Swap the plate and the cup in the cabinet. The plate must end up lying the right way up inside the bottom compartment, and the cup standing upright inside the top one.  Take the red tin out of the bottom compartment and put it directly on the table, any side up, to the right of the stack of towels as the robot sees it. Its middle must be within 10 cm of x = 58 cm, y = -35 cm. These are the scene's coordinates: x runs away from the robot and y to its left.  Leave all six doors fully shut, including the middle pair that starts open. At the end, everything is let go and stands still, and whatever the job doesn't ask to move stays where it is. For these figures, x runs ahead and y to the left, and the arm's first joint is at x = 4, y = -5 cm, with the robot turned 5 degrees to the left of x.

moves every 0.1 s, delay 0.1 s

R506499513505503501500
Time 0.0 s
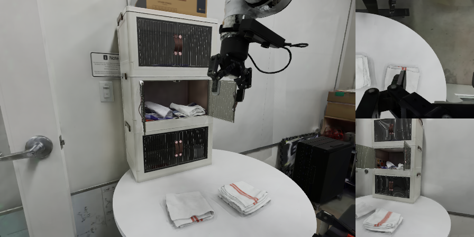C513 R534517377487596474414476455088e615430301

R513499526510505502500
R520498538514508503500
R526497543517510504500
R527496540517510504500
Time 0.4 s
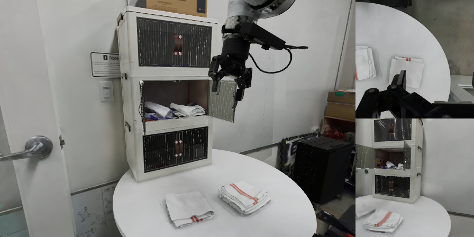C513 R536518387483597484412478457088e616431300

R528495539517510504500
R528495539518509504500
R527495538517509504500
R527496539518509504500
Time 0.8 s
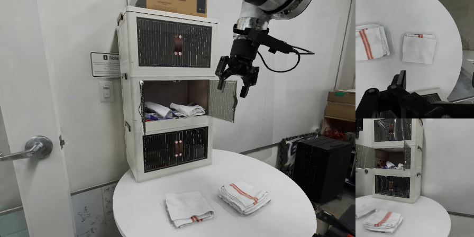C513 R543517400478597502410480462088e618431296

R528496540518510504500
R527496538517509503500
R528496538517509503500
R527495540518510503500
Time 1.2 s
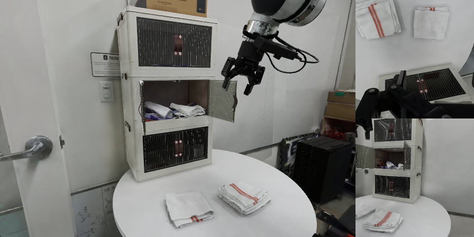C513 R549516412475595520407482467088e619432294

R526495538517510503500
R527495539517510503500
R527495540517510503500
R526496539516510503500
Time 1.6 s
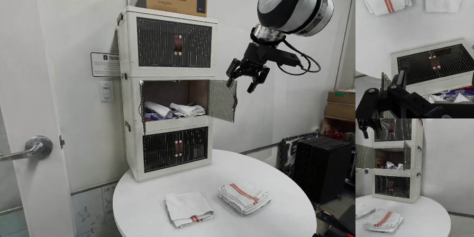C513 R556515424474588539405484473088e618432294

R526497541516510503500
R525498543516510503500
R524499542516510503500
R524499543516510503500
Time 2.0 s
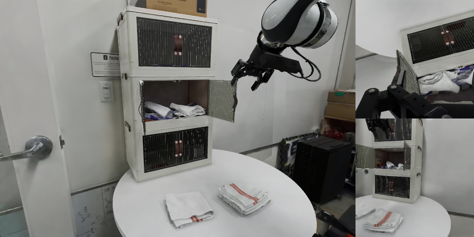C513 R563513436475580555403484480087e617431297

R525499545516510503500
R524499543515509503500
R521499546515509503500
R517499548515508503500
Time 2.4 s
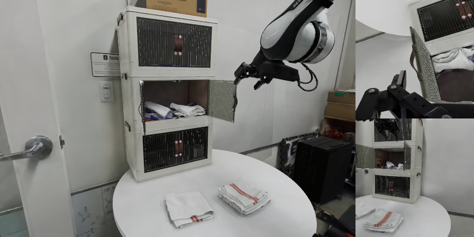C513 R570512448478569569402483486087e613430305

R514498547513507503500
R501498549509505502500
R488497551506502502500
R483496545504500502500
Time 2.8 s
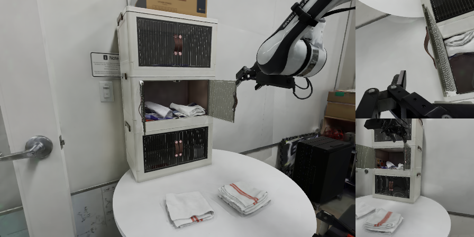C513 R573513459481561577402483489087e610431315

R476496545503499501500
R473497545502498500500
R476497538
R469498524501496500500
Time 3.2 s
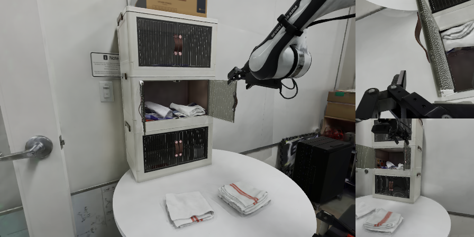C513 R565513469479559578402482487087e607432325

R464499509501494500500
R459499498500493501500
R468497497500495501500
R468496496500494501500
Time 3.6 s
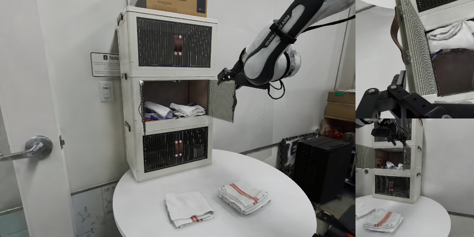C513 R554514469474560576403482481088e604433329

R466496495501494500500
R461497493501493500500
R467497495500494500500
R464497498500494501500
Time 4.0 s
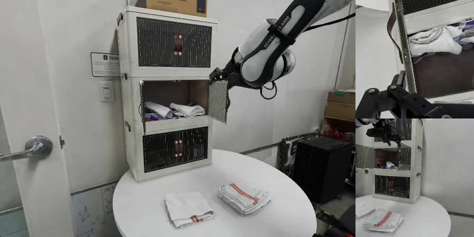C513 R543513465469559574405482474088e603433329

R461497500500494500500
R457498501500494500500
R466498504500495500500
R464498509500496500500
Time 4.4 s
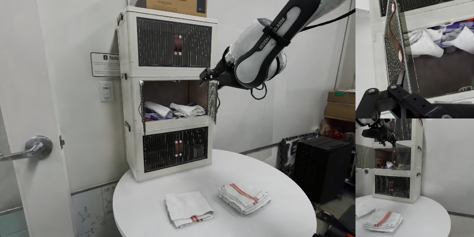C513 R531513462463559572407482467088e600434331

R463498515500496500500
R458498519500495499500
R465499518500496499500
R466499524
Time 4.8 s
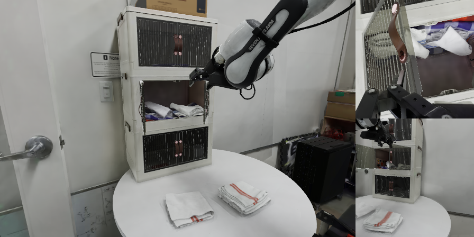C513 R519513464459559570409481463088e597436335

R466499530500498499500
R461499534500498499500
R467499530
R467499534500498499500
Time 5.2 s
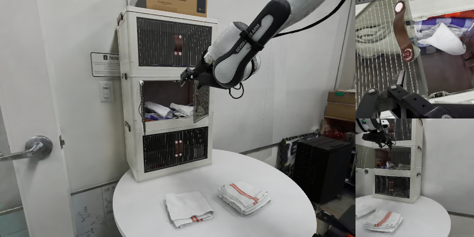C513 R510513470458559569410481461088e594439342

R467499538
R473498535
R488499515500497497500
R502500494499496494500
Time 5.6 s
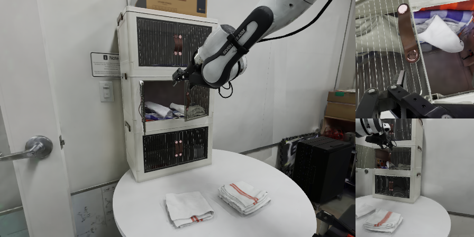C513 R502514477457559568411481460088e591443347

R514500475499495492500
R522499463498494491500
R526499454498494490500
R530499449497494489500
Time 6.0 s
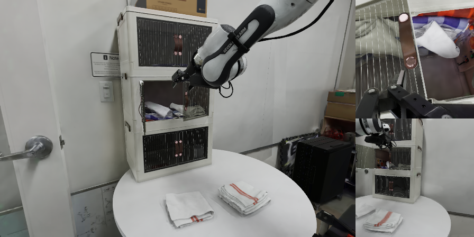C513 R504515471456562565412485455088e594441346

R532499446497494488500
R533500446497494488500
R533501448498494487500
R531503452499495488500
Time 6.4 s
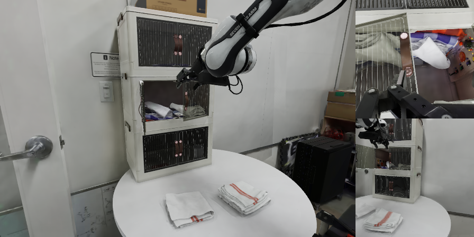C513 R509515458456567560414489450088e598436335

R529503457499495489500
R526502463499496490500
R522500472499497492500
R518499477500497493500
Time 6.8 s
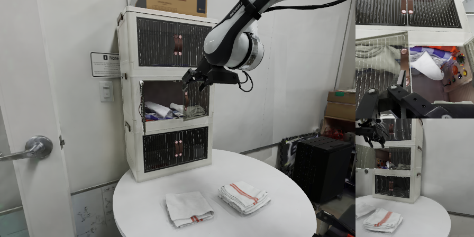C513 R514516447459571557416494447088e598433325

R515499480500497494500
R513499482500498495500
R512498484500498495500
R512498486499498496500
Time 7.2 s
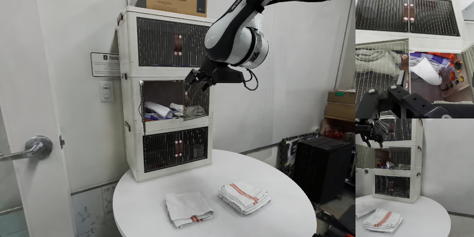C513 R516517443460572556416497445088e598432319

R512497486499498496500
R512497487499498496500
R510496489500498497500
R508496491500499497500
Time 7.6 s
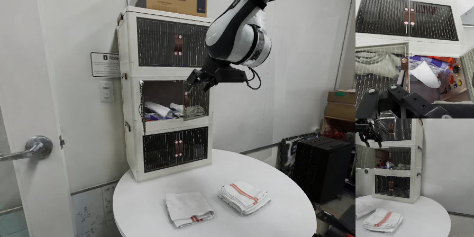C513 R518517441461574555417498444088e598431316

R507497493
R507497495
R506497495
R506497496
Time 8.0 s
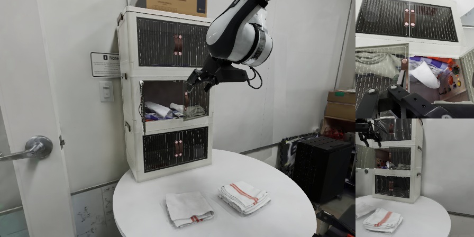C513 R518517440462574555417499444088e598431315

R505497496
R505498498
R503499499
R502500500
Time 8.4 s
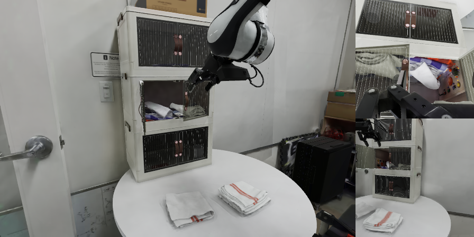C513 R519516439463574555417500444087e598431313

hold
hold
hold
hold
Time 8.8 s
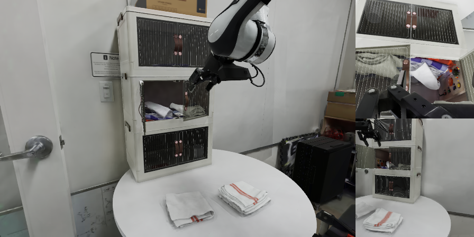C513 R520516439463575555417500444087e598431312

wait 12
R485499494501498502500
R472498487501497504500
R471497486501497505500
R464495483502496506500
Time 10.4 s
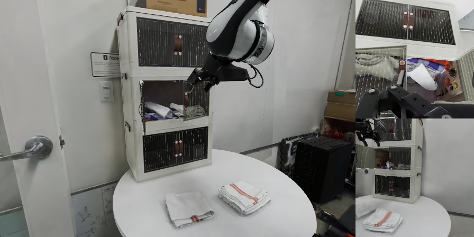C513 R515516436460574554418498442087e598431313

R461495482503496507500
R456495481503495507500
R464496485503496506500
R463496485502497506500
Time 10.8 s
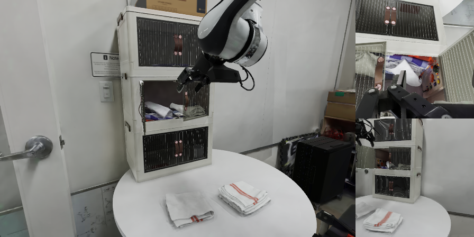C513 R505516430454572553421495438087e597431313

R462495485502497507500
R456494482502496508500
R463495486502497507500
R462495485503497507500
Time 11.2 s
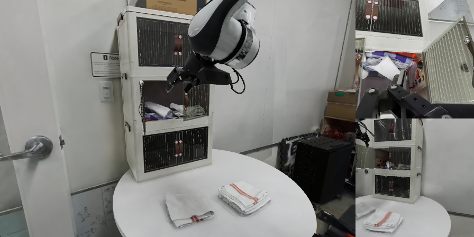C513 R494515424448569551424491435087e596432315

R461495485503497507500
R456495482502496508500
R463496485502497507500
R460495489502498507500
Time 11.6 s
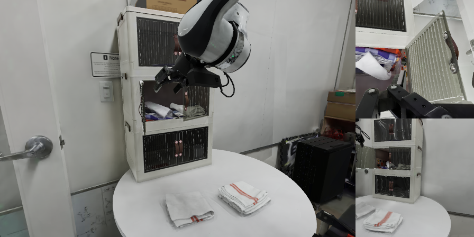C513 R484514419442565550428488432087e594432318

R457495493502498508500
R456495495502498508500
R461497512501500506500
R467498529501503504500
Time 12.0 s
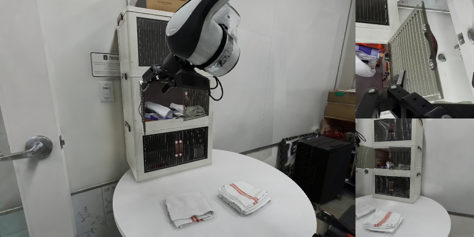C513 R474513416437561548431485429087e591434323

R475498533501504503500
R480499540501505502500
R483500544501505502500
R486500536501504502500
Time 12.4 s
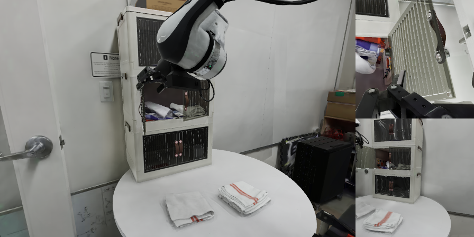C513 R470514427439560552428485432087e585437328

R501502531500505501500
R515505526499506501500
R526505523499507501500
R522503516500505502500
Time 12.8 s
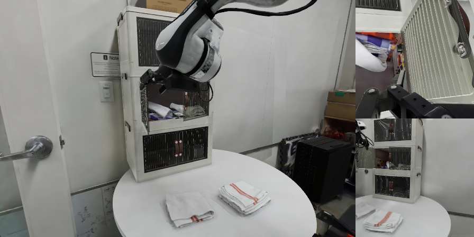C513 R474515437442560555424485436088e583439332

R527503516500506502500
R500500500500500500500
R500500500500500500500
R497500496
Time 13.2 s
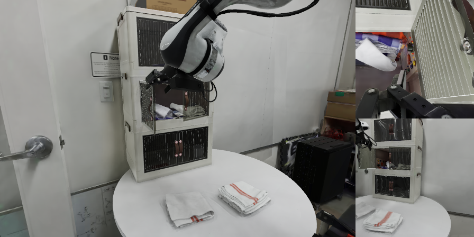C513 R476515439443560556423485438088e584439333

R497500497
R498500497
R498500497
R510503502500502500500
R523505507501504500500
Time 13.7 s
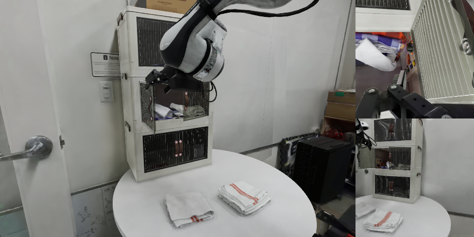C513 R476515439443560556423484438088e584438333

R536507514501506500500
R547509520502507499500
R540509516502506499500
R538509521502506499500
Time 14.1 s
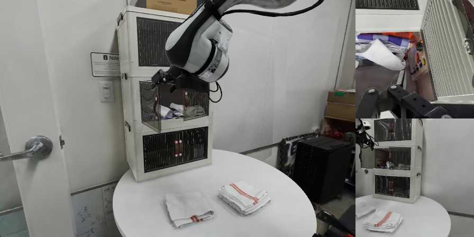C513 R485515444445559559420484442088e587438334

R535509523501506499500
R536509527501507498500
R527508520501505498500
R521504524502504499500
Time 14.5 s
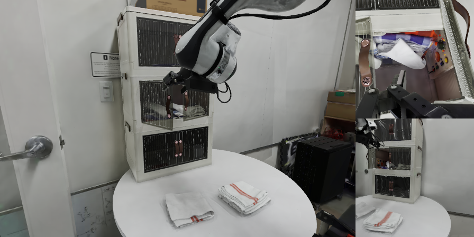C513 R496518452450560563416484448088e589438335

R516501529502504500500
R517498538502505500500
R512497534502504500500
R507498539502504500500
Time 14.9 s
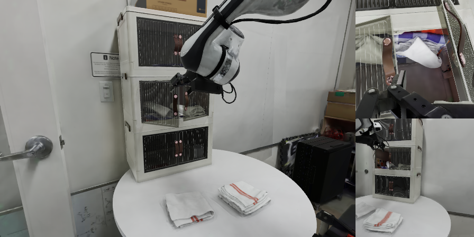C513 R503518460454560566413485453088e588439338

R500499542501503500500
R497498547501503500500
R495498538
R493498539502501499500
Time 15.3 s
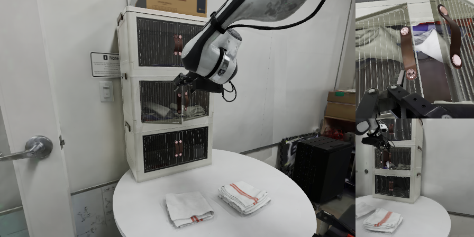C513 R505518471457560568411485456088e586442343

R491498537
R490498533502500499500
R490498531502500498500
R490498528502500498500
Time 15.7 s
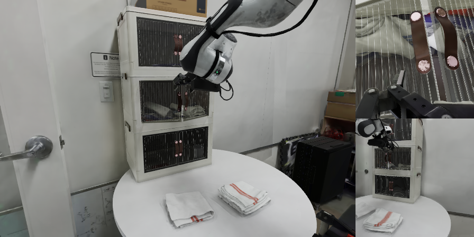C513 R505518480458560568411488456088e582445347

R490497523
R489497519
R489498516
R491498512
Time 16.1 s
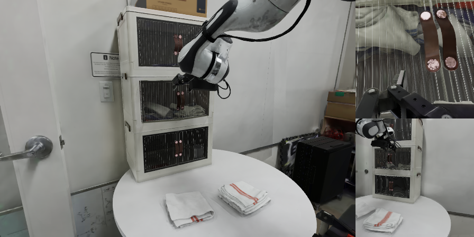C513 R503518485459560569411490455088e580448350

R491498512
R491498511
R492498511
R493500508499503503500
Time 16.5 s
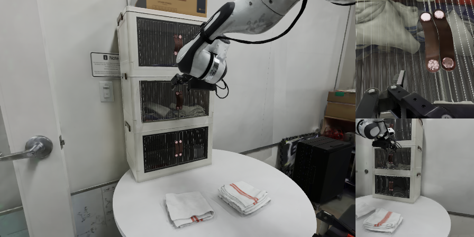C513 R502518487458559569411490455088e578450351

R494501505497505506500
R495502502496506508500
R496502501495507509500
R496500501496506507500
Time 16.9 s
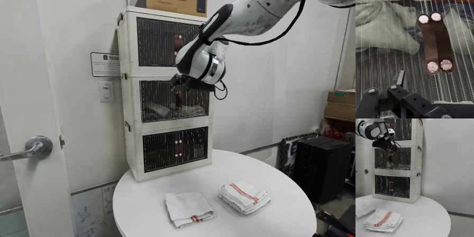C513 R501519488459560569410485459088e578451352

R496499501498504505500
R496498501499503504500
R497498502499502503500
R497498502499502503500
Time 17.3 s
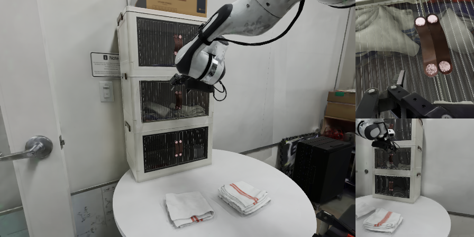C513 R501519487458560569410482461088e578451352

R497498502499502503500
R497498502
R497499501
R498499501
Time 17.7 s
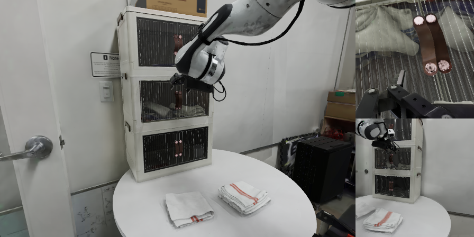C513 R501519488458560569410480462088e578450351

R498499501
R503489488503497497500
R507478476505494494500
R514463459507490490500
R522452443509486486500
R527440440509487486500
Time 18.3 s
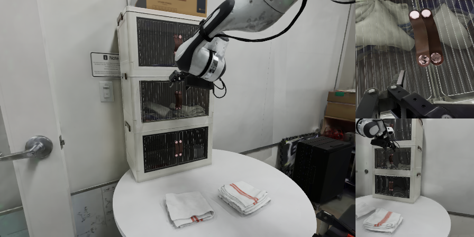C513 R500511483457558569411487456088e580447347

R526456450506490489500
R526455453504492490500
R522451464502494493500
R518441472501496495500
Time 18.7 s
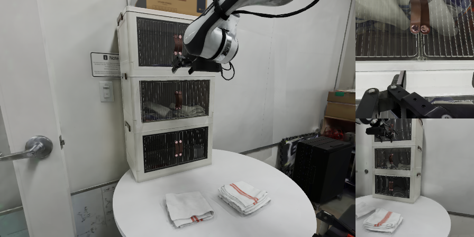C513 R504493473456556570415499448088e588438335

R514432478500498498500
R512428482
R510426486500499499500
R508425489
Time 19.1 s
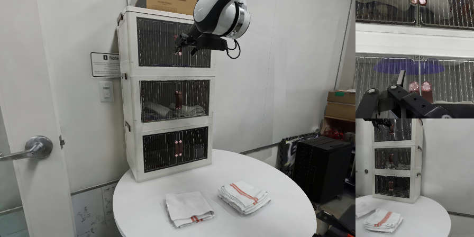C513 R506471469455555570416499446088e595434328

R507436492500500499500
R506446494
R505469496
R504487498
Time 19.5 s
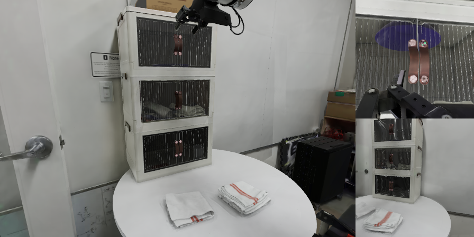C513 R506452467454554570416498446088e598433326

R503499499
R504504499
R504504499
R504504499
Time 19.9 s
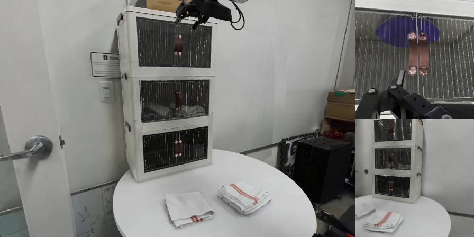C513 R507451467454554570416499446088e599433325

R503503499
R503501499
hold
hold
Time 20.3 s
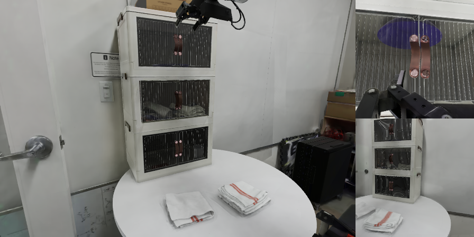C513 R507452467455555570416500446088e599433325

hold
hold
hold
hold
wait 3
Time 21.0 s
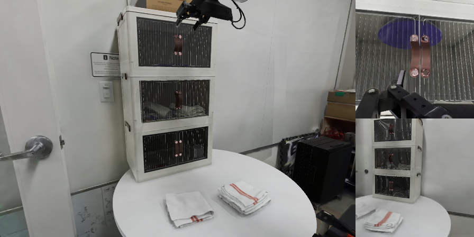C513 R507451467455555570416500446088e599433325

hold
hold
R499514508499501500472
R498527516497502500472
R497530519497503501475
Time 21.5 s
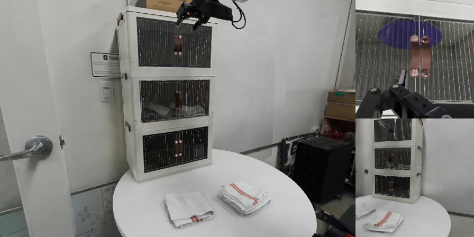C513 R508453467456556570415500447074e598433326

R493534527496503501486
R489533534496503502500
R489523532498503502500
R484512538
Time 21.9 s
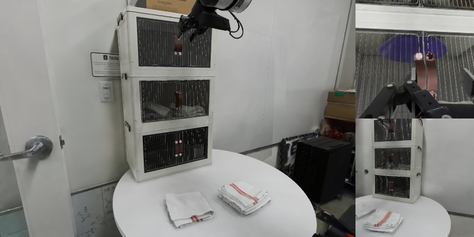C513 R507464472458560568413497450060e594435330

R479504541
R479499538
R480499533
R483499527
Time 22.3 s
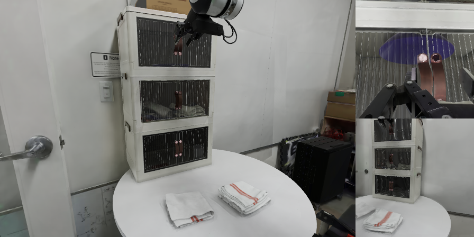C513 R503465480459560569412496452060e588438335

R484499523
R486499521
R486499520501497501500
R485500514501496501500
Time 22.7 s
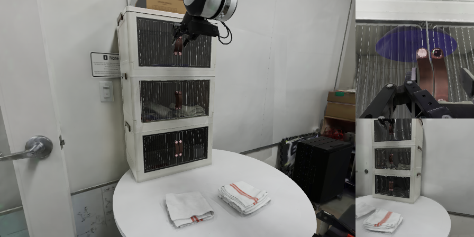C513 R500464483459560569412496452060e585440339

R484500508501496500500
R483500502501496500500
R481500498501495500500
R486500491501496501500
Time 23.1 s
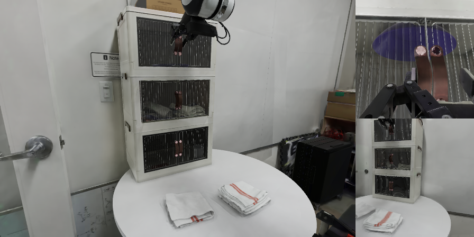C513 R499464484459560569413497451060e584441340

R491500484501496501500
R496500477501496501500
R501500470501496501500
R504500467501496501500
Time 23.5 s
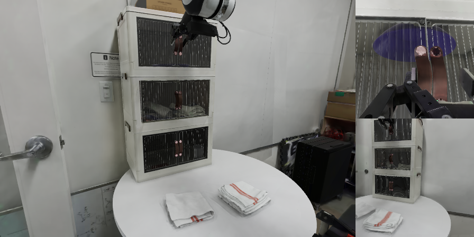C513 R500465482459560569413497451060e585440338

R504500468501497501500
R502500470501497502500
R498500476501497502500
R496500478501498503500
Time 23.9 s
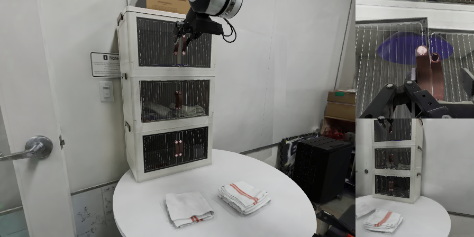C513 R504465477459561568414498450060e589437334

R494500480501498503500
R494500480501498503500
R493500480501498503500
R493500479501498503500
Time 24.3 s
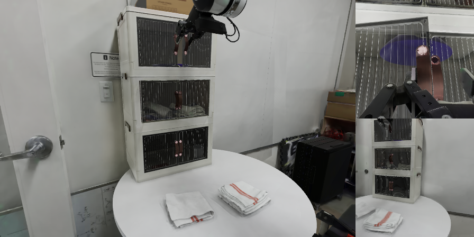C513 R506465475459561568414498450060e592436332

R492500480501498503500
R490500482501498503500
R489499483501498503500
R487499485501498503500
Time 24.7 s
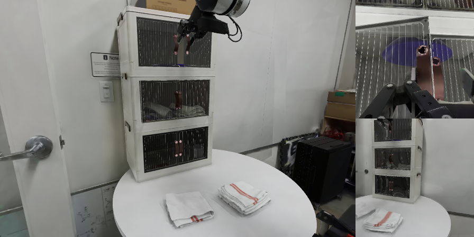C513 R508465473459561568413498450060e594435331

R486499486501498503500
R485499486501497503500
R485499486501497503500
R485499486501497503500
R485499486501497503500
R488498486499501506527
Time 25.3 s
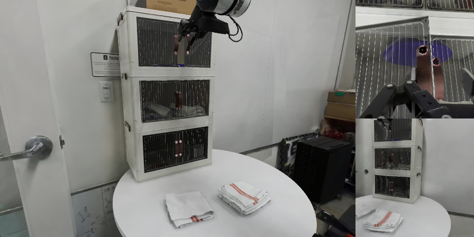C513 R508465473459561568413498450060e594435330

R490496486497504510527
R495493487494508514524
R501490490493512517515
R507488493492514518505
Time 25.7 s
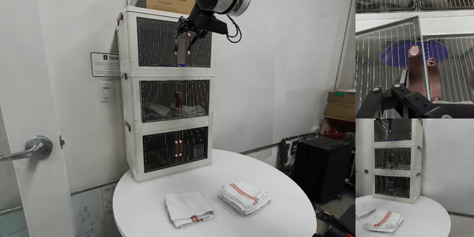C513 R506463471458560568411486457088e595434329

R512489496491516518500
R515491498490516518500
R515492498490516518500
R514493498490516518500
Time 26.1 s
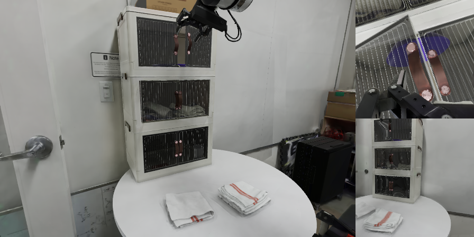C513 R510459470458559569410466474087e597433327

R514493497489516518500
R509495502491514515500
R505497507492511512500
R498499515495507507500
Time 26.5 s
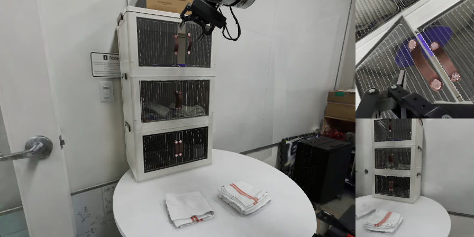C513 R513457471459559570414450491087e598433327

R492500523497504504500
R487499531499503502500
R483500537
R489501534
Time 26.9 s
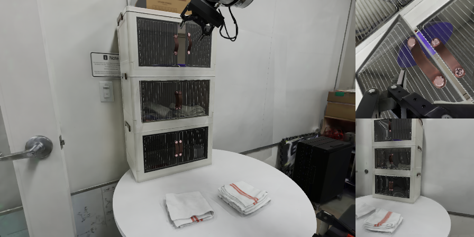C513 R512457474460560570415448496087e596434329

R497501528500502501500
R505500522
R510499518501501501500
R515498505501501501500
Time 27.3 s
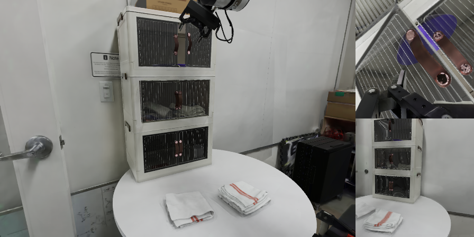C513 R513457480462560571415447499087e593436332

R519499493
R525499483501501500500
R533499476
R541499472501503501500
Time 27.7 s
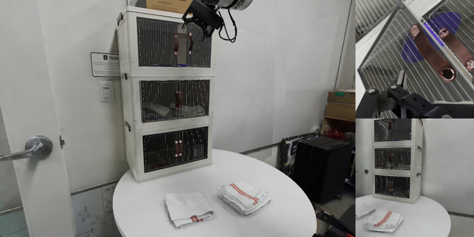C513 R517457477463560571414448499087e597434329

R546499471501504502500
R546499473501504502500
R548500476502504503500
R549501480502505503500
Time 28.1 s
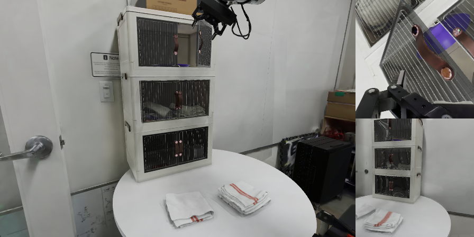C513 R529456470466561572414449503087e606431322

R548502482502505502500
R548502486502506502500
R548501489502506502500
R546501492502506502500
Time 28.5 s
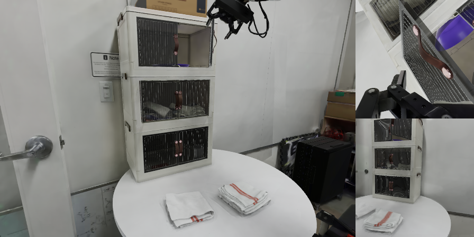C513 R545456466471561574415448509087e614431315

R545501497502507502500
R542501501502507502500
R537500503502506501500
R530500504502505501500
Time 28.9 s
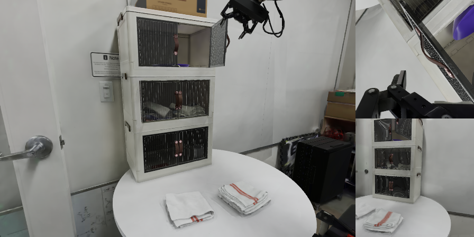C513 R559456466476561576416448515087e618431310

R523500505502504501500
R519500506502503501500
R515500506502503501500
R513500506503503501500
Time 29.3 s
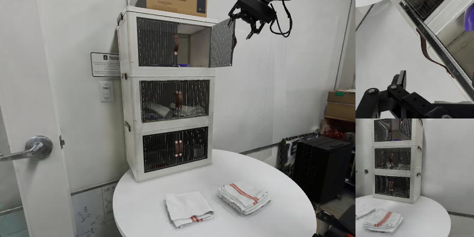C513 R566457467479561577417448519087e619431309

R511500506503502501500
R509499505503502501500
R509499506503502501500
R509499506503502501500
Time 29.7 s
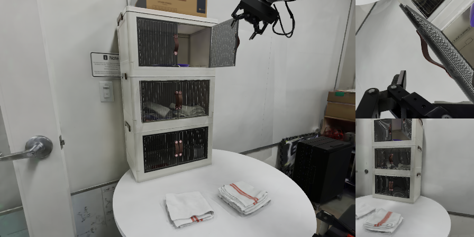C513 R569457468481561577417448521087e620431309

R507499506
R504498505
R501498504
R500498504
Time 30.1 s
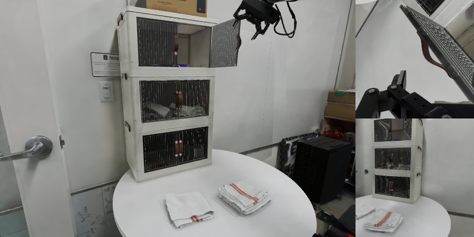C513 R571457469482561577418448522087e620431309

R500498504
R500498504
R500499503
R499500502
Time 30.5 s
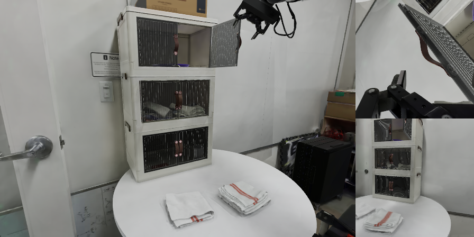C513 R571456469481559578418447521087e620431309

R499501502
R498501501
hold
hold
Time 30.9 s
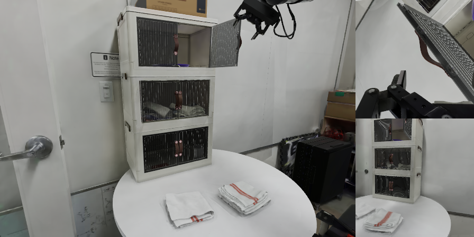C513 R571456469481559579418447520087e619431309

hold
hold
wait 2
R504499486
R508499472
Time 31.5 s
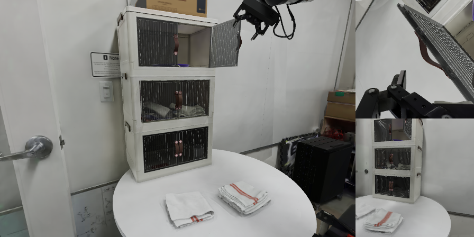C513 R571457469482559579418447520087e620431308

R508499469
R500498458500494496500
R491498452501490493500
R491500459501490493500
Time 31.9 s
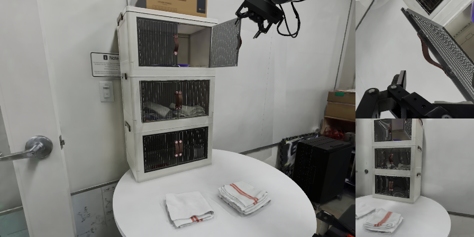C513 R570455462481557580416448517087e622431303

R484502463501487490500
R478502468502483486500
R470502470502480483500
R465501471503479482500
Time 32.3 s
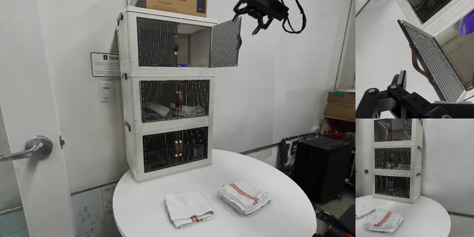C513 R563454455476556579410456504087e625432299

R462501478503478482500
R460501485504478482500
R459502497504480482500
R459501509504482483500
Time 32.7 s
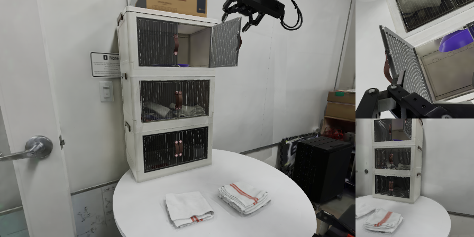C513 R550454449469556577406472483087e626432301

R464500517504485485500
R462499523504485486500
R460499526505485486500
R461497526505486488500
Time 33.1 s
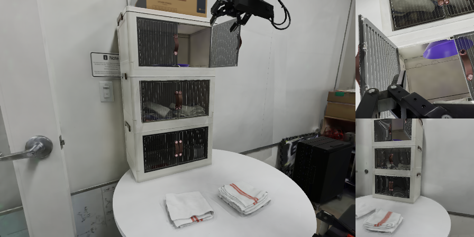C513 R539455453467557575406486469087e622431307

R458496527505485488500
R456495528506485488500
R458494526506486489500
R456494527506485488500
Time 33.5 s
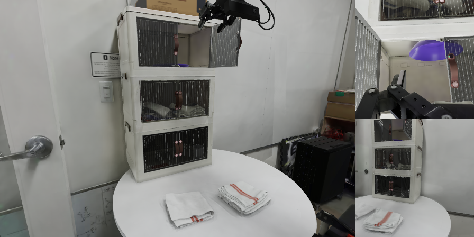C513 R528456459463558573410498456087e614431315

R454494528507485488500
R457494526506486488500
R458494526506486488500
R461494523506487489500
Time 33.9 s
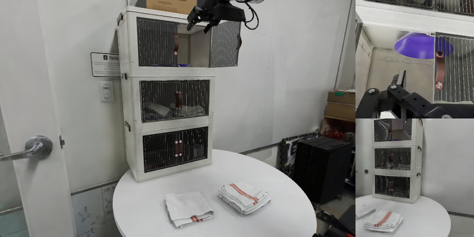C513 R516456466460558571417509445087e604432323

R466494520505488490500
R471494517504490491500
R477494512502492492500
R481494509502493493500
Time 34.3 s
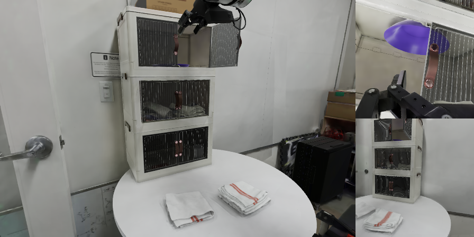C513 R508456471458557571423518439087e596434328

R484494507501493494500
R486494506501493495500
R487495505500494495500
R488495505500494495500
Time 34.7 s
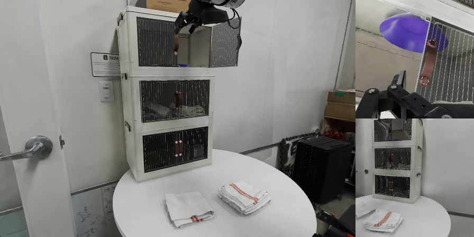C513 R504456473457557570426522437087e592435330

R488495505500494495500
R488495504500494496500
R490495502500495497500
R492496500500496497500
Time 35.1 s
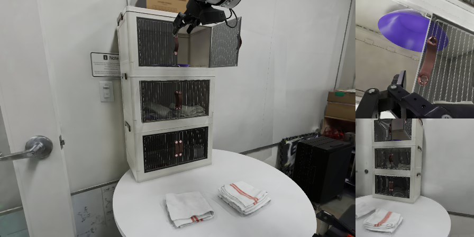C513 R502456475457558570428525435087e590436332

R494496499499496498500
R495495498499496498500
R496495498499497498500
R496495497499497498500
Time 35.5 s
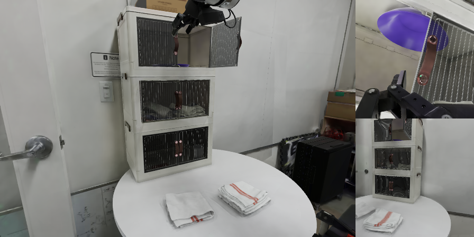C513 R502456475457558569429526435087e589437332

R496495497499497499500
R497497498
R498499499
hold
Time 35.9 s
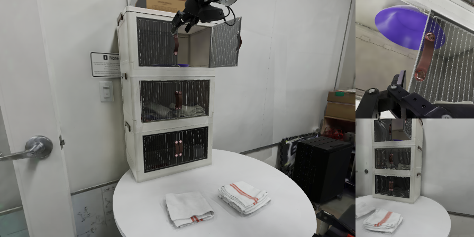C513 R501454474456559568431526432087e589437332

hold
hold
hold
hold
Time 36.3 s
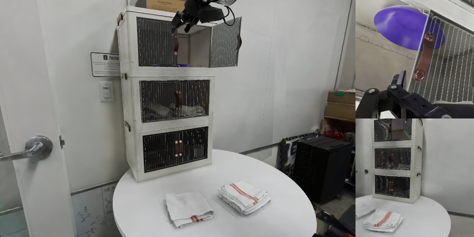C513 R500455474456559567431526432087e588437333

hold
R494500510
R487500519
R481500528
R476501534
R476501532
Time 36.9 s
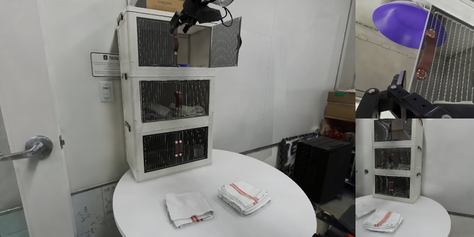C513 R497455479455559567431524432087e584440337

R478500528
R481498523
R484496518
R485495510501499499500
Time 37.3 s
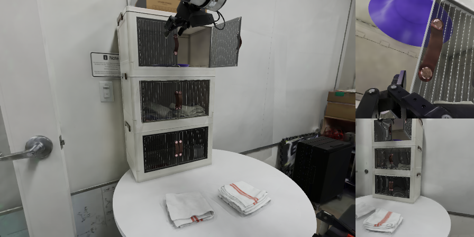C513 R492456486456560567431525432087e578445343

R486495503
R486495498501498500500
R487496495
R492496486
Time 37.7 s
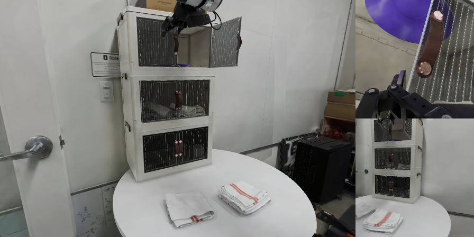C513 R489456487456560567432526432088e576447345

R496496477
R501496467501497500500
R505496457501497500500
R506496445501496501500
R506496436501496501500
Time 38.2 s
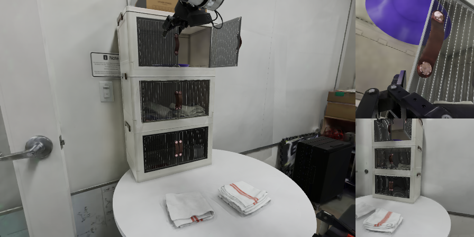C513 R491456483456560567432527431088e579444341

R503496440500496502500
R499496436500495502500
R495497434501495502500
R493497435501495503500
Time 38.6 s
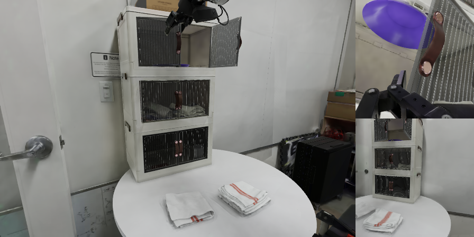C513 R494455470455561565435527429088e587437333

R489498432501494503500
R486499431501493503500
R488502436501493503500
R489504440501493503500
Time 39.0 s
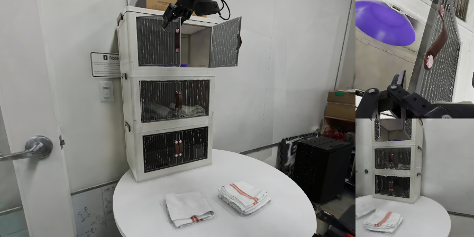C513 R490453455450561562439527425088e595433325

R486504442501493502500
R486504445501494502500
R482504448500494502500
R479504450500494502500
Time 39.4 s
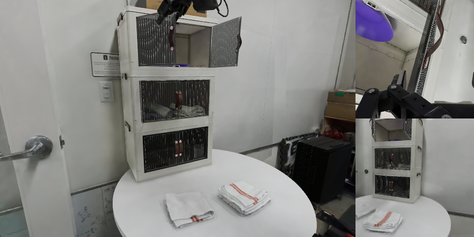C513 R484453441445560558445527421087e600432321

R479504454501494502500
R476504458501494502500
R476504463501494502500
R477503468501495502500
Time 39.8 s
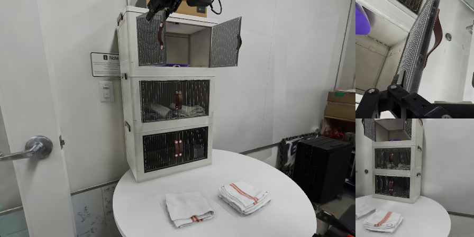C513 R476454429441560554451526417087e601431319

R481503473501496502500
R483503479500497502500
R485503484500498502500
R486503487500498502500
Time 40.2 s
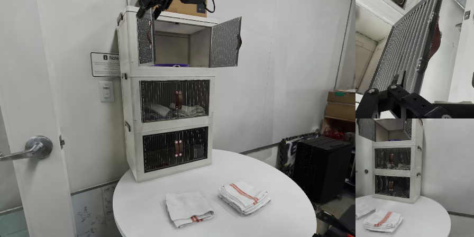C513 R471454423439560551455527415087e600431318

R487502490
R487501491
R487500492501499503500
R486500492501499503500
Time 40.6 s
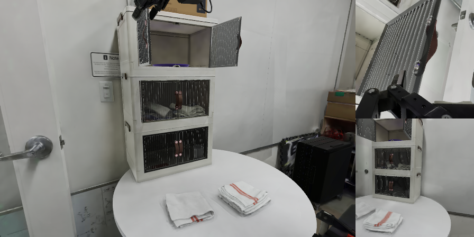C513 R468454421438561550456527414087e600431318

R486500493500499503500
R488499494
R490499496
R493499497
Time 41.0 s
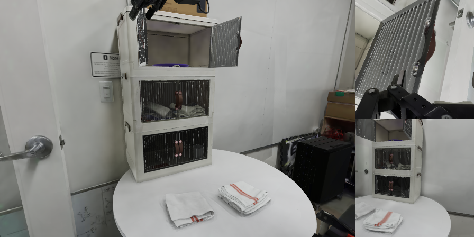C513 R466455420437561549457526414087e599431319

R494499498
R495499497
R495499497
R495499498
R497500499
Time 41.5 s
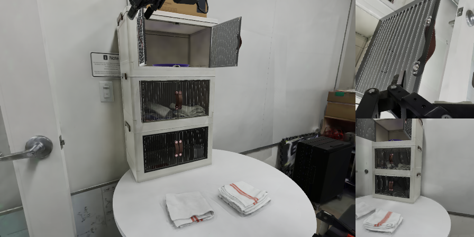C513 R465454419437560549457526413087e598432319

hold
hold
hold
hold
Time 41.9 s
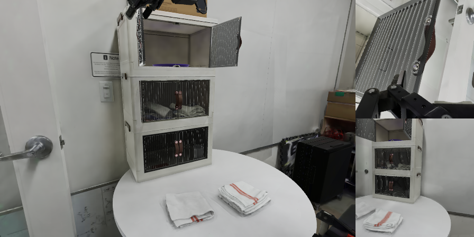C513 R464454419436559549457526414087e598432319

hold
hold
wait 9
R513499490
R525499481
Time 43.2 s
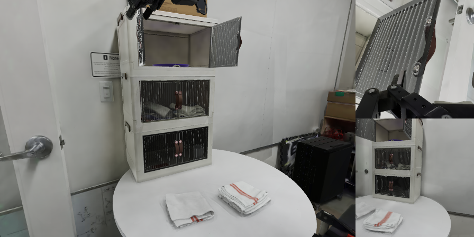C513 R464455419436559549456525414087e599431318

R528499479
R538499483499503501500
R545500489498506502500
R551501494497508503500
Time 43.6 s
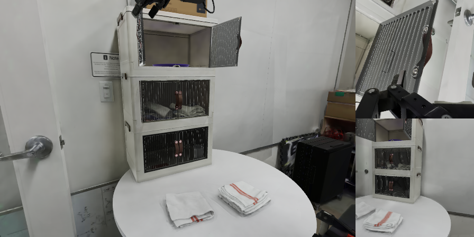C513 R472454416437559550454523414087e606431315

R553505503496510503500
R552508509495512504500
R550511514495513504500
R535509510496510503500
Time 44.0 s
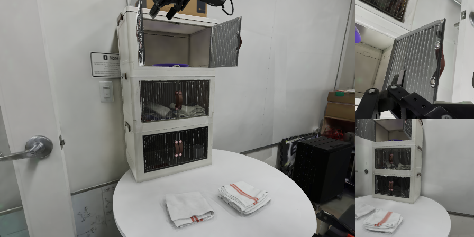C513 R487455418440559554444516419087e615430312

R525519511497508501500
R518528513498507501500
R516537517498507500500
R512530514499505500500
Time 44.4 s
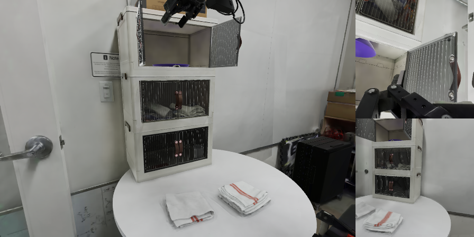C513 R494462422442560555437511423087e618430310

R508532516500505499500
R506534517500504499500
R505540521500504499500
R504532518500504499500
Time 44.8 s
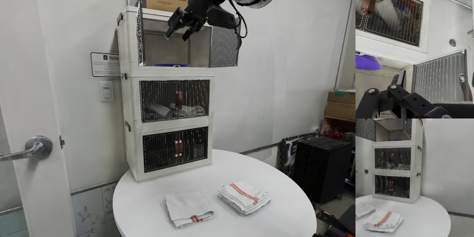C513 R497473425444561557435510425087e616430311

R504534519500504499500
R504535520500504499500
R505540522500504500500
R504532519500503500500
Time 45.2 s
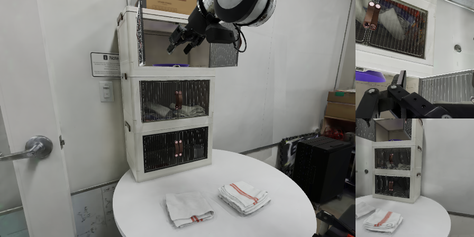C513 R498483429446561558432509427087e612430314

R503534520499504500500
R503536520499504500500
R503540522498504500500
R502532519499503500500
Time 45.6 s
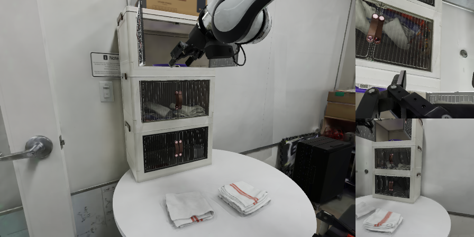C513 R500494434448562559429507430087e607431317

R502534519499503499500
R501535519
R502540521500502499500
R501532517
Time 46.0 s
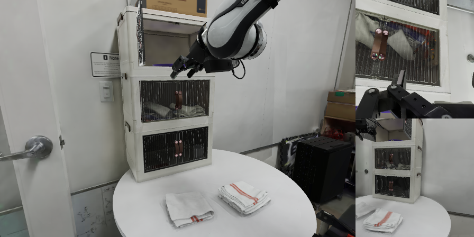C513 R501505438450563559426504433087e601432321

R500534518501501498500
R500536519501501498500
R500537521501502497500
R498529521501500498500
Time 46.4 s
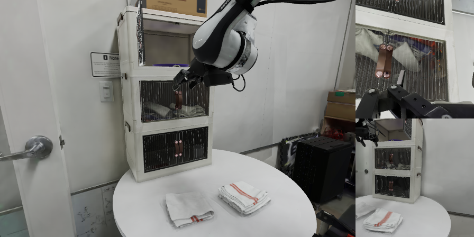C513 R503516441452564560424504435087e595433324

R496519519
R496522522501500499500
R496528524500501500500
R497537526e495517546
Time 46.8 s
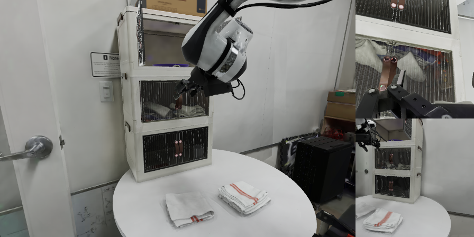C513 R505524444454565561423504437087e590436330

R496532523500501500500e497515541
R497535525499501501500
R496536526499502502500
R494538526498503503500
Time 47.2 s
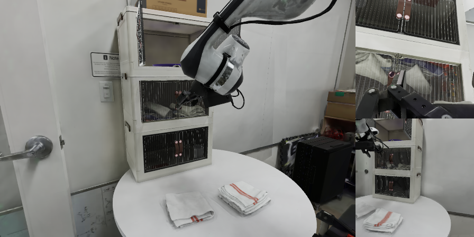C513 R507535449457566561422505438087e589439340

R493529522499502503500
R493531523499502503500
R493533524499503503500
R495538526498503503500e492528538
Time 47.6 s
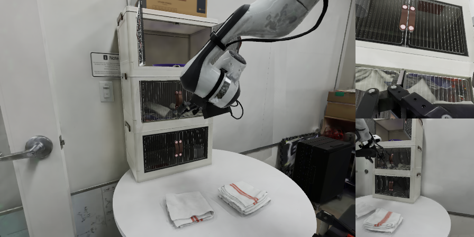C513 R508546453458567561420504441087e589445349

R494530523499502503500
R495532524499503502500
R496531524499503502500
R495530523499503502500
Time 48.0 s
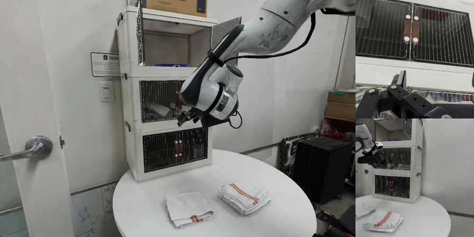C513 R509557457460569561418503443087e587451357

R494527522500502502500
R494521519
R493517518500501502500
R494514516
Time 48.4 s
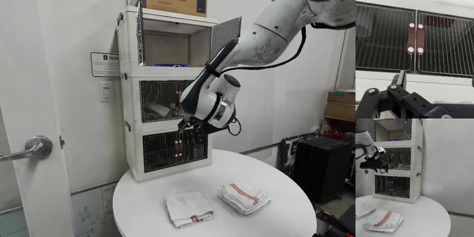C513 R509565460461569561417502445087e586456362

R494511516
R495510515500501502500
R496509514
R496509513
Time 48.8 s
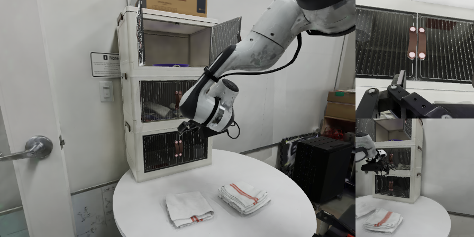C513 R509568462461569561416502445087e585459365

R496508513500501502500
R496507512
R496505512
R495502511
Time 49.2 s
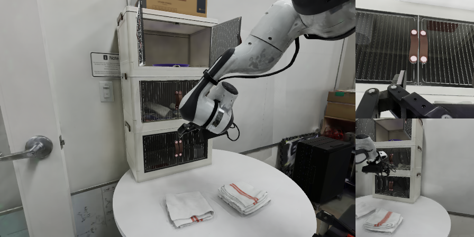C513 R510570463462570561416501446087e585460366

R495501510
R495500509
R495499509
R496499509
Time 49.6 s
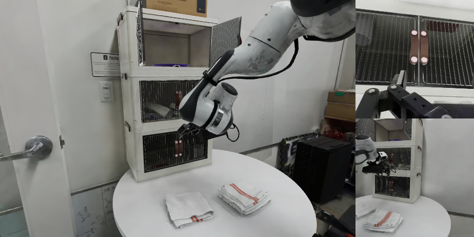C513 R509570463462569561416501446087e585461367

R497500508
R498501505
R499501503
hold
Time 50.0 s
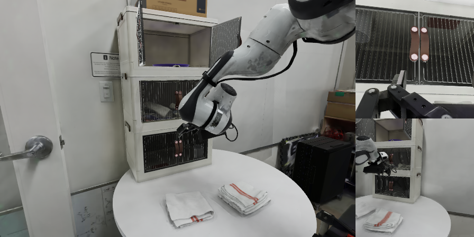C513 R508571466461569561416500446087e584462367

hold
hold
hold
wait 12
R501514503500501501472
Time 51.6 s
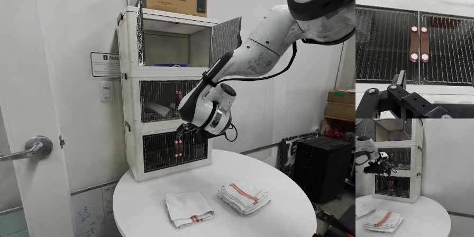C513 R508570466461569561416500446087e585463368

R500529507500502501472
R500533509500502501476
R498541514500503502486
R496545519501504503500
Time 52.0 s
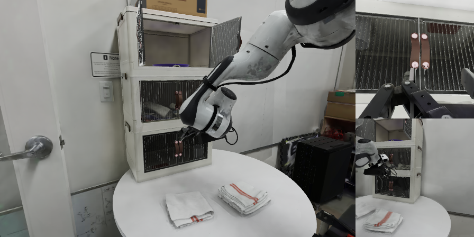C513 R509577466461570560416499446060e585467371

R495548523502505503500
R495541521502505503500
R492540526503504504500
R489539531504504504500
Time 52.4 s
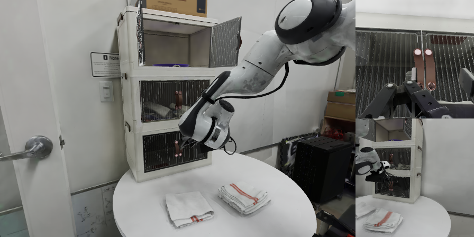C513 R509589469461570560414496449060e584477377

R490530528504504504500e485544513
R486522533506504504500e482543509
R482514537508503504500
R480508533508502503500
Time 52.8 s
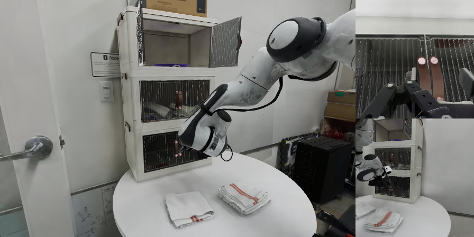C513 R506596476460567562413494450060e582486380

R480506528508502503500
R484506522507502502500
R486507519506501501500
R488506518506501501500
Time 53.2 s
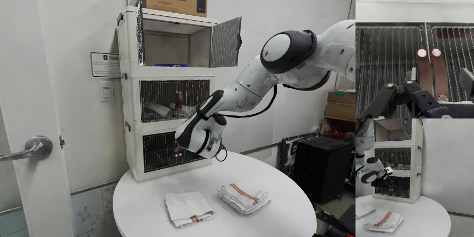C513 R502596482458564565413493450060e580492381

R488506517506501501500
R487507510505500501500
R486507504504500500500
R485507498503499500500
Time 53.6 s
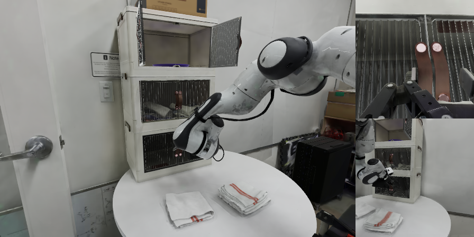C513 R499596485457562566414494450060e579495381

R484506494503499500500
R489506487501499499500
R494505480500499498500
R499505473498499497500
R504505466497499496500e492477490
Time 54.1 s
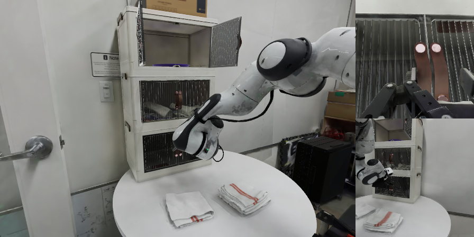C513 R500596484457561567414494450060e578495381

R502505469496499497500e491478490
R503504467496499496500
R503504468496498496500
R503504468496498496500
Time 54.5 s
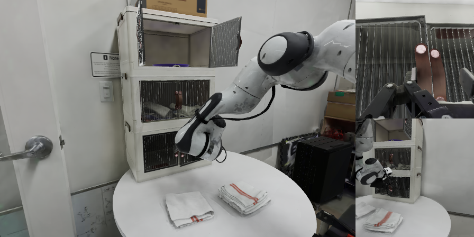C513 R503596479459564565413495451060e578491380

R500503472496498497500
R499503473496498497500
R498503474497498498500
R497502474496498498500
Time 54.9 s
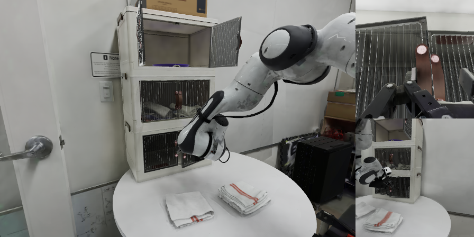C513 R505596476460566564413496450060e579487379

R497502474496498498500
R497502473496498498500
R496502474496498498500
R494502476497499499500
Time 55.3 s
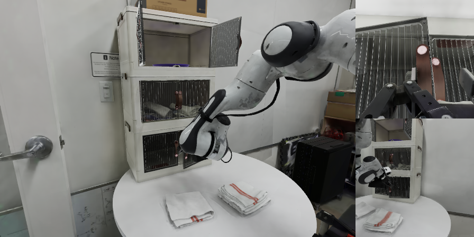C513 R507597474461567563413496450060e579485379

R492502478497499499500
R490502479497499499500
R489502480497499499500
R489502481
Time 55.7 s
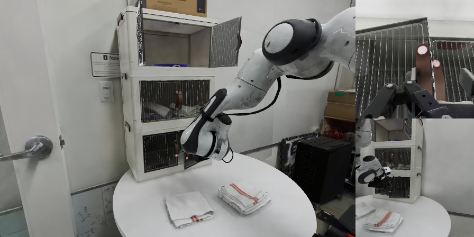C513 R508597474461568563413496451060e580484379

R488502481
R488502481
R488502481
R491500480496502503527
R494498480493506506527
R499494480491511510525
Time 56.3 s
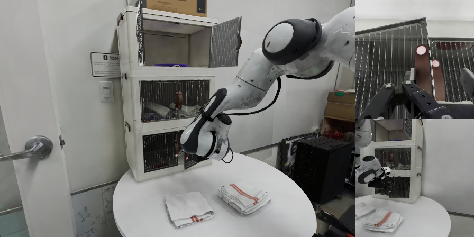C513 R507597473461568562412493452073e580484379

R505491483490515512515
R510488486489518513505
R516487490490520514500
R520487492490521514500
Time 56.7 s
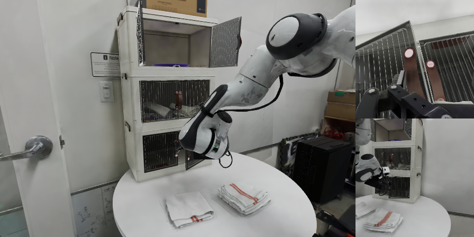C513 R508594470461569561408476468087e582481379

R521488492490521514500e511484497
R522490492489521514500e510483496
R521490492489520513500
R515491497492517511500
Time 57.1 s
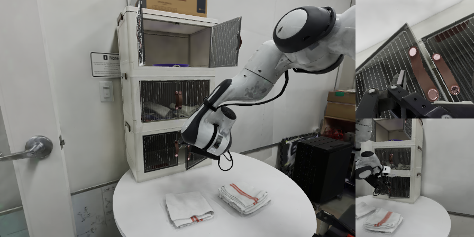C513 R512591469462570561409459490087e586479379

R509492503495514510500
R501495512499510507500
R496499519502507505500
R491502526504505503500
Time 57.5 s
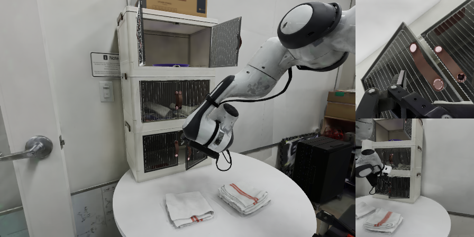C513 R514588471462569562412452500087e588478379

R488505531505504503500e484524505
R494508526504504502500
R501510520502503501500
R507510515501503500500
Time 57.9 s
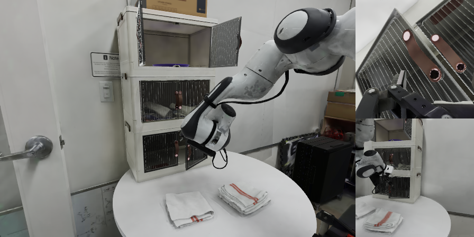C513 R513588477462566565414449501087e587480379

R510507513501503499500
R516506501499503498500
R520505490497502498500
R528505481496503497500
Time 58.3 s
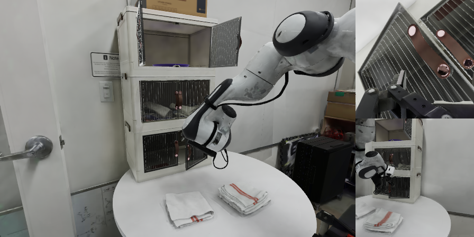C513 R515588478463566565414449502088e587480379

R536503474494503496500e507472488
R544501470494504496500e509466486
R550499468494505495500
R550498470494505495500
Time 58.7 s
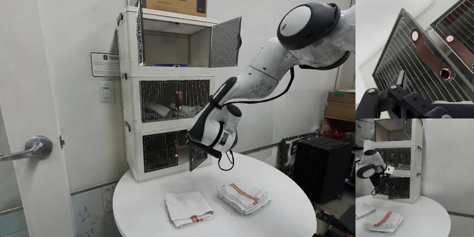C513 R523590472466570562413451507088e589475378

R552497473494506495500
R554496476495506496500
R554496478495506496500
R556495482495507497500
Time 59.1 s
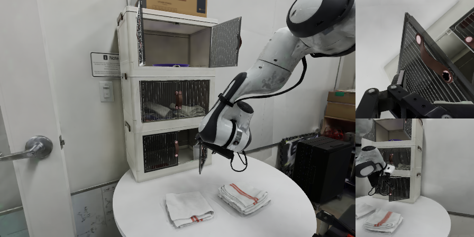C513 R536590465471574560412455514088e594468375

R555495486496508498500
R553495488496508498500
R551496493497508498500
R547496497498508499500
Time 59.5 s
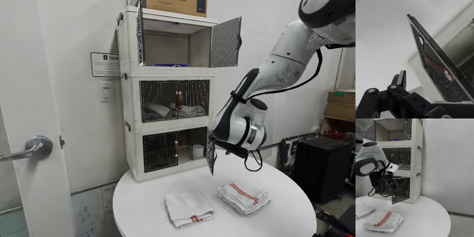C513 R552589463478577560412457522088e600463373

R542496500498507499500
R535497501499506499500
R528497502499505499500
R522498502499504500500
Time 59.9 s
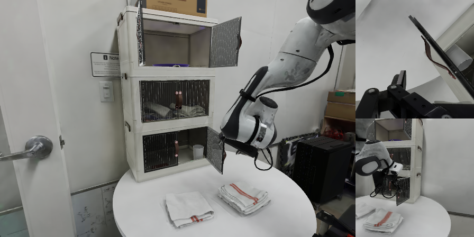C513 R563589464482578560414458529088e604461372

R518498502499503500500
R516498502e497494495
R514498502500502499500e495494495
R513499501
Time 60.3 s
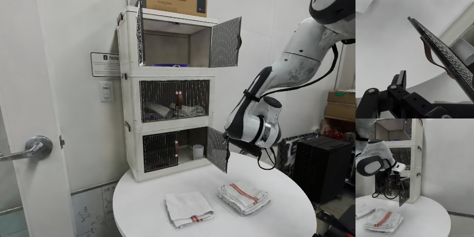C513 R568589466483577561415457531088e605461372

R510498500499502499500
R509497501
R508497500499502499500
R506498500
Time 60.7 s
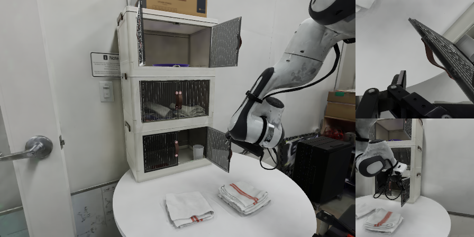C513 R571589466485577561415457532088e606461371

R504498499
R503498499
R502498498
R502498499
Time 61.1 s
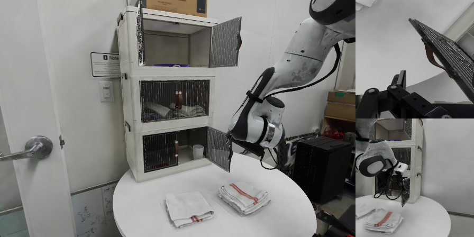C513 R571589466485578561416458533088e605460371

R501498498
R501499498
hold
hold
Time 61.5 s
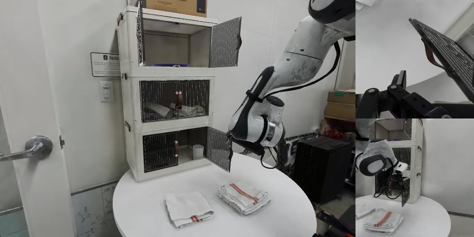C513 R571588466486578561415458533088e605460371

hold
hold
hold
hold
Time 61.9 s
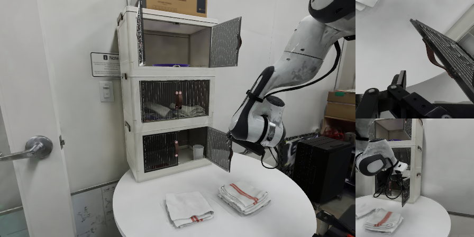C513 R572588466486578561416459534088e604459370

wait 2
R503500486499500500500
R506499472497500499500
R508498468497500499500
R498495463498494497500
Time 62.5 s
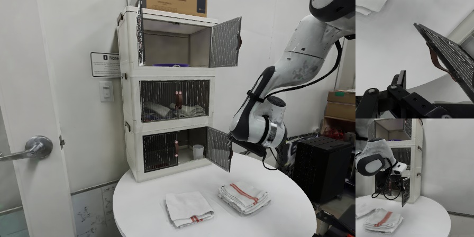C513 R573589461487580559415460535088e604458369

R488493461499487494500
R475493466501481491500
R467494473503476489500
R462495479504474488500
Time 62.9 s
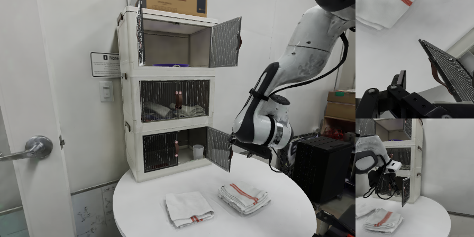C513 R567589451484582555409466524088e602454365

R461496483505473488500
R460497492507473488500
R458498499508473487500
R457498511510475488500
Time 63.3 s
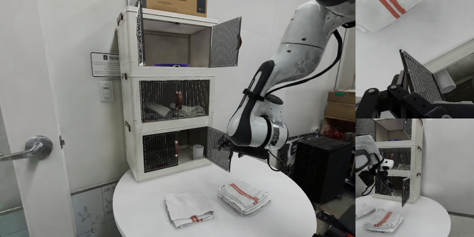C513 R555588446480582554403477499088e596453363

R455498521511477490500
R459500525511480492500
R459504529511481492500e475522513
R459508532512481492500e473527515
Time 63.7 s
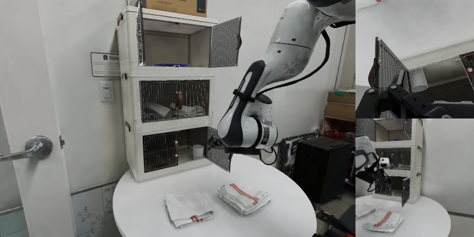C513 R543585449476579557403486478088e589455362

R461509531511483493500
R457509531512483493500
R455509532512482492500
R458509531512483493500
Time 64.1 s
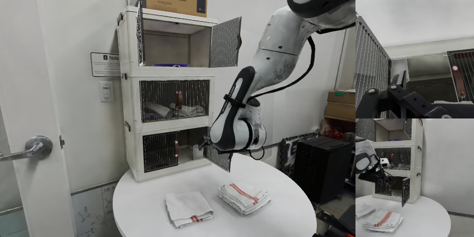C513 R532585455472575560407495463088e583459364

R456509532512482493500
R456510532513481492500
R459510531512482493500
R460510530512483493500
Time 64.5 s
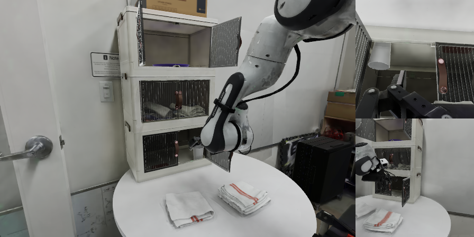C513 R520585462467571562414505449088e577465366

R462510528511484493500
R466510526510486494500
R469510523509487494500
R476510519507490495500
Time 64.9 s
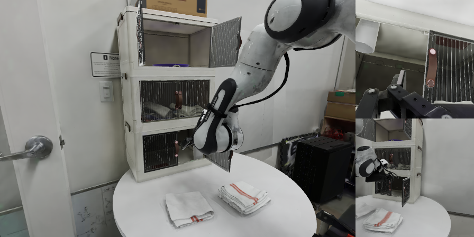C513 R511584467463568564421513440088e574470368

R480511517506491496500
R483510515506492496500
R485510514505492497500
R486510513505493497500
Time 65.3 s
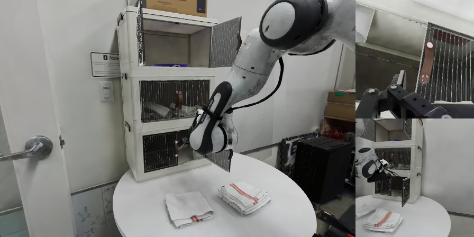C513 R506585470461567564425517436088e572473369

R486510512505493497500
R487510511505493497500
R487510511505493497500
R490510509504494497500
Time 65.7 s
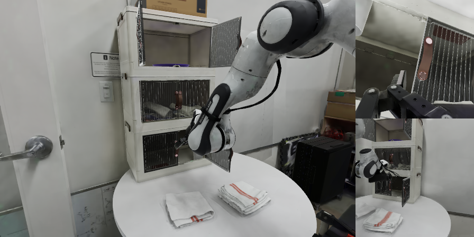C513 R503585472460566564427520434088e571474369

R493510508503495498500
R494510507503496498500
R495510506503496498500
R496510506502496498500
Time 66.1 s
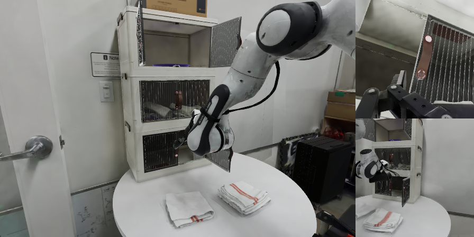C513 R503585472460565564428521434088e571476370

R496510505502496498500
R497509505502497499500
R499506504
R499503504
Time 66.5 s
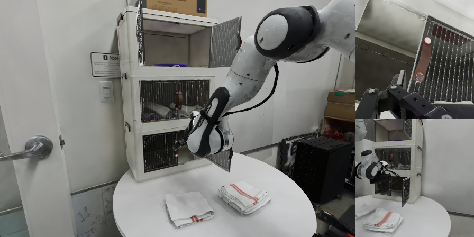C513 R502587473459565564431523432088e571477371

R500499502
R500497501
R499496499
R499497498
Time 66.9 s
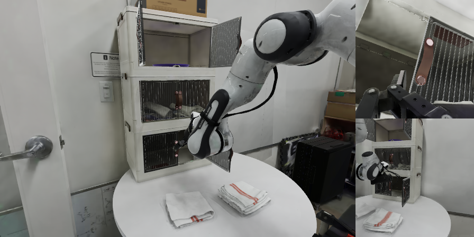C513 R502588474459565564431524432088e571479371

R499497497
R500498497
R501499498
R502500498
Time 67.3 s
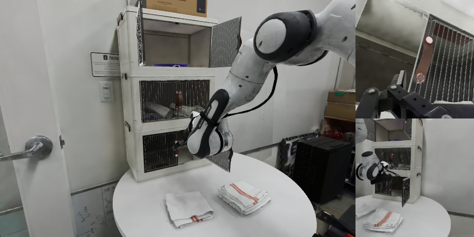C513 R501587474458564564431523432088e571479372

R502500498
R502500498
R502500497
R501500497
R501500498
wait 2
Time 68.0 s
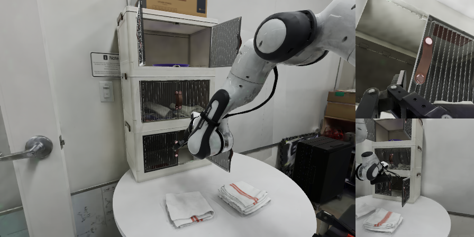C513 R502588474458564564431523432088e571479372

hold
R494498509501500501500
R487498519503500502500
R480499529504500503500
R474502536505500503500
R474507535504500503500
R475511532503500502500
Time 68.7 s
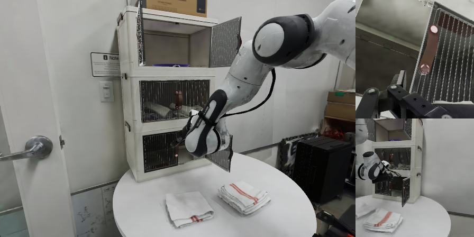C513 R498584480457560567430524433088e570482373

R477511526
R478510523
R478508514500499500500
R478508507
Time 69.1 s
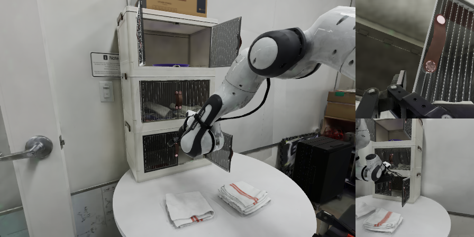C513 R494585485456559568430524433088e569488374

R479508502500498499500
R479508499
R489508490499498499500
R496508481498498498500
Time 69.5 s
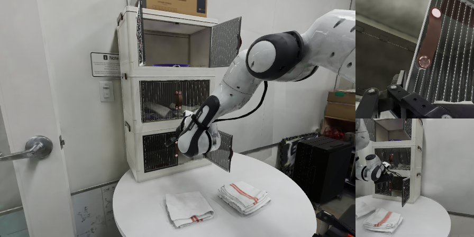C513 R491585485455558567431525432088e568489374

R500507471497498497500
R503507461496498497500
R504506450494497496500
R503505442493496495500
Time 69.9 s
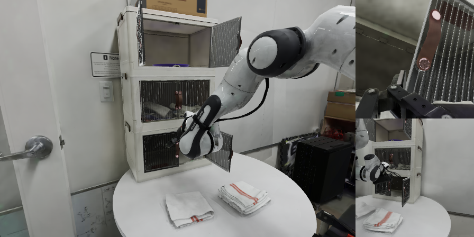C513 R493586479455560566432525431088e568485373

R501504445493496495500
R497503441493495495500
R493502438493494495500
R490501439493494495500
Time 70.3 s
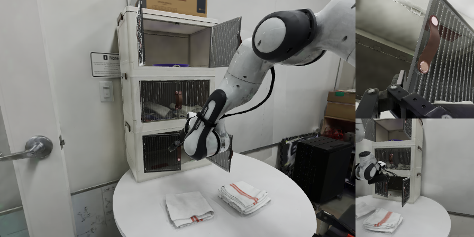C513 R496587467456565562434524428088e569477369

R485500438494493496500
R483499439494493496500
R486497446495494496500
R489497451496495496500
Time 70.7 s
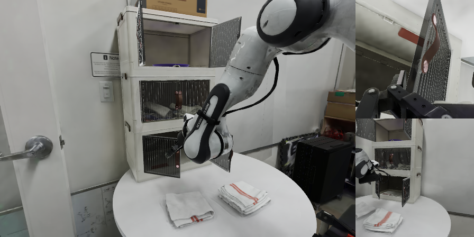C513 R490587450453569555441521422088e567470364

R490497455497495496500
R490498459497495497500
R485498460498495497500
R480498462498495498500
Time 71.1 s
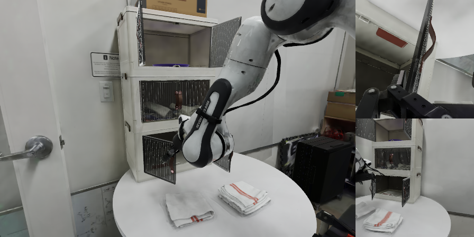C513 R486587436451572550447521418088e565466359

R479498466499495498500
R474499469499495499500
R473499474500495499500
R475500479500496499500
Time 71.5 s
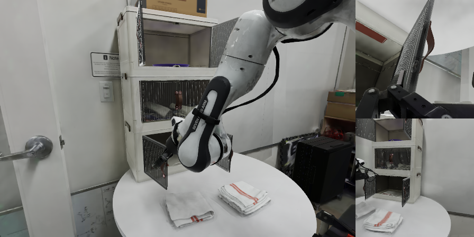C513 R478587425448572545454521414088e563465355

R478500484500497500500
R480500490500498500500
R482500495
R483500498501499500500
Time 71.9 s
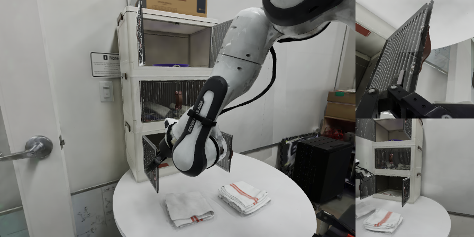C513 R472586419446572543457521412088e561465353

R484501500
R485502501
R485503502500500500500
R485504502
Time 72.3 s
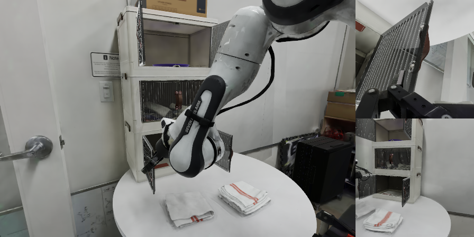C513 R469585417445572543459521411088e560465352

R485505503
R487506504
R489507505
R491507506
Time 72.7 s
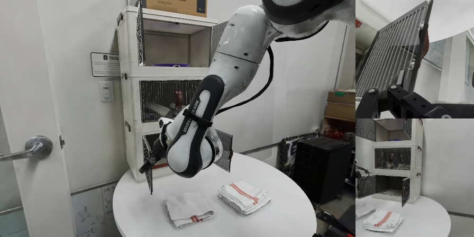C513 R467585416444571542460521411088e559465352

R493507507
R494506506
R496505505
R498503504
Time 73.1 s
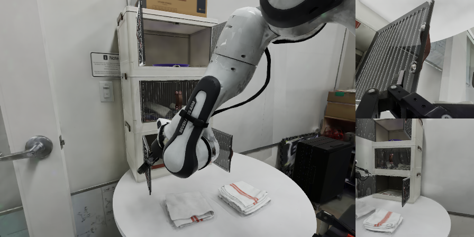C513 R466586418445572542459521411088e558466352

R500501502
hold
hold
R501499499
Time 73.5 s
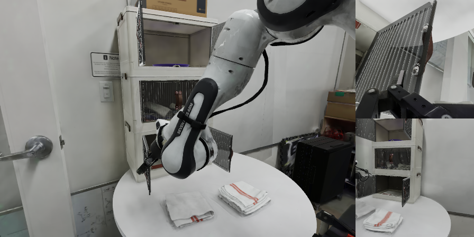C513 R465587418445572543459521411088e557467352

R501499499
R501499499
R501499499
R501499499
R501499499
R501499499
R501499499
R501499499
R501499499
R501499499
R501499499
R501499499
R501499499
R501499499
R514499490499499498500
R526499481498499497500
R528498479498499497500
R537497485496503498500
R544496493495507499500
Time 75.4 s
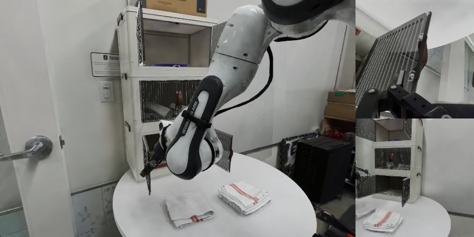C513 R471588414447575541460520411088e559464351

R550497500494510500500
R550498509493514502500
R547498515493515503500
R544499520493517505500
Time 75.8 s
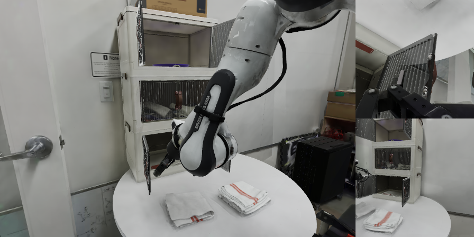C513 R486588416453578542450516415088e564459351

R530498515495513505500
R523499520497512505460
R518499527499511506460
R518500534500512507460
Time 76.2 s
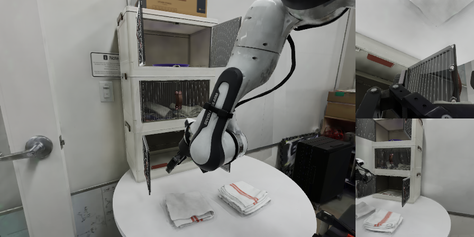C513 R496589423458579545440512421074e568458353

R513500530500510506460
R511502536502510507466
R508504541503511507476
R507507548503512508486
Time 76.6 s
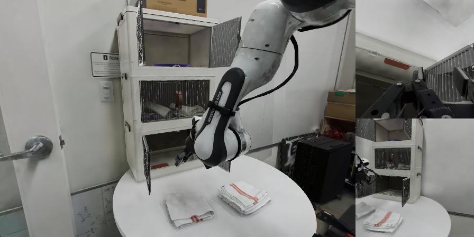C513 R503588431460578548433511427035e571459356

R504508541503510507500
R504509544503510507500
R506510546504510507500
R507509551504511507500
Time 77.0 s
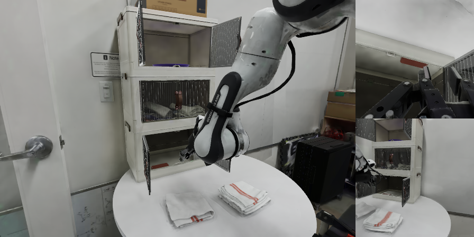C513 R507589442462576553426510433030e571462360

R505509543504509507500
R506509545504510507500
R507509547505511507500
R508510552505512507500
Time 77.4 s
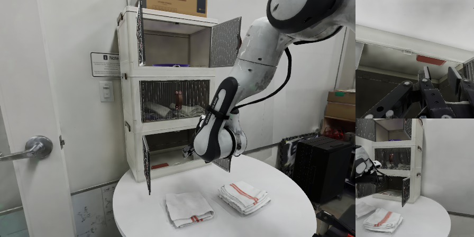C513 R511590453465574557420509440030e572466364

R505509543505509507500
R506510544505509507500
R508510547505510507500
R511510553505511507500
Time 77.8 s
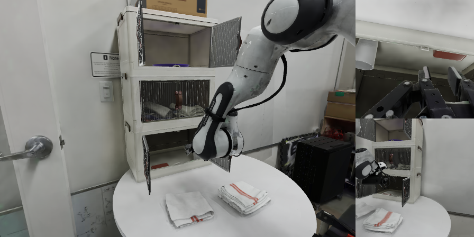C513 R515591464468572562415508447030e572471367

R507509544504509506500
R507510545504510506500
R508512547504510507500
R510512551504511507500
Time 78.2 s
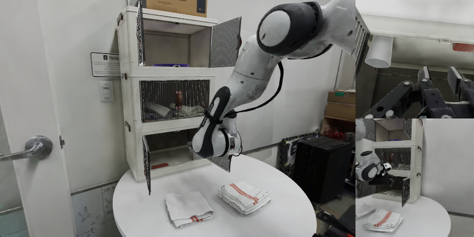C513 R519591475472569567411507455030e571476371

R507513543503509506500e494535513
R509514545503509505500e493536512
R508513543503509505500
R506512542503508505500
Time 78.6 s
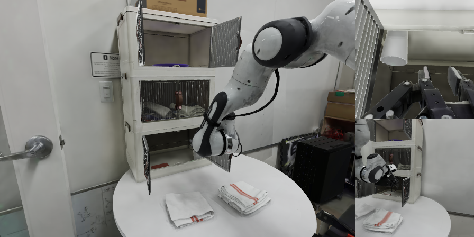C513 R524593487476566571407505464030e571482373

R504512538503508505500
R502512531503506504500
R500512527503505504500
R499512523503505504500
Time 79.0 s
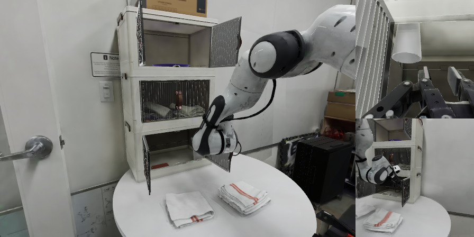C513 R527593495478565573405503469030e570487375

R500511521502504503500
R500511519502504503500
R500510517502503503500
R500510516502503503500
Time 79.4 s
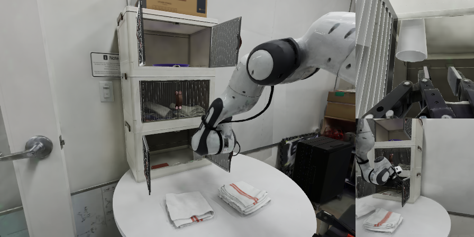C513 R528594499480563575404502472030e570491376

R501510516502503503500
R501510515501503503500
R500510512501503502500
R499510509501502502500
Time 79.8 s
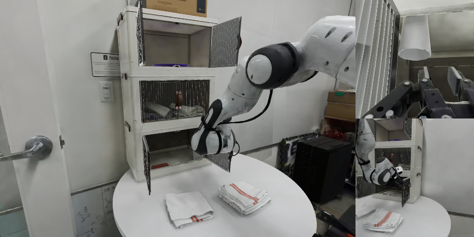C513 R529594501481563575403502474030e570493376

R498510507501502502500
R498510506
R498509505
R499508505
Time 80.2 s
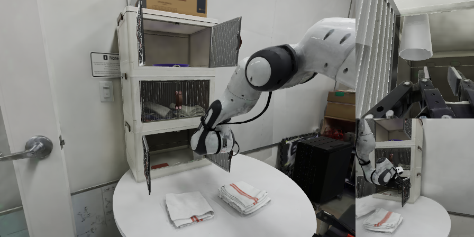C513 R528595502481563575403501475030e569494376

R499506504
R500502503
hold
R500497500
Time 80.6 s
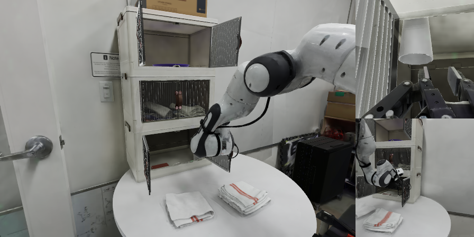C513 R528597503481562576403500476030e569497377

R500497499
R501498499
R501499498
R501499498
R501499498
R501499498
R501499498
R501499498
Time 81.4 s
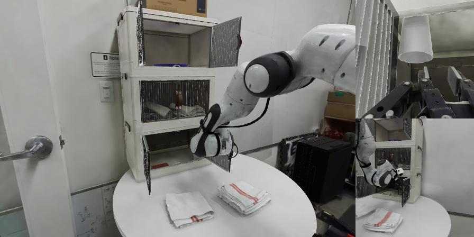C513 R528596504481562576403500476030e569497377

R501500498
R501500498
R501500498
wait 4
R496505511502500498500
R492512523503500496500
R489519531504499495500
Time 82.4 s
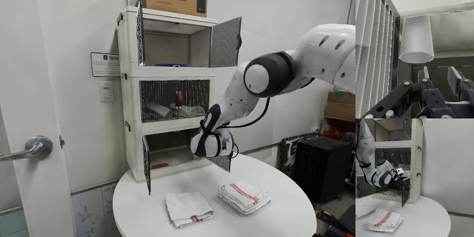C513 R529596504482562577403501477030e568500377

R484526536504498494500
R483529534503498495500
R484530530502498496500
R484528524501498498500
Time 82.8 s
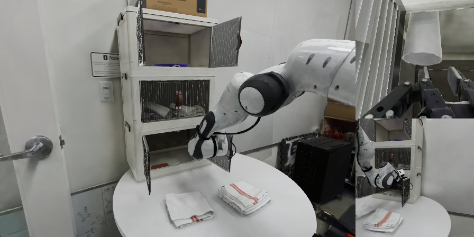C513 R528602512486561578403508477030e565509376

R484525520
R486521516
R488517513500498500500
R489513510
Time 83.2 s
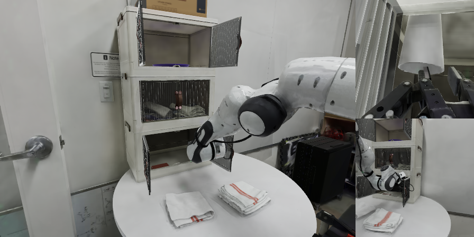C513 R526606516487561578403509477030e565519375

R491511507
R492509505499499500470
R493508504499499500470
R494508503499499500473
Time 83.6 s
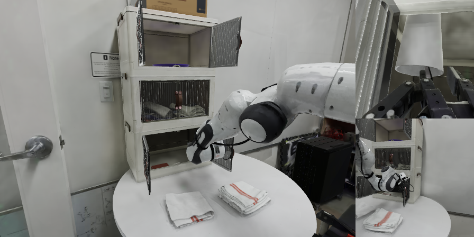C513 R526607517487561578403509476017e565522375

R494508503499499500483
R493506503500499500493
R494505502500499500494
R494505501500499500495
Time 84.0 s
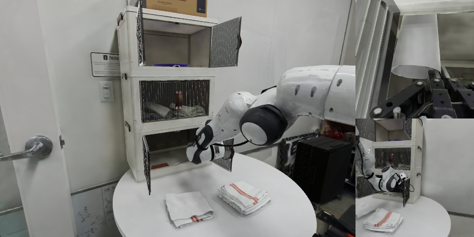C513 R526608517487561578403510476006e566524375

R495505500500499501495
R496505499
R497505498
R498505498
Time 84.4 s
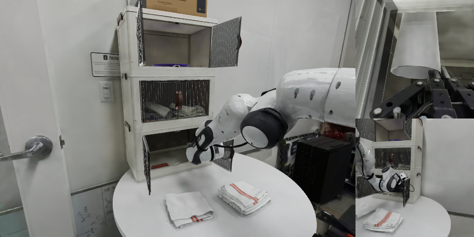C513 R525608518486561578404510475006e566525375

R498505498
R497501497
R496498495500499502495
R493491492501498504495
R490484489503497506495
R487475486504495506495
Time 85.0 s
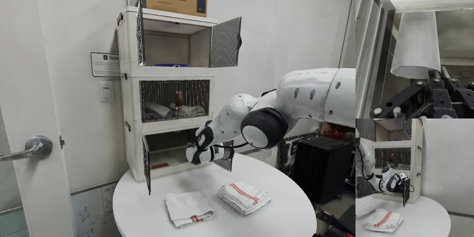C513 R524607517484559579403506476006e567525376

R486467484505494506495
R485460483505493505495
R485455483506493505495
R487461485504494503495
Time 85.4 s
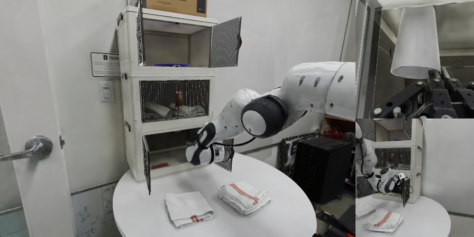C513 R521602515477554581404500473006e569520378

R490470486503495500495
R491477488502496499495
R492481489502496498495
R492483490502496498495
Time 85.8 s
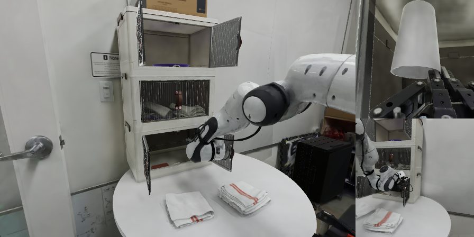C513 R520599514475553581404498472006e570515379

R492482491502496498495
R495486492501497498495
R499492493
R504500494
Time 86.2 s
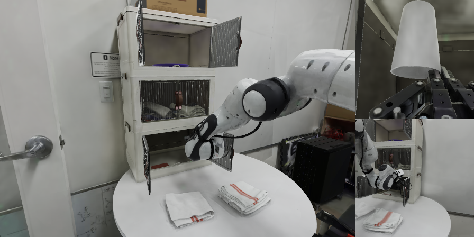C513 R517593513473551582405500469006e570512379

R506506495
R506508497
R504507499
R501504501
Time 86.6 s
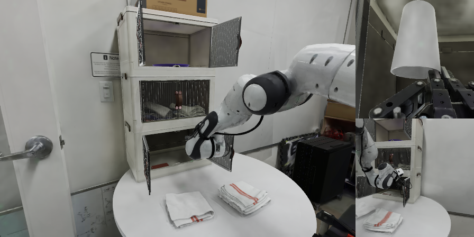C513 R519595511474552581405501469006e570509379

R499501502
R498499502
R498499503
R498499503
R498499503
R498499503
R498500502
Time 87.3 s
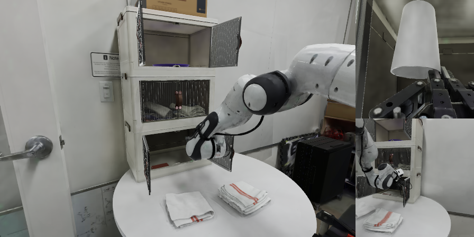C513 R519595511474552581405501469006e570509379

R499501502
R499502501
R499503501
R500503501
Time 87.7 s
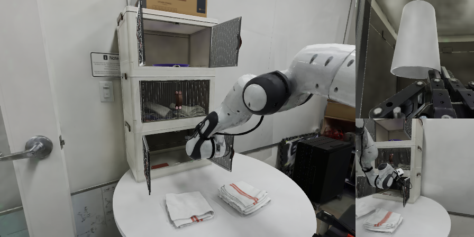C513 R518594512473552581405501469006e570510379

R500503501
hold
hold
hold
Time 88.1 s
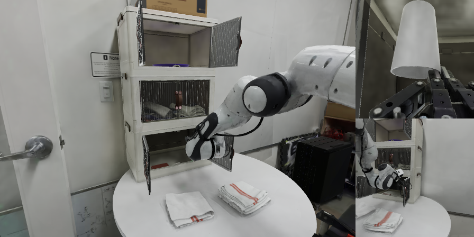C513 R518595512473552581405501468006e570511379

hold
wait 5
R496511499496500499495
R493520499493499498495
R492520499494499498495
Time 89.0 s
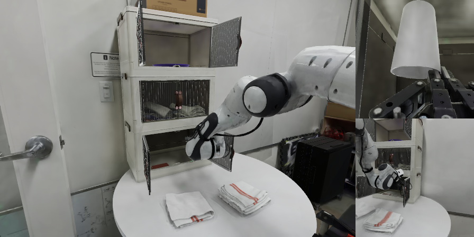C513 R518597512474555579405500468006e570511379

R492520500494499498495
R493520500495500498495
R494516500496500498495
R495514500496500499495
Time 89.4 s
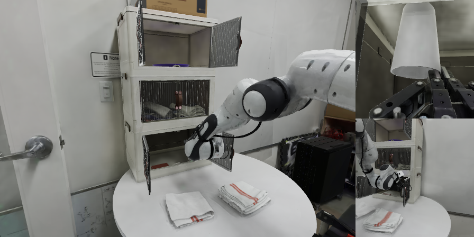C513 R517603511474560576405501467006e570514379

R495512500496500499495
R497511501496500499495
R498508501497500499495
R499505501
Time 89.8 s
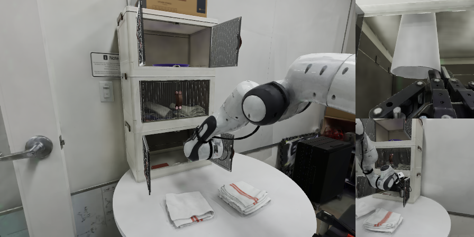C513 R516606511475563573406500467006e569516379

R499503501
R499502501500501500517
R499501501500501500517
R499501501500501500515
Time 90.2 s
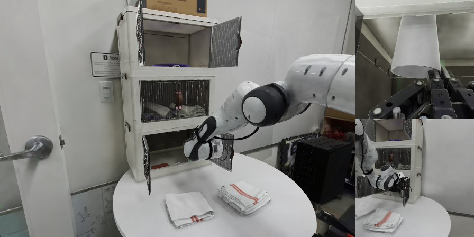C513 R516607512475564573406500467016e569517379

R498501500499500500506
R498501499
hold
hold
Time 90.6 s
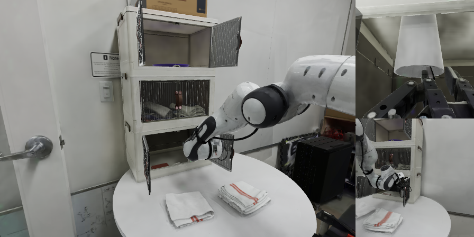C513 R516607512475564573406500467022e569517378

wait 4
R501502500
R501505500
R500507500
R500508500
R500505501
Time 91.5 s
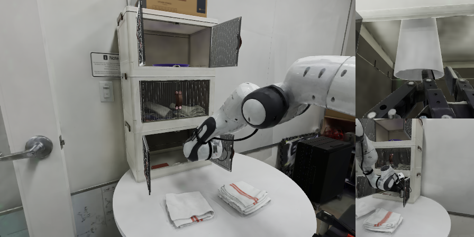C513 R516609511475565572406500467022e569518378

R500503502
R500500502
R500499502
R501499502
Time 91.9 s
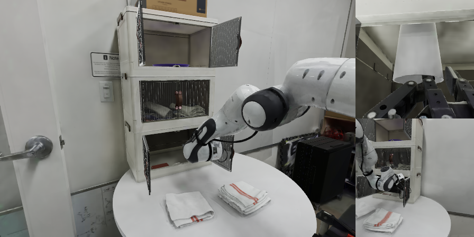C513 R516609511475565572406500467022e569519378

R501499502
hold
hold
hold
hold
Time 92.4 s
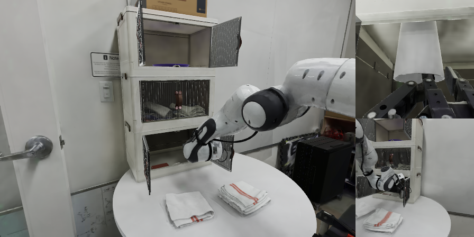C513 R516609512475564572406500467022e569519378

hold
hold
hold
R499500499500500500478
R499500499500500500478
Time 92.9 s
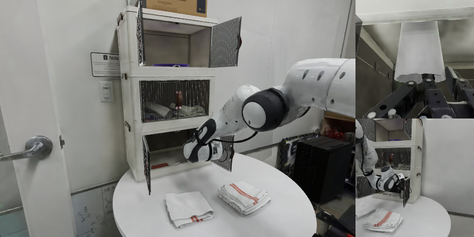C513 R516609512475564573406500467019e569520378

R499500499500500500481
R499500499500500500491
R499500499500500500491
R499500500500500500491
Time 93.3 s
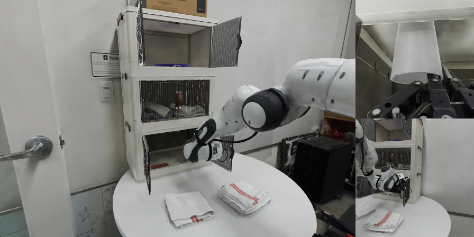C513 R516609512475564572406500467009e569520378

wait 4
R499493498502500501491
R498486496504499501491
R496475493507498502491
R495465489510497503491
R489463482510494503491
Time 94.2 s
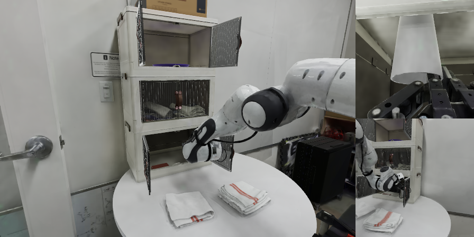C513 R513605511473559576406498467009e569518378

R485463477509491502491
R477471471507486500491
R471479468505483499491
R469485466504482499491
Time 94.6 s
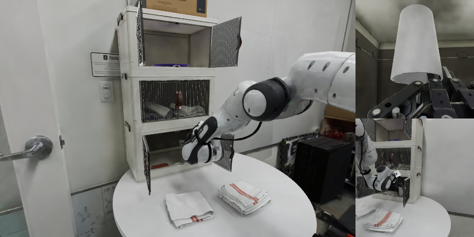C513 R506598506463552577409498458009e571514380

R466487465504482500491
R464488465505481500491
R463488465505481500491
R462489466504482502491
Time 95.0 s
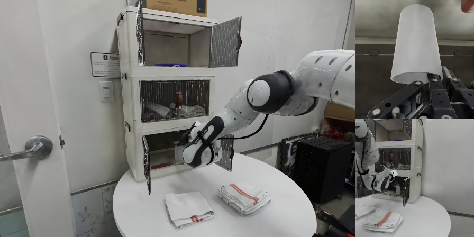C513 R494597498450550571418498443009e575513382

R460490467502484504491
R462492469501486505491
R463495474495492509491
R463497480490498512491
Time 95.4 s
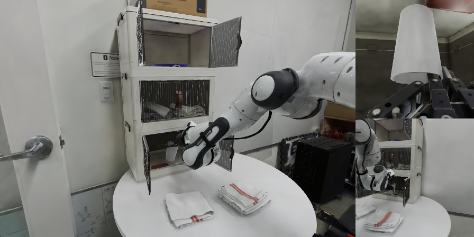C513 R483595490439548563426494433009e578515383

R463497485486503515491
R463496489485505516491
R463496490484507517491
R467497492484507516491
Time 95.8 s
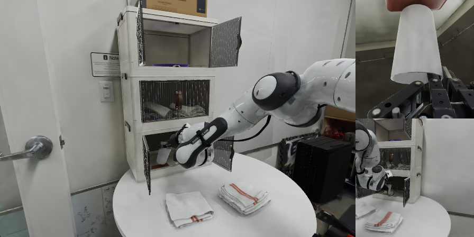C513 R473595487435548559425472439009e578519383

R475498495488506512491
R478498496490505511491
R480497496491505509491
R479496496492504509491
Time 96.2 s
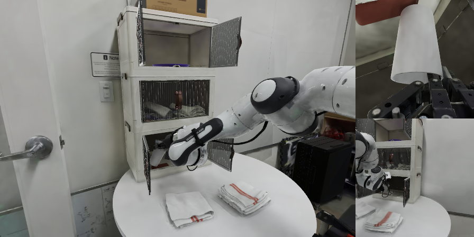C513 R468595486433547557426456449009e577523382

R480496495493503508491
R481495495495502506491
R483496495495502505491
R482495494495502505491
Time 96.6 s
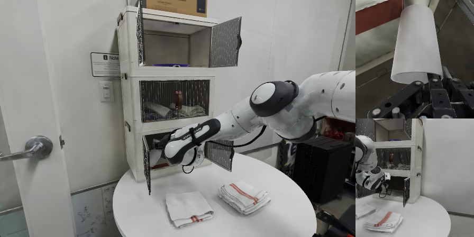C513 R465596486432547556427448455009e575526380

R481494493495502506491
R482494493496502505491
R485494494498501504491
R487495495
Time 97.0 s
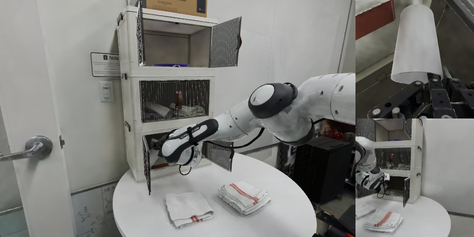C513 R463596485432547556428443460009e574527380

R489494495
R490494495
R490494495
R489493495
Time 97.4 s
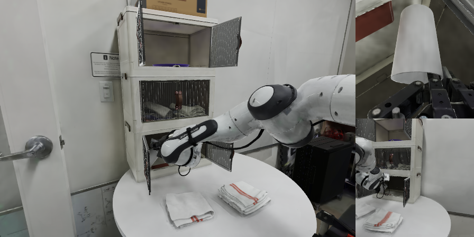C513 R462596485432546556429442461009e573528379

R490494495
R493496496
R497498498
hold
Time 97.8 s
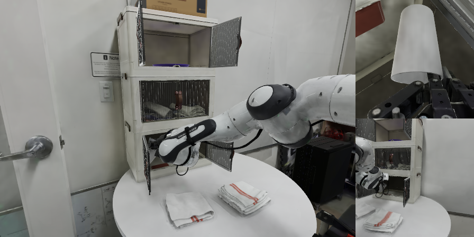C513 R460594484431545556429442460009e572528378

R502500501
R502500501
hold
hold
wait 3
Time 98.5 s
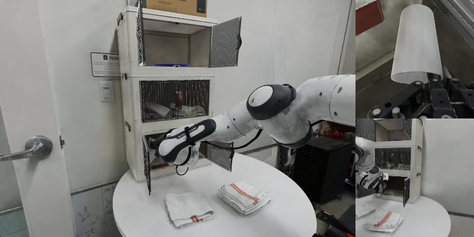C513 R460594484431545556429442460009e572528378

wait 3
R499507498501499499491
R498513497501498498491
R497518498502498498491
R497520501503498499491
R498519504505498498491
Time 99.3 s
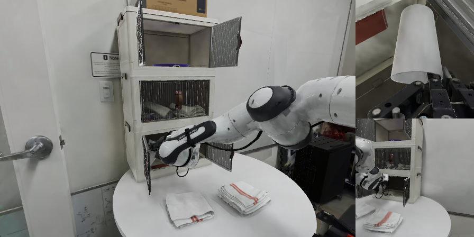C513 R459598483430547554429443459009e572531378

R500518507506498497491
R504514508512496493491
R505510508517494489491
R505506508520492487491
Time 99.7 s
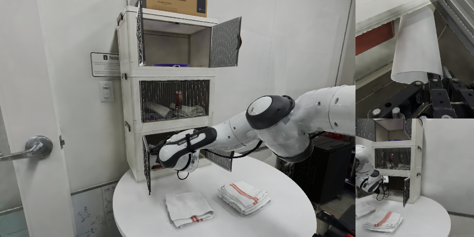C513 R460603484430547554428449452009e571537375

R504504507521491485491
R503503507522490484491
R502503506522490483491
R502504506522490483491
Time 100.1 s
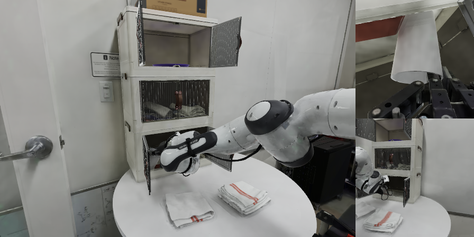C513 R461604485432547556428470437009e570539374

R503505506522490483492
R504505506522489483492
R505505506522489484492
R510505509520491485492
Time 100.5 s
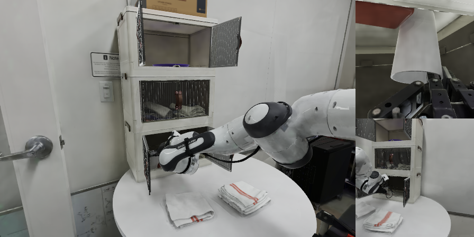C513 R462606486433547558433496426009e569540373

R513505512518493487492
R515503514515496490492
R516501515512498492492
R516499515509500496492
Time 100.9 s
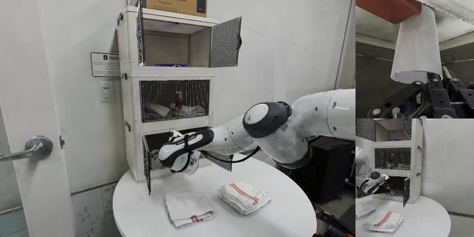C513 R466608489435548559438513422009e569540373

R515499514506501498492
R514499512505502499492
R511500509504502500492
R509500507503502500492
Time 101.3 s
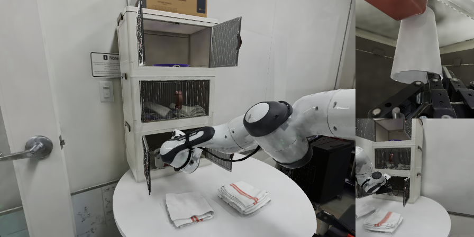C513 R469607492437548561438517423009e569539373

R509500507503502500492
R510500508503502500492
R511500509503502500492
R510501508503502500492
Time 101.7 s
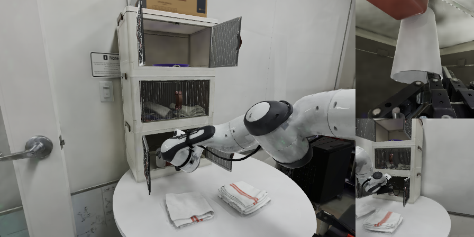C513 R471607493437548561438517423009e570539373

R508501506503502500492
R505501504503502500492
R504501502503501500492
R503500502503501500492
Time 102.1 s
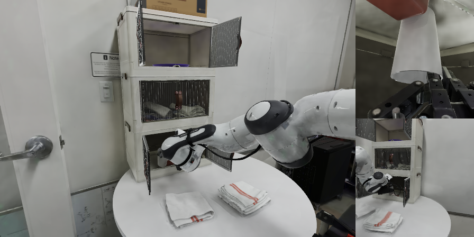C513 R472607494438548562437517424009e570539374

R503500502503501500492
R503500502503501500492
R503500502
R502500502
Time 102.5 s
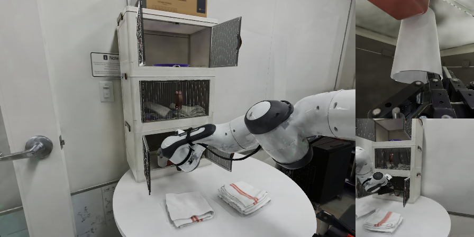C513 R473607494438547563437518424009e570539373

R501500502
hold
hold
hold
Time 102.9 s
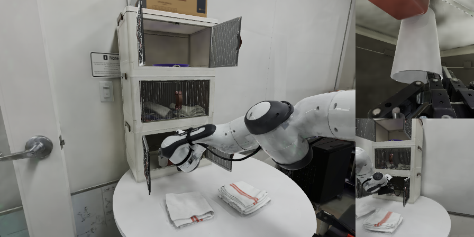C513 R474607495438546564437519425009e570540373

R498500499
R498500499
R498500499
hold
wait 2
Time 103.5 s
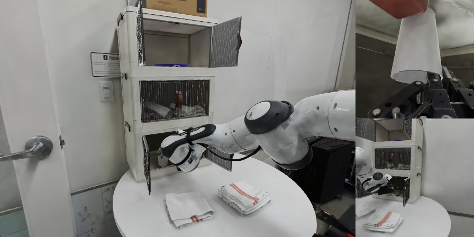C513 R473607494438546564437519425009e569540373

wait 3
R498500498499500500492
R497500496
R493499491497501500492
R490498488496502500492
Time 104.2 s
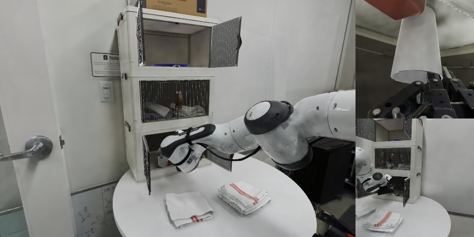C513 R473608494438547563436517425009e569539373

R487495484494502500492
R485493481493503500492
R487492481492503500492
R491493482491503499492
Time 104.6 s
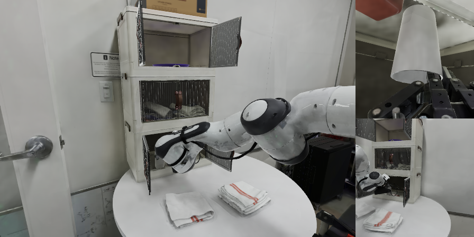C513 R467608488440549563434514426009e566535372

R499496486491503497492
R506498490491502496492
R513499492490502493492
R517501492489502492492
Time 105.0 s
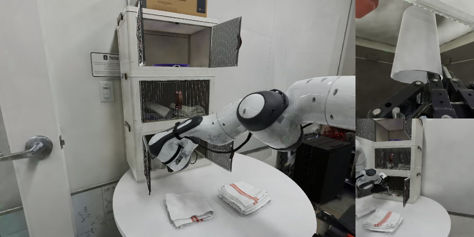C513 R464607484442554561433511426009e562528372

R519502492488501490492
R520502491487501490492
R524501496489502492492
R529501501492503495492
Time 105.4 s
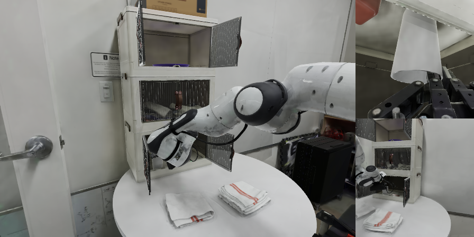C513 R466607482446563556434510425009e561520372

R532502505493504496492
R534504507494504497492
R533504509495504498492
R531503510495504499492
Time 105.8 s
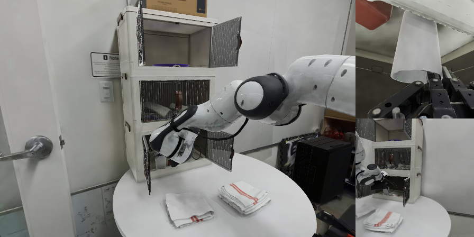C513 R471607484449565556433510427009e561517373

R528501511496504500492
R524500509497504500492
R520499508498503501492
R516499505
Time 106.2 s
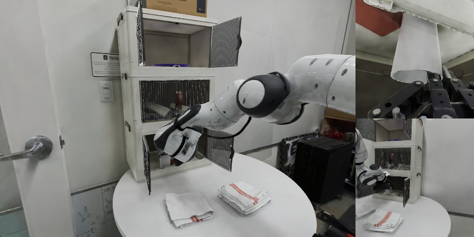C513 R476607487450565557431509429008e563516375

R516499505500502501492
R517499506501502501492
R518500507502501501492
R518501508502501501492
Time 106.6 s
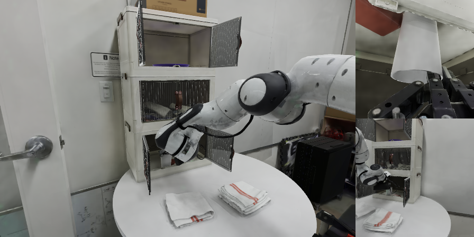C513 R477606488449564558429508430008e565516376

R516502506
R514503504
R511503502
R509503501
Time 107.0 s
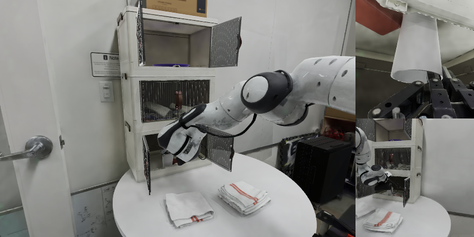C513 R479606489449562559428507431008e567516377

R509503501
R509503502
R509503502
R507502501
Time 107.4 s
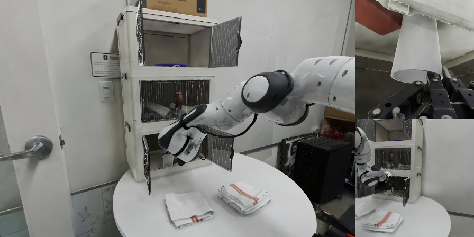C513 R480607490449562559429509430008e568516378

R503501500
R500499499
R498498499
R498498499
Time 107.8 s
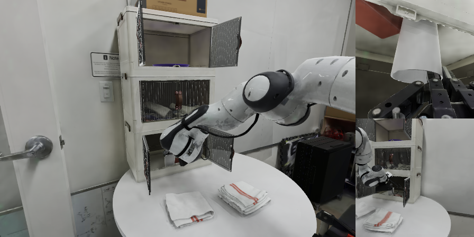C513 R482607490450563559429509430008e569516378

R498498500
hold
hold
hold
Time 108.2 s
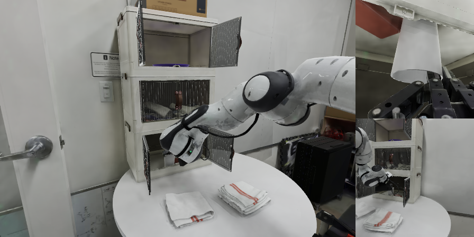C513 R481607490449563559428508431008e569516378

hold
hold
hold
hold
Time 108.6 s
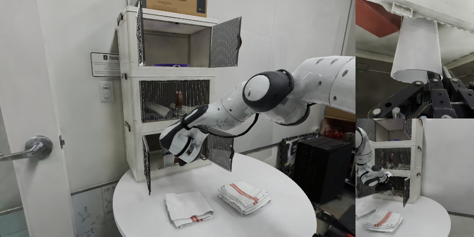C513 R481607490449562560428508431008e569516378

hold
hold
hold
hold
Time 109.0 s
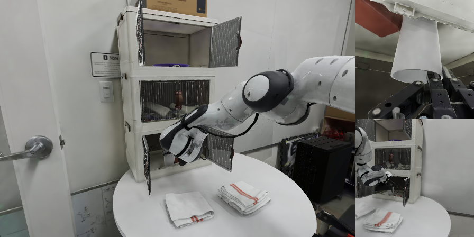C513 R481607490450563560428509431008e569517379

R503499505504500503492
R507498510507501506492
R512498516509502507492
R520503520510503507492
R523505522509504506492
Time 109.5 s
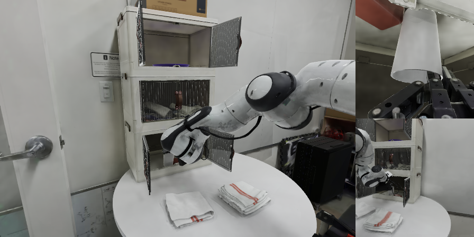C513 R482605492446556563428508431008e573520380

R523504524509504506492
R523503526509505505492
R524502527508505504492
R526502527507506503492
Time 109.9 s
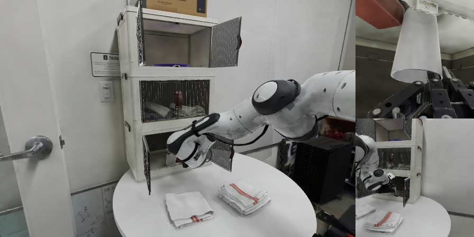C513 R486605496445550567426508433008e578526382

R527502526505506502492
R527501525505506501492
R527501525504506500492
R520498518504504500492
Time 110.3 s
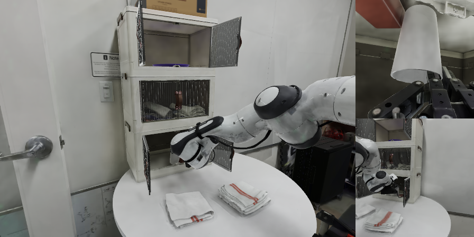C513 R492605501447548570424509436008e580529382

R513496511503503500492
R507492504
R503486500
R503482496501501501492
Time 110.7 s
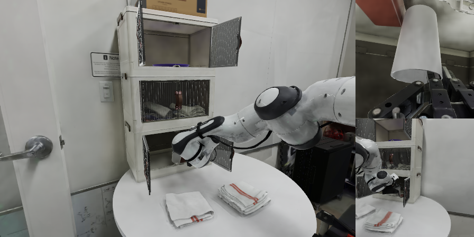C513 R493604503448547571423510437008e580529382

R504480493499502501492
R509476488496503502492e511455511
R514473484493505503492e513444511
R521472474490506501492
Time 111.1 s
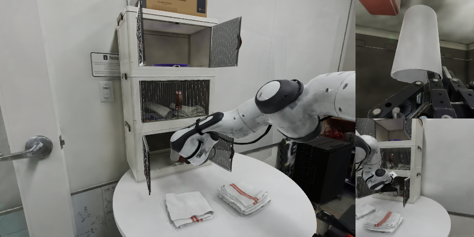C513 R492598500448547571422506438008e581521383

R526473466489507499492
R524477465490505498492
R527483460489504496492
R529489458489504494492
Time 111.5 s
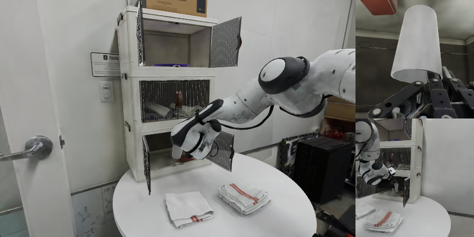C513 R495591493451553570418501443008e582505384

R529494459490503494492
R525494462492503494492
R519494470494502495492
R516494474495502496492
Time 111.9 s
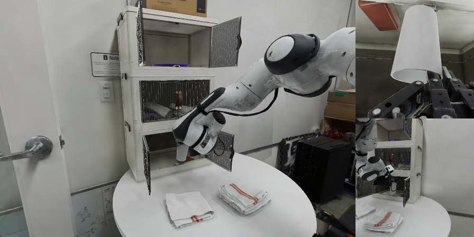C513 R501590484456561566417500445008e584492383

R512494478496502496492
R509495481497501497492
R506495483497501497492
R505495484497501498492e494479489
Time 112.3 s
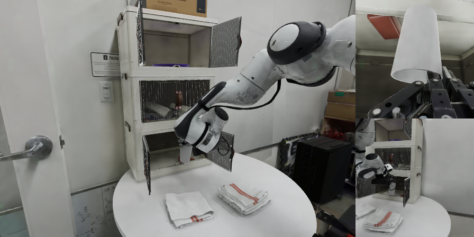C513 R505590479459564565416500446008e583486381

R505495485497501498492
R503495485497500498492
R501495486497499498492
R500496489
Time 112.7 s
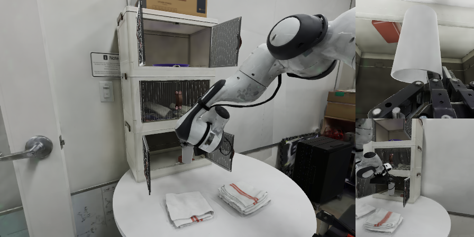C513 R507589476461566564415501448008e582483379

R499497491
R498498493
R497499494
R496499494
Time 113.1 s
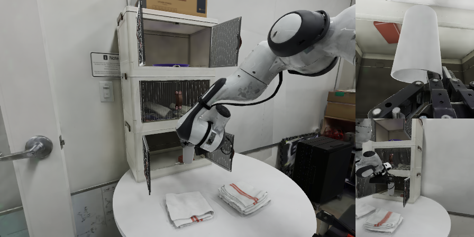C513 R507589476462566564415502448008e582481378

R495499494
R496498495
R497498497
R498499499
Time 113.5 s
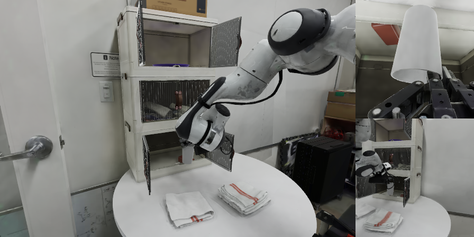C513 R506588474461568563415500447008e582480378

hold
hold
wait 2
R510489493502502500492
R520478486503504501492
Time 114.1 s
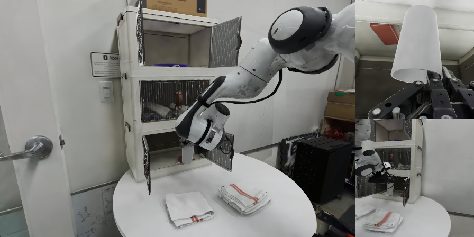C513 R506588474461568562415500447008e582478377

R533461476505507502492
R542448469505509503492
R542435469505509504492
R537426470505507504492
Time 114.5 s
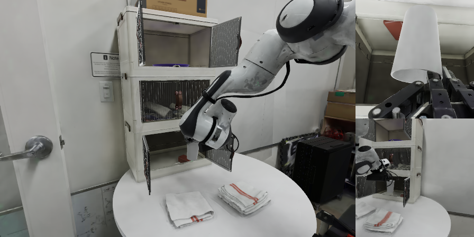C513 R516578469466564568412502453008e585469372

R526418477504505503492
R517414484504504503492
R510414491503503502492
R508416495502502502492
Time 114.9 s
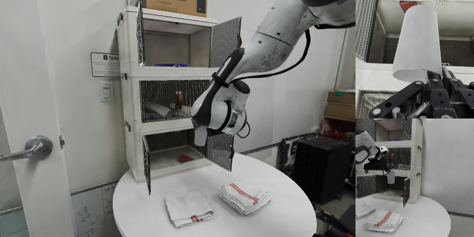C513 R523554466468560573409503458008e587452358

R505418497502501501492
R505419499502501500492
R505421500502500500492
R501425501503500500492
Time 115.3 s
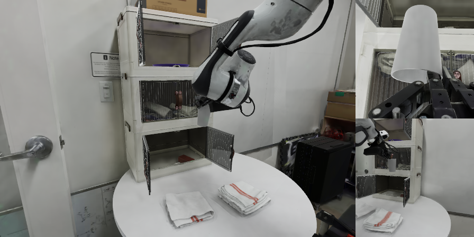C513 R526530466470559575408503461008e589441343

R496442502503499500492
R494449505504498500492
R492461507503498499492
R494471510503498499492e483500482
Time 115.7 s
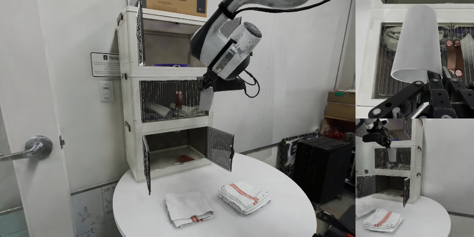C513 R527513465469556577408502461008e589436331

R494478510502499498492e477502482
R492476511503499497492e474503478
R491471511504500496492e474503476
R493458512505501495492e472503470
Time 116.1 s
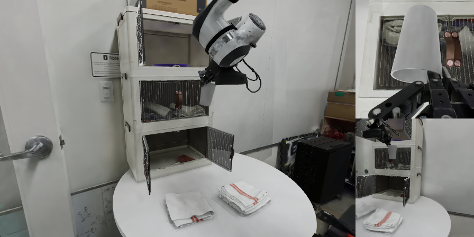C513 R528509466467557575409500460008e587436326

R493454511505502495492e475503470
R495438509506503496492e474503464
R497423509507503496492
R498411509508504496492
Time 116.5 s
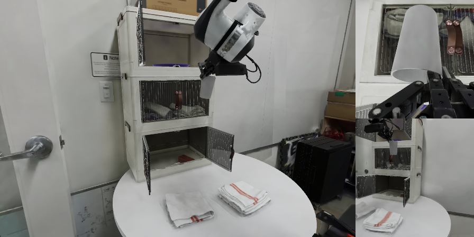C513 R529498468468557575408501460008e583436319

R496425508508503496492
R494420507509503496492e472509472
R493417506509503496492
R492410512509503496492
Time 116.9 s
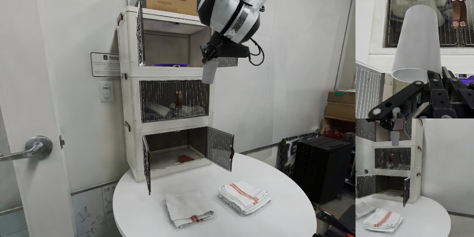C513 R531481470469555577407501462008e579436313

R491426511508502496492
R489427515509502496492
R486446526508503496492
R482457538508503497492
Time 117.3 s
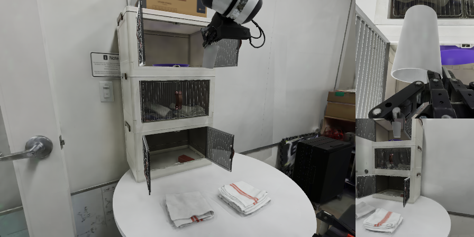C513 R531464474470552580407503464008e576438313

R480469540508503497492
R478477544508502497492
R475481546508502497492
R474483544508502497492
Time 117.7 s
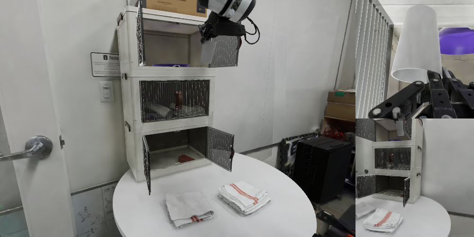C513 R529461485471550582406503465008e573440322

R473486547508502497492
R471490550507503498492
R471493548507502498492
R472501548504502497492
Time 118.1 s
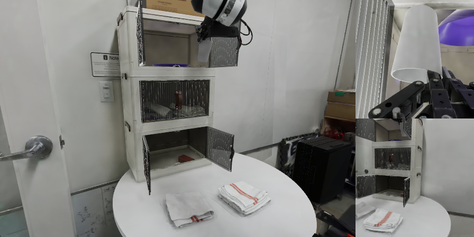C513 R527458497472546584406504467008e569446332

R472509548501502496492
R475517544496503494492
R478522538493503494492
R480520530494502494492e490534540
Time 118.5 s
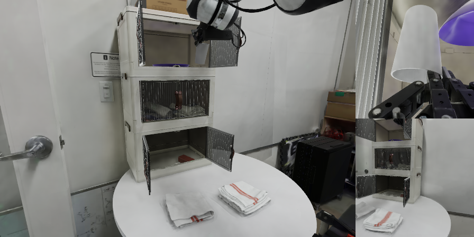C513 R525462506475551582405504468008e565453342

R481519525495502494492
R483518521496501494492
R485515518496501494492
R486514516497501494492
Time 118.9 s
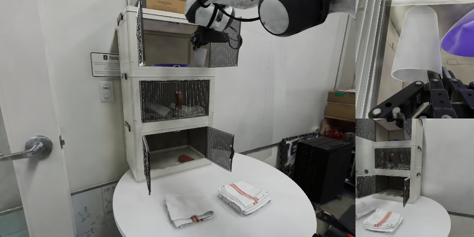C513 R524467511477558578405504469008e564458349

R487514514497502495492
R487514513498502495492
R487512511499501495492
R487513511499501495492
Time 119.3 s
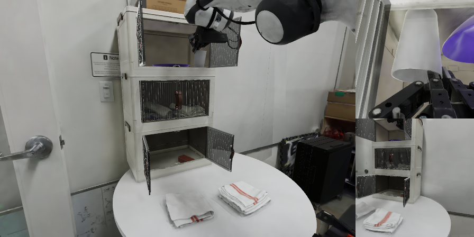C513 R523470512478562575405504469008e564461352

R488514511498501495492
R489514511498501495492
R489512511499501496492
R490510510501502496492
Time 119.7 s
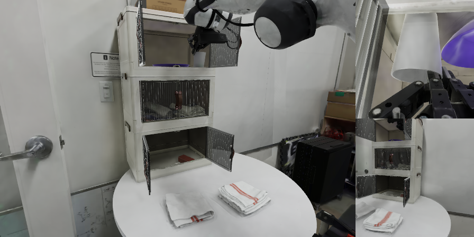C513 R523472512478565573405504468008e564462354

R490508509501502496492
R489508508501501496492
R490507508501501496492
R491507509502501496492
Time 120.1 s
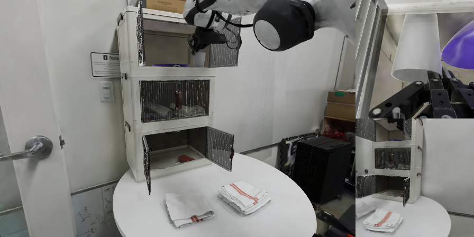C513 R522472513479565573405505469008e564463356

R491506508502501497492
R492502506
R493498503
R496495501
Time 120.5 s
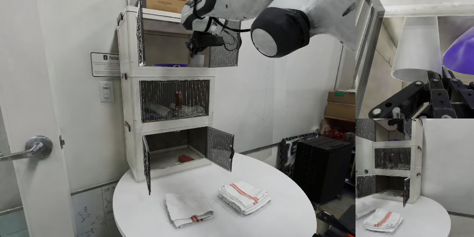C513 R521475515482565574405508470008e564466358

R499494500
R500496499
R501498499
hold
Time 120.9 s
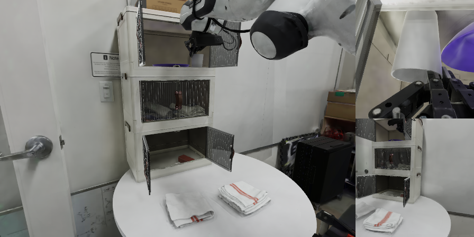C513 R520474515482565574405508470008e564466358

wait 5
R501501498
R501501498
R500501498
R500500498
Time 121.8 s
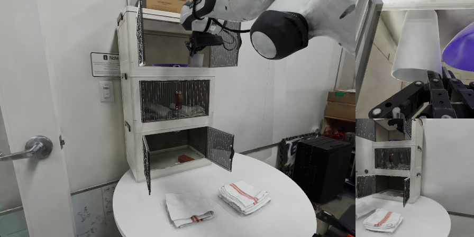C513 R520474515482564574405508470008e564466358

R499500498
hold
hold
hold
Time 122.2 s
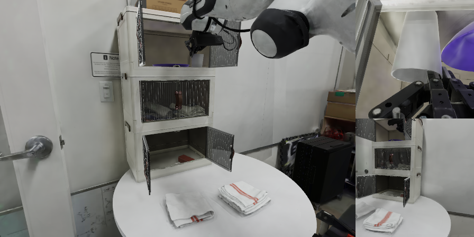C513 R520474515482565574405507470008e564466358

hold
hold
R501500500500500499520
R500500500500500499520
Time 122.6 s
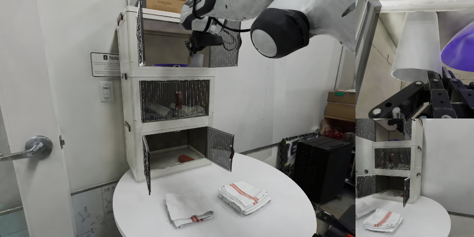C513 R520474515482565574405507470008e564466358

R500500500500500499520
R500500500500500500517
R500500500500500500507
hold
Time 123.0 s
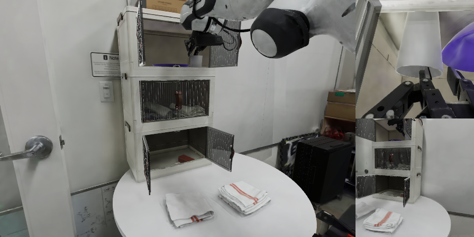C513 R520474515482565574405507470028e564466358

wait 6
R500494500503499501500
R500489499506499502500
R500479496511499505500
R500473493514498507500
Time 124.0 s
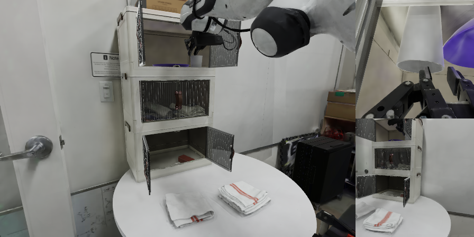C513 R520470516481560578405509470028e564464355

R505475479510498507500
R511481465503498506500
R513488463499498505500
R515492457495498504500
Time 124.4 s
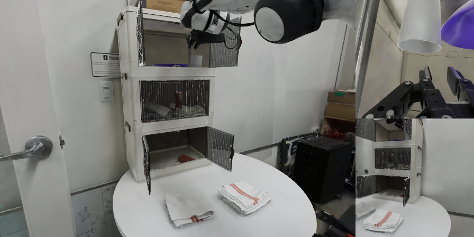C513 R521463510478551583405507470028e563458347

R517494454493498504500
R518495451492498503500
R514498461493498502500
R508501463490502507500
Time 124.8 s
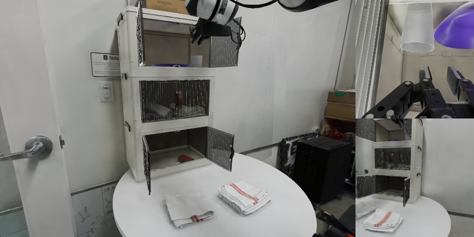C513 R524459498476554581405503469028e566449336

R503502465487506512500e517480475
R497502470485511516500e510487481
R491500475484513519500
R489499480484515520500
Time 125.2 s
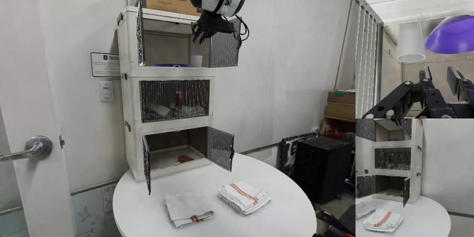C513 R523460489474560575404488476028e569444330

R489498484485516520500
R489497486485517519500
R488495486486517519500
R486493487486517519500
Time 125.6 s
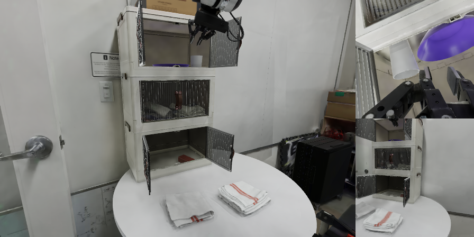C513 R520463484472566570406467493028e569444327

R485491488486518519500
R483491489486518520500
R483491489487518519500
R482492489487518519500
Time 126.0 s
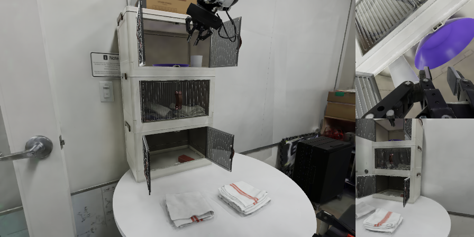C513 R516463480469570565414450512028e568444326

R482492489487518519500
R482493490487518519500
R482493491487518519500
R485500499487520518500
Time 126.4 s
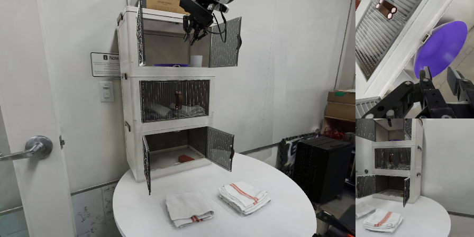C513 R511463476465572561428438532028e567444326

R488507508487521516500
R492512515488520513500
R494514520490518510500
R494512521492515508500
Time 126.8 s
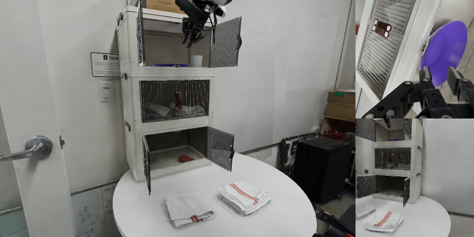C513 R510468477465574558444434551028e565447327

R493509519493513507500
R493504515495510505500
R492502512496508505500
R492501511496507505500
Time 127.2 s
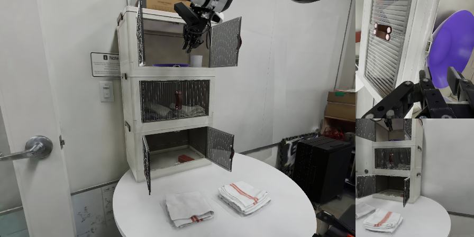C513 R510472481467575558452434559028e562450331

R492501511496507505500
R493501511496507505500
R493502511496507505500
R493501510497506504500
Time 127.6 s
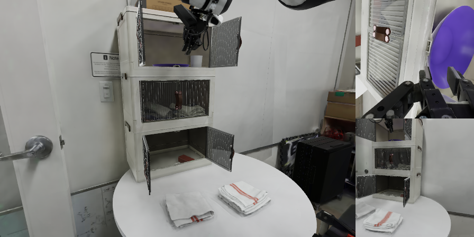C513 R510474483468575557458435563028e561451332

R493499508497504503500
R492497506498503502500
R492496505498503502500
R492495505499502502500
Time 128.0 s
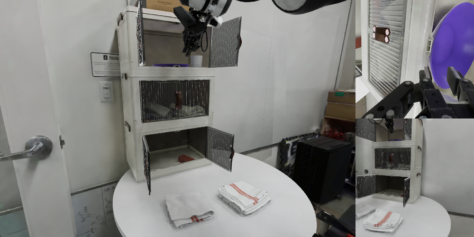C513 R510474484468576557459435564028e560452334

R493496505499502502500
R494496505
R496497504
R497498502
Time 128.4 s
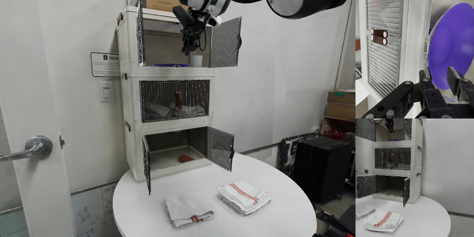C513 R508474485468576557461435565028e560453335

R498498500
hold
hold
hold
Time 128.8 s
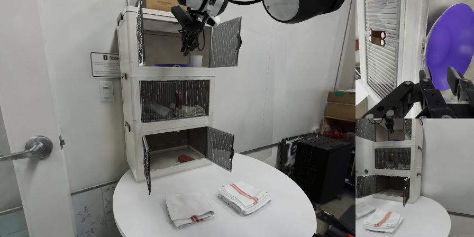C513 R507474485468576557461435565028e559454335

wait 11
R500502499
R500502499
R500502499
R499501499
hold
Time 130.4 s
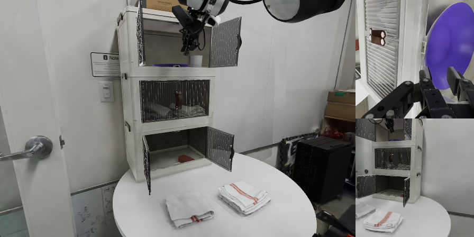C513 R508474485468576557462435565028e559454335

hold
hold
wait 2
R502506505500495500500
R504511510500490500500
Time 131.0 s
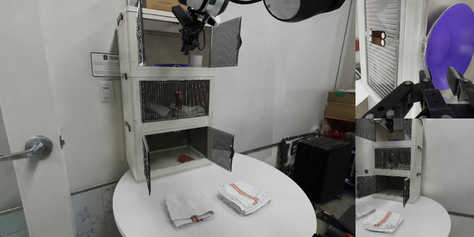C513 R508474485468576557461435565028e560454336

R506517515500486500500
R508519519500484500500
R505516518500488501500
R499512515500492501500
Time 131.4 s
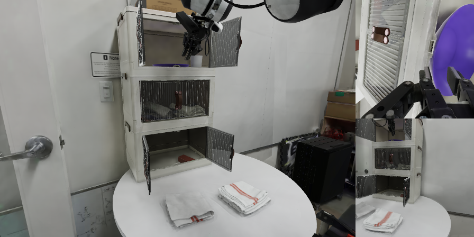C513 R510480489461576551453435560028e562454339

R493509513500496500500
R489509511
R488507514
R489506518
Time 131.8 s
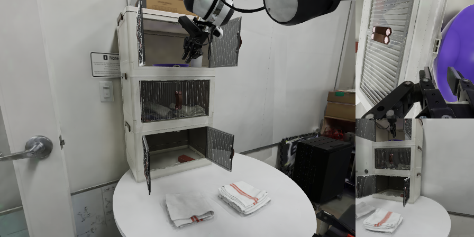C513 R508482490457576549451435559028e563455343

R489505522
R490506524
R489508525
R489509525
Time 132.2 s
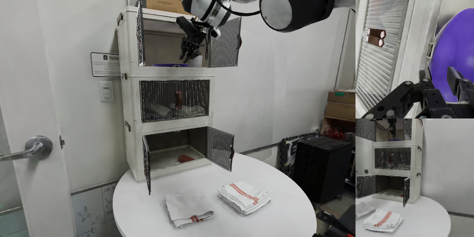C513 R506482493457576549450435557028e563457346

R489512524
R489515523
R490517521
R491519520
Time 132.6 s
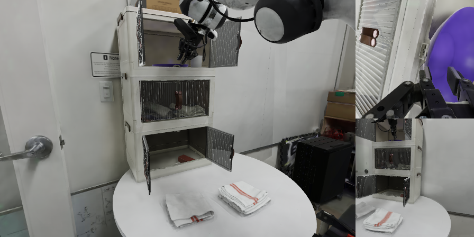C513 R503483496457576549450434556028e562461350

R494517517
R496513514
R497510512500503500472
R498508511500503500472
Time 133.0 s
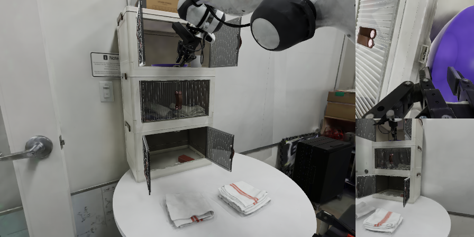C513 R502486498457576549449435557025e562463353

R499507511500503500475
R499507511500503500485
R499507510500502500495
R499505507
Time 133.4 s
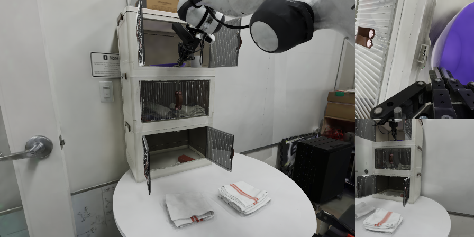C513 R502487499457576550451435558004e562464354

R499504504
R499502502
hold
hold
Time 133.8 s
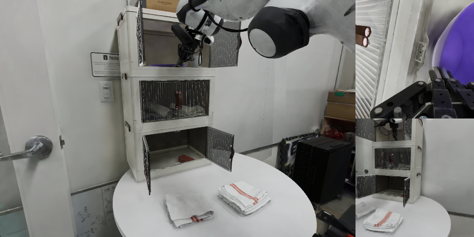C513 R501487501458576550451434558004e562466355

R501501498
R502491497
R502481495
R504472493
R505463491
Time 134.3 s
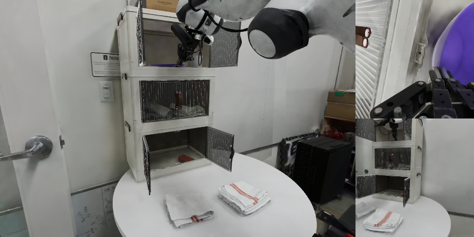C513 R501486500458576550451435558004e562466355

R508460486501503500497
R510461481502505501497
R511463476502505501497
R511467473502505502497
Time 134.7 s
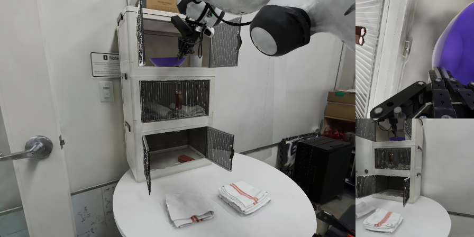C513 R502476498459575552452434558004e562464354

R510477478501504502497
R511486485501503502497
R511493491501503502497
R511496496
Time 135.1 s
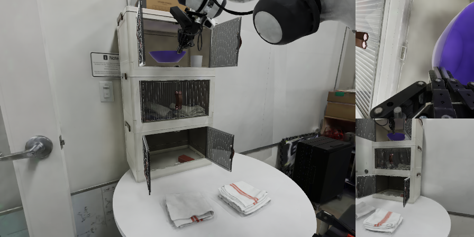C513 R502472493460574553454433559004e562460349

R510496496
R508494496
R507494495e506488491
R506496495e506490494
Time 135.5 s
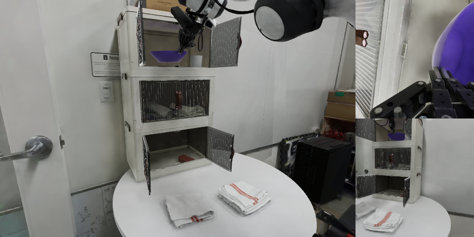C513 R503471493461573555455432558004e562458347

R504499497
R501502499
R499503501
R499502502
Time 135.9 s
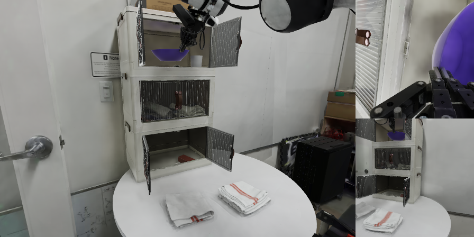C513 R505470492460573555457432559004e563456345

R499501502
R500499502
R500499502
R501499502
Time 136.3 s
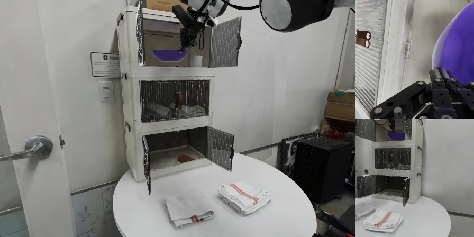C513 R504471492460573555457432559004e563456345

R500499502
R500499502
R500499502
R500499502
R499499501
R499499501
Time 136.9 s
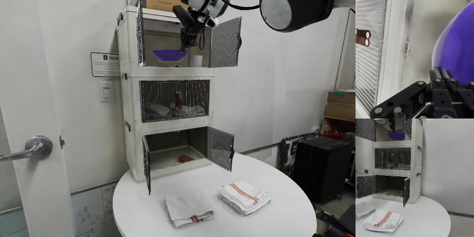C513 R505471492460573555457432559004e563456345

hold
hold
hold
hold
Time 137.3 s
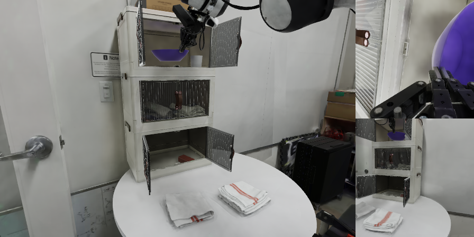C513 R504470492460573555456432559004e563456344

hold
R501499486499501498497
R503497471498503498497
R505495457497505498497
R508495446496506500497
R511496441496507502497
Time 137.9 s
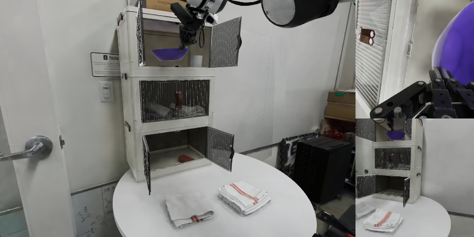C513 R504468485465575556454434559004e562453338

R513501452496506503497
R519507454495504504497
R524511455496503504497
R528512452496502504497
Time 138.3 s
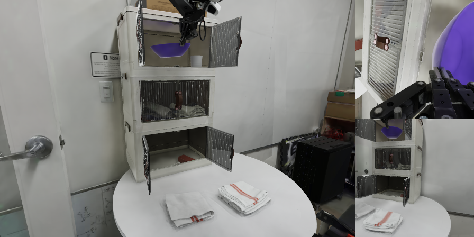C513 R506465473468575557455435561004e564447324

R522512459496502505497e533473460
R521514458496501505497e535475460
R523515457496500505497
R526516453496500504497
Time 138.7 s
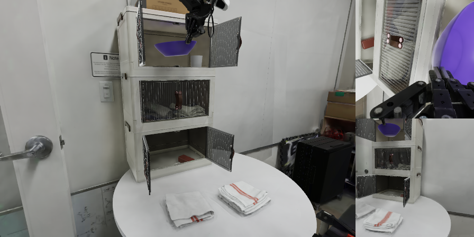C513 R512465461468575557456434562004e569441312

R521515462497500504497
R521517463498499503497
R523519463
R526518459
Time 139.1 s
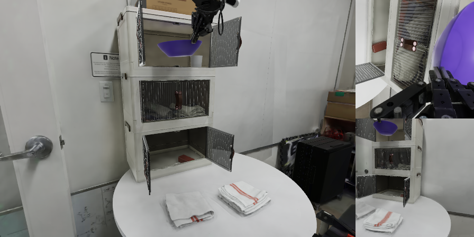C513 R517467449466577554456436563004e573439301

R523514466
R519524470500501502497
R517535474
R516545476499501501497
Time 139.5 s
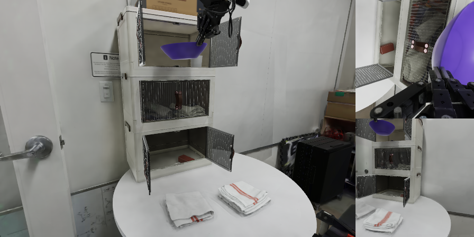C513 R520472441465577553455436563004e574440292

R515536482
R512538488
R509540492
R507546495500501503497
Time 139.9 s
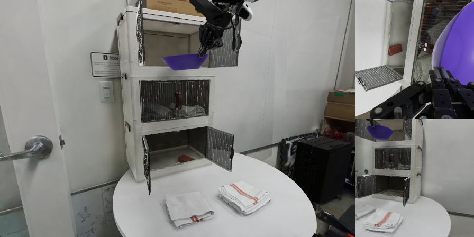C513 R522483437466578553455437563004e574441287

R506541496e499502497
R505543497499500502497e499501500
R504544498
R504548499
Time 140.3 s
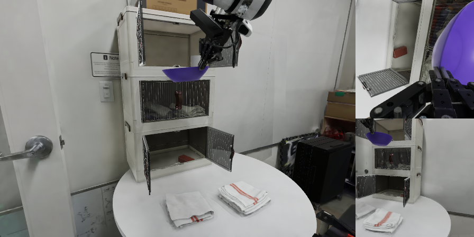C513 R522495435466578552454438563004e573442287

R505541500
R505543500498501502497
R504544501498501502497
R503549501498501503497
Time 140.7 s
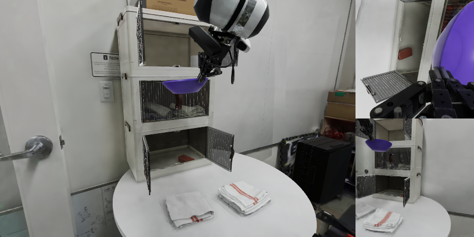C513 R521507435467579552453439563004e572442289

R504541501498501503497
R504543500498500503497
R504545500498500503497
R503551500498500503497
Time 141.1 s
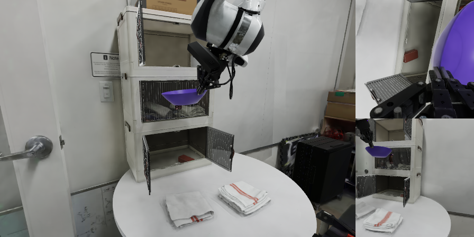C513 R521519435467579551452439564004e573440294

R504543500498500503497
R504544499498500503497
R504545499498501503497e514490540
R503550498498501503497e512493545
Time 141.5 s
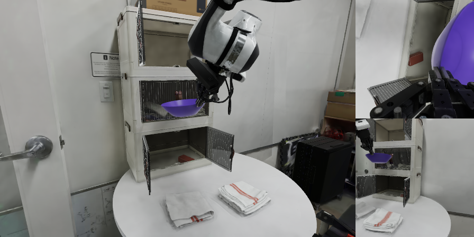C513 R520531435468580551452440564004e573439302

R505542497497501503497
R505540497498500503497
R503539497498500503497
R502543497
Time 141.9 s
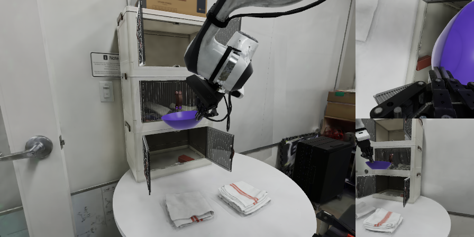C513 R520546434467581549451441565004e572439312

R503533499
R505535500
R505540501500501499497
R504548500
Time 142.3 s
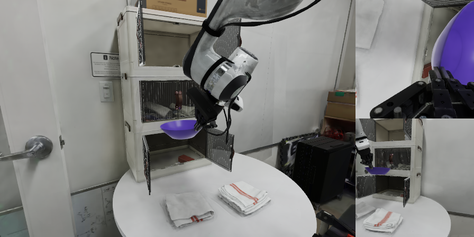C513 R519555433464580548453441565004e567443317

R505542501
R504545504500501497497
R502546507
R501550509e461536508
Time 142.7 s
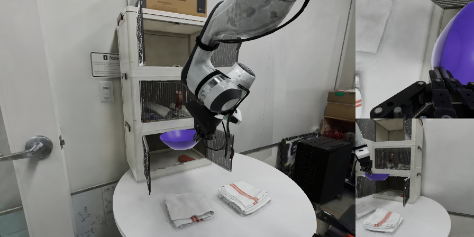C513 R518568432465581546451442565004e558449318

R503541509e469530508
R500538518
R495534525
R491533532502502501497
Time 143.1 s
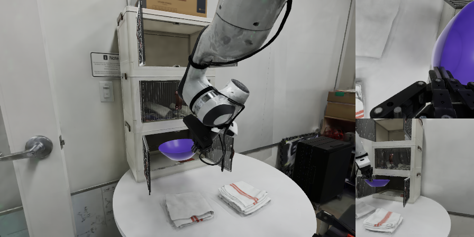C513 R516580435466582545451443566004e549458321

R494527528503502501497
R493525531503503501497
R490523535504503501497
R485522540504503501497
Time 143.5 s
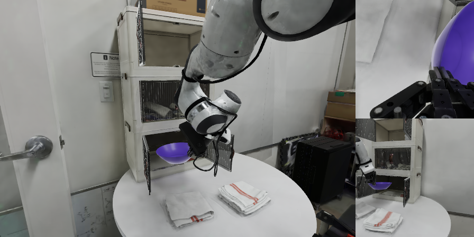C513 R512587443465581547451441565004e543468326

R489518534503503502497
R488519536503503502497
R487520537503504502497
R484521541503504503497
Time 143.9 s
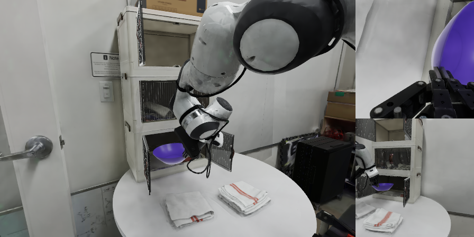C513 R507592452464579549451439563004e539478331

R487517534502504503497
R485516536502504502497
R482515538503504502497
R477514541503503502497
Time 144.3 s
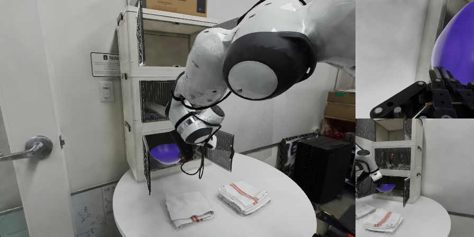C513 R501597462462578551454437562004e538487337

R483511535503503501497
R482511536503503501497
R480511538503503501497
R476510542503503501497
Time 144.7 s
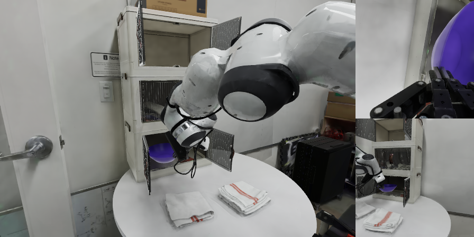C513 R494601471460576551455435561004e538497343

R481508536503504500497
R482514536504504500497
R481519536504504500497e514550528
R483519532503503500497e515548526
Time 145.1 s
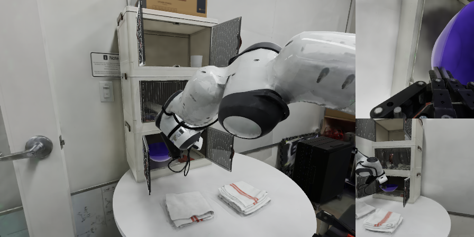C513 R488604480460576552455435561004e540508350

R486521530503503500497
R489522528502503500497
R492516521503503500497
R493516517503503500497
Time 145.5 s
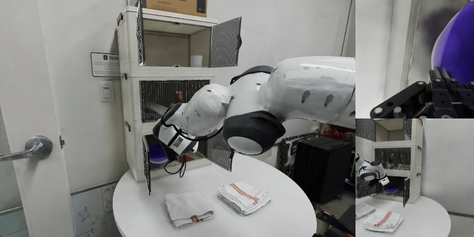C513 R485611487461576552456435562004e544518356

R493515514503502500497
R493510511503502499497e514525511
R495511509503502499497
R496510506503502500497
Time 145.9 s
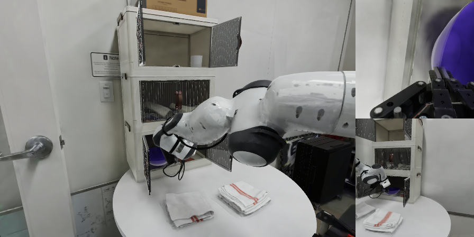C513 R484616489462576552455435562004e548526359

R497509505502502501497
R498509504
R498507503
R498508502
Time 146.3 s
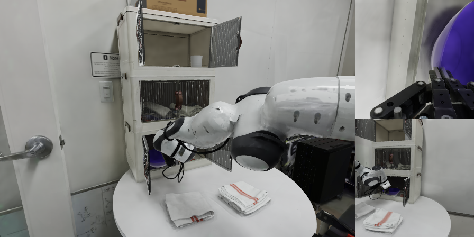C513 R484619490462576552456435562004e550529361

R498508502
R498508502
R498506502e507509504
R499505501e506506504
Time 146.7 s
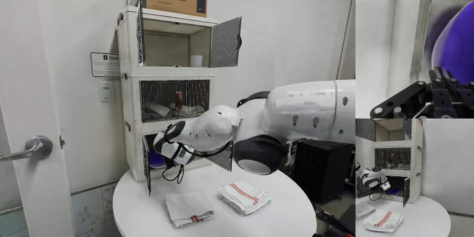C513 R484620491462576553457435562004e552532362

R500504500
R500503499
R500503498
R500503497
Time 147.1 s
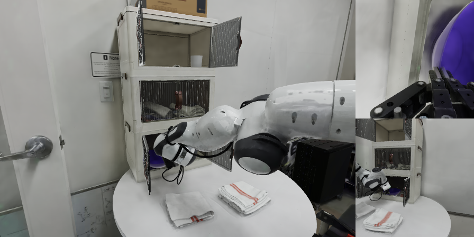C513 R484621491462575554457434561004e553533363

R500503497
R501503498
R501502498
R501502498
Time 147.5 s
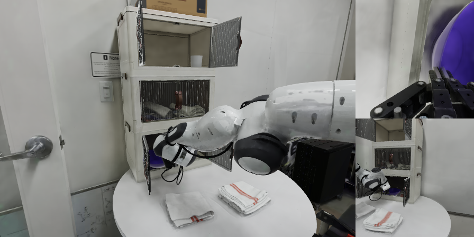C513 R483621491462575554457434562004e553533363

R501502498
R501502498
R502502498
R502502499
R502502499
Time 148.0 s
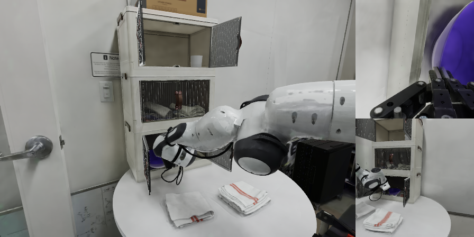C513 R483621491462575555457433561004e553533363

R502502499
R502502499
R502502499
R502502499
R502502499
R502502499500499499519
R501502499500499500519
R501501500500499500517
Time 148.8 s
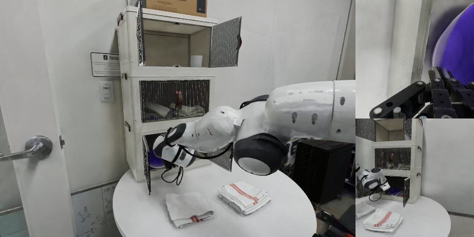C513 R484622490463575555457434562015e553533362

R498496501500499501507
R498499500
R497499500
R497499500
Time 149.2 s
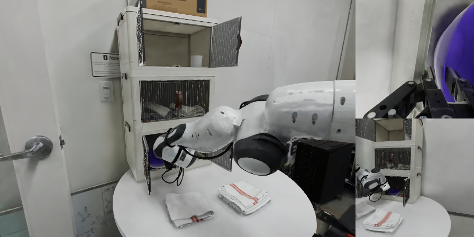C513 R484622490463575555457434561022e553533362

R497498500
R497498500
R497499500
R498499500
R498497499
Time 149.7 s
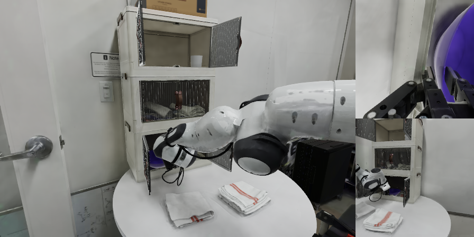C513 R484622490463575555456434561022e553533362

R499495498
R500493497
R502491497
R506487495
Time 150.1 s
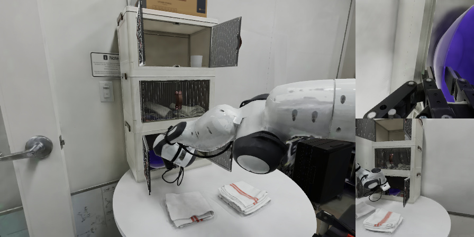C513 R483621490461575554457434561022e552531362

R508483493
R512475488502502499500
R515468484503502499500e487439496
R521463481504500497500e490429497
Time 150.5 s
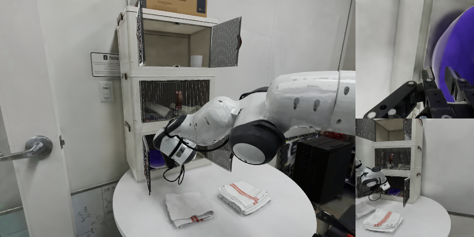C513 R484618488460574554457433560022e550523362

R525461478504498494500
R530466482505492489500
R534473486507488485500
R537480490508486482500
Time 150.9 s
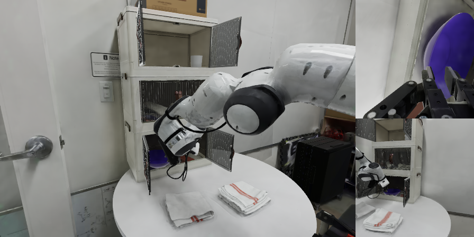C513 R487608483459573554448432552022e548509361

R538485491509485481500
R537487492509484481500
R536487492509483481500
R535485493509483481500
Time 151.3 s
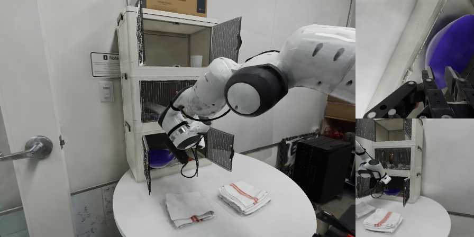C513 R494606481462575554428439534022e548500360

R535483494510483481500
R536484498510483481540
R536485501510482481540
R538488510509483480540
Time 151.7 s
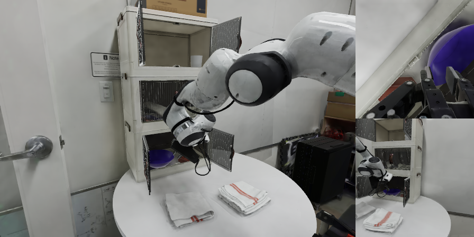C513 R500603479464576553414451512035e549495359

R539491518509483480540
R539494525509483480536e506499507
R539496530510482479526
R538498533510482479517
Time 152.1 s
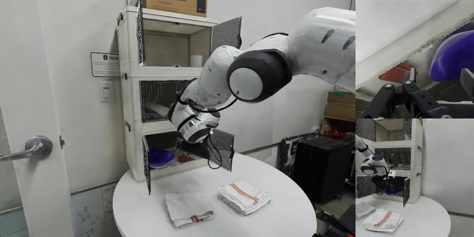C513 R507602483467578553406466491072e550493360

R537500534510483480508
R530501529508488484500
R525501528508490486500
R520500528508491487500
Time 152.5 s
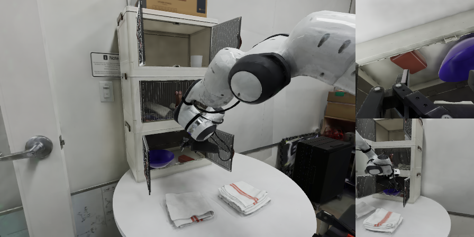C513 R515602488470580552405481474080e552494363

R518500528508491488500
R517499527507493489500
R516499525506495491500
R515498524506496492500
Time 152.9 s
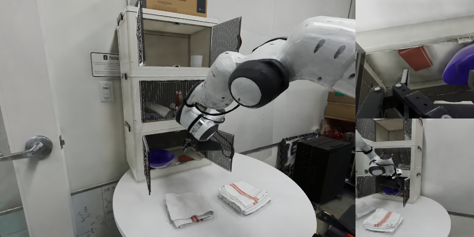C513 R518603492471580553407490465080e552496364

R514498523506496492500
R514498523506495492500
R515498523506495492500
R514498521505497493500
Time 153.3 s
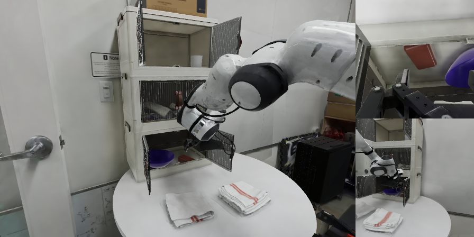C513 R520603494472580553409495460080e553498365

R512497519504498495500
R510497517504500496500
R509496516504500496500
R508496515504501496500
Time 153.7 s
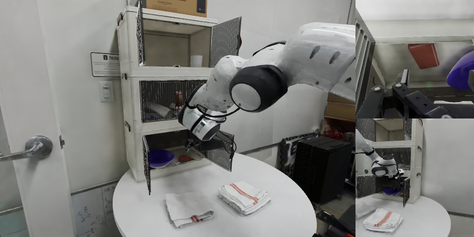C513 R521604495472580553410497458080e554498366

R508496515504501496500
R508497513503501497500
R506499510502502498500
R503500506501503499500
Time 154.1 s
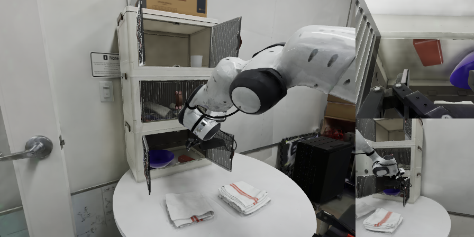C513 R523603498474580554410500456080e554500366

R501500503
hold
hold
R500498499
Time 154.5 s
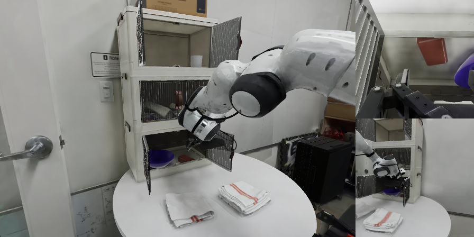C513 R523603499475579555409501458080e554501366

R500498498
R500499498
R501499498
R501500498
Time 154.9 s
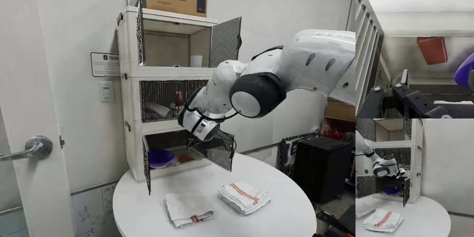C513 R522603499475579556409501458080e554501366

R502500498
R502500498
R501500498
R501500498
R501500498
R501500498
R501500498
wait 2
R500498499
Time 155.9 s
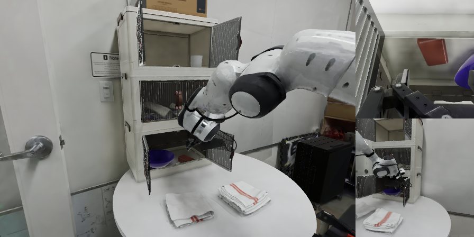C513 R523603499476580556409501459080e554502366

R500498500
R497510504501500501500
R495522509
R492534514502500502500
R490545520503500502500
R489547524504500502500
R489546525504500502500
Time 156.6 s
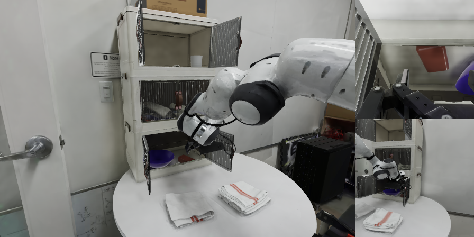C513 R522611500476580556409501459080e555509368

R489539524504499502500
R489532522504499502500
R489525520503499502500
R489521518503499502500
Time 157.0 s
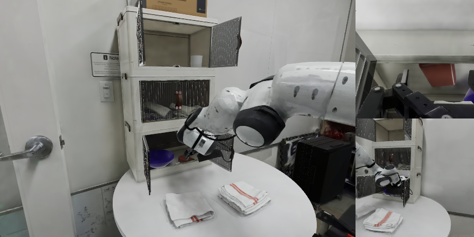C513 R521620505477579557408502460080e558522370

R489519515502498502500
R489519512502498502500e528540509
R490519509501497502500
R491517509501498503500
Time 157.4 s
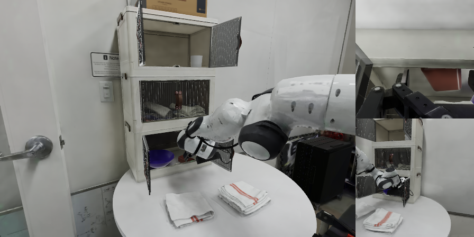C513 R520624507477579557409503459080e562530372

R493512509501499504500
R493511508501499504500
R493510505501498503500
R493510503501498502500
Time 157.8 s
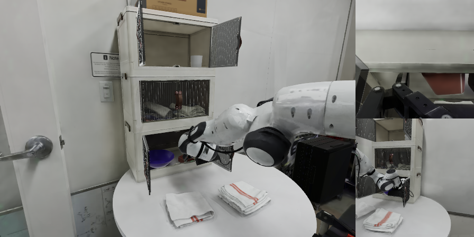C513 R520626510476578558408502460080e566535373

R494511502
R494511501
R495510500
R495510499499498502500
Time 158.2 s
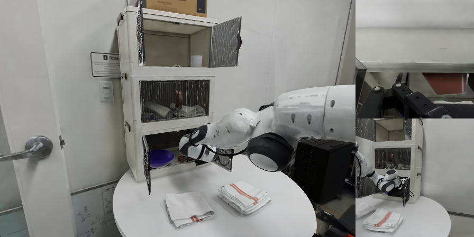C513 R519626510476577559408503460080e568538373

R495509498499498502460
R496508499499498502460
R496508498498498501460
R496506499499498501460
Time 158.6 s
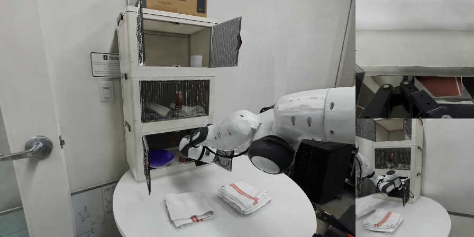C513 R519627511476577559408502460064e570540373

R495505498499498501460
R495505497499498501460
R494505496499498501460
R495506495
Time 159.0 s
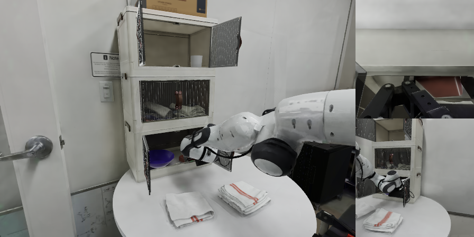C513 R519627511474577559409501459064e572542374

R496506496
R499506496
R501506497e500499500
R503503498
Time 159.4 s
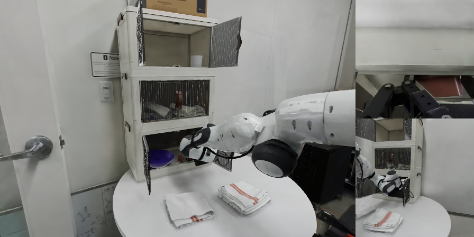C513 R517627511473577558410501457064e572542374

R503501498500501501490
R502496499501502501490
R502491499502501500490
R501485499503500500490
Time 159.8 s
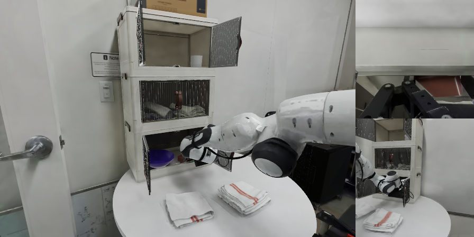C513 R517627511472575560409500458064e572542374

R501479500504500501490
R501474500504501501490
R500469499504501501490
R499464499504501501490e482446507
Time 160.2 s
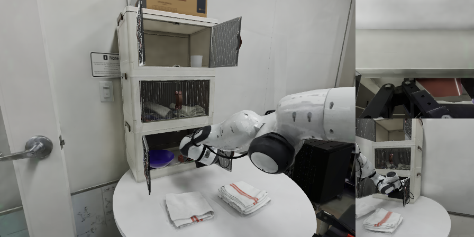C513 R519627511471573562409500458064e571540374

R497460498505500501490e484442508
R495457495505500501490
R494455492504499500490
R493457484502498499490
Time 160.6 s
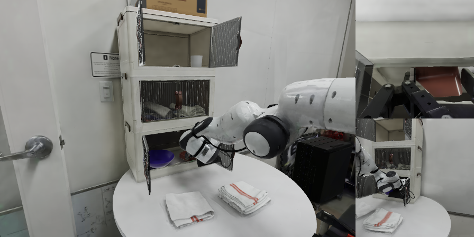C513 R521621512470569566409499459064e569532376

R493460476
R492465471499498498490
R491470470498497497490
R489473471497497496490
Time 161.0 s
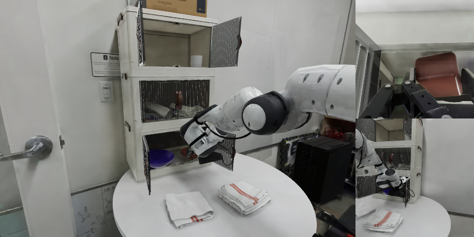C513 R522616509470568567408498460064e570523378

R489476472497497496490
R489477472498497496490e501454502
R490478473498497496490
R491477474498497496490
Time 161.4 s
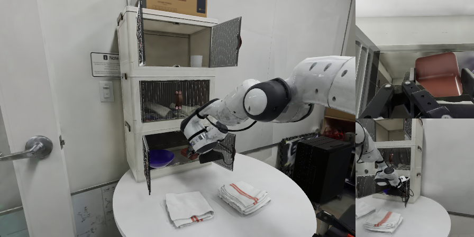C513 R522616505470570565409498459064e571517380

R491476478499497496490
R489476481499497497490
R488477483500497497490
R488478484500497497490
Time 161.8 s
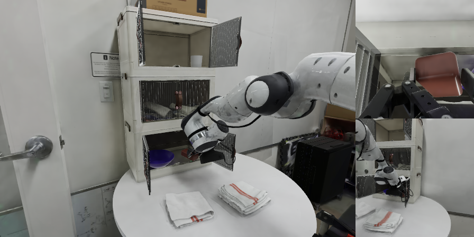C513 R523615504470571564409499459064e572514380

R488478484500497497490
R488478485500498497490
R488479486500498497490
R491483489500498498490
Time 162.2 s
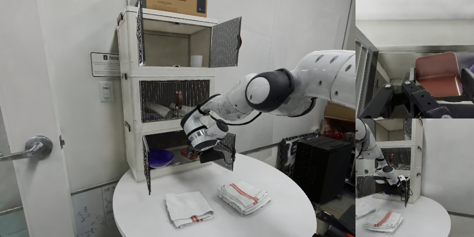C513 R521613502470570564409499459064e572511380

R495489491e501484500
R500497493
R503503496
R505506499
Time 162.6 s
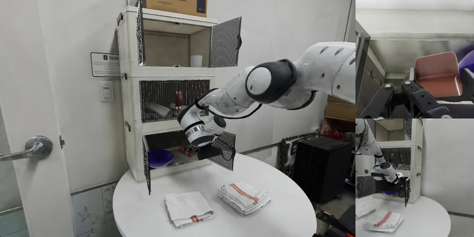C513 R519609499470571564410501457064e572507380

R503505501
R500502502
R497500503
R497499503
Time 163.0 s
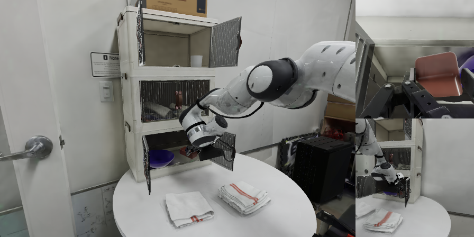C513 R520610499471572563410500457064e572506380

R497500503
R498500503
R499501503
R499501503
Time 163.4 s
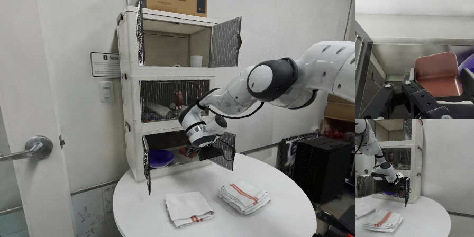C513 R520610499470572563410501456064e572507380

R499501503
R499501503
R499501503
R500502502
R500502501
R499502501
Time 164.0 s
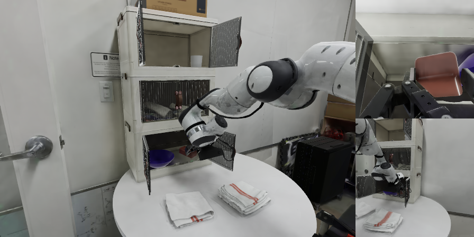C513 R520610500470571564410501457063e572507380

hold
hold
hold
hold
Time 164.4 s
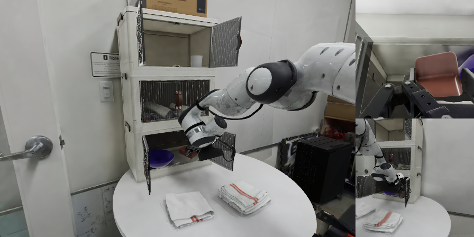C513 R519610500470571564410501457063e572508380

hold
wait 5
R507498486499500499490
R514497473498500499490
R516496473e551485521
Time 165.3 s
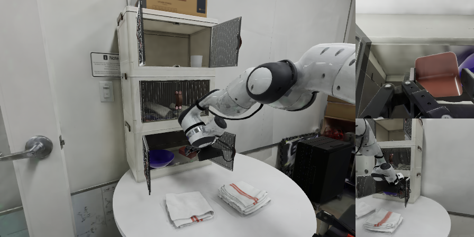C513 R519611498471571564409500458063e576508382

R522492466497499498490e558476520
R524488459496498498490
R520488456496499497490
R519486449496498497490
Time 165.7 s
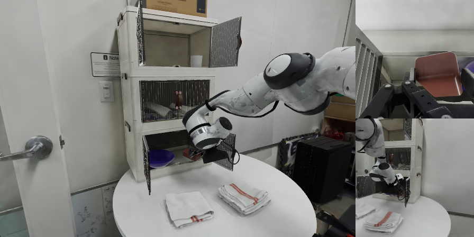C513 R526612491472573562409500459063e589505386

R519483446496498497490
R518483448496498497490e526453497
R522482448496498497490e521448494
R527481447496499496490
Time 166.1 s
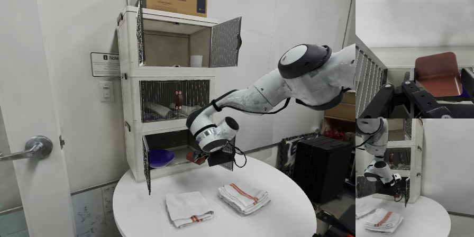C513 R530611481472575559409498459063e598499387

R529481448496499495490
R533482448495500495490
R535483449495500495490e514446485
R535483451495500495490e510447483
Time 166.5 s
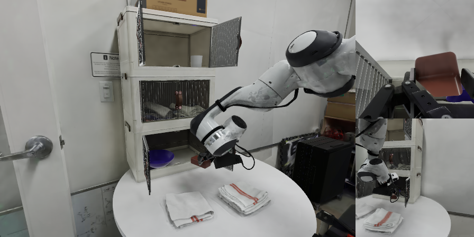C513 R537610469474579556408498460063e602490386

R536483449495500495490
R536483447495500495490
R535482450495500495490e508450479
R538483451495500495490e507451478
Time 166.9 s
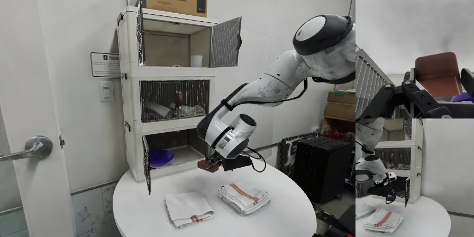C513 R545610457478583551407498462063e604481383

R540483451495500495490
R538484452495500496490
R542484457495501496490
R547485463496503497490e511460477
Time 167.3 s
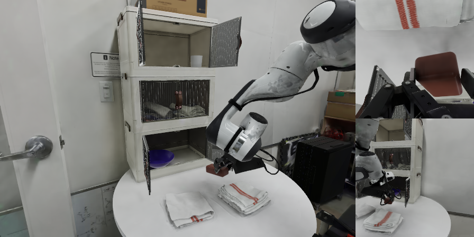C513 R554609446482586547406499465063e607474380

R546486469496503497490e509463477
R549487477497505497490
R550488484497506498490
R548488491498506498490
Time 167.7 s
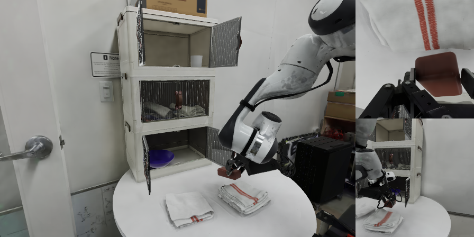C513 R567609441486588546404500471063e610469377

R548490499499506499490e515481487
R548491505500507499490
R544492507500507500490
R543492508500507500490
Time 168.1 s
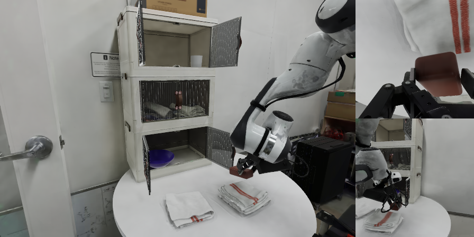C513 R582609444491588547402501480063e615467376

R543492511501507500490
R541492513501507500490e509491493
R541494516501508500490e507493494
R541496518501508500490
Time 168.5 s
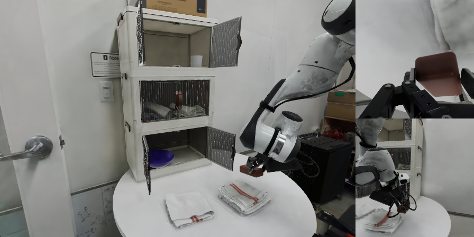C513 R595610448495588548401501489063e619467376

R537496518501507500490
R534501522502506500490
R532507525503506500490
R525510522502505501490
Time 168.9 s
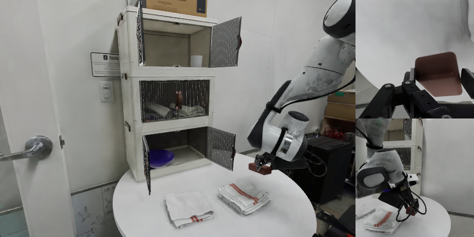C513 R607610454500587550400501497063e622469376

R523517524503504501490
R520520526503504501490e507526513
R517519524503503500490e504525512
R512520520503502500490
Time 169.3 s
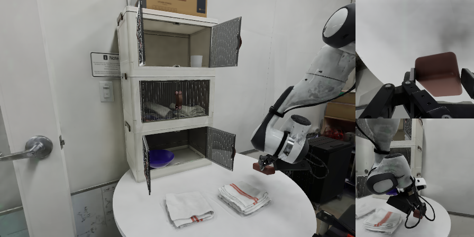C513 R614616461502586551400501502063e625475379

R506519515
R502513511
R500512508
R500510506
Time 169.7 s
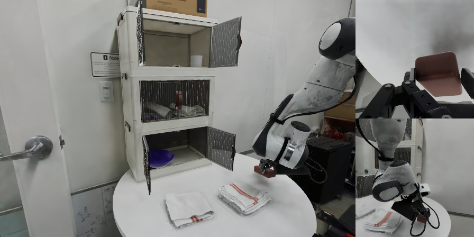C513 R616622464502586552400500503063e626481382

R500509504
R500505503e494508504
R500504503e494507504
R500504503
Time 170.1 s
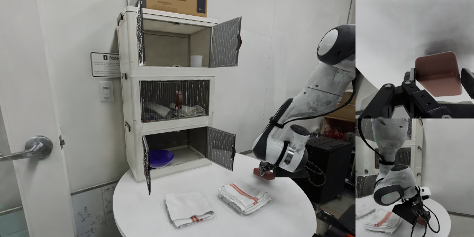C513 R616625464501586552400500503063e626484383

R499504502
R498505503
R499505502
R500504501
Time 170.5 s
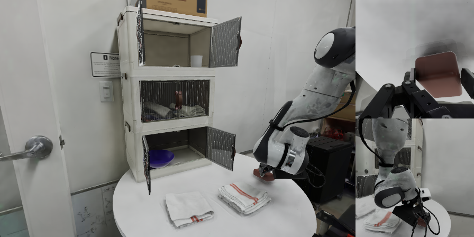C513 R616627465501586552400500503063e625485383

R500502501
hold
hold
hold
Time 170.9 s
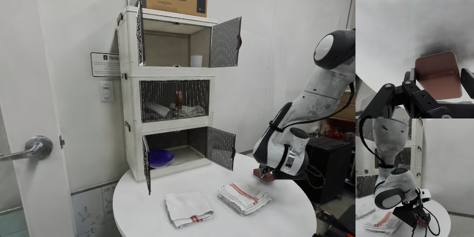C513 R616627465502585552400500503063e625486384

hold
hold
hold
hold
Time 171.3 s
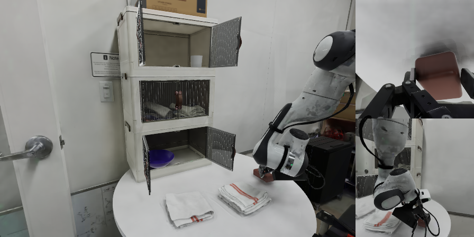C513 R616628465502585553400501503063e625487384

hold
hold
R500499500501500500519
R500499500501500500519
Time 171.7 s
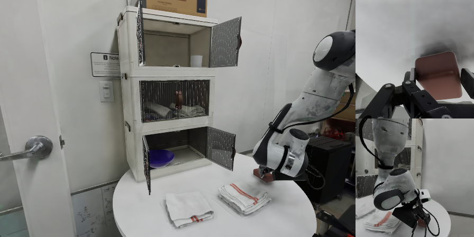C513 R616628465502585553400501503063e625487384

R500499500500500500519
R500500499500501500512
hold
hold
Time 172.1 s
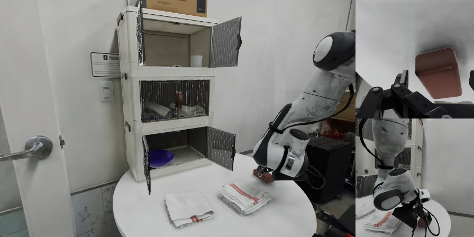C513 R616627465503584554400501503082e625487384

hold
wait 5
R500486494499500500500
R500472489
R496455485498500501506
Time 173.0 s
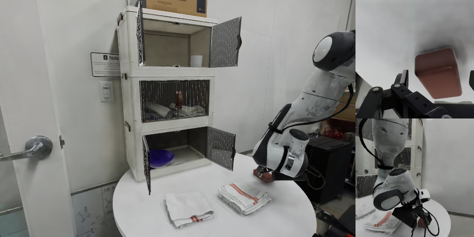C513 R616627465503584554400501504082e625485383

R492441482497499501505
R478433484499498503500
R466431484500497505500
R456434485501497506500e482441467
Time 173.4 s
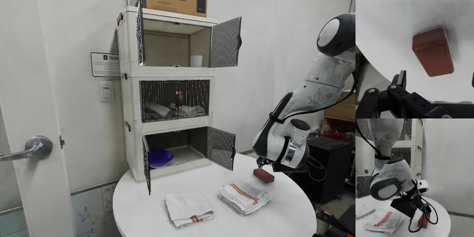C513 R612611464502582557400500504087e622474379

R452437486501497506500e481446466
R451440488501496506500
R450440489502496506500
R453441490502496506500
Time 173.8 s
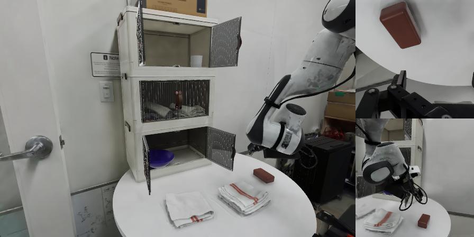C513 R597593464496579561400494501087e617462372

R455442491502497506500
R461450491502497505500
R467458491501497504500
R481473490499498503500e488477476
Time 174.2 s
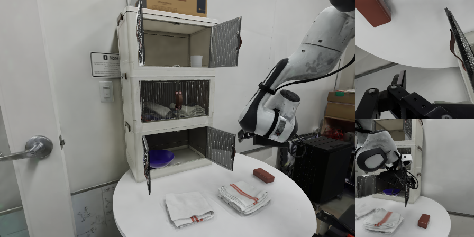C513 R583578465490574566401488499087e613454366

R492485491497499501500e492483482
R499493491497498500500
R501497493497498500500
R502498494497498500500
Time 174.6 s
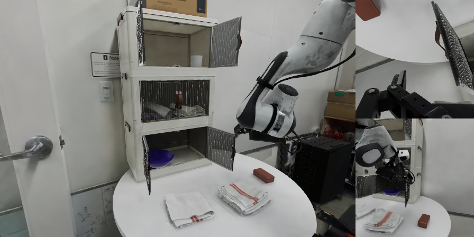C513 R581575464489574566401487499087e611451363

R502498494497498500500
R502497495
R501496497
R499497498
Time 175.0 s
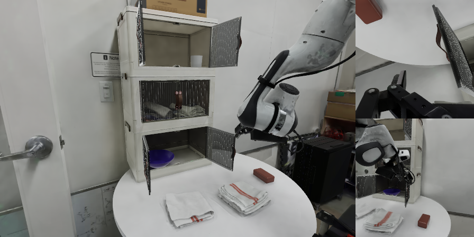C513 R582575463489576564401487498087e612450362

R498498499
R497500499
R498501500
hold
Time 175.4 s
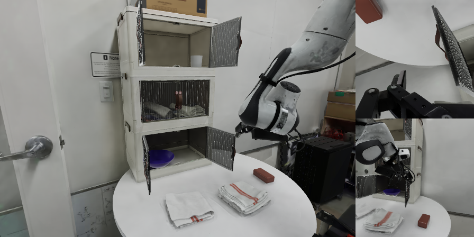C513 R581574462488576564401487497087e612449361

hold
R500501502
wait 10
R490502513502499500500
R481503525503498501500
R472504535505497501500
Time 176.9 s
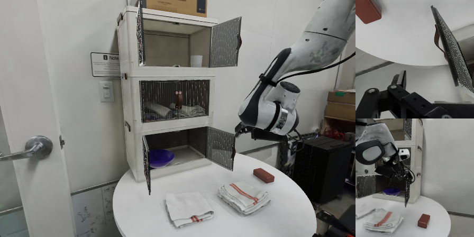C513 R580574464487575564401486497087e611451362

R468506541506496500500
R475507535505497499500
R471507525504495498500
R465506515504494498500
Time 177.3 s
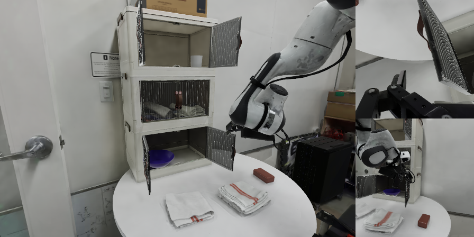C513 R570575473483573567402483493087e609455367

R468504508503494497500
R464502500503493497500
R463501493502492497500
R461500488502492497500e475499496
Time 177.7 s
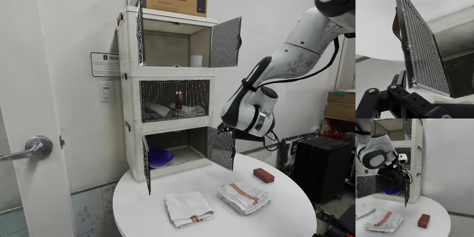C513 R559576473478572566402483487087e605458369

R471499490502494497500e479498496
R469499489502494497500
R466497488502494498500
R461496487502493498500
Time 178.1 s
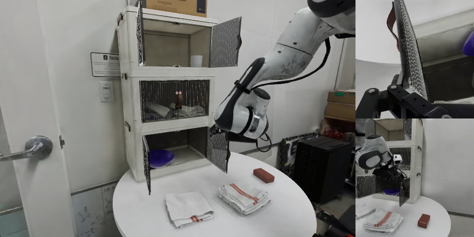C513 R548577469474572564403484479087e600458369

R470496490502495499500
R468498494503494499500
R466499497503494499500
R459501499503494499500e476509501
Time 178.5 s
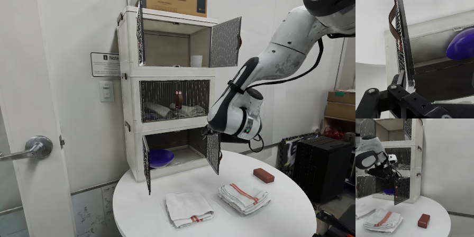C513 R537576466470572563405484473087e595459368

R466502501503495499500
R464504506504495499500
R463506512504495500500
R459508517505495501500
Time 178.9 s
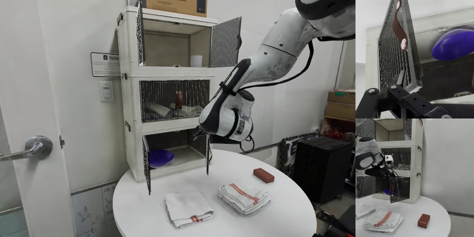C513 R526577466466570563407484468087e591462369

R468508515504496500500
R468510521505497500500e477525510
R469510525506497500500
R468509527506497501500
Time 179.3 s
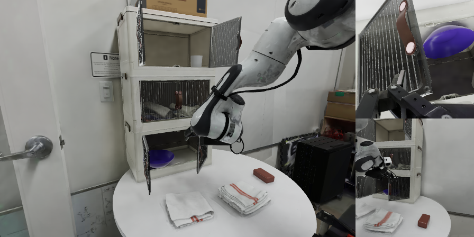C513 R516579470463568563408483464087e586467372

R469508525506498501500
R478506519505499501500
R482505518504499500500
R485502517504499500500
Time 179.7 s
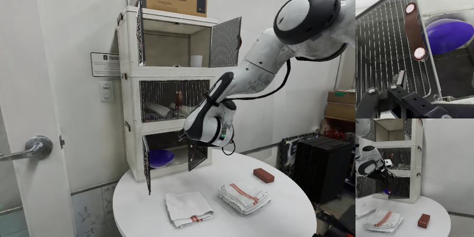C513 R509581475460565565409483462087e583474375

R486501516504499500500
R487501514504499500500
R488502512504499500500
R489502511504499499500
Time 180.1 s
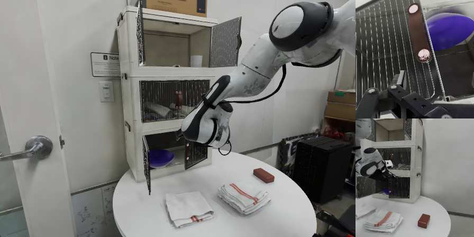C513 R507581479459563566410482461087e581477376

R489502511504499499500
R489501511504499499500
R490500509503499499500
R492500506503499499500
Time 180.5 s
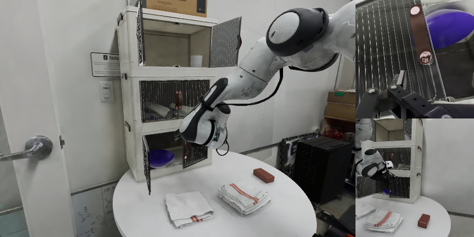C513 R505581481459562567410482461087e580479377

R494500504502499499500
R495500503502498498500
R496500502502499498500
R496500502e491501496
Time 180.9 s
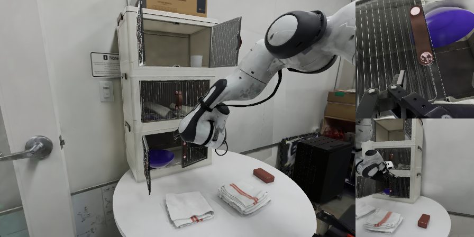C513 R504581482459561567410482461087e580481377

R497500501
R497500500
hold
hold
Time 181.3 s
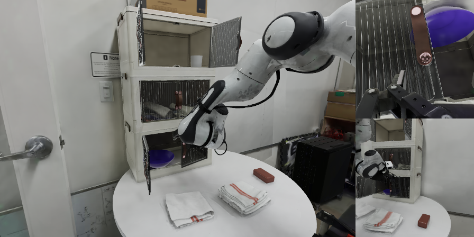C513 R503581482459561568410485459087e578481376

hold
hold
hold
hold
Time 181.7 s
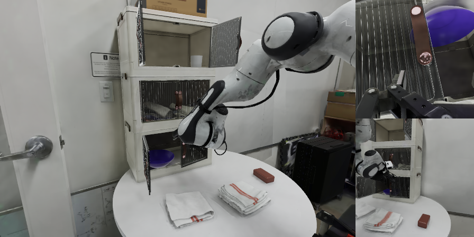C513 R503581482459561568410484460087e578481376

hold
hold
R502501484499497498500
R505502469498495495500
R506502467498495495500
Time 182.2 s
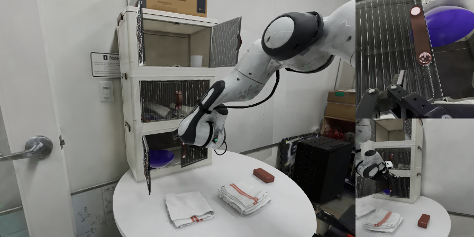C513 R503582481459561567410485459087e578480376

R509499458497494494500
R511495451498492493500
R513494444498491491500
R513492453498493492500
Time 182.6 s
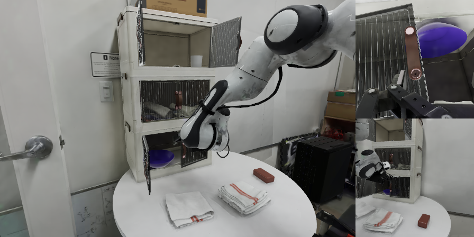C513 R503585471458566563412488454087e578476374

R514491451499493492500
R514491449499492491500
R515493443499491491500
R514493453499492492500
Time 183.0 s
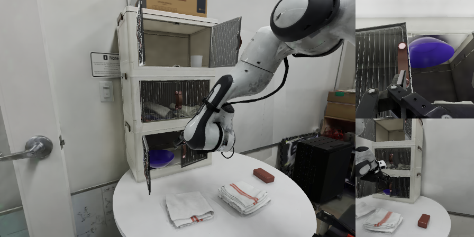C513 R505585459458570558414491449087e579469370

R510492452499492493500
R506490450500492493500
R502490445499491493500e498470472
R502490454500492494500
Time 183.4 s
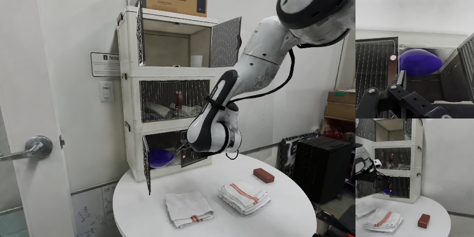C513 R504586447458573553418494444087e578464366

R497488456500493496500
R493487458499494497500
R488487456499494498500
R491488464499496499500
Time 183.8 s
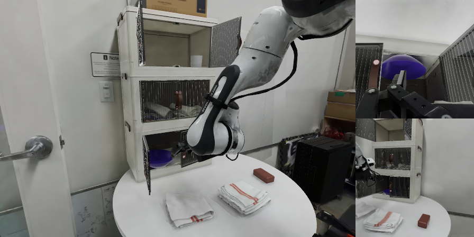C513 R500584435456575550422496438087e576460361

R485487465499497501500
R481486467498498502500
R475485466498498503500
R481486473
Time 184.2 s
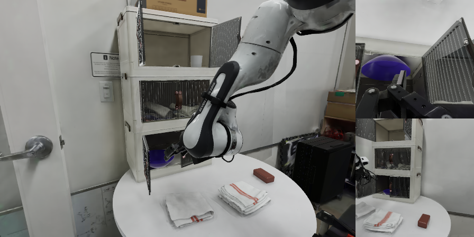C513 R492582427452575546425493434087e574458358

R479486473499499503500
R476485473499499503500
R471484472499498504500
R477486478499499503500
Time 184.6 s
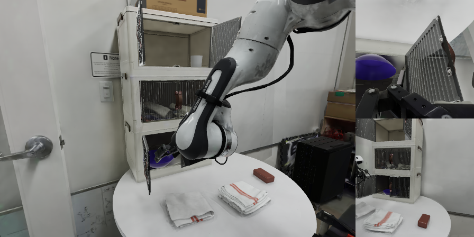C513 R483580419449574544427489432087e571458355

R473487491500500504500e489500491
R469488504501502505500
R475490508501502505500
R477496521502502504500
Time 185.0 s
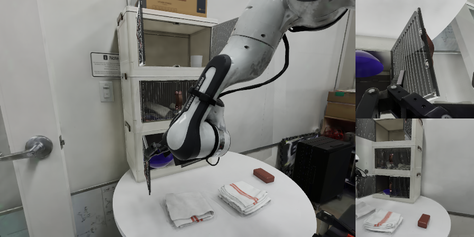C513 R474576417445571544428486432087e569458354

R482502533503503504500
R486505534503503503500
R497508538502504502500
R506509540501505501500
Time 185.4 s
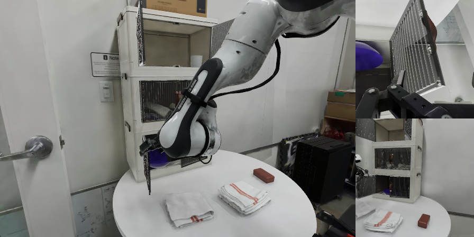C513 R470576425444569547426485434087e567462356

R509507533501505501500
R519506530500505500500
R528506526499506500500
R536506525499506499500
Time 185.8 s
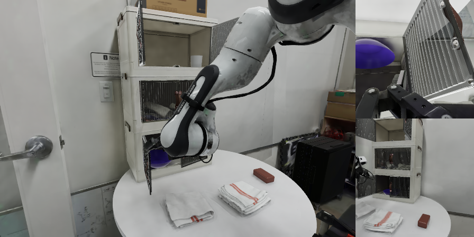C513 R475578435447568551422485439087e567465359

R530504518499505499500
R533504518499505499500
R535503518499506499500
R539503521498506499500
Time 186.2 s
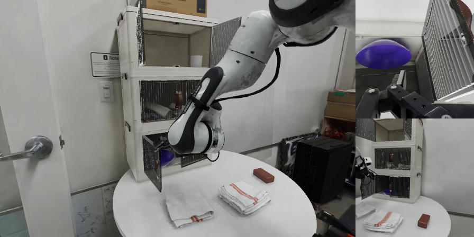C513 R484580443451569554418485444087e570465362

R533501516499505499500
R531501520499505499500e510496504
R530502523500506500500
R530503528500506500500
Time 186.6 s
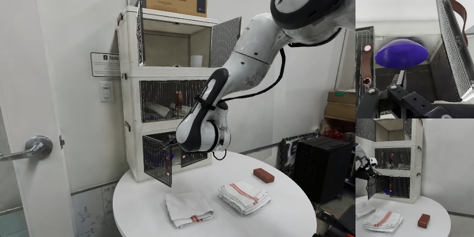C513 R494580450455569556415486449087e573466364

R523502523500505500500
R517504529501504501500
R513507535502504502500
R511509543502505502500
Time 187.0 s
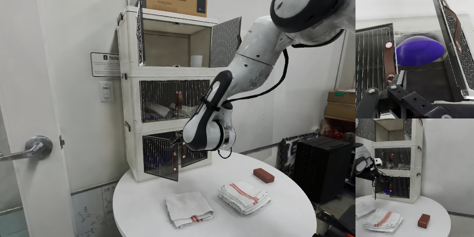C513 R501581458458568559412486454087e575467367

R508509536502504502500
R503510539503504502500
R499510541504503503500
R497509542504503503500
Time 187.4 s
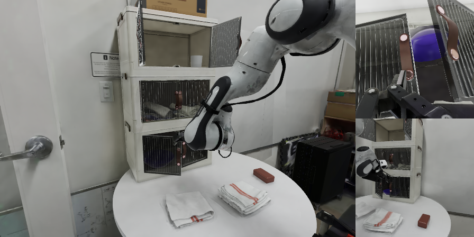C513 R504583469459566563411486457087e575473371

R496507543505501502500
R496506541506500501500
R495504534506499501500
R494503528505499500500
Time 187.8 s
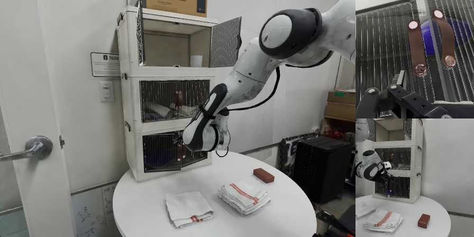C513 R503584480459562567410487458087e575480374

R494502523504499500500
R493501519503499500500
R492500517
R494500512
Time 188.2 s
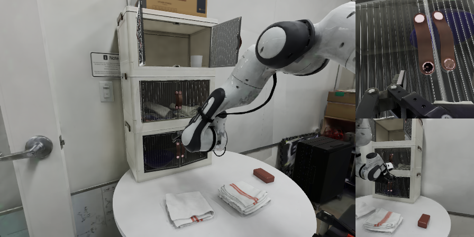C513 R502585485458560568411487457087e574484376

R494501511
R494501510
R494501510
R495502507500501501500
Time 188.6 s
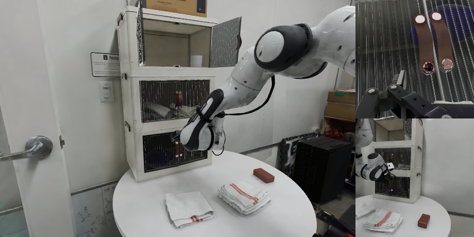C513 R500585487458560568411486457087e574486377

R497503504498503504500
R498504501497505506500
R498504500496507508500e498506501
R499503501497506506500
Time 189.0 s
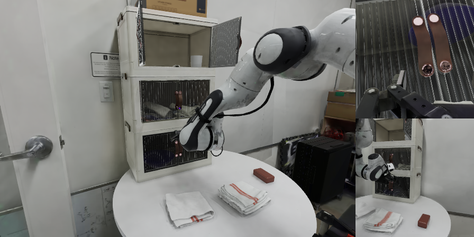C513 R500586487458560568410482460088e574487377

R499501502498504504500
R499500502500502503500
R500499502
R500500502
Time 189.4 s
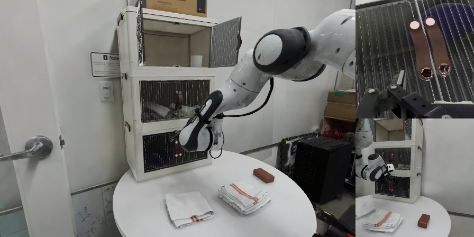C513 R500586487458560568410479463088e574488377

R500499502
R500499502
R500499502
R500498502
R500498502
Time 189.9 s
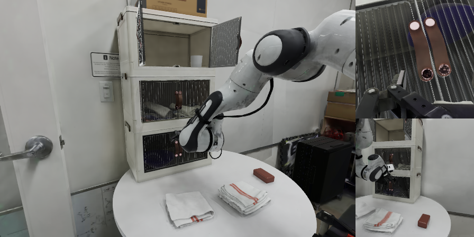C513 R500586487458560568410478463088e574488377

R500498502
R500498502
R500498502
R500498502
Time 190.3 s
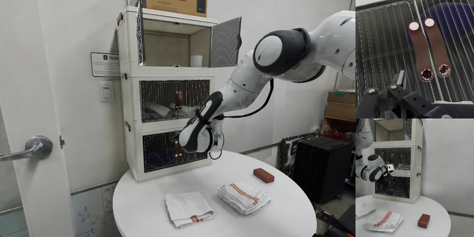C513 R500586487458559568410477463088e574488377

R500498502
R504492489500498497500
R508485476500496495500
R509484473500496495500
R513481460499494493500
R517480450498493491500
R520479442498491489500
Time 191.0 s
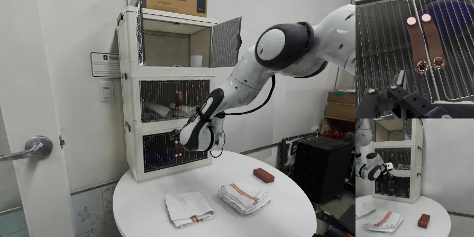C513 R500582483457559569410480461088e575483375

R520483447498492490500
R522482445497492490500
R524482442497492490500
R525480438497491489500
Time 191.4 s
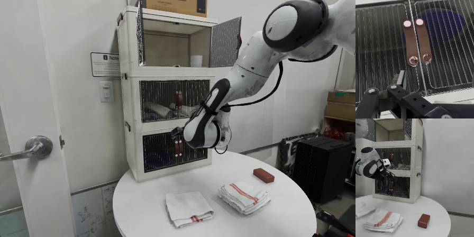C513 R502576473456561566412485456088e577472371

R524483446498493490500
R524481445498493490500
R524480443498492490500
R525478439498492489500
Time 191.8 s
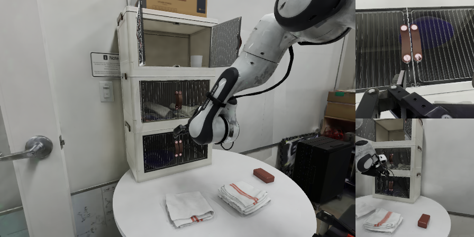C513 R505571463456564563414490451088e579462365

R524482447498493491500
R522472440498492490500
R521463434498490489500
R515452429498489489500
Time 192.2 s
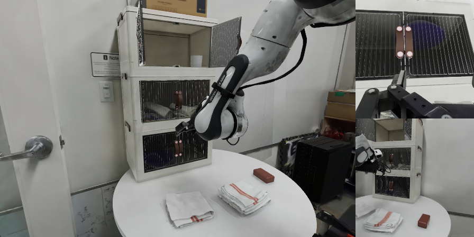C513 R506563452455565562417495445088e582453356

R515462441497491491500
R513458441497492492500
R508454446498492493500
R502447447498492493500
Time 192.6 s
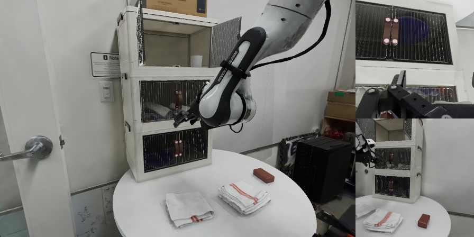C513 R503548440452566558422498438088e587442343

R496441448498492494500
R493438450498492495500
R492438452498494497500
R496445458498496497500
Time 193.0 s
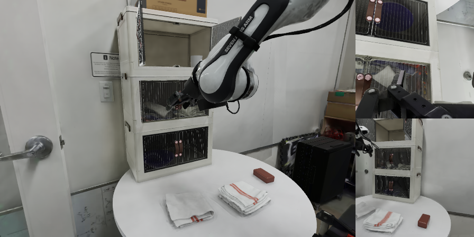C513 R494527429448565555428500431088e593435329

R502463466497497498500
R497462470496498500500
R490457472495497501500
R483449474495498503500
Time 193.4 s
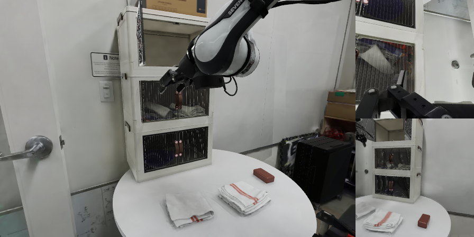C513 R488511422444563554430498429088e598432318

R479443476494499505500
R477442477493501506500
R474443476493501507500
R478452478493501506500
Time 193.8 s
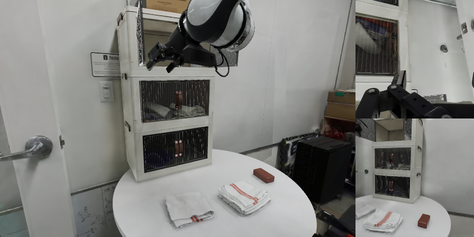C513 R478490417438559552432492428088e600431314

R482461482493502504500
R494481488494502502500
R502496493495502499500
R509507496496502497500
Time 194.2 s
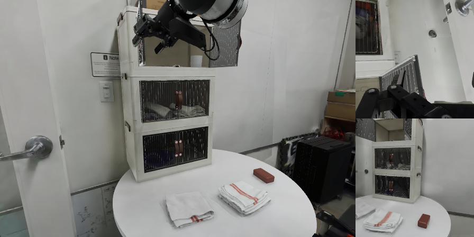C513 R471478413434556550432485428088e601431312

R511512497496502497500
R511512497496501496500
R511512496496501496500
R510509496497501497500
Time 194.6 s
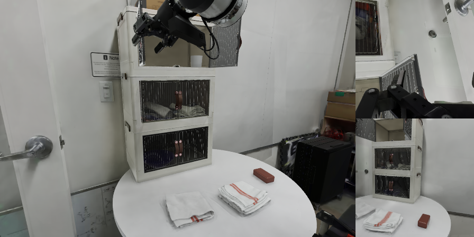C513 R471479413435558549432485428088e601431312

R508505497
R507503497
R506502497
R504502498
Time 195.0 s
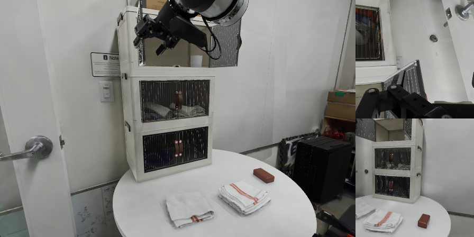C513 R473480413436560549431484429088e601431312

R503501499
hold
hold
hold
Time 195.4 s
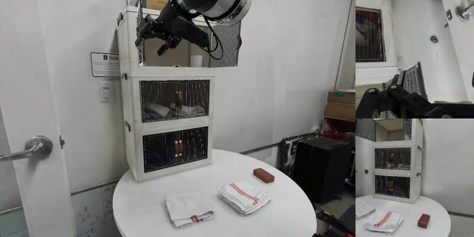C513 R474481412437560549431485429088e602430311

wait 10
R493500513500501500500
R487500526500502500500
R480499539500503501500
R475500549500504501500
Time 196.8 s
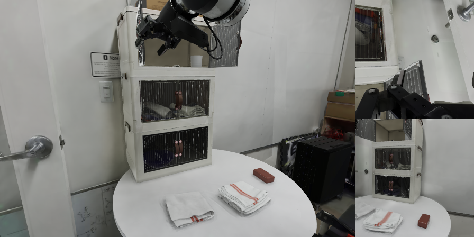C513 R473480415437560550430485430088e600431314

R477501543500503501500
R488503545499504501500
R499504546499506501500
R502501536499505501500
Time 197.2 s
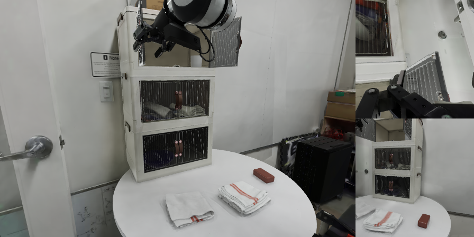C513 R470482427439560553427485433088e595432320

R513502531500505500500
R522504527500506500500
R531505527500507501500
R537506529500508501500
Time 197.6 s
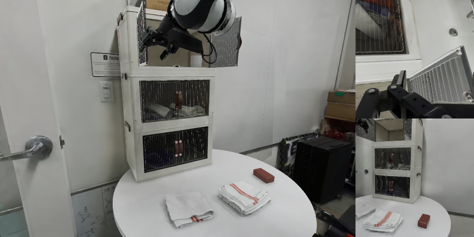C513 R476483436443560556424486437088e594433323

R541506529500508501500
R542504527500508501500
R541501529500508502500
R539499531501508502500
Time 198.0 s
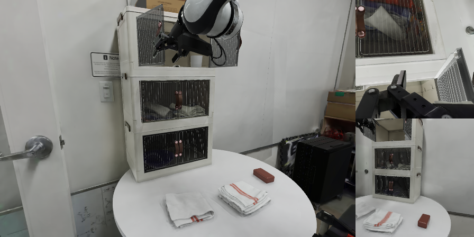C513 R487485446448561560419486444088e596433324

R536498532501508502500
R530498536501507502500
R524499540501507502500
R518498544501506502500
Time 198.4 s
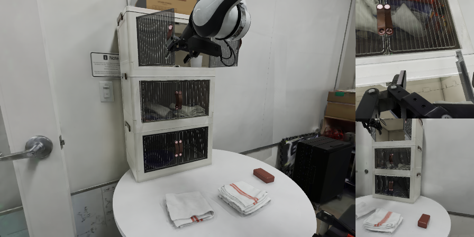C513 R499485455453560564414486450088e597433326

R509499550501506501500
R503499551501505501500
R498500549500504501500
R496501543499503501500
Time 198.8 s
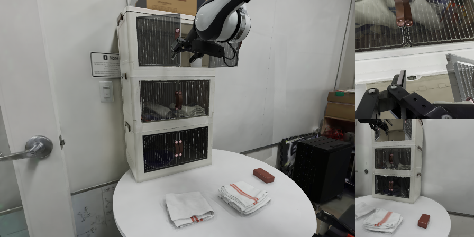C513 R503485467456559567412486455088e595435331

R495500532
R495499527499502501500
R495499523
R496499521
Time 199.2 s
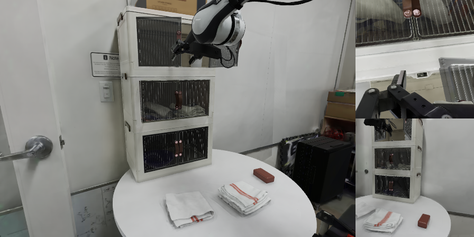C513 R503485475457559568411486456088e592437337

R497500520
R498500519499502500500
R498500518
R497500517
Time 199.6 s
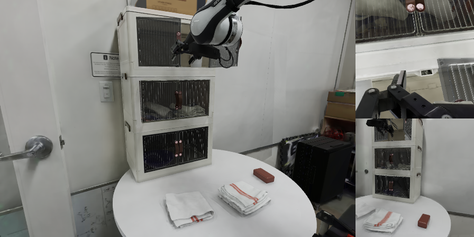C513 R503485479458559569411486457088e591439339

R497500516
R496500513
R497500511
R497500508
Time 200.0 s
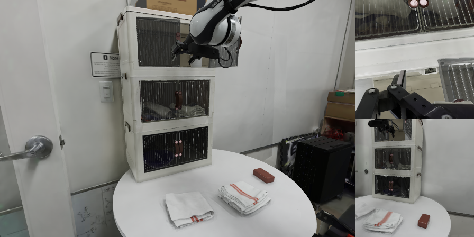C513 R503485481458559569410486458088e590440341

R498500507
R498501506
R498501506
R499501505
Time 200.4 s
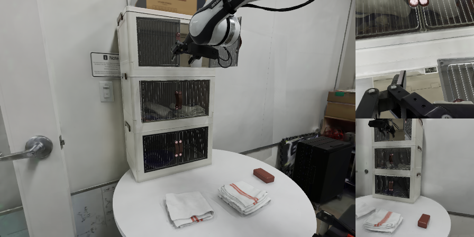C513 R502485482458559569410486458088e590440342

R499500504
R499500502
hold
R498500499
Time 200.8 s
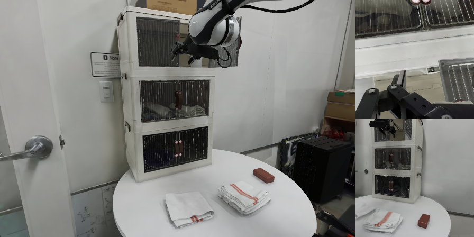C513 R502485483459560569410486458088e590441343

R499500498
hold
hold
hold
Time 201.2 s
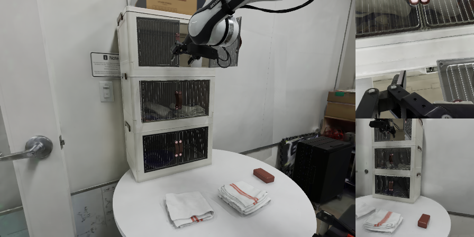C513 R502485483458560569410485458088e590440342

hold
R510498488501500499500
R520496476501499498500
R522496474502499498500
R529494465503498497500
R534493459504497496500
R538493454504496495500
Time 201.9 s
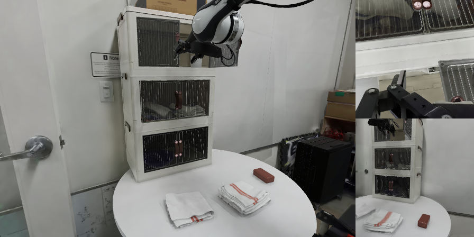C513 R507483478459560569410487458088e593437337

R533495459504497496500
R534495458504497496500
R536495457504497496500
R539495455505497495500
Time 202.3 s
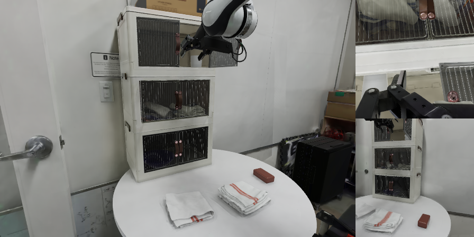C513 R515481468460561569411491456088e599433327

R534496462504497496500
R538496465504499497500
R543497467504500498500
R549498468504501498500
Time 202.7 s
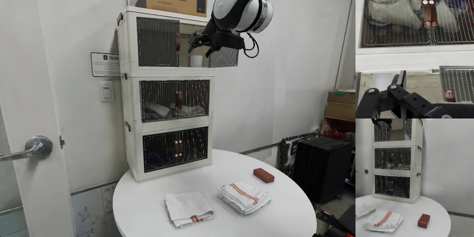C513 R523479460462561569411494455088e604431317

R542499473504501498500
R545499479503503499500
R548499484503505500500
R554500488503507501500
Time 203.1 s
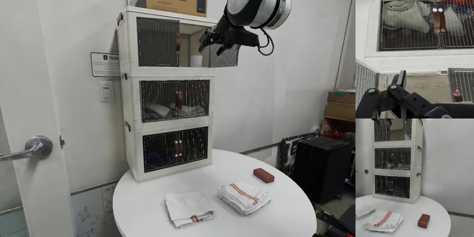C513 R534478455465561571409496459088e609430309

R544500490502505501500
R544501495502507502500
R545501499501508504500
R550502504501511505500
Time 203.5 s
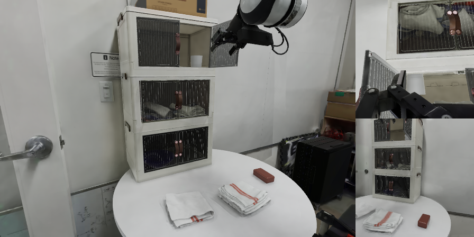C513 R547478455470560574406495465088e611430304

R541502503501509504500
R541502504501510505500
R541502505501510505500
R547501508501512506500
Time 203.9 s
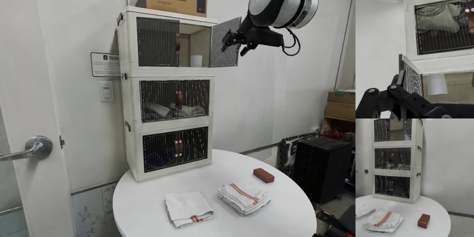C513 R559479458475561575404492475088e611430302

R539501505501510505500
R536501512501510505500
R532501519501510505500
R527501520501508504500
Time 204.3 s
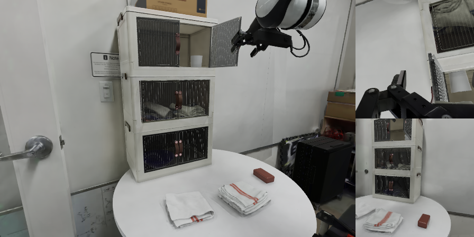C513 R570479461481561577402487485088e611430303

R509501530502505503500
R492500538502501502500
R485500537502500502500
R473500536502498501500
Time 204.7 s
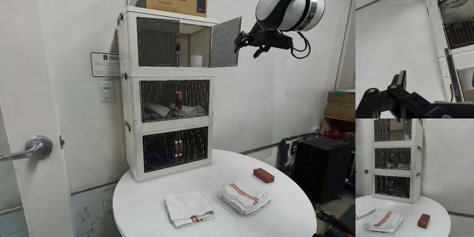C513 R572480468482561577402486489088e610430308

R464500533503496501500
R468499525503496501500
R465499512503495501500
R463499501503494501500
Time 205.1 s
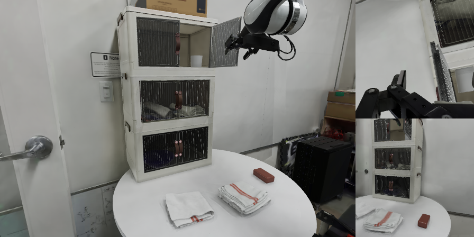C513 R563481474479561576402486485088e607430316

R457498492503493501500
R465497491503494501500
R465497490502494502500
R464498490502494502500
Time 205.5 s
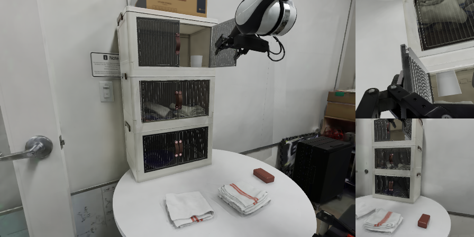C513 R551481471474561575403486478088e606431317

R459498488502493502500
R466499491502494501500
R463499495502494501500
R461499498502493501500
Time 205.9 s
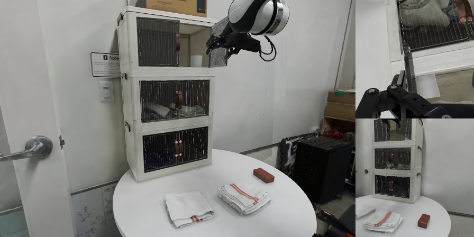C513 R540481467469561573405485472088e605431318

R455499500502493501500
R463499502502494501500
R462499508502494501500
R461499513502495501500
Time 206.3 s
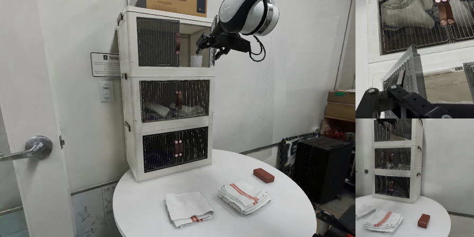C513 R528481466464561571407485466088e602431321

R456499517502495501500
R463500516502496501500
R464500522502496500500
R464500528501497500500
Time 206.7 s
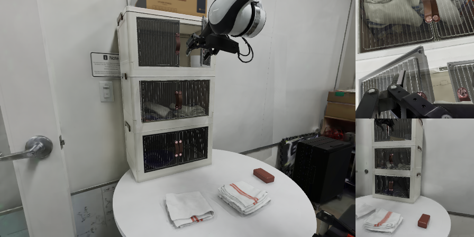C513 R517481469460560569409484462088e599433327

R460499532501497500500
R468500527
R470500529500499501500
R474499529500501502500
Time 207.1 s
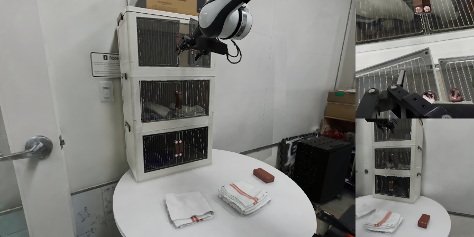C513 R508482476458560568410484460088e595436336

R477498526
R479498525500501502500
R483498523500502501500
R487498518
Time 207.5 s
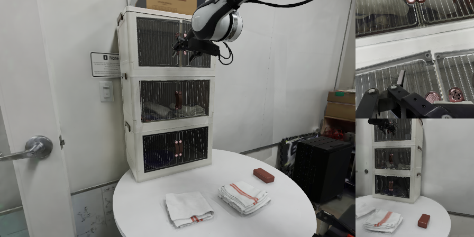C513 R503481482457560568410481461088e592440342

R489498516
R490499514
R493499511
R493500511
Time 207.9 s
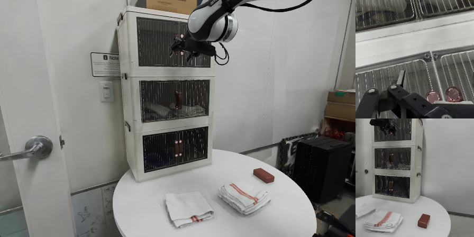C513 R500481486458560568410480462087e590442346

R493500511
R493500510
R495501507503498496500
R497502504504495494500
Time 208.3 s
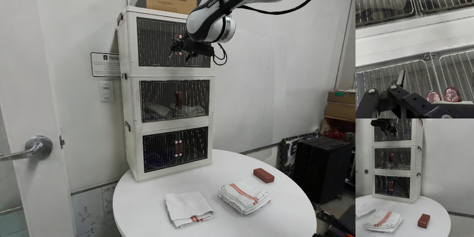C513 R499481488458560568410480462088e589443347

R498503502505494492500
R499504502506492491500
R499503501505494492500
R499502502504495494500
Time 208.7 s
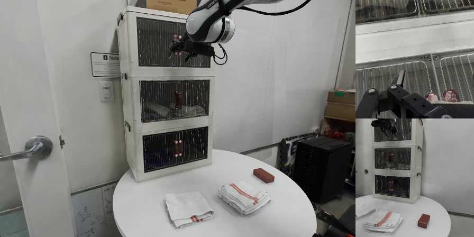C513 R499482488458560568411486458088e589444348

R499501502504496496500
R499501502504497496500
R499501502504497497500
R499501502503497497500
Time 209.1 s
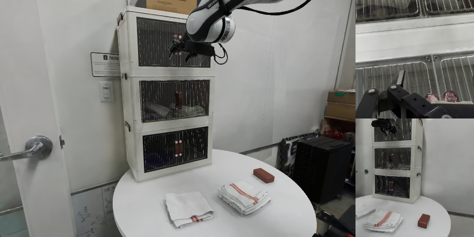C513 R499482487458560568411487457088e589443347

R499500502503497497500
R499500502503497497500
R505496490504496496500
R511491478504495495500
R517487465504494494500
R523484454504494494500
R526484448503494494500
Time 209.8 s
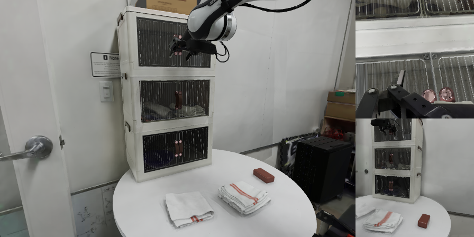C513 R501479483458560568412491453088e591441343

R528486445502495494500
R528489448502495494500
R527493453502496494500
R524497459501496494500
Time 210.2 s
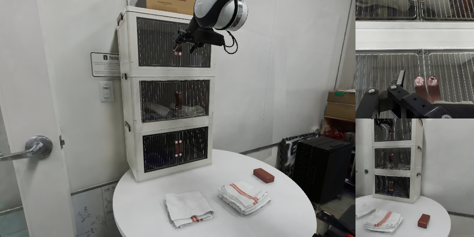C513 R506473471457560567414495450088e596435333

R521500467501497495500
R518501473501497496500
R516501477501497496500
R515501480500497497500
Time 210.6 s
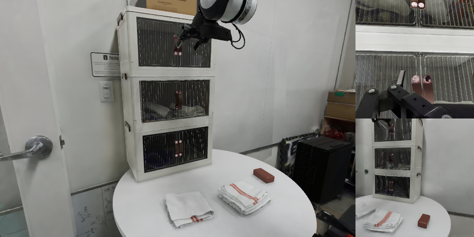C513 R509472465458561567415497448088e599433326

R514501481500498497500
R513500482501498497500
R513500483501498497500
R512500483501498497500
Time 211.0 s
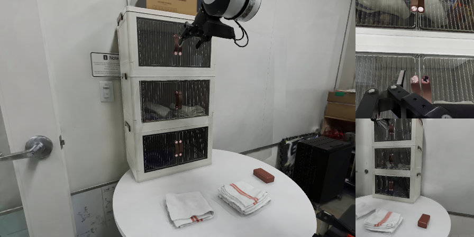C513 R510471462458562567415498447088e600432323

R511501485501498497500
R510501487
R509502490
R508503491
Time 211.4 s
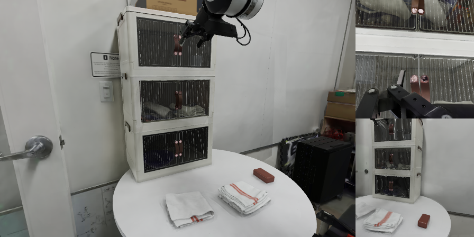C513 R511470460458562567415499447088e601432321

R507503492
R507503493
R506501494
R505500496
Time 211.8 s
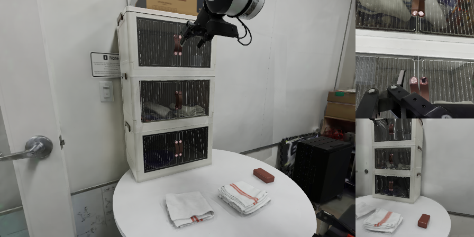C513 R512471459458562566416501446088e601431319

R504499498
R502500500
hold
hold
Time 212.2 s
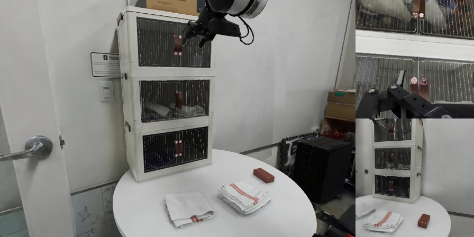C513 R513471457458562566416501446088e602431318

R499500502
R499499502
R498499502
R498499502
R498499501
R498499501
R498499501
R498499501
R498499501
R498499501
R498499502
R498499502
R498499502
R499500502
R499500502
R499500502
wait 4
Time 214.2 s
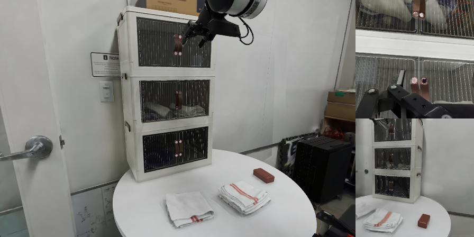C513 R513471458458562566416501446087e602431318

hold
hold
hold
hold
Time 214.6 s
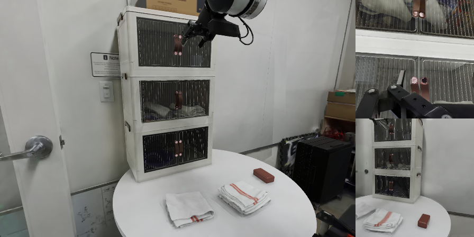C513 R513471458458562566416501446087e602431318

hold
hold
hold
hold
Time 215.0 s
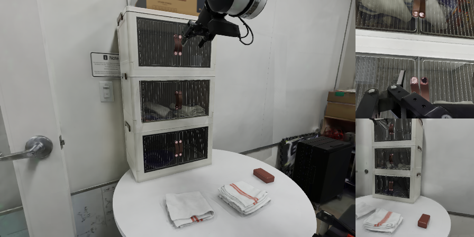C513 R513471458458562566416501446087e602431318

hold
hold
hold
hold
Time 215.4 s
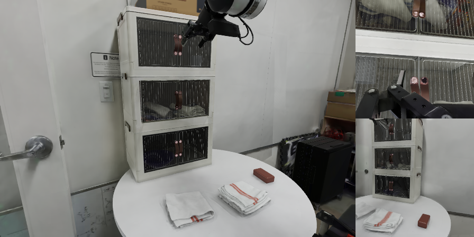C513 R513471458458562566416501446087e602431318

done
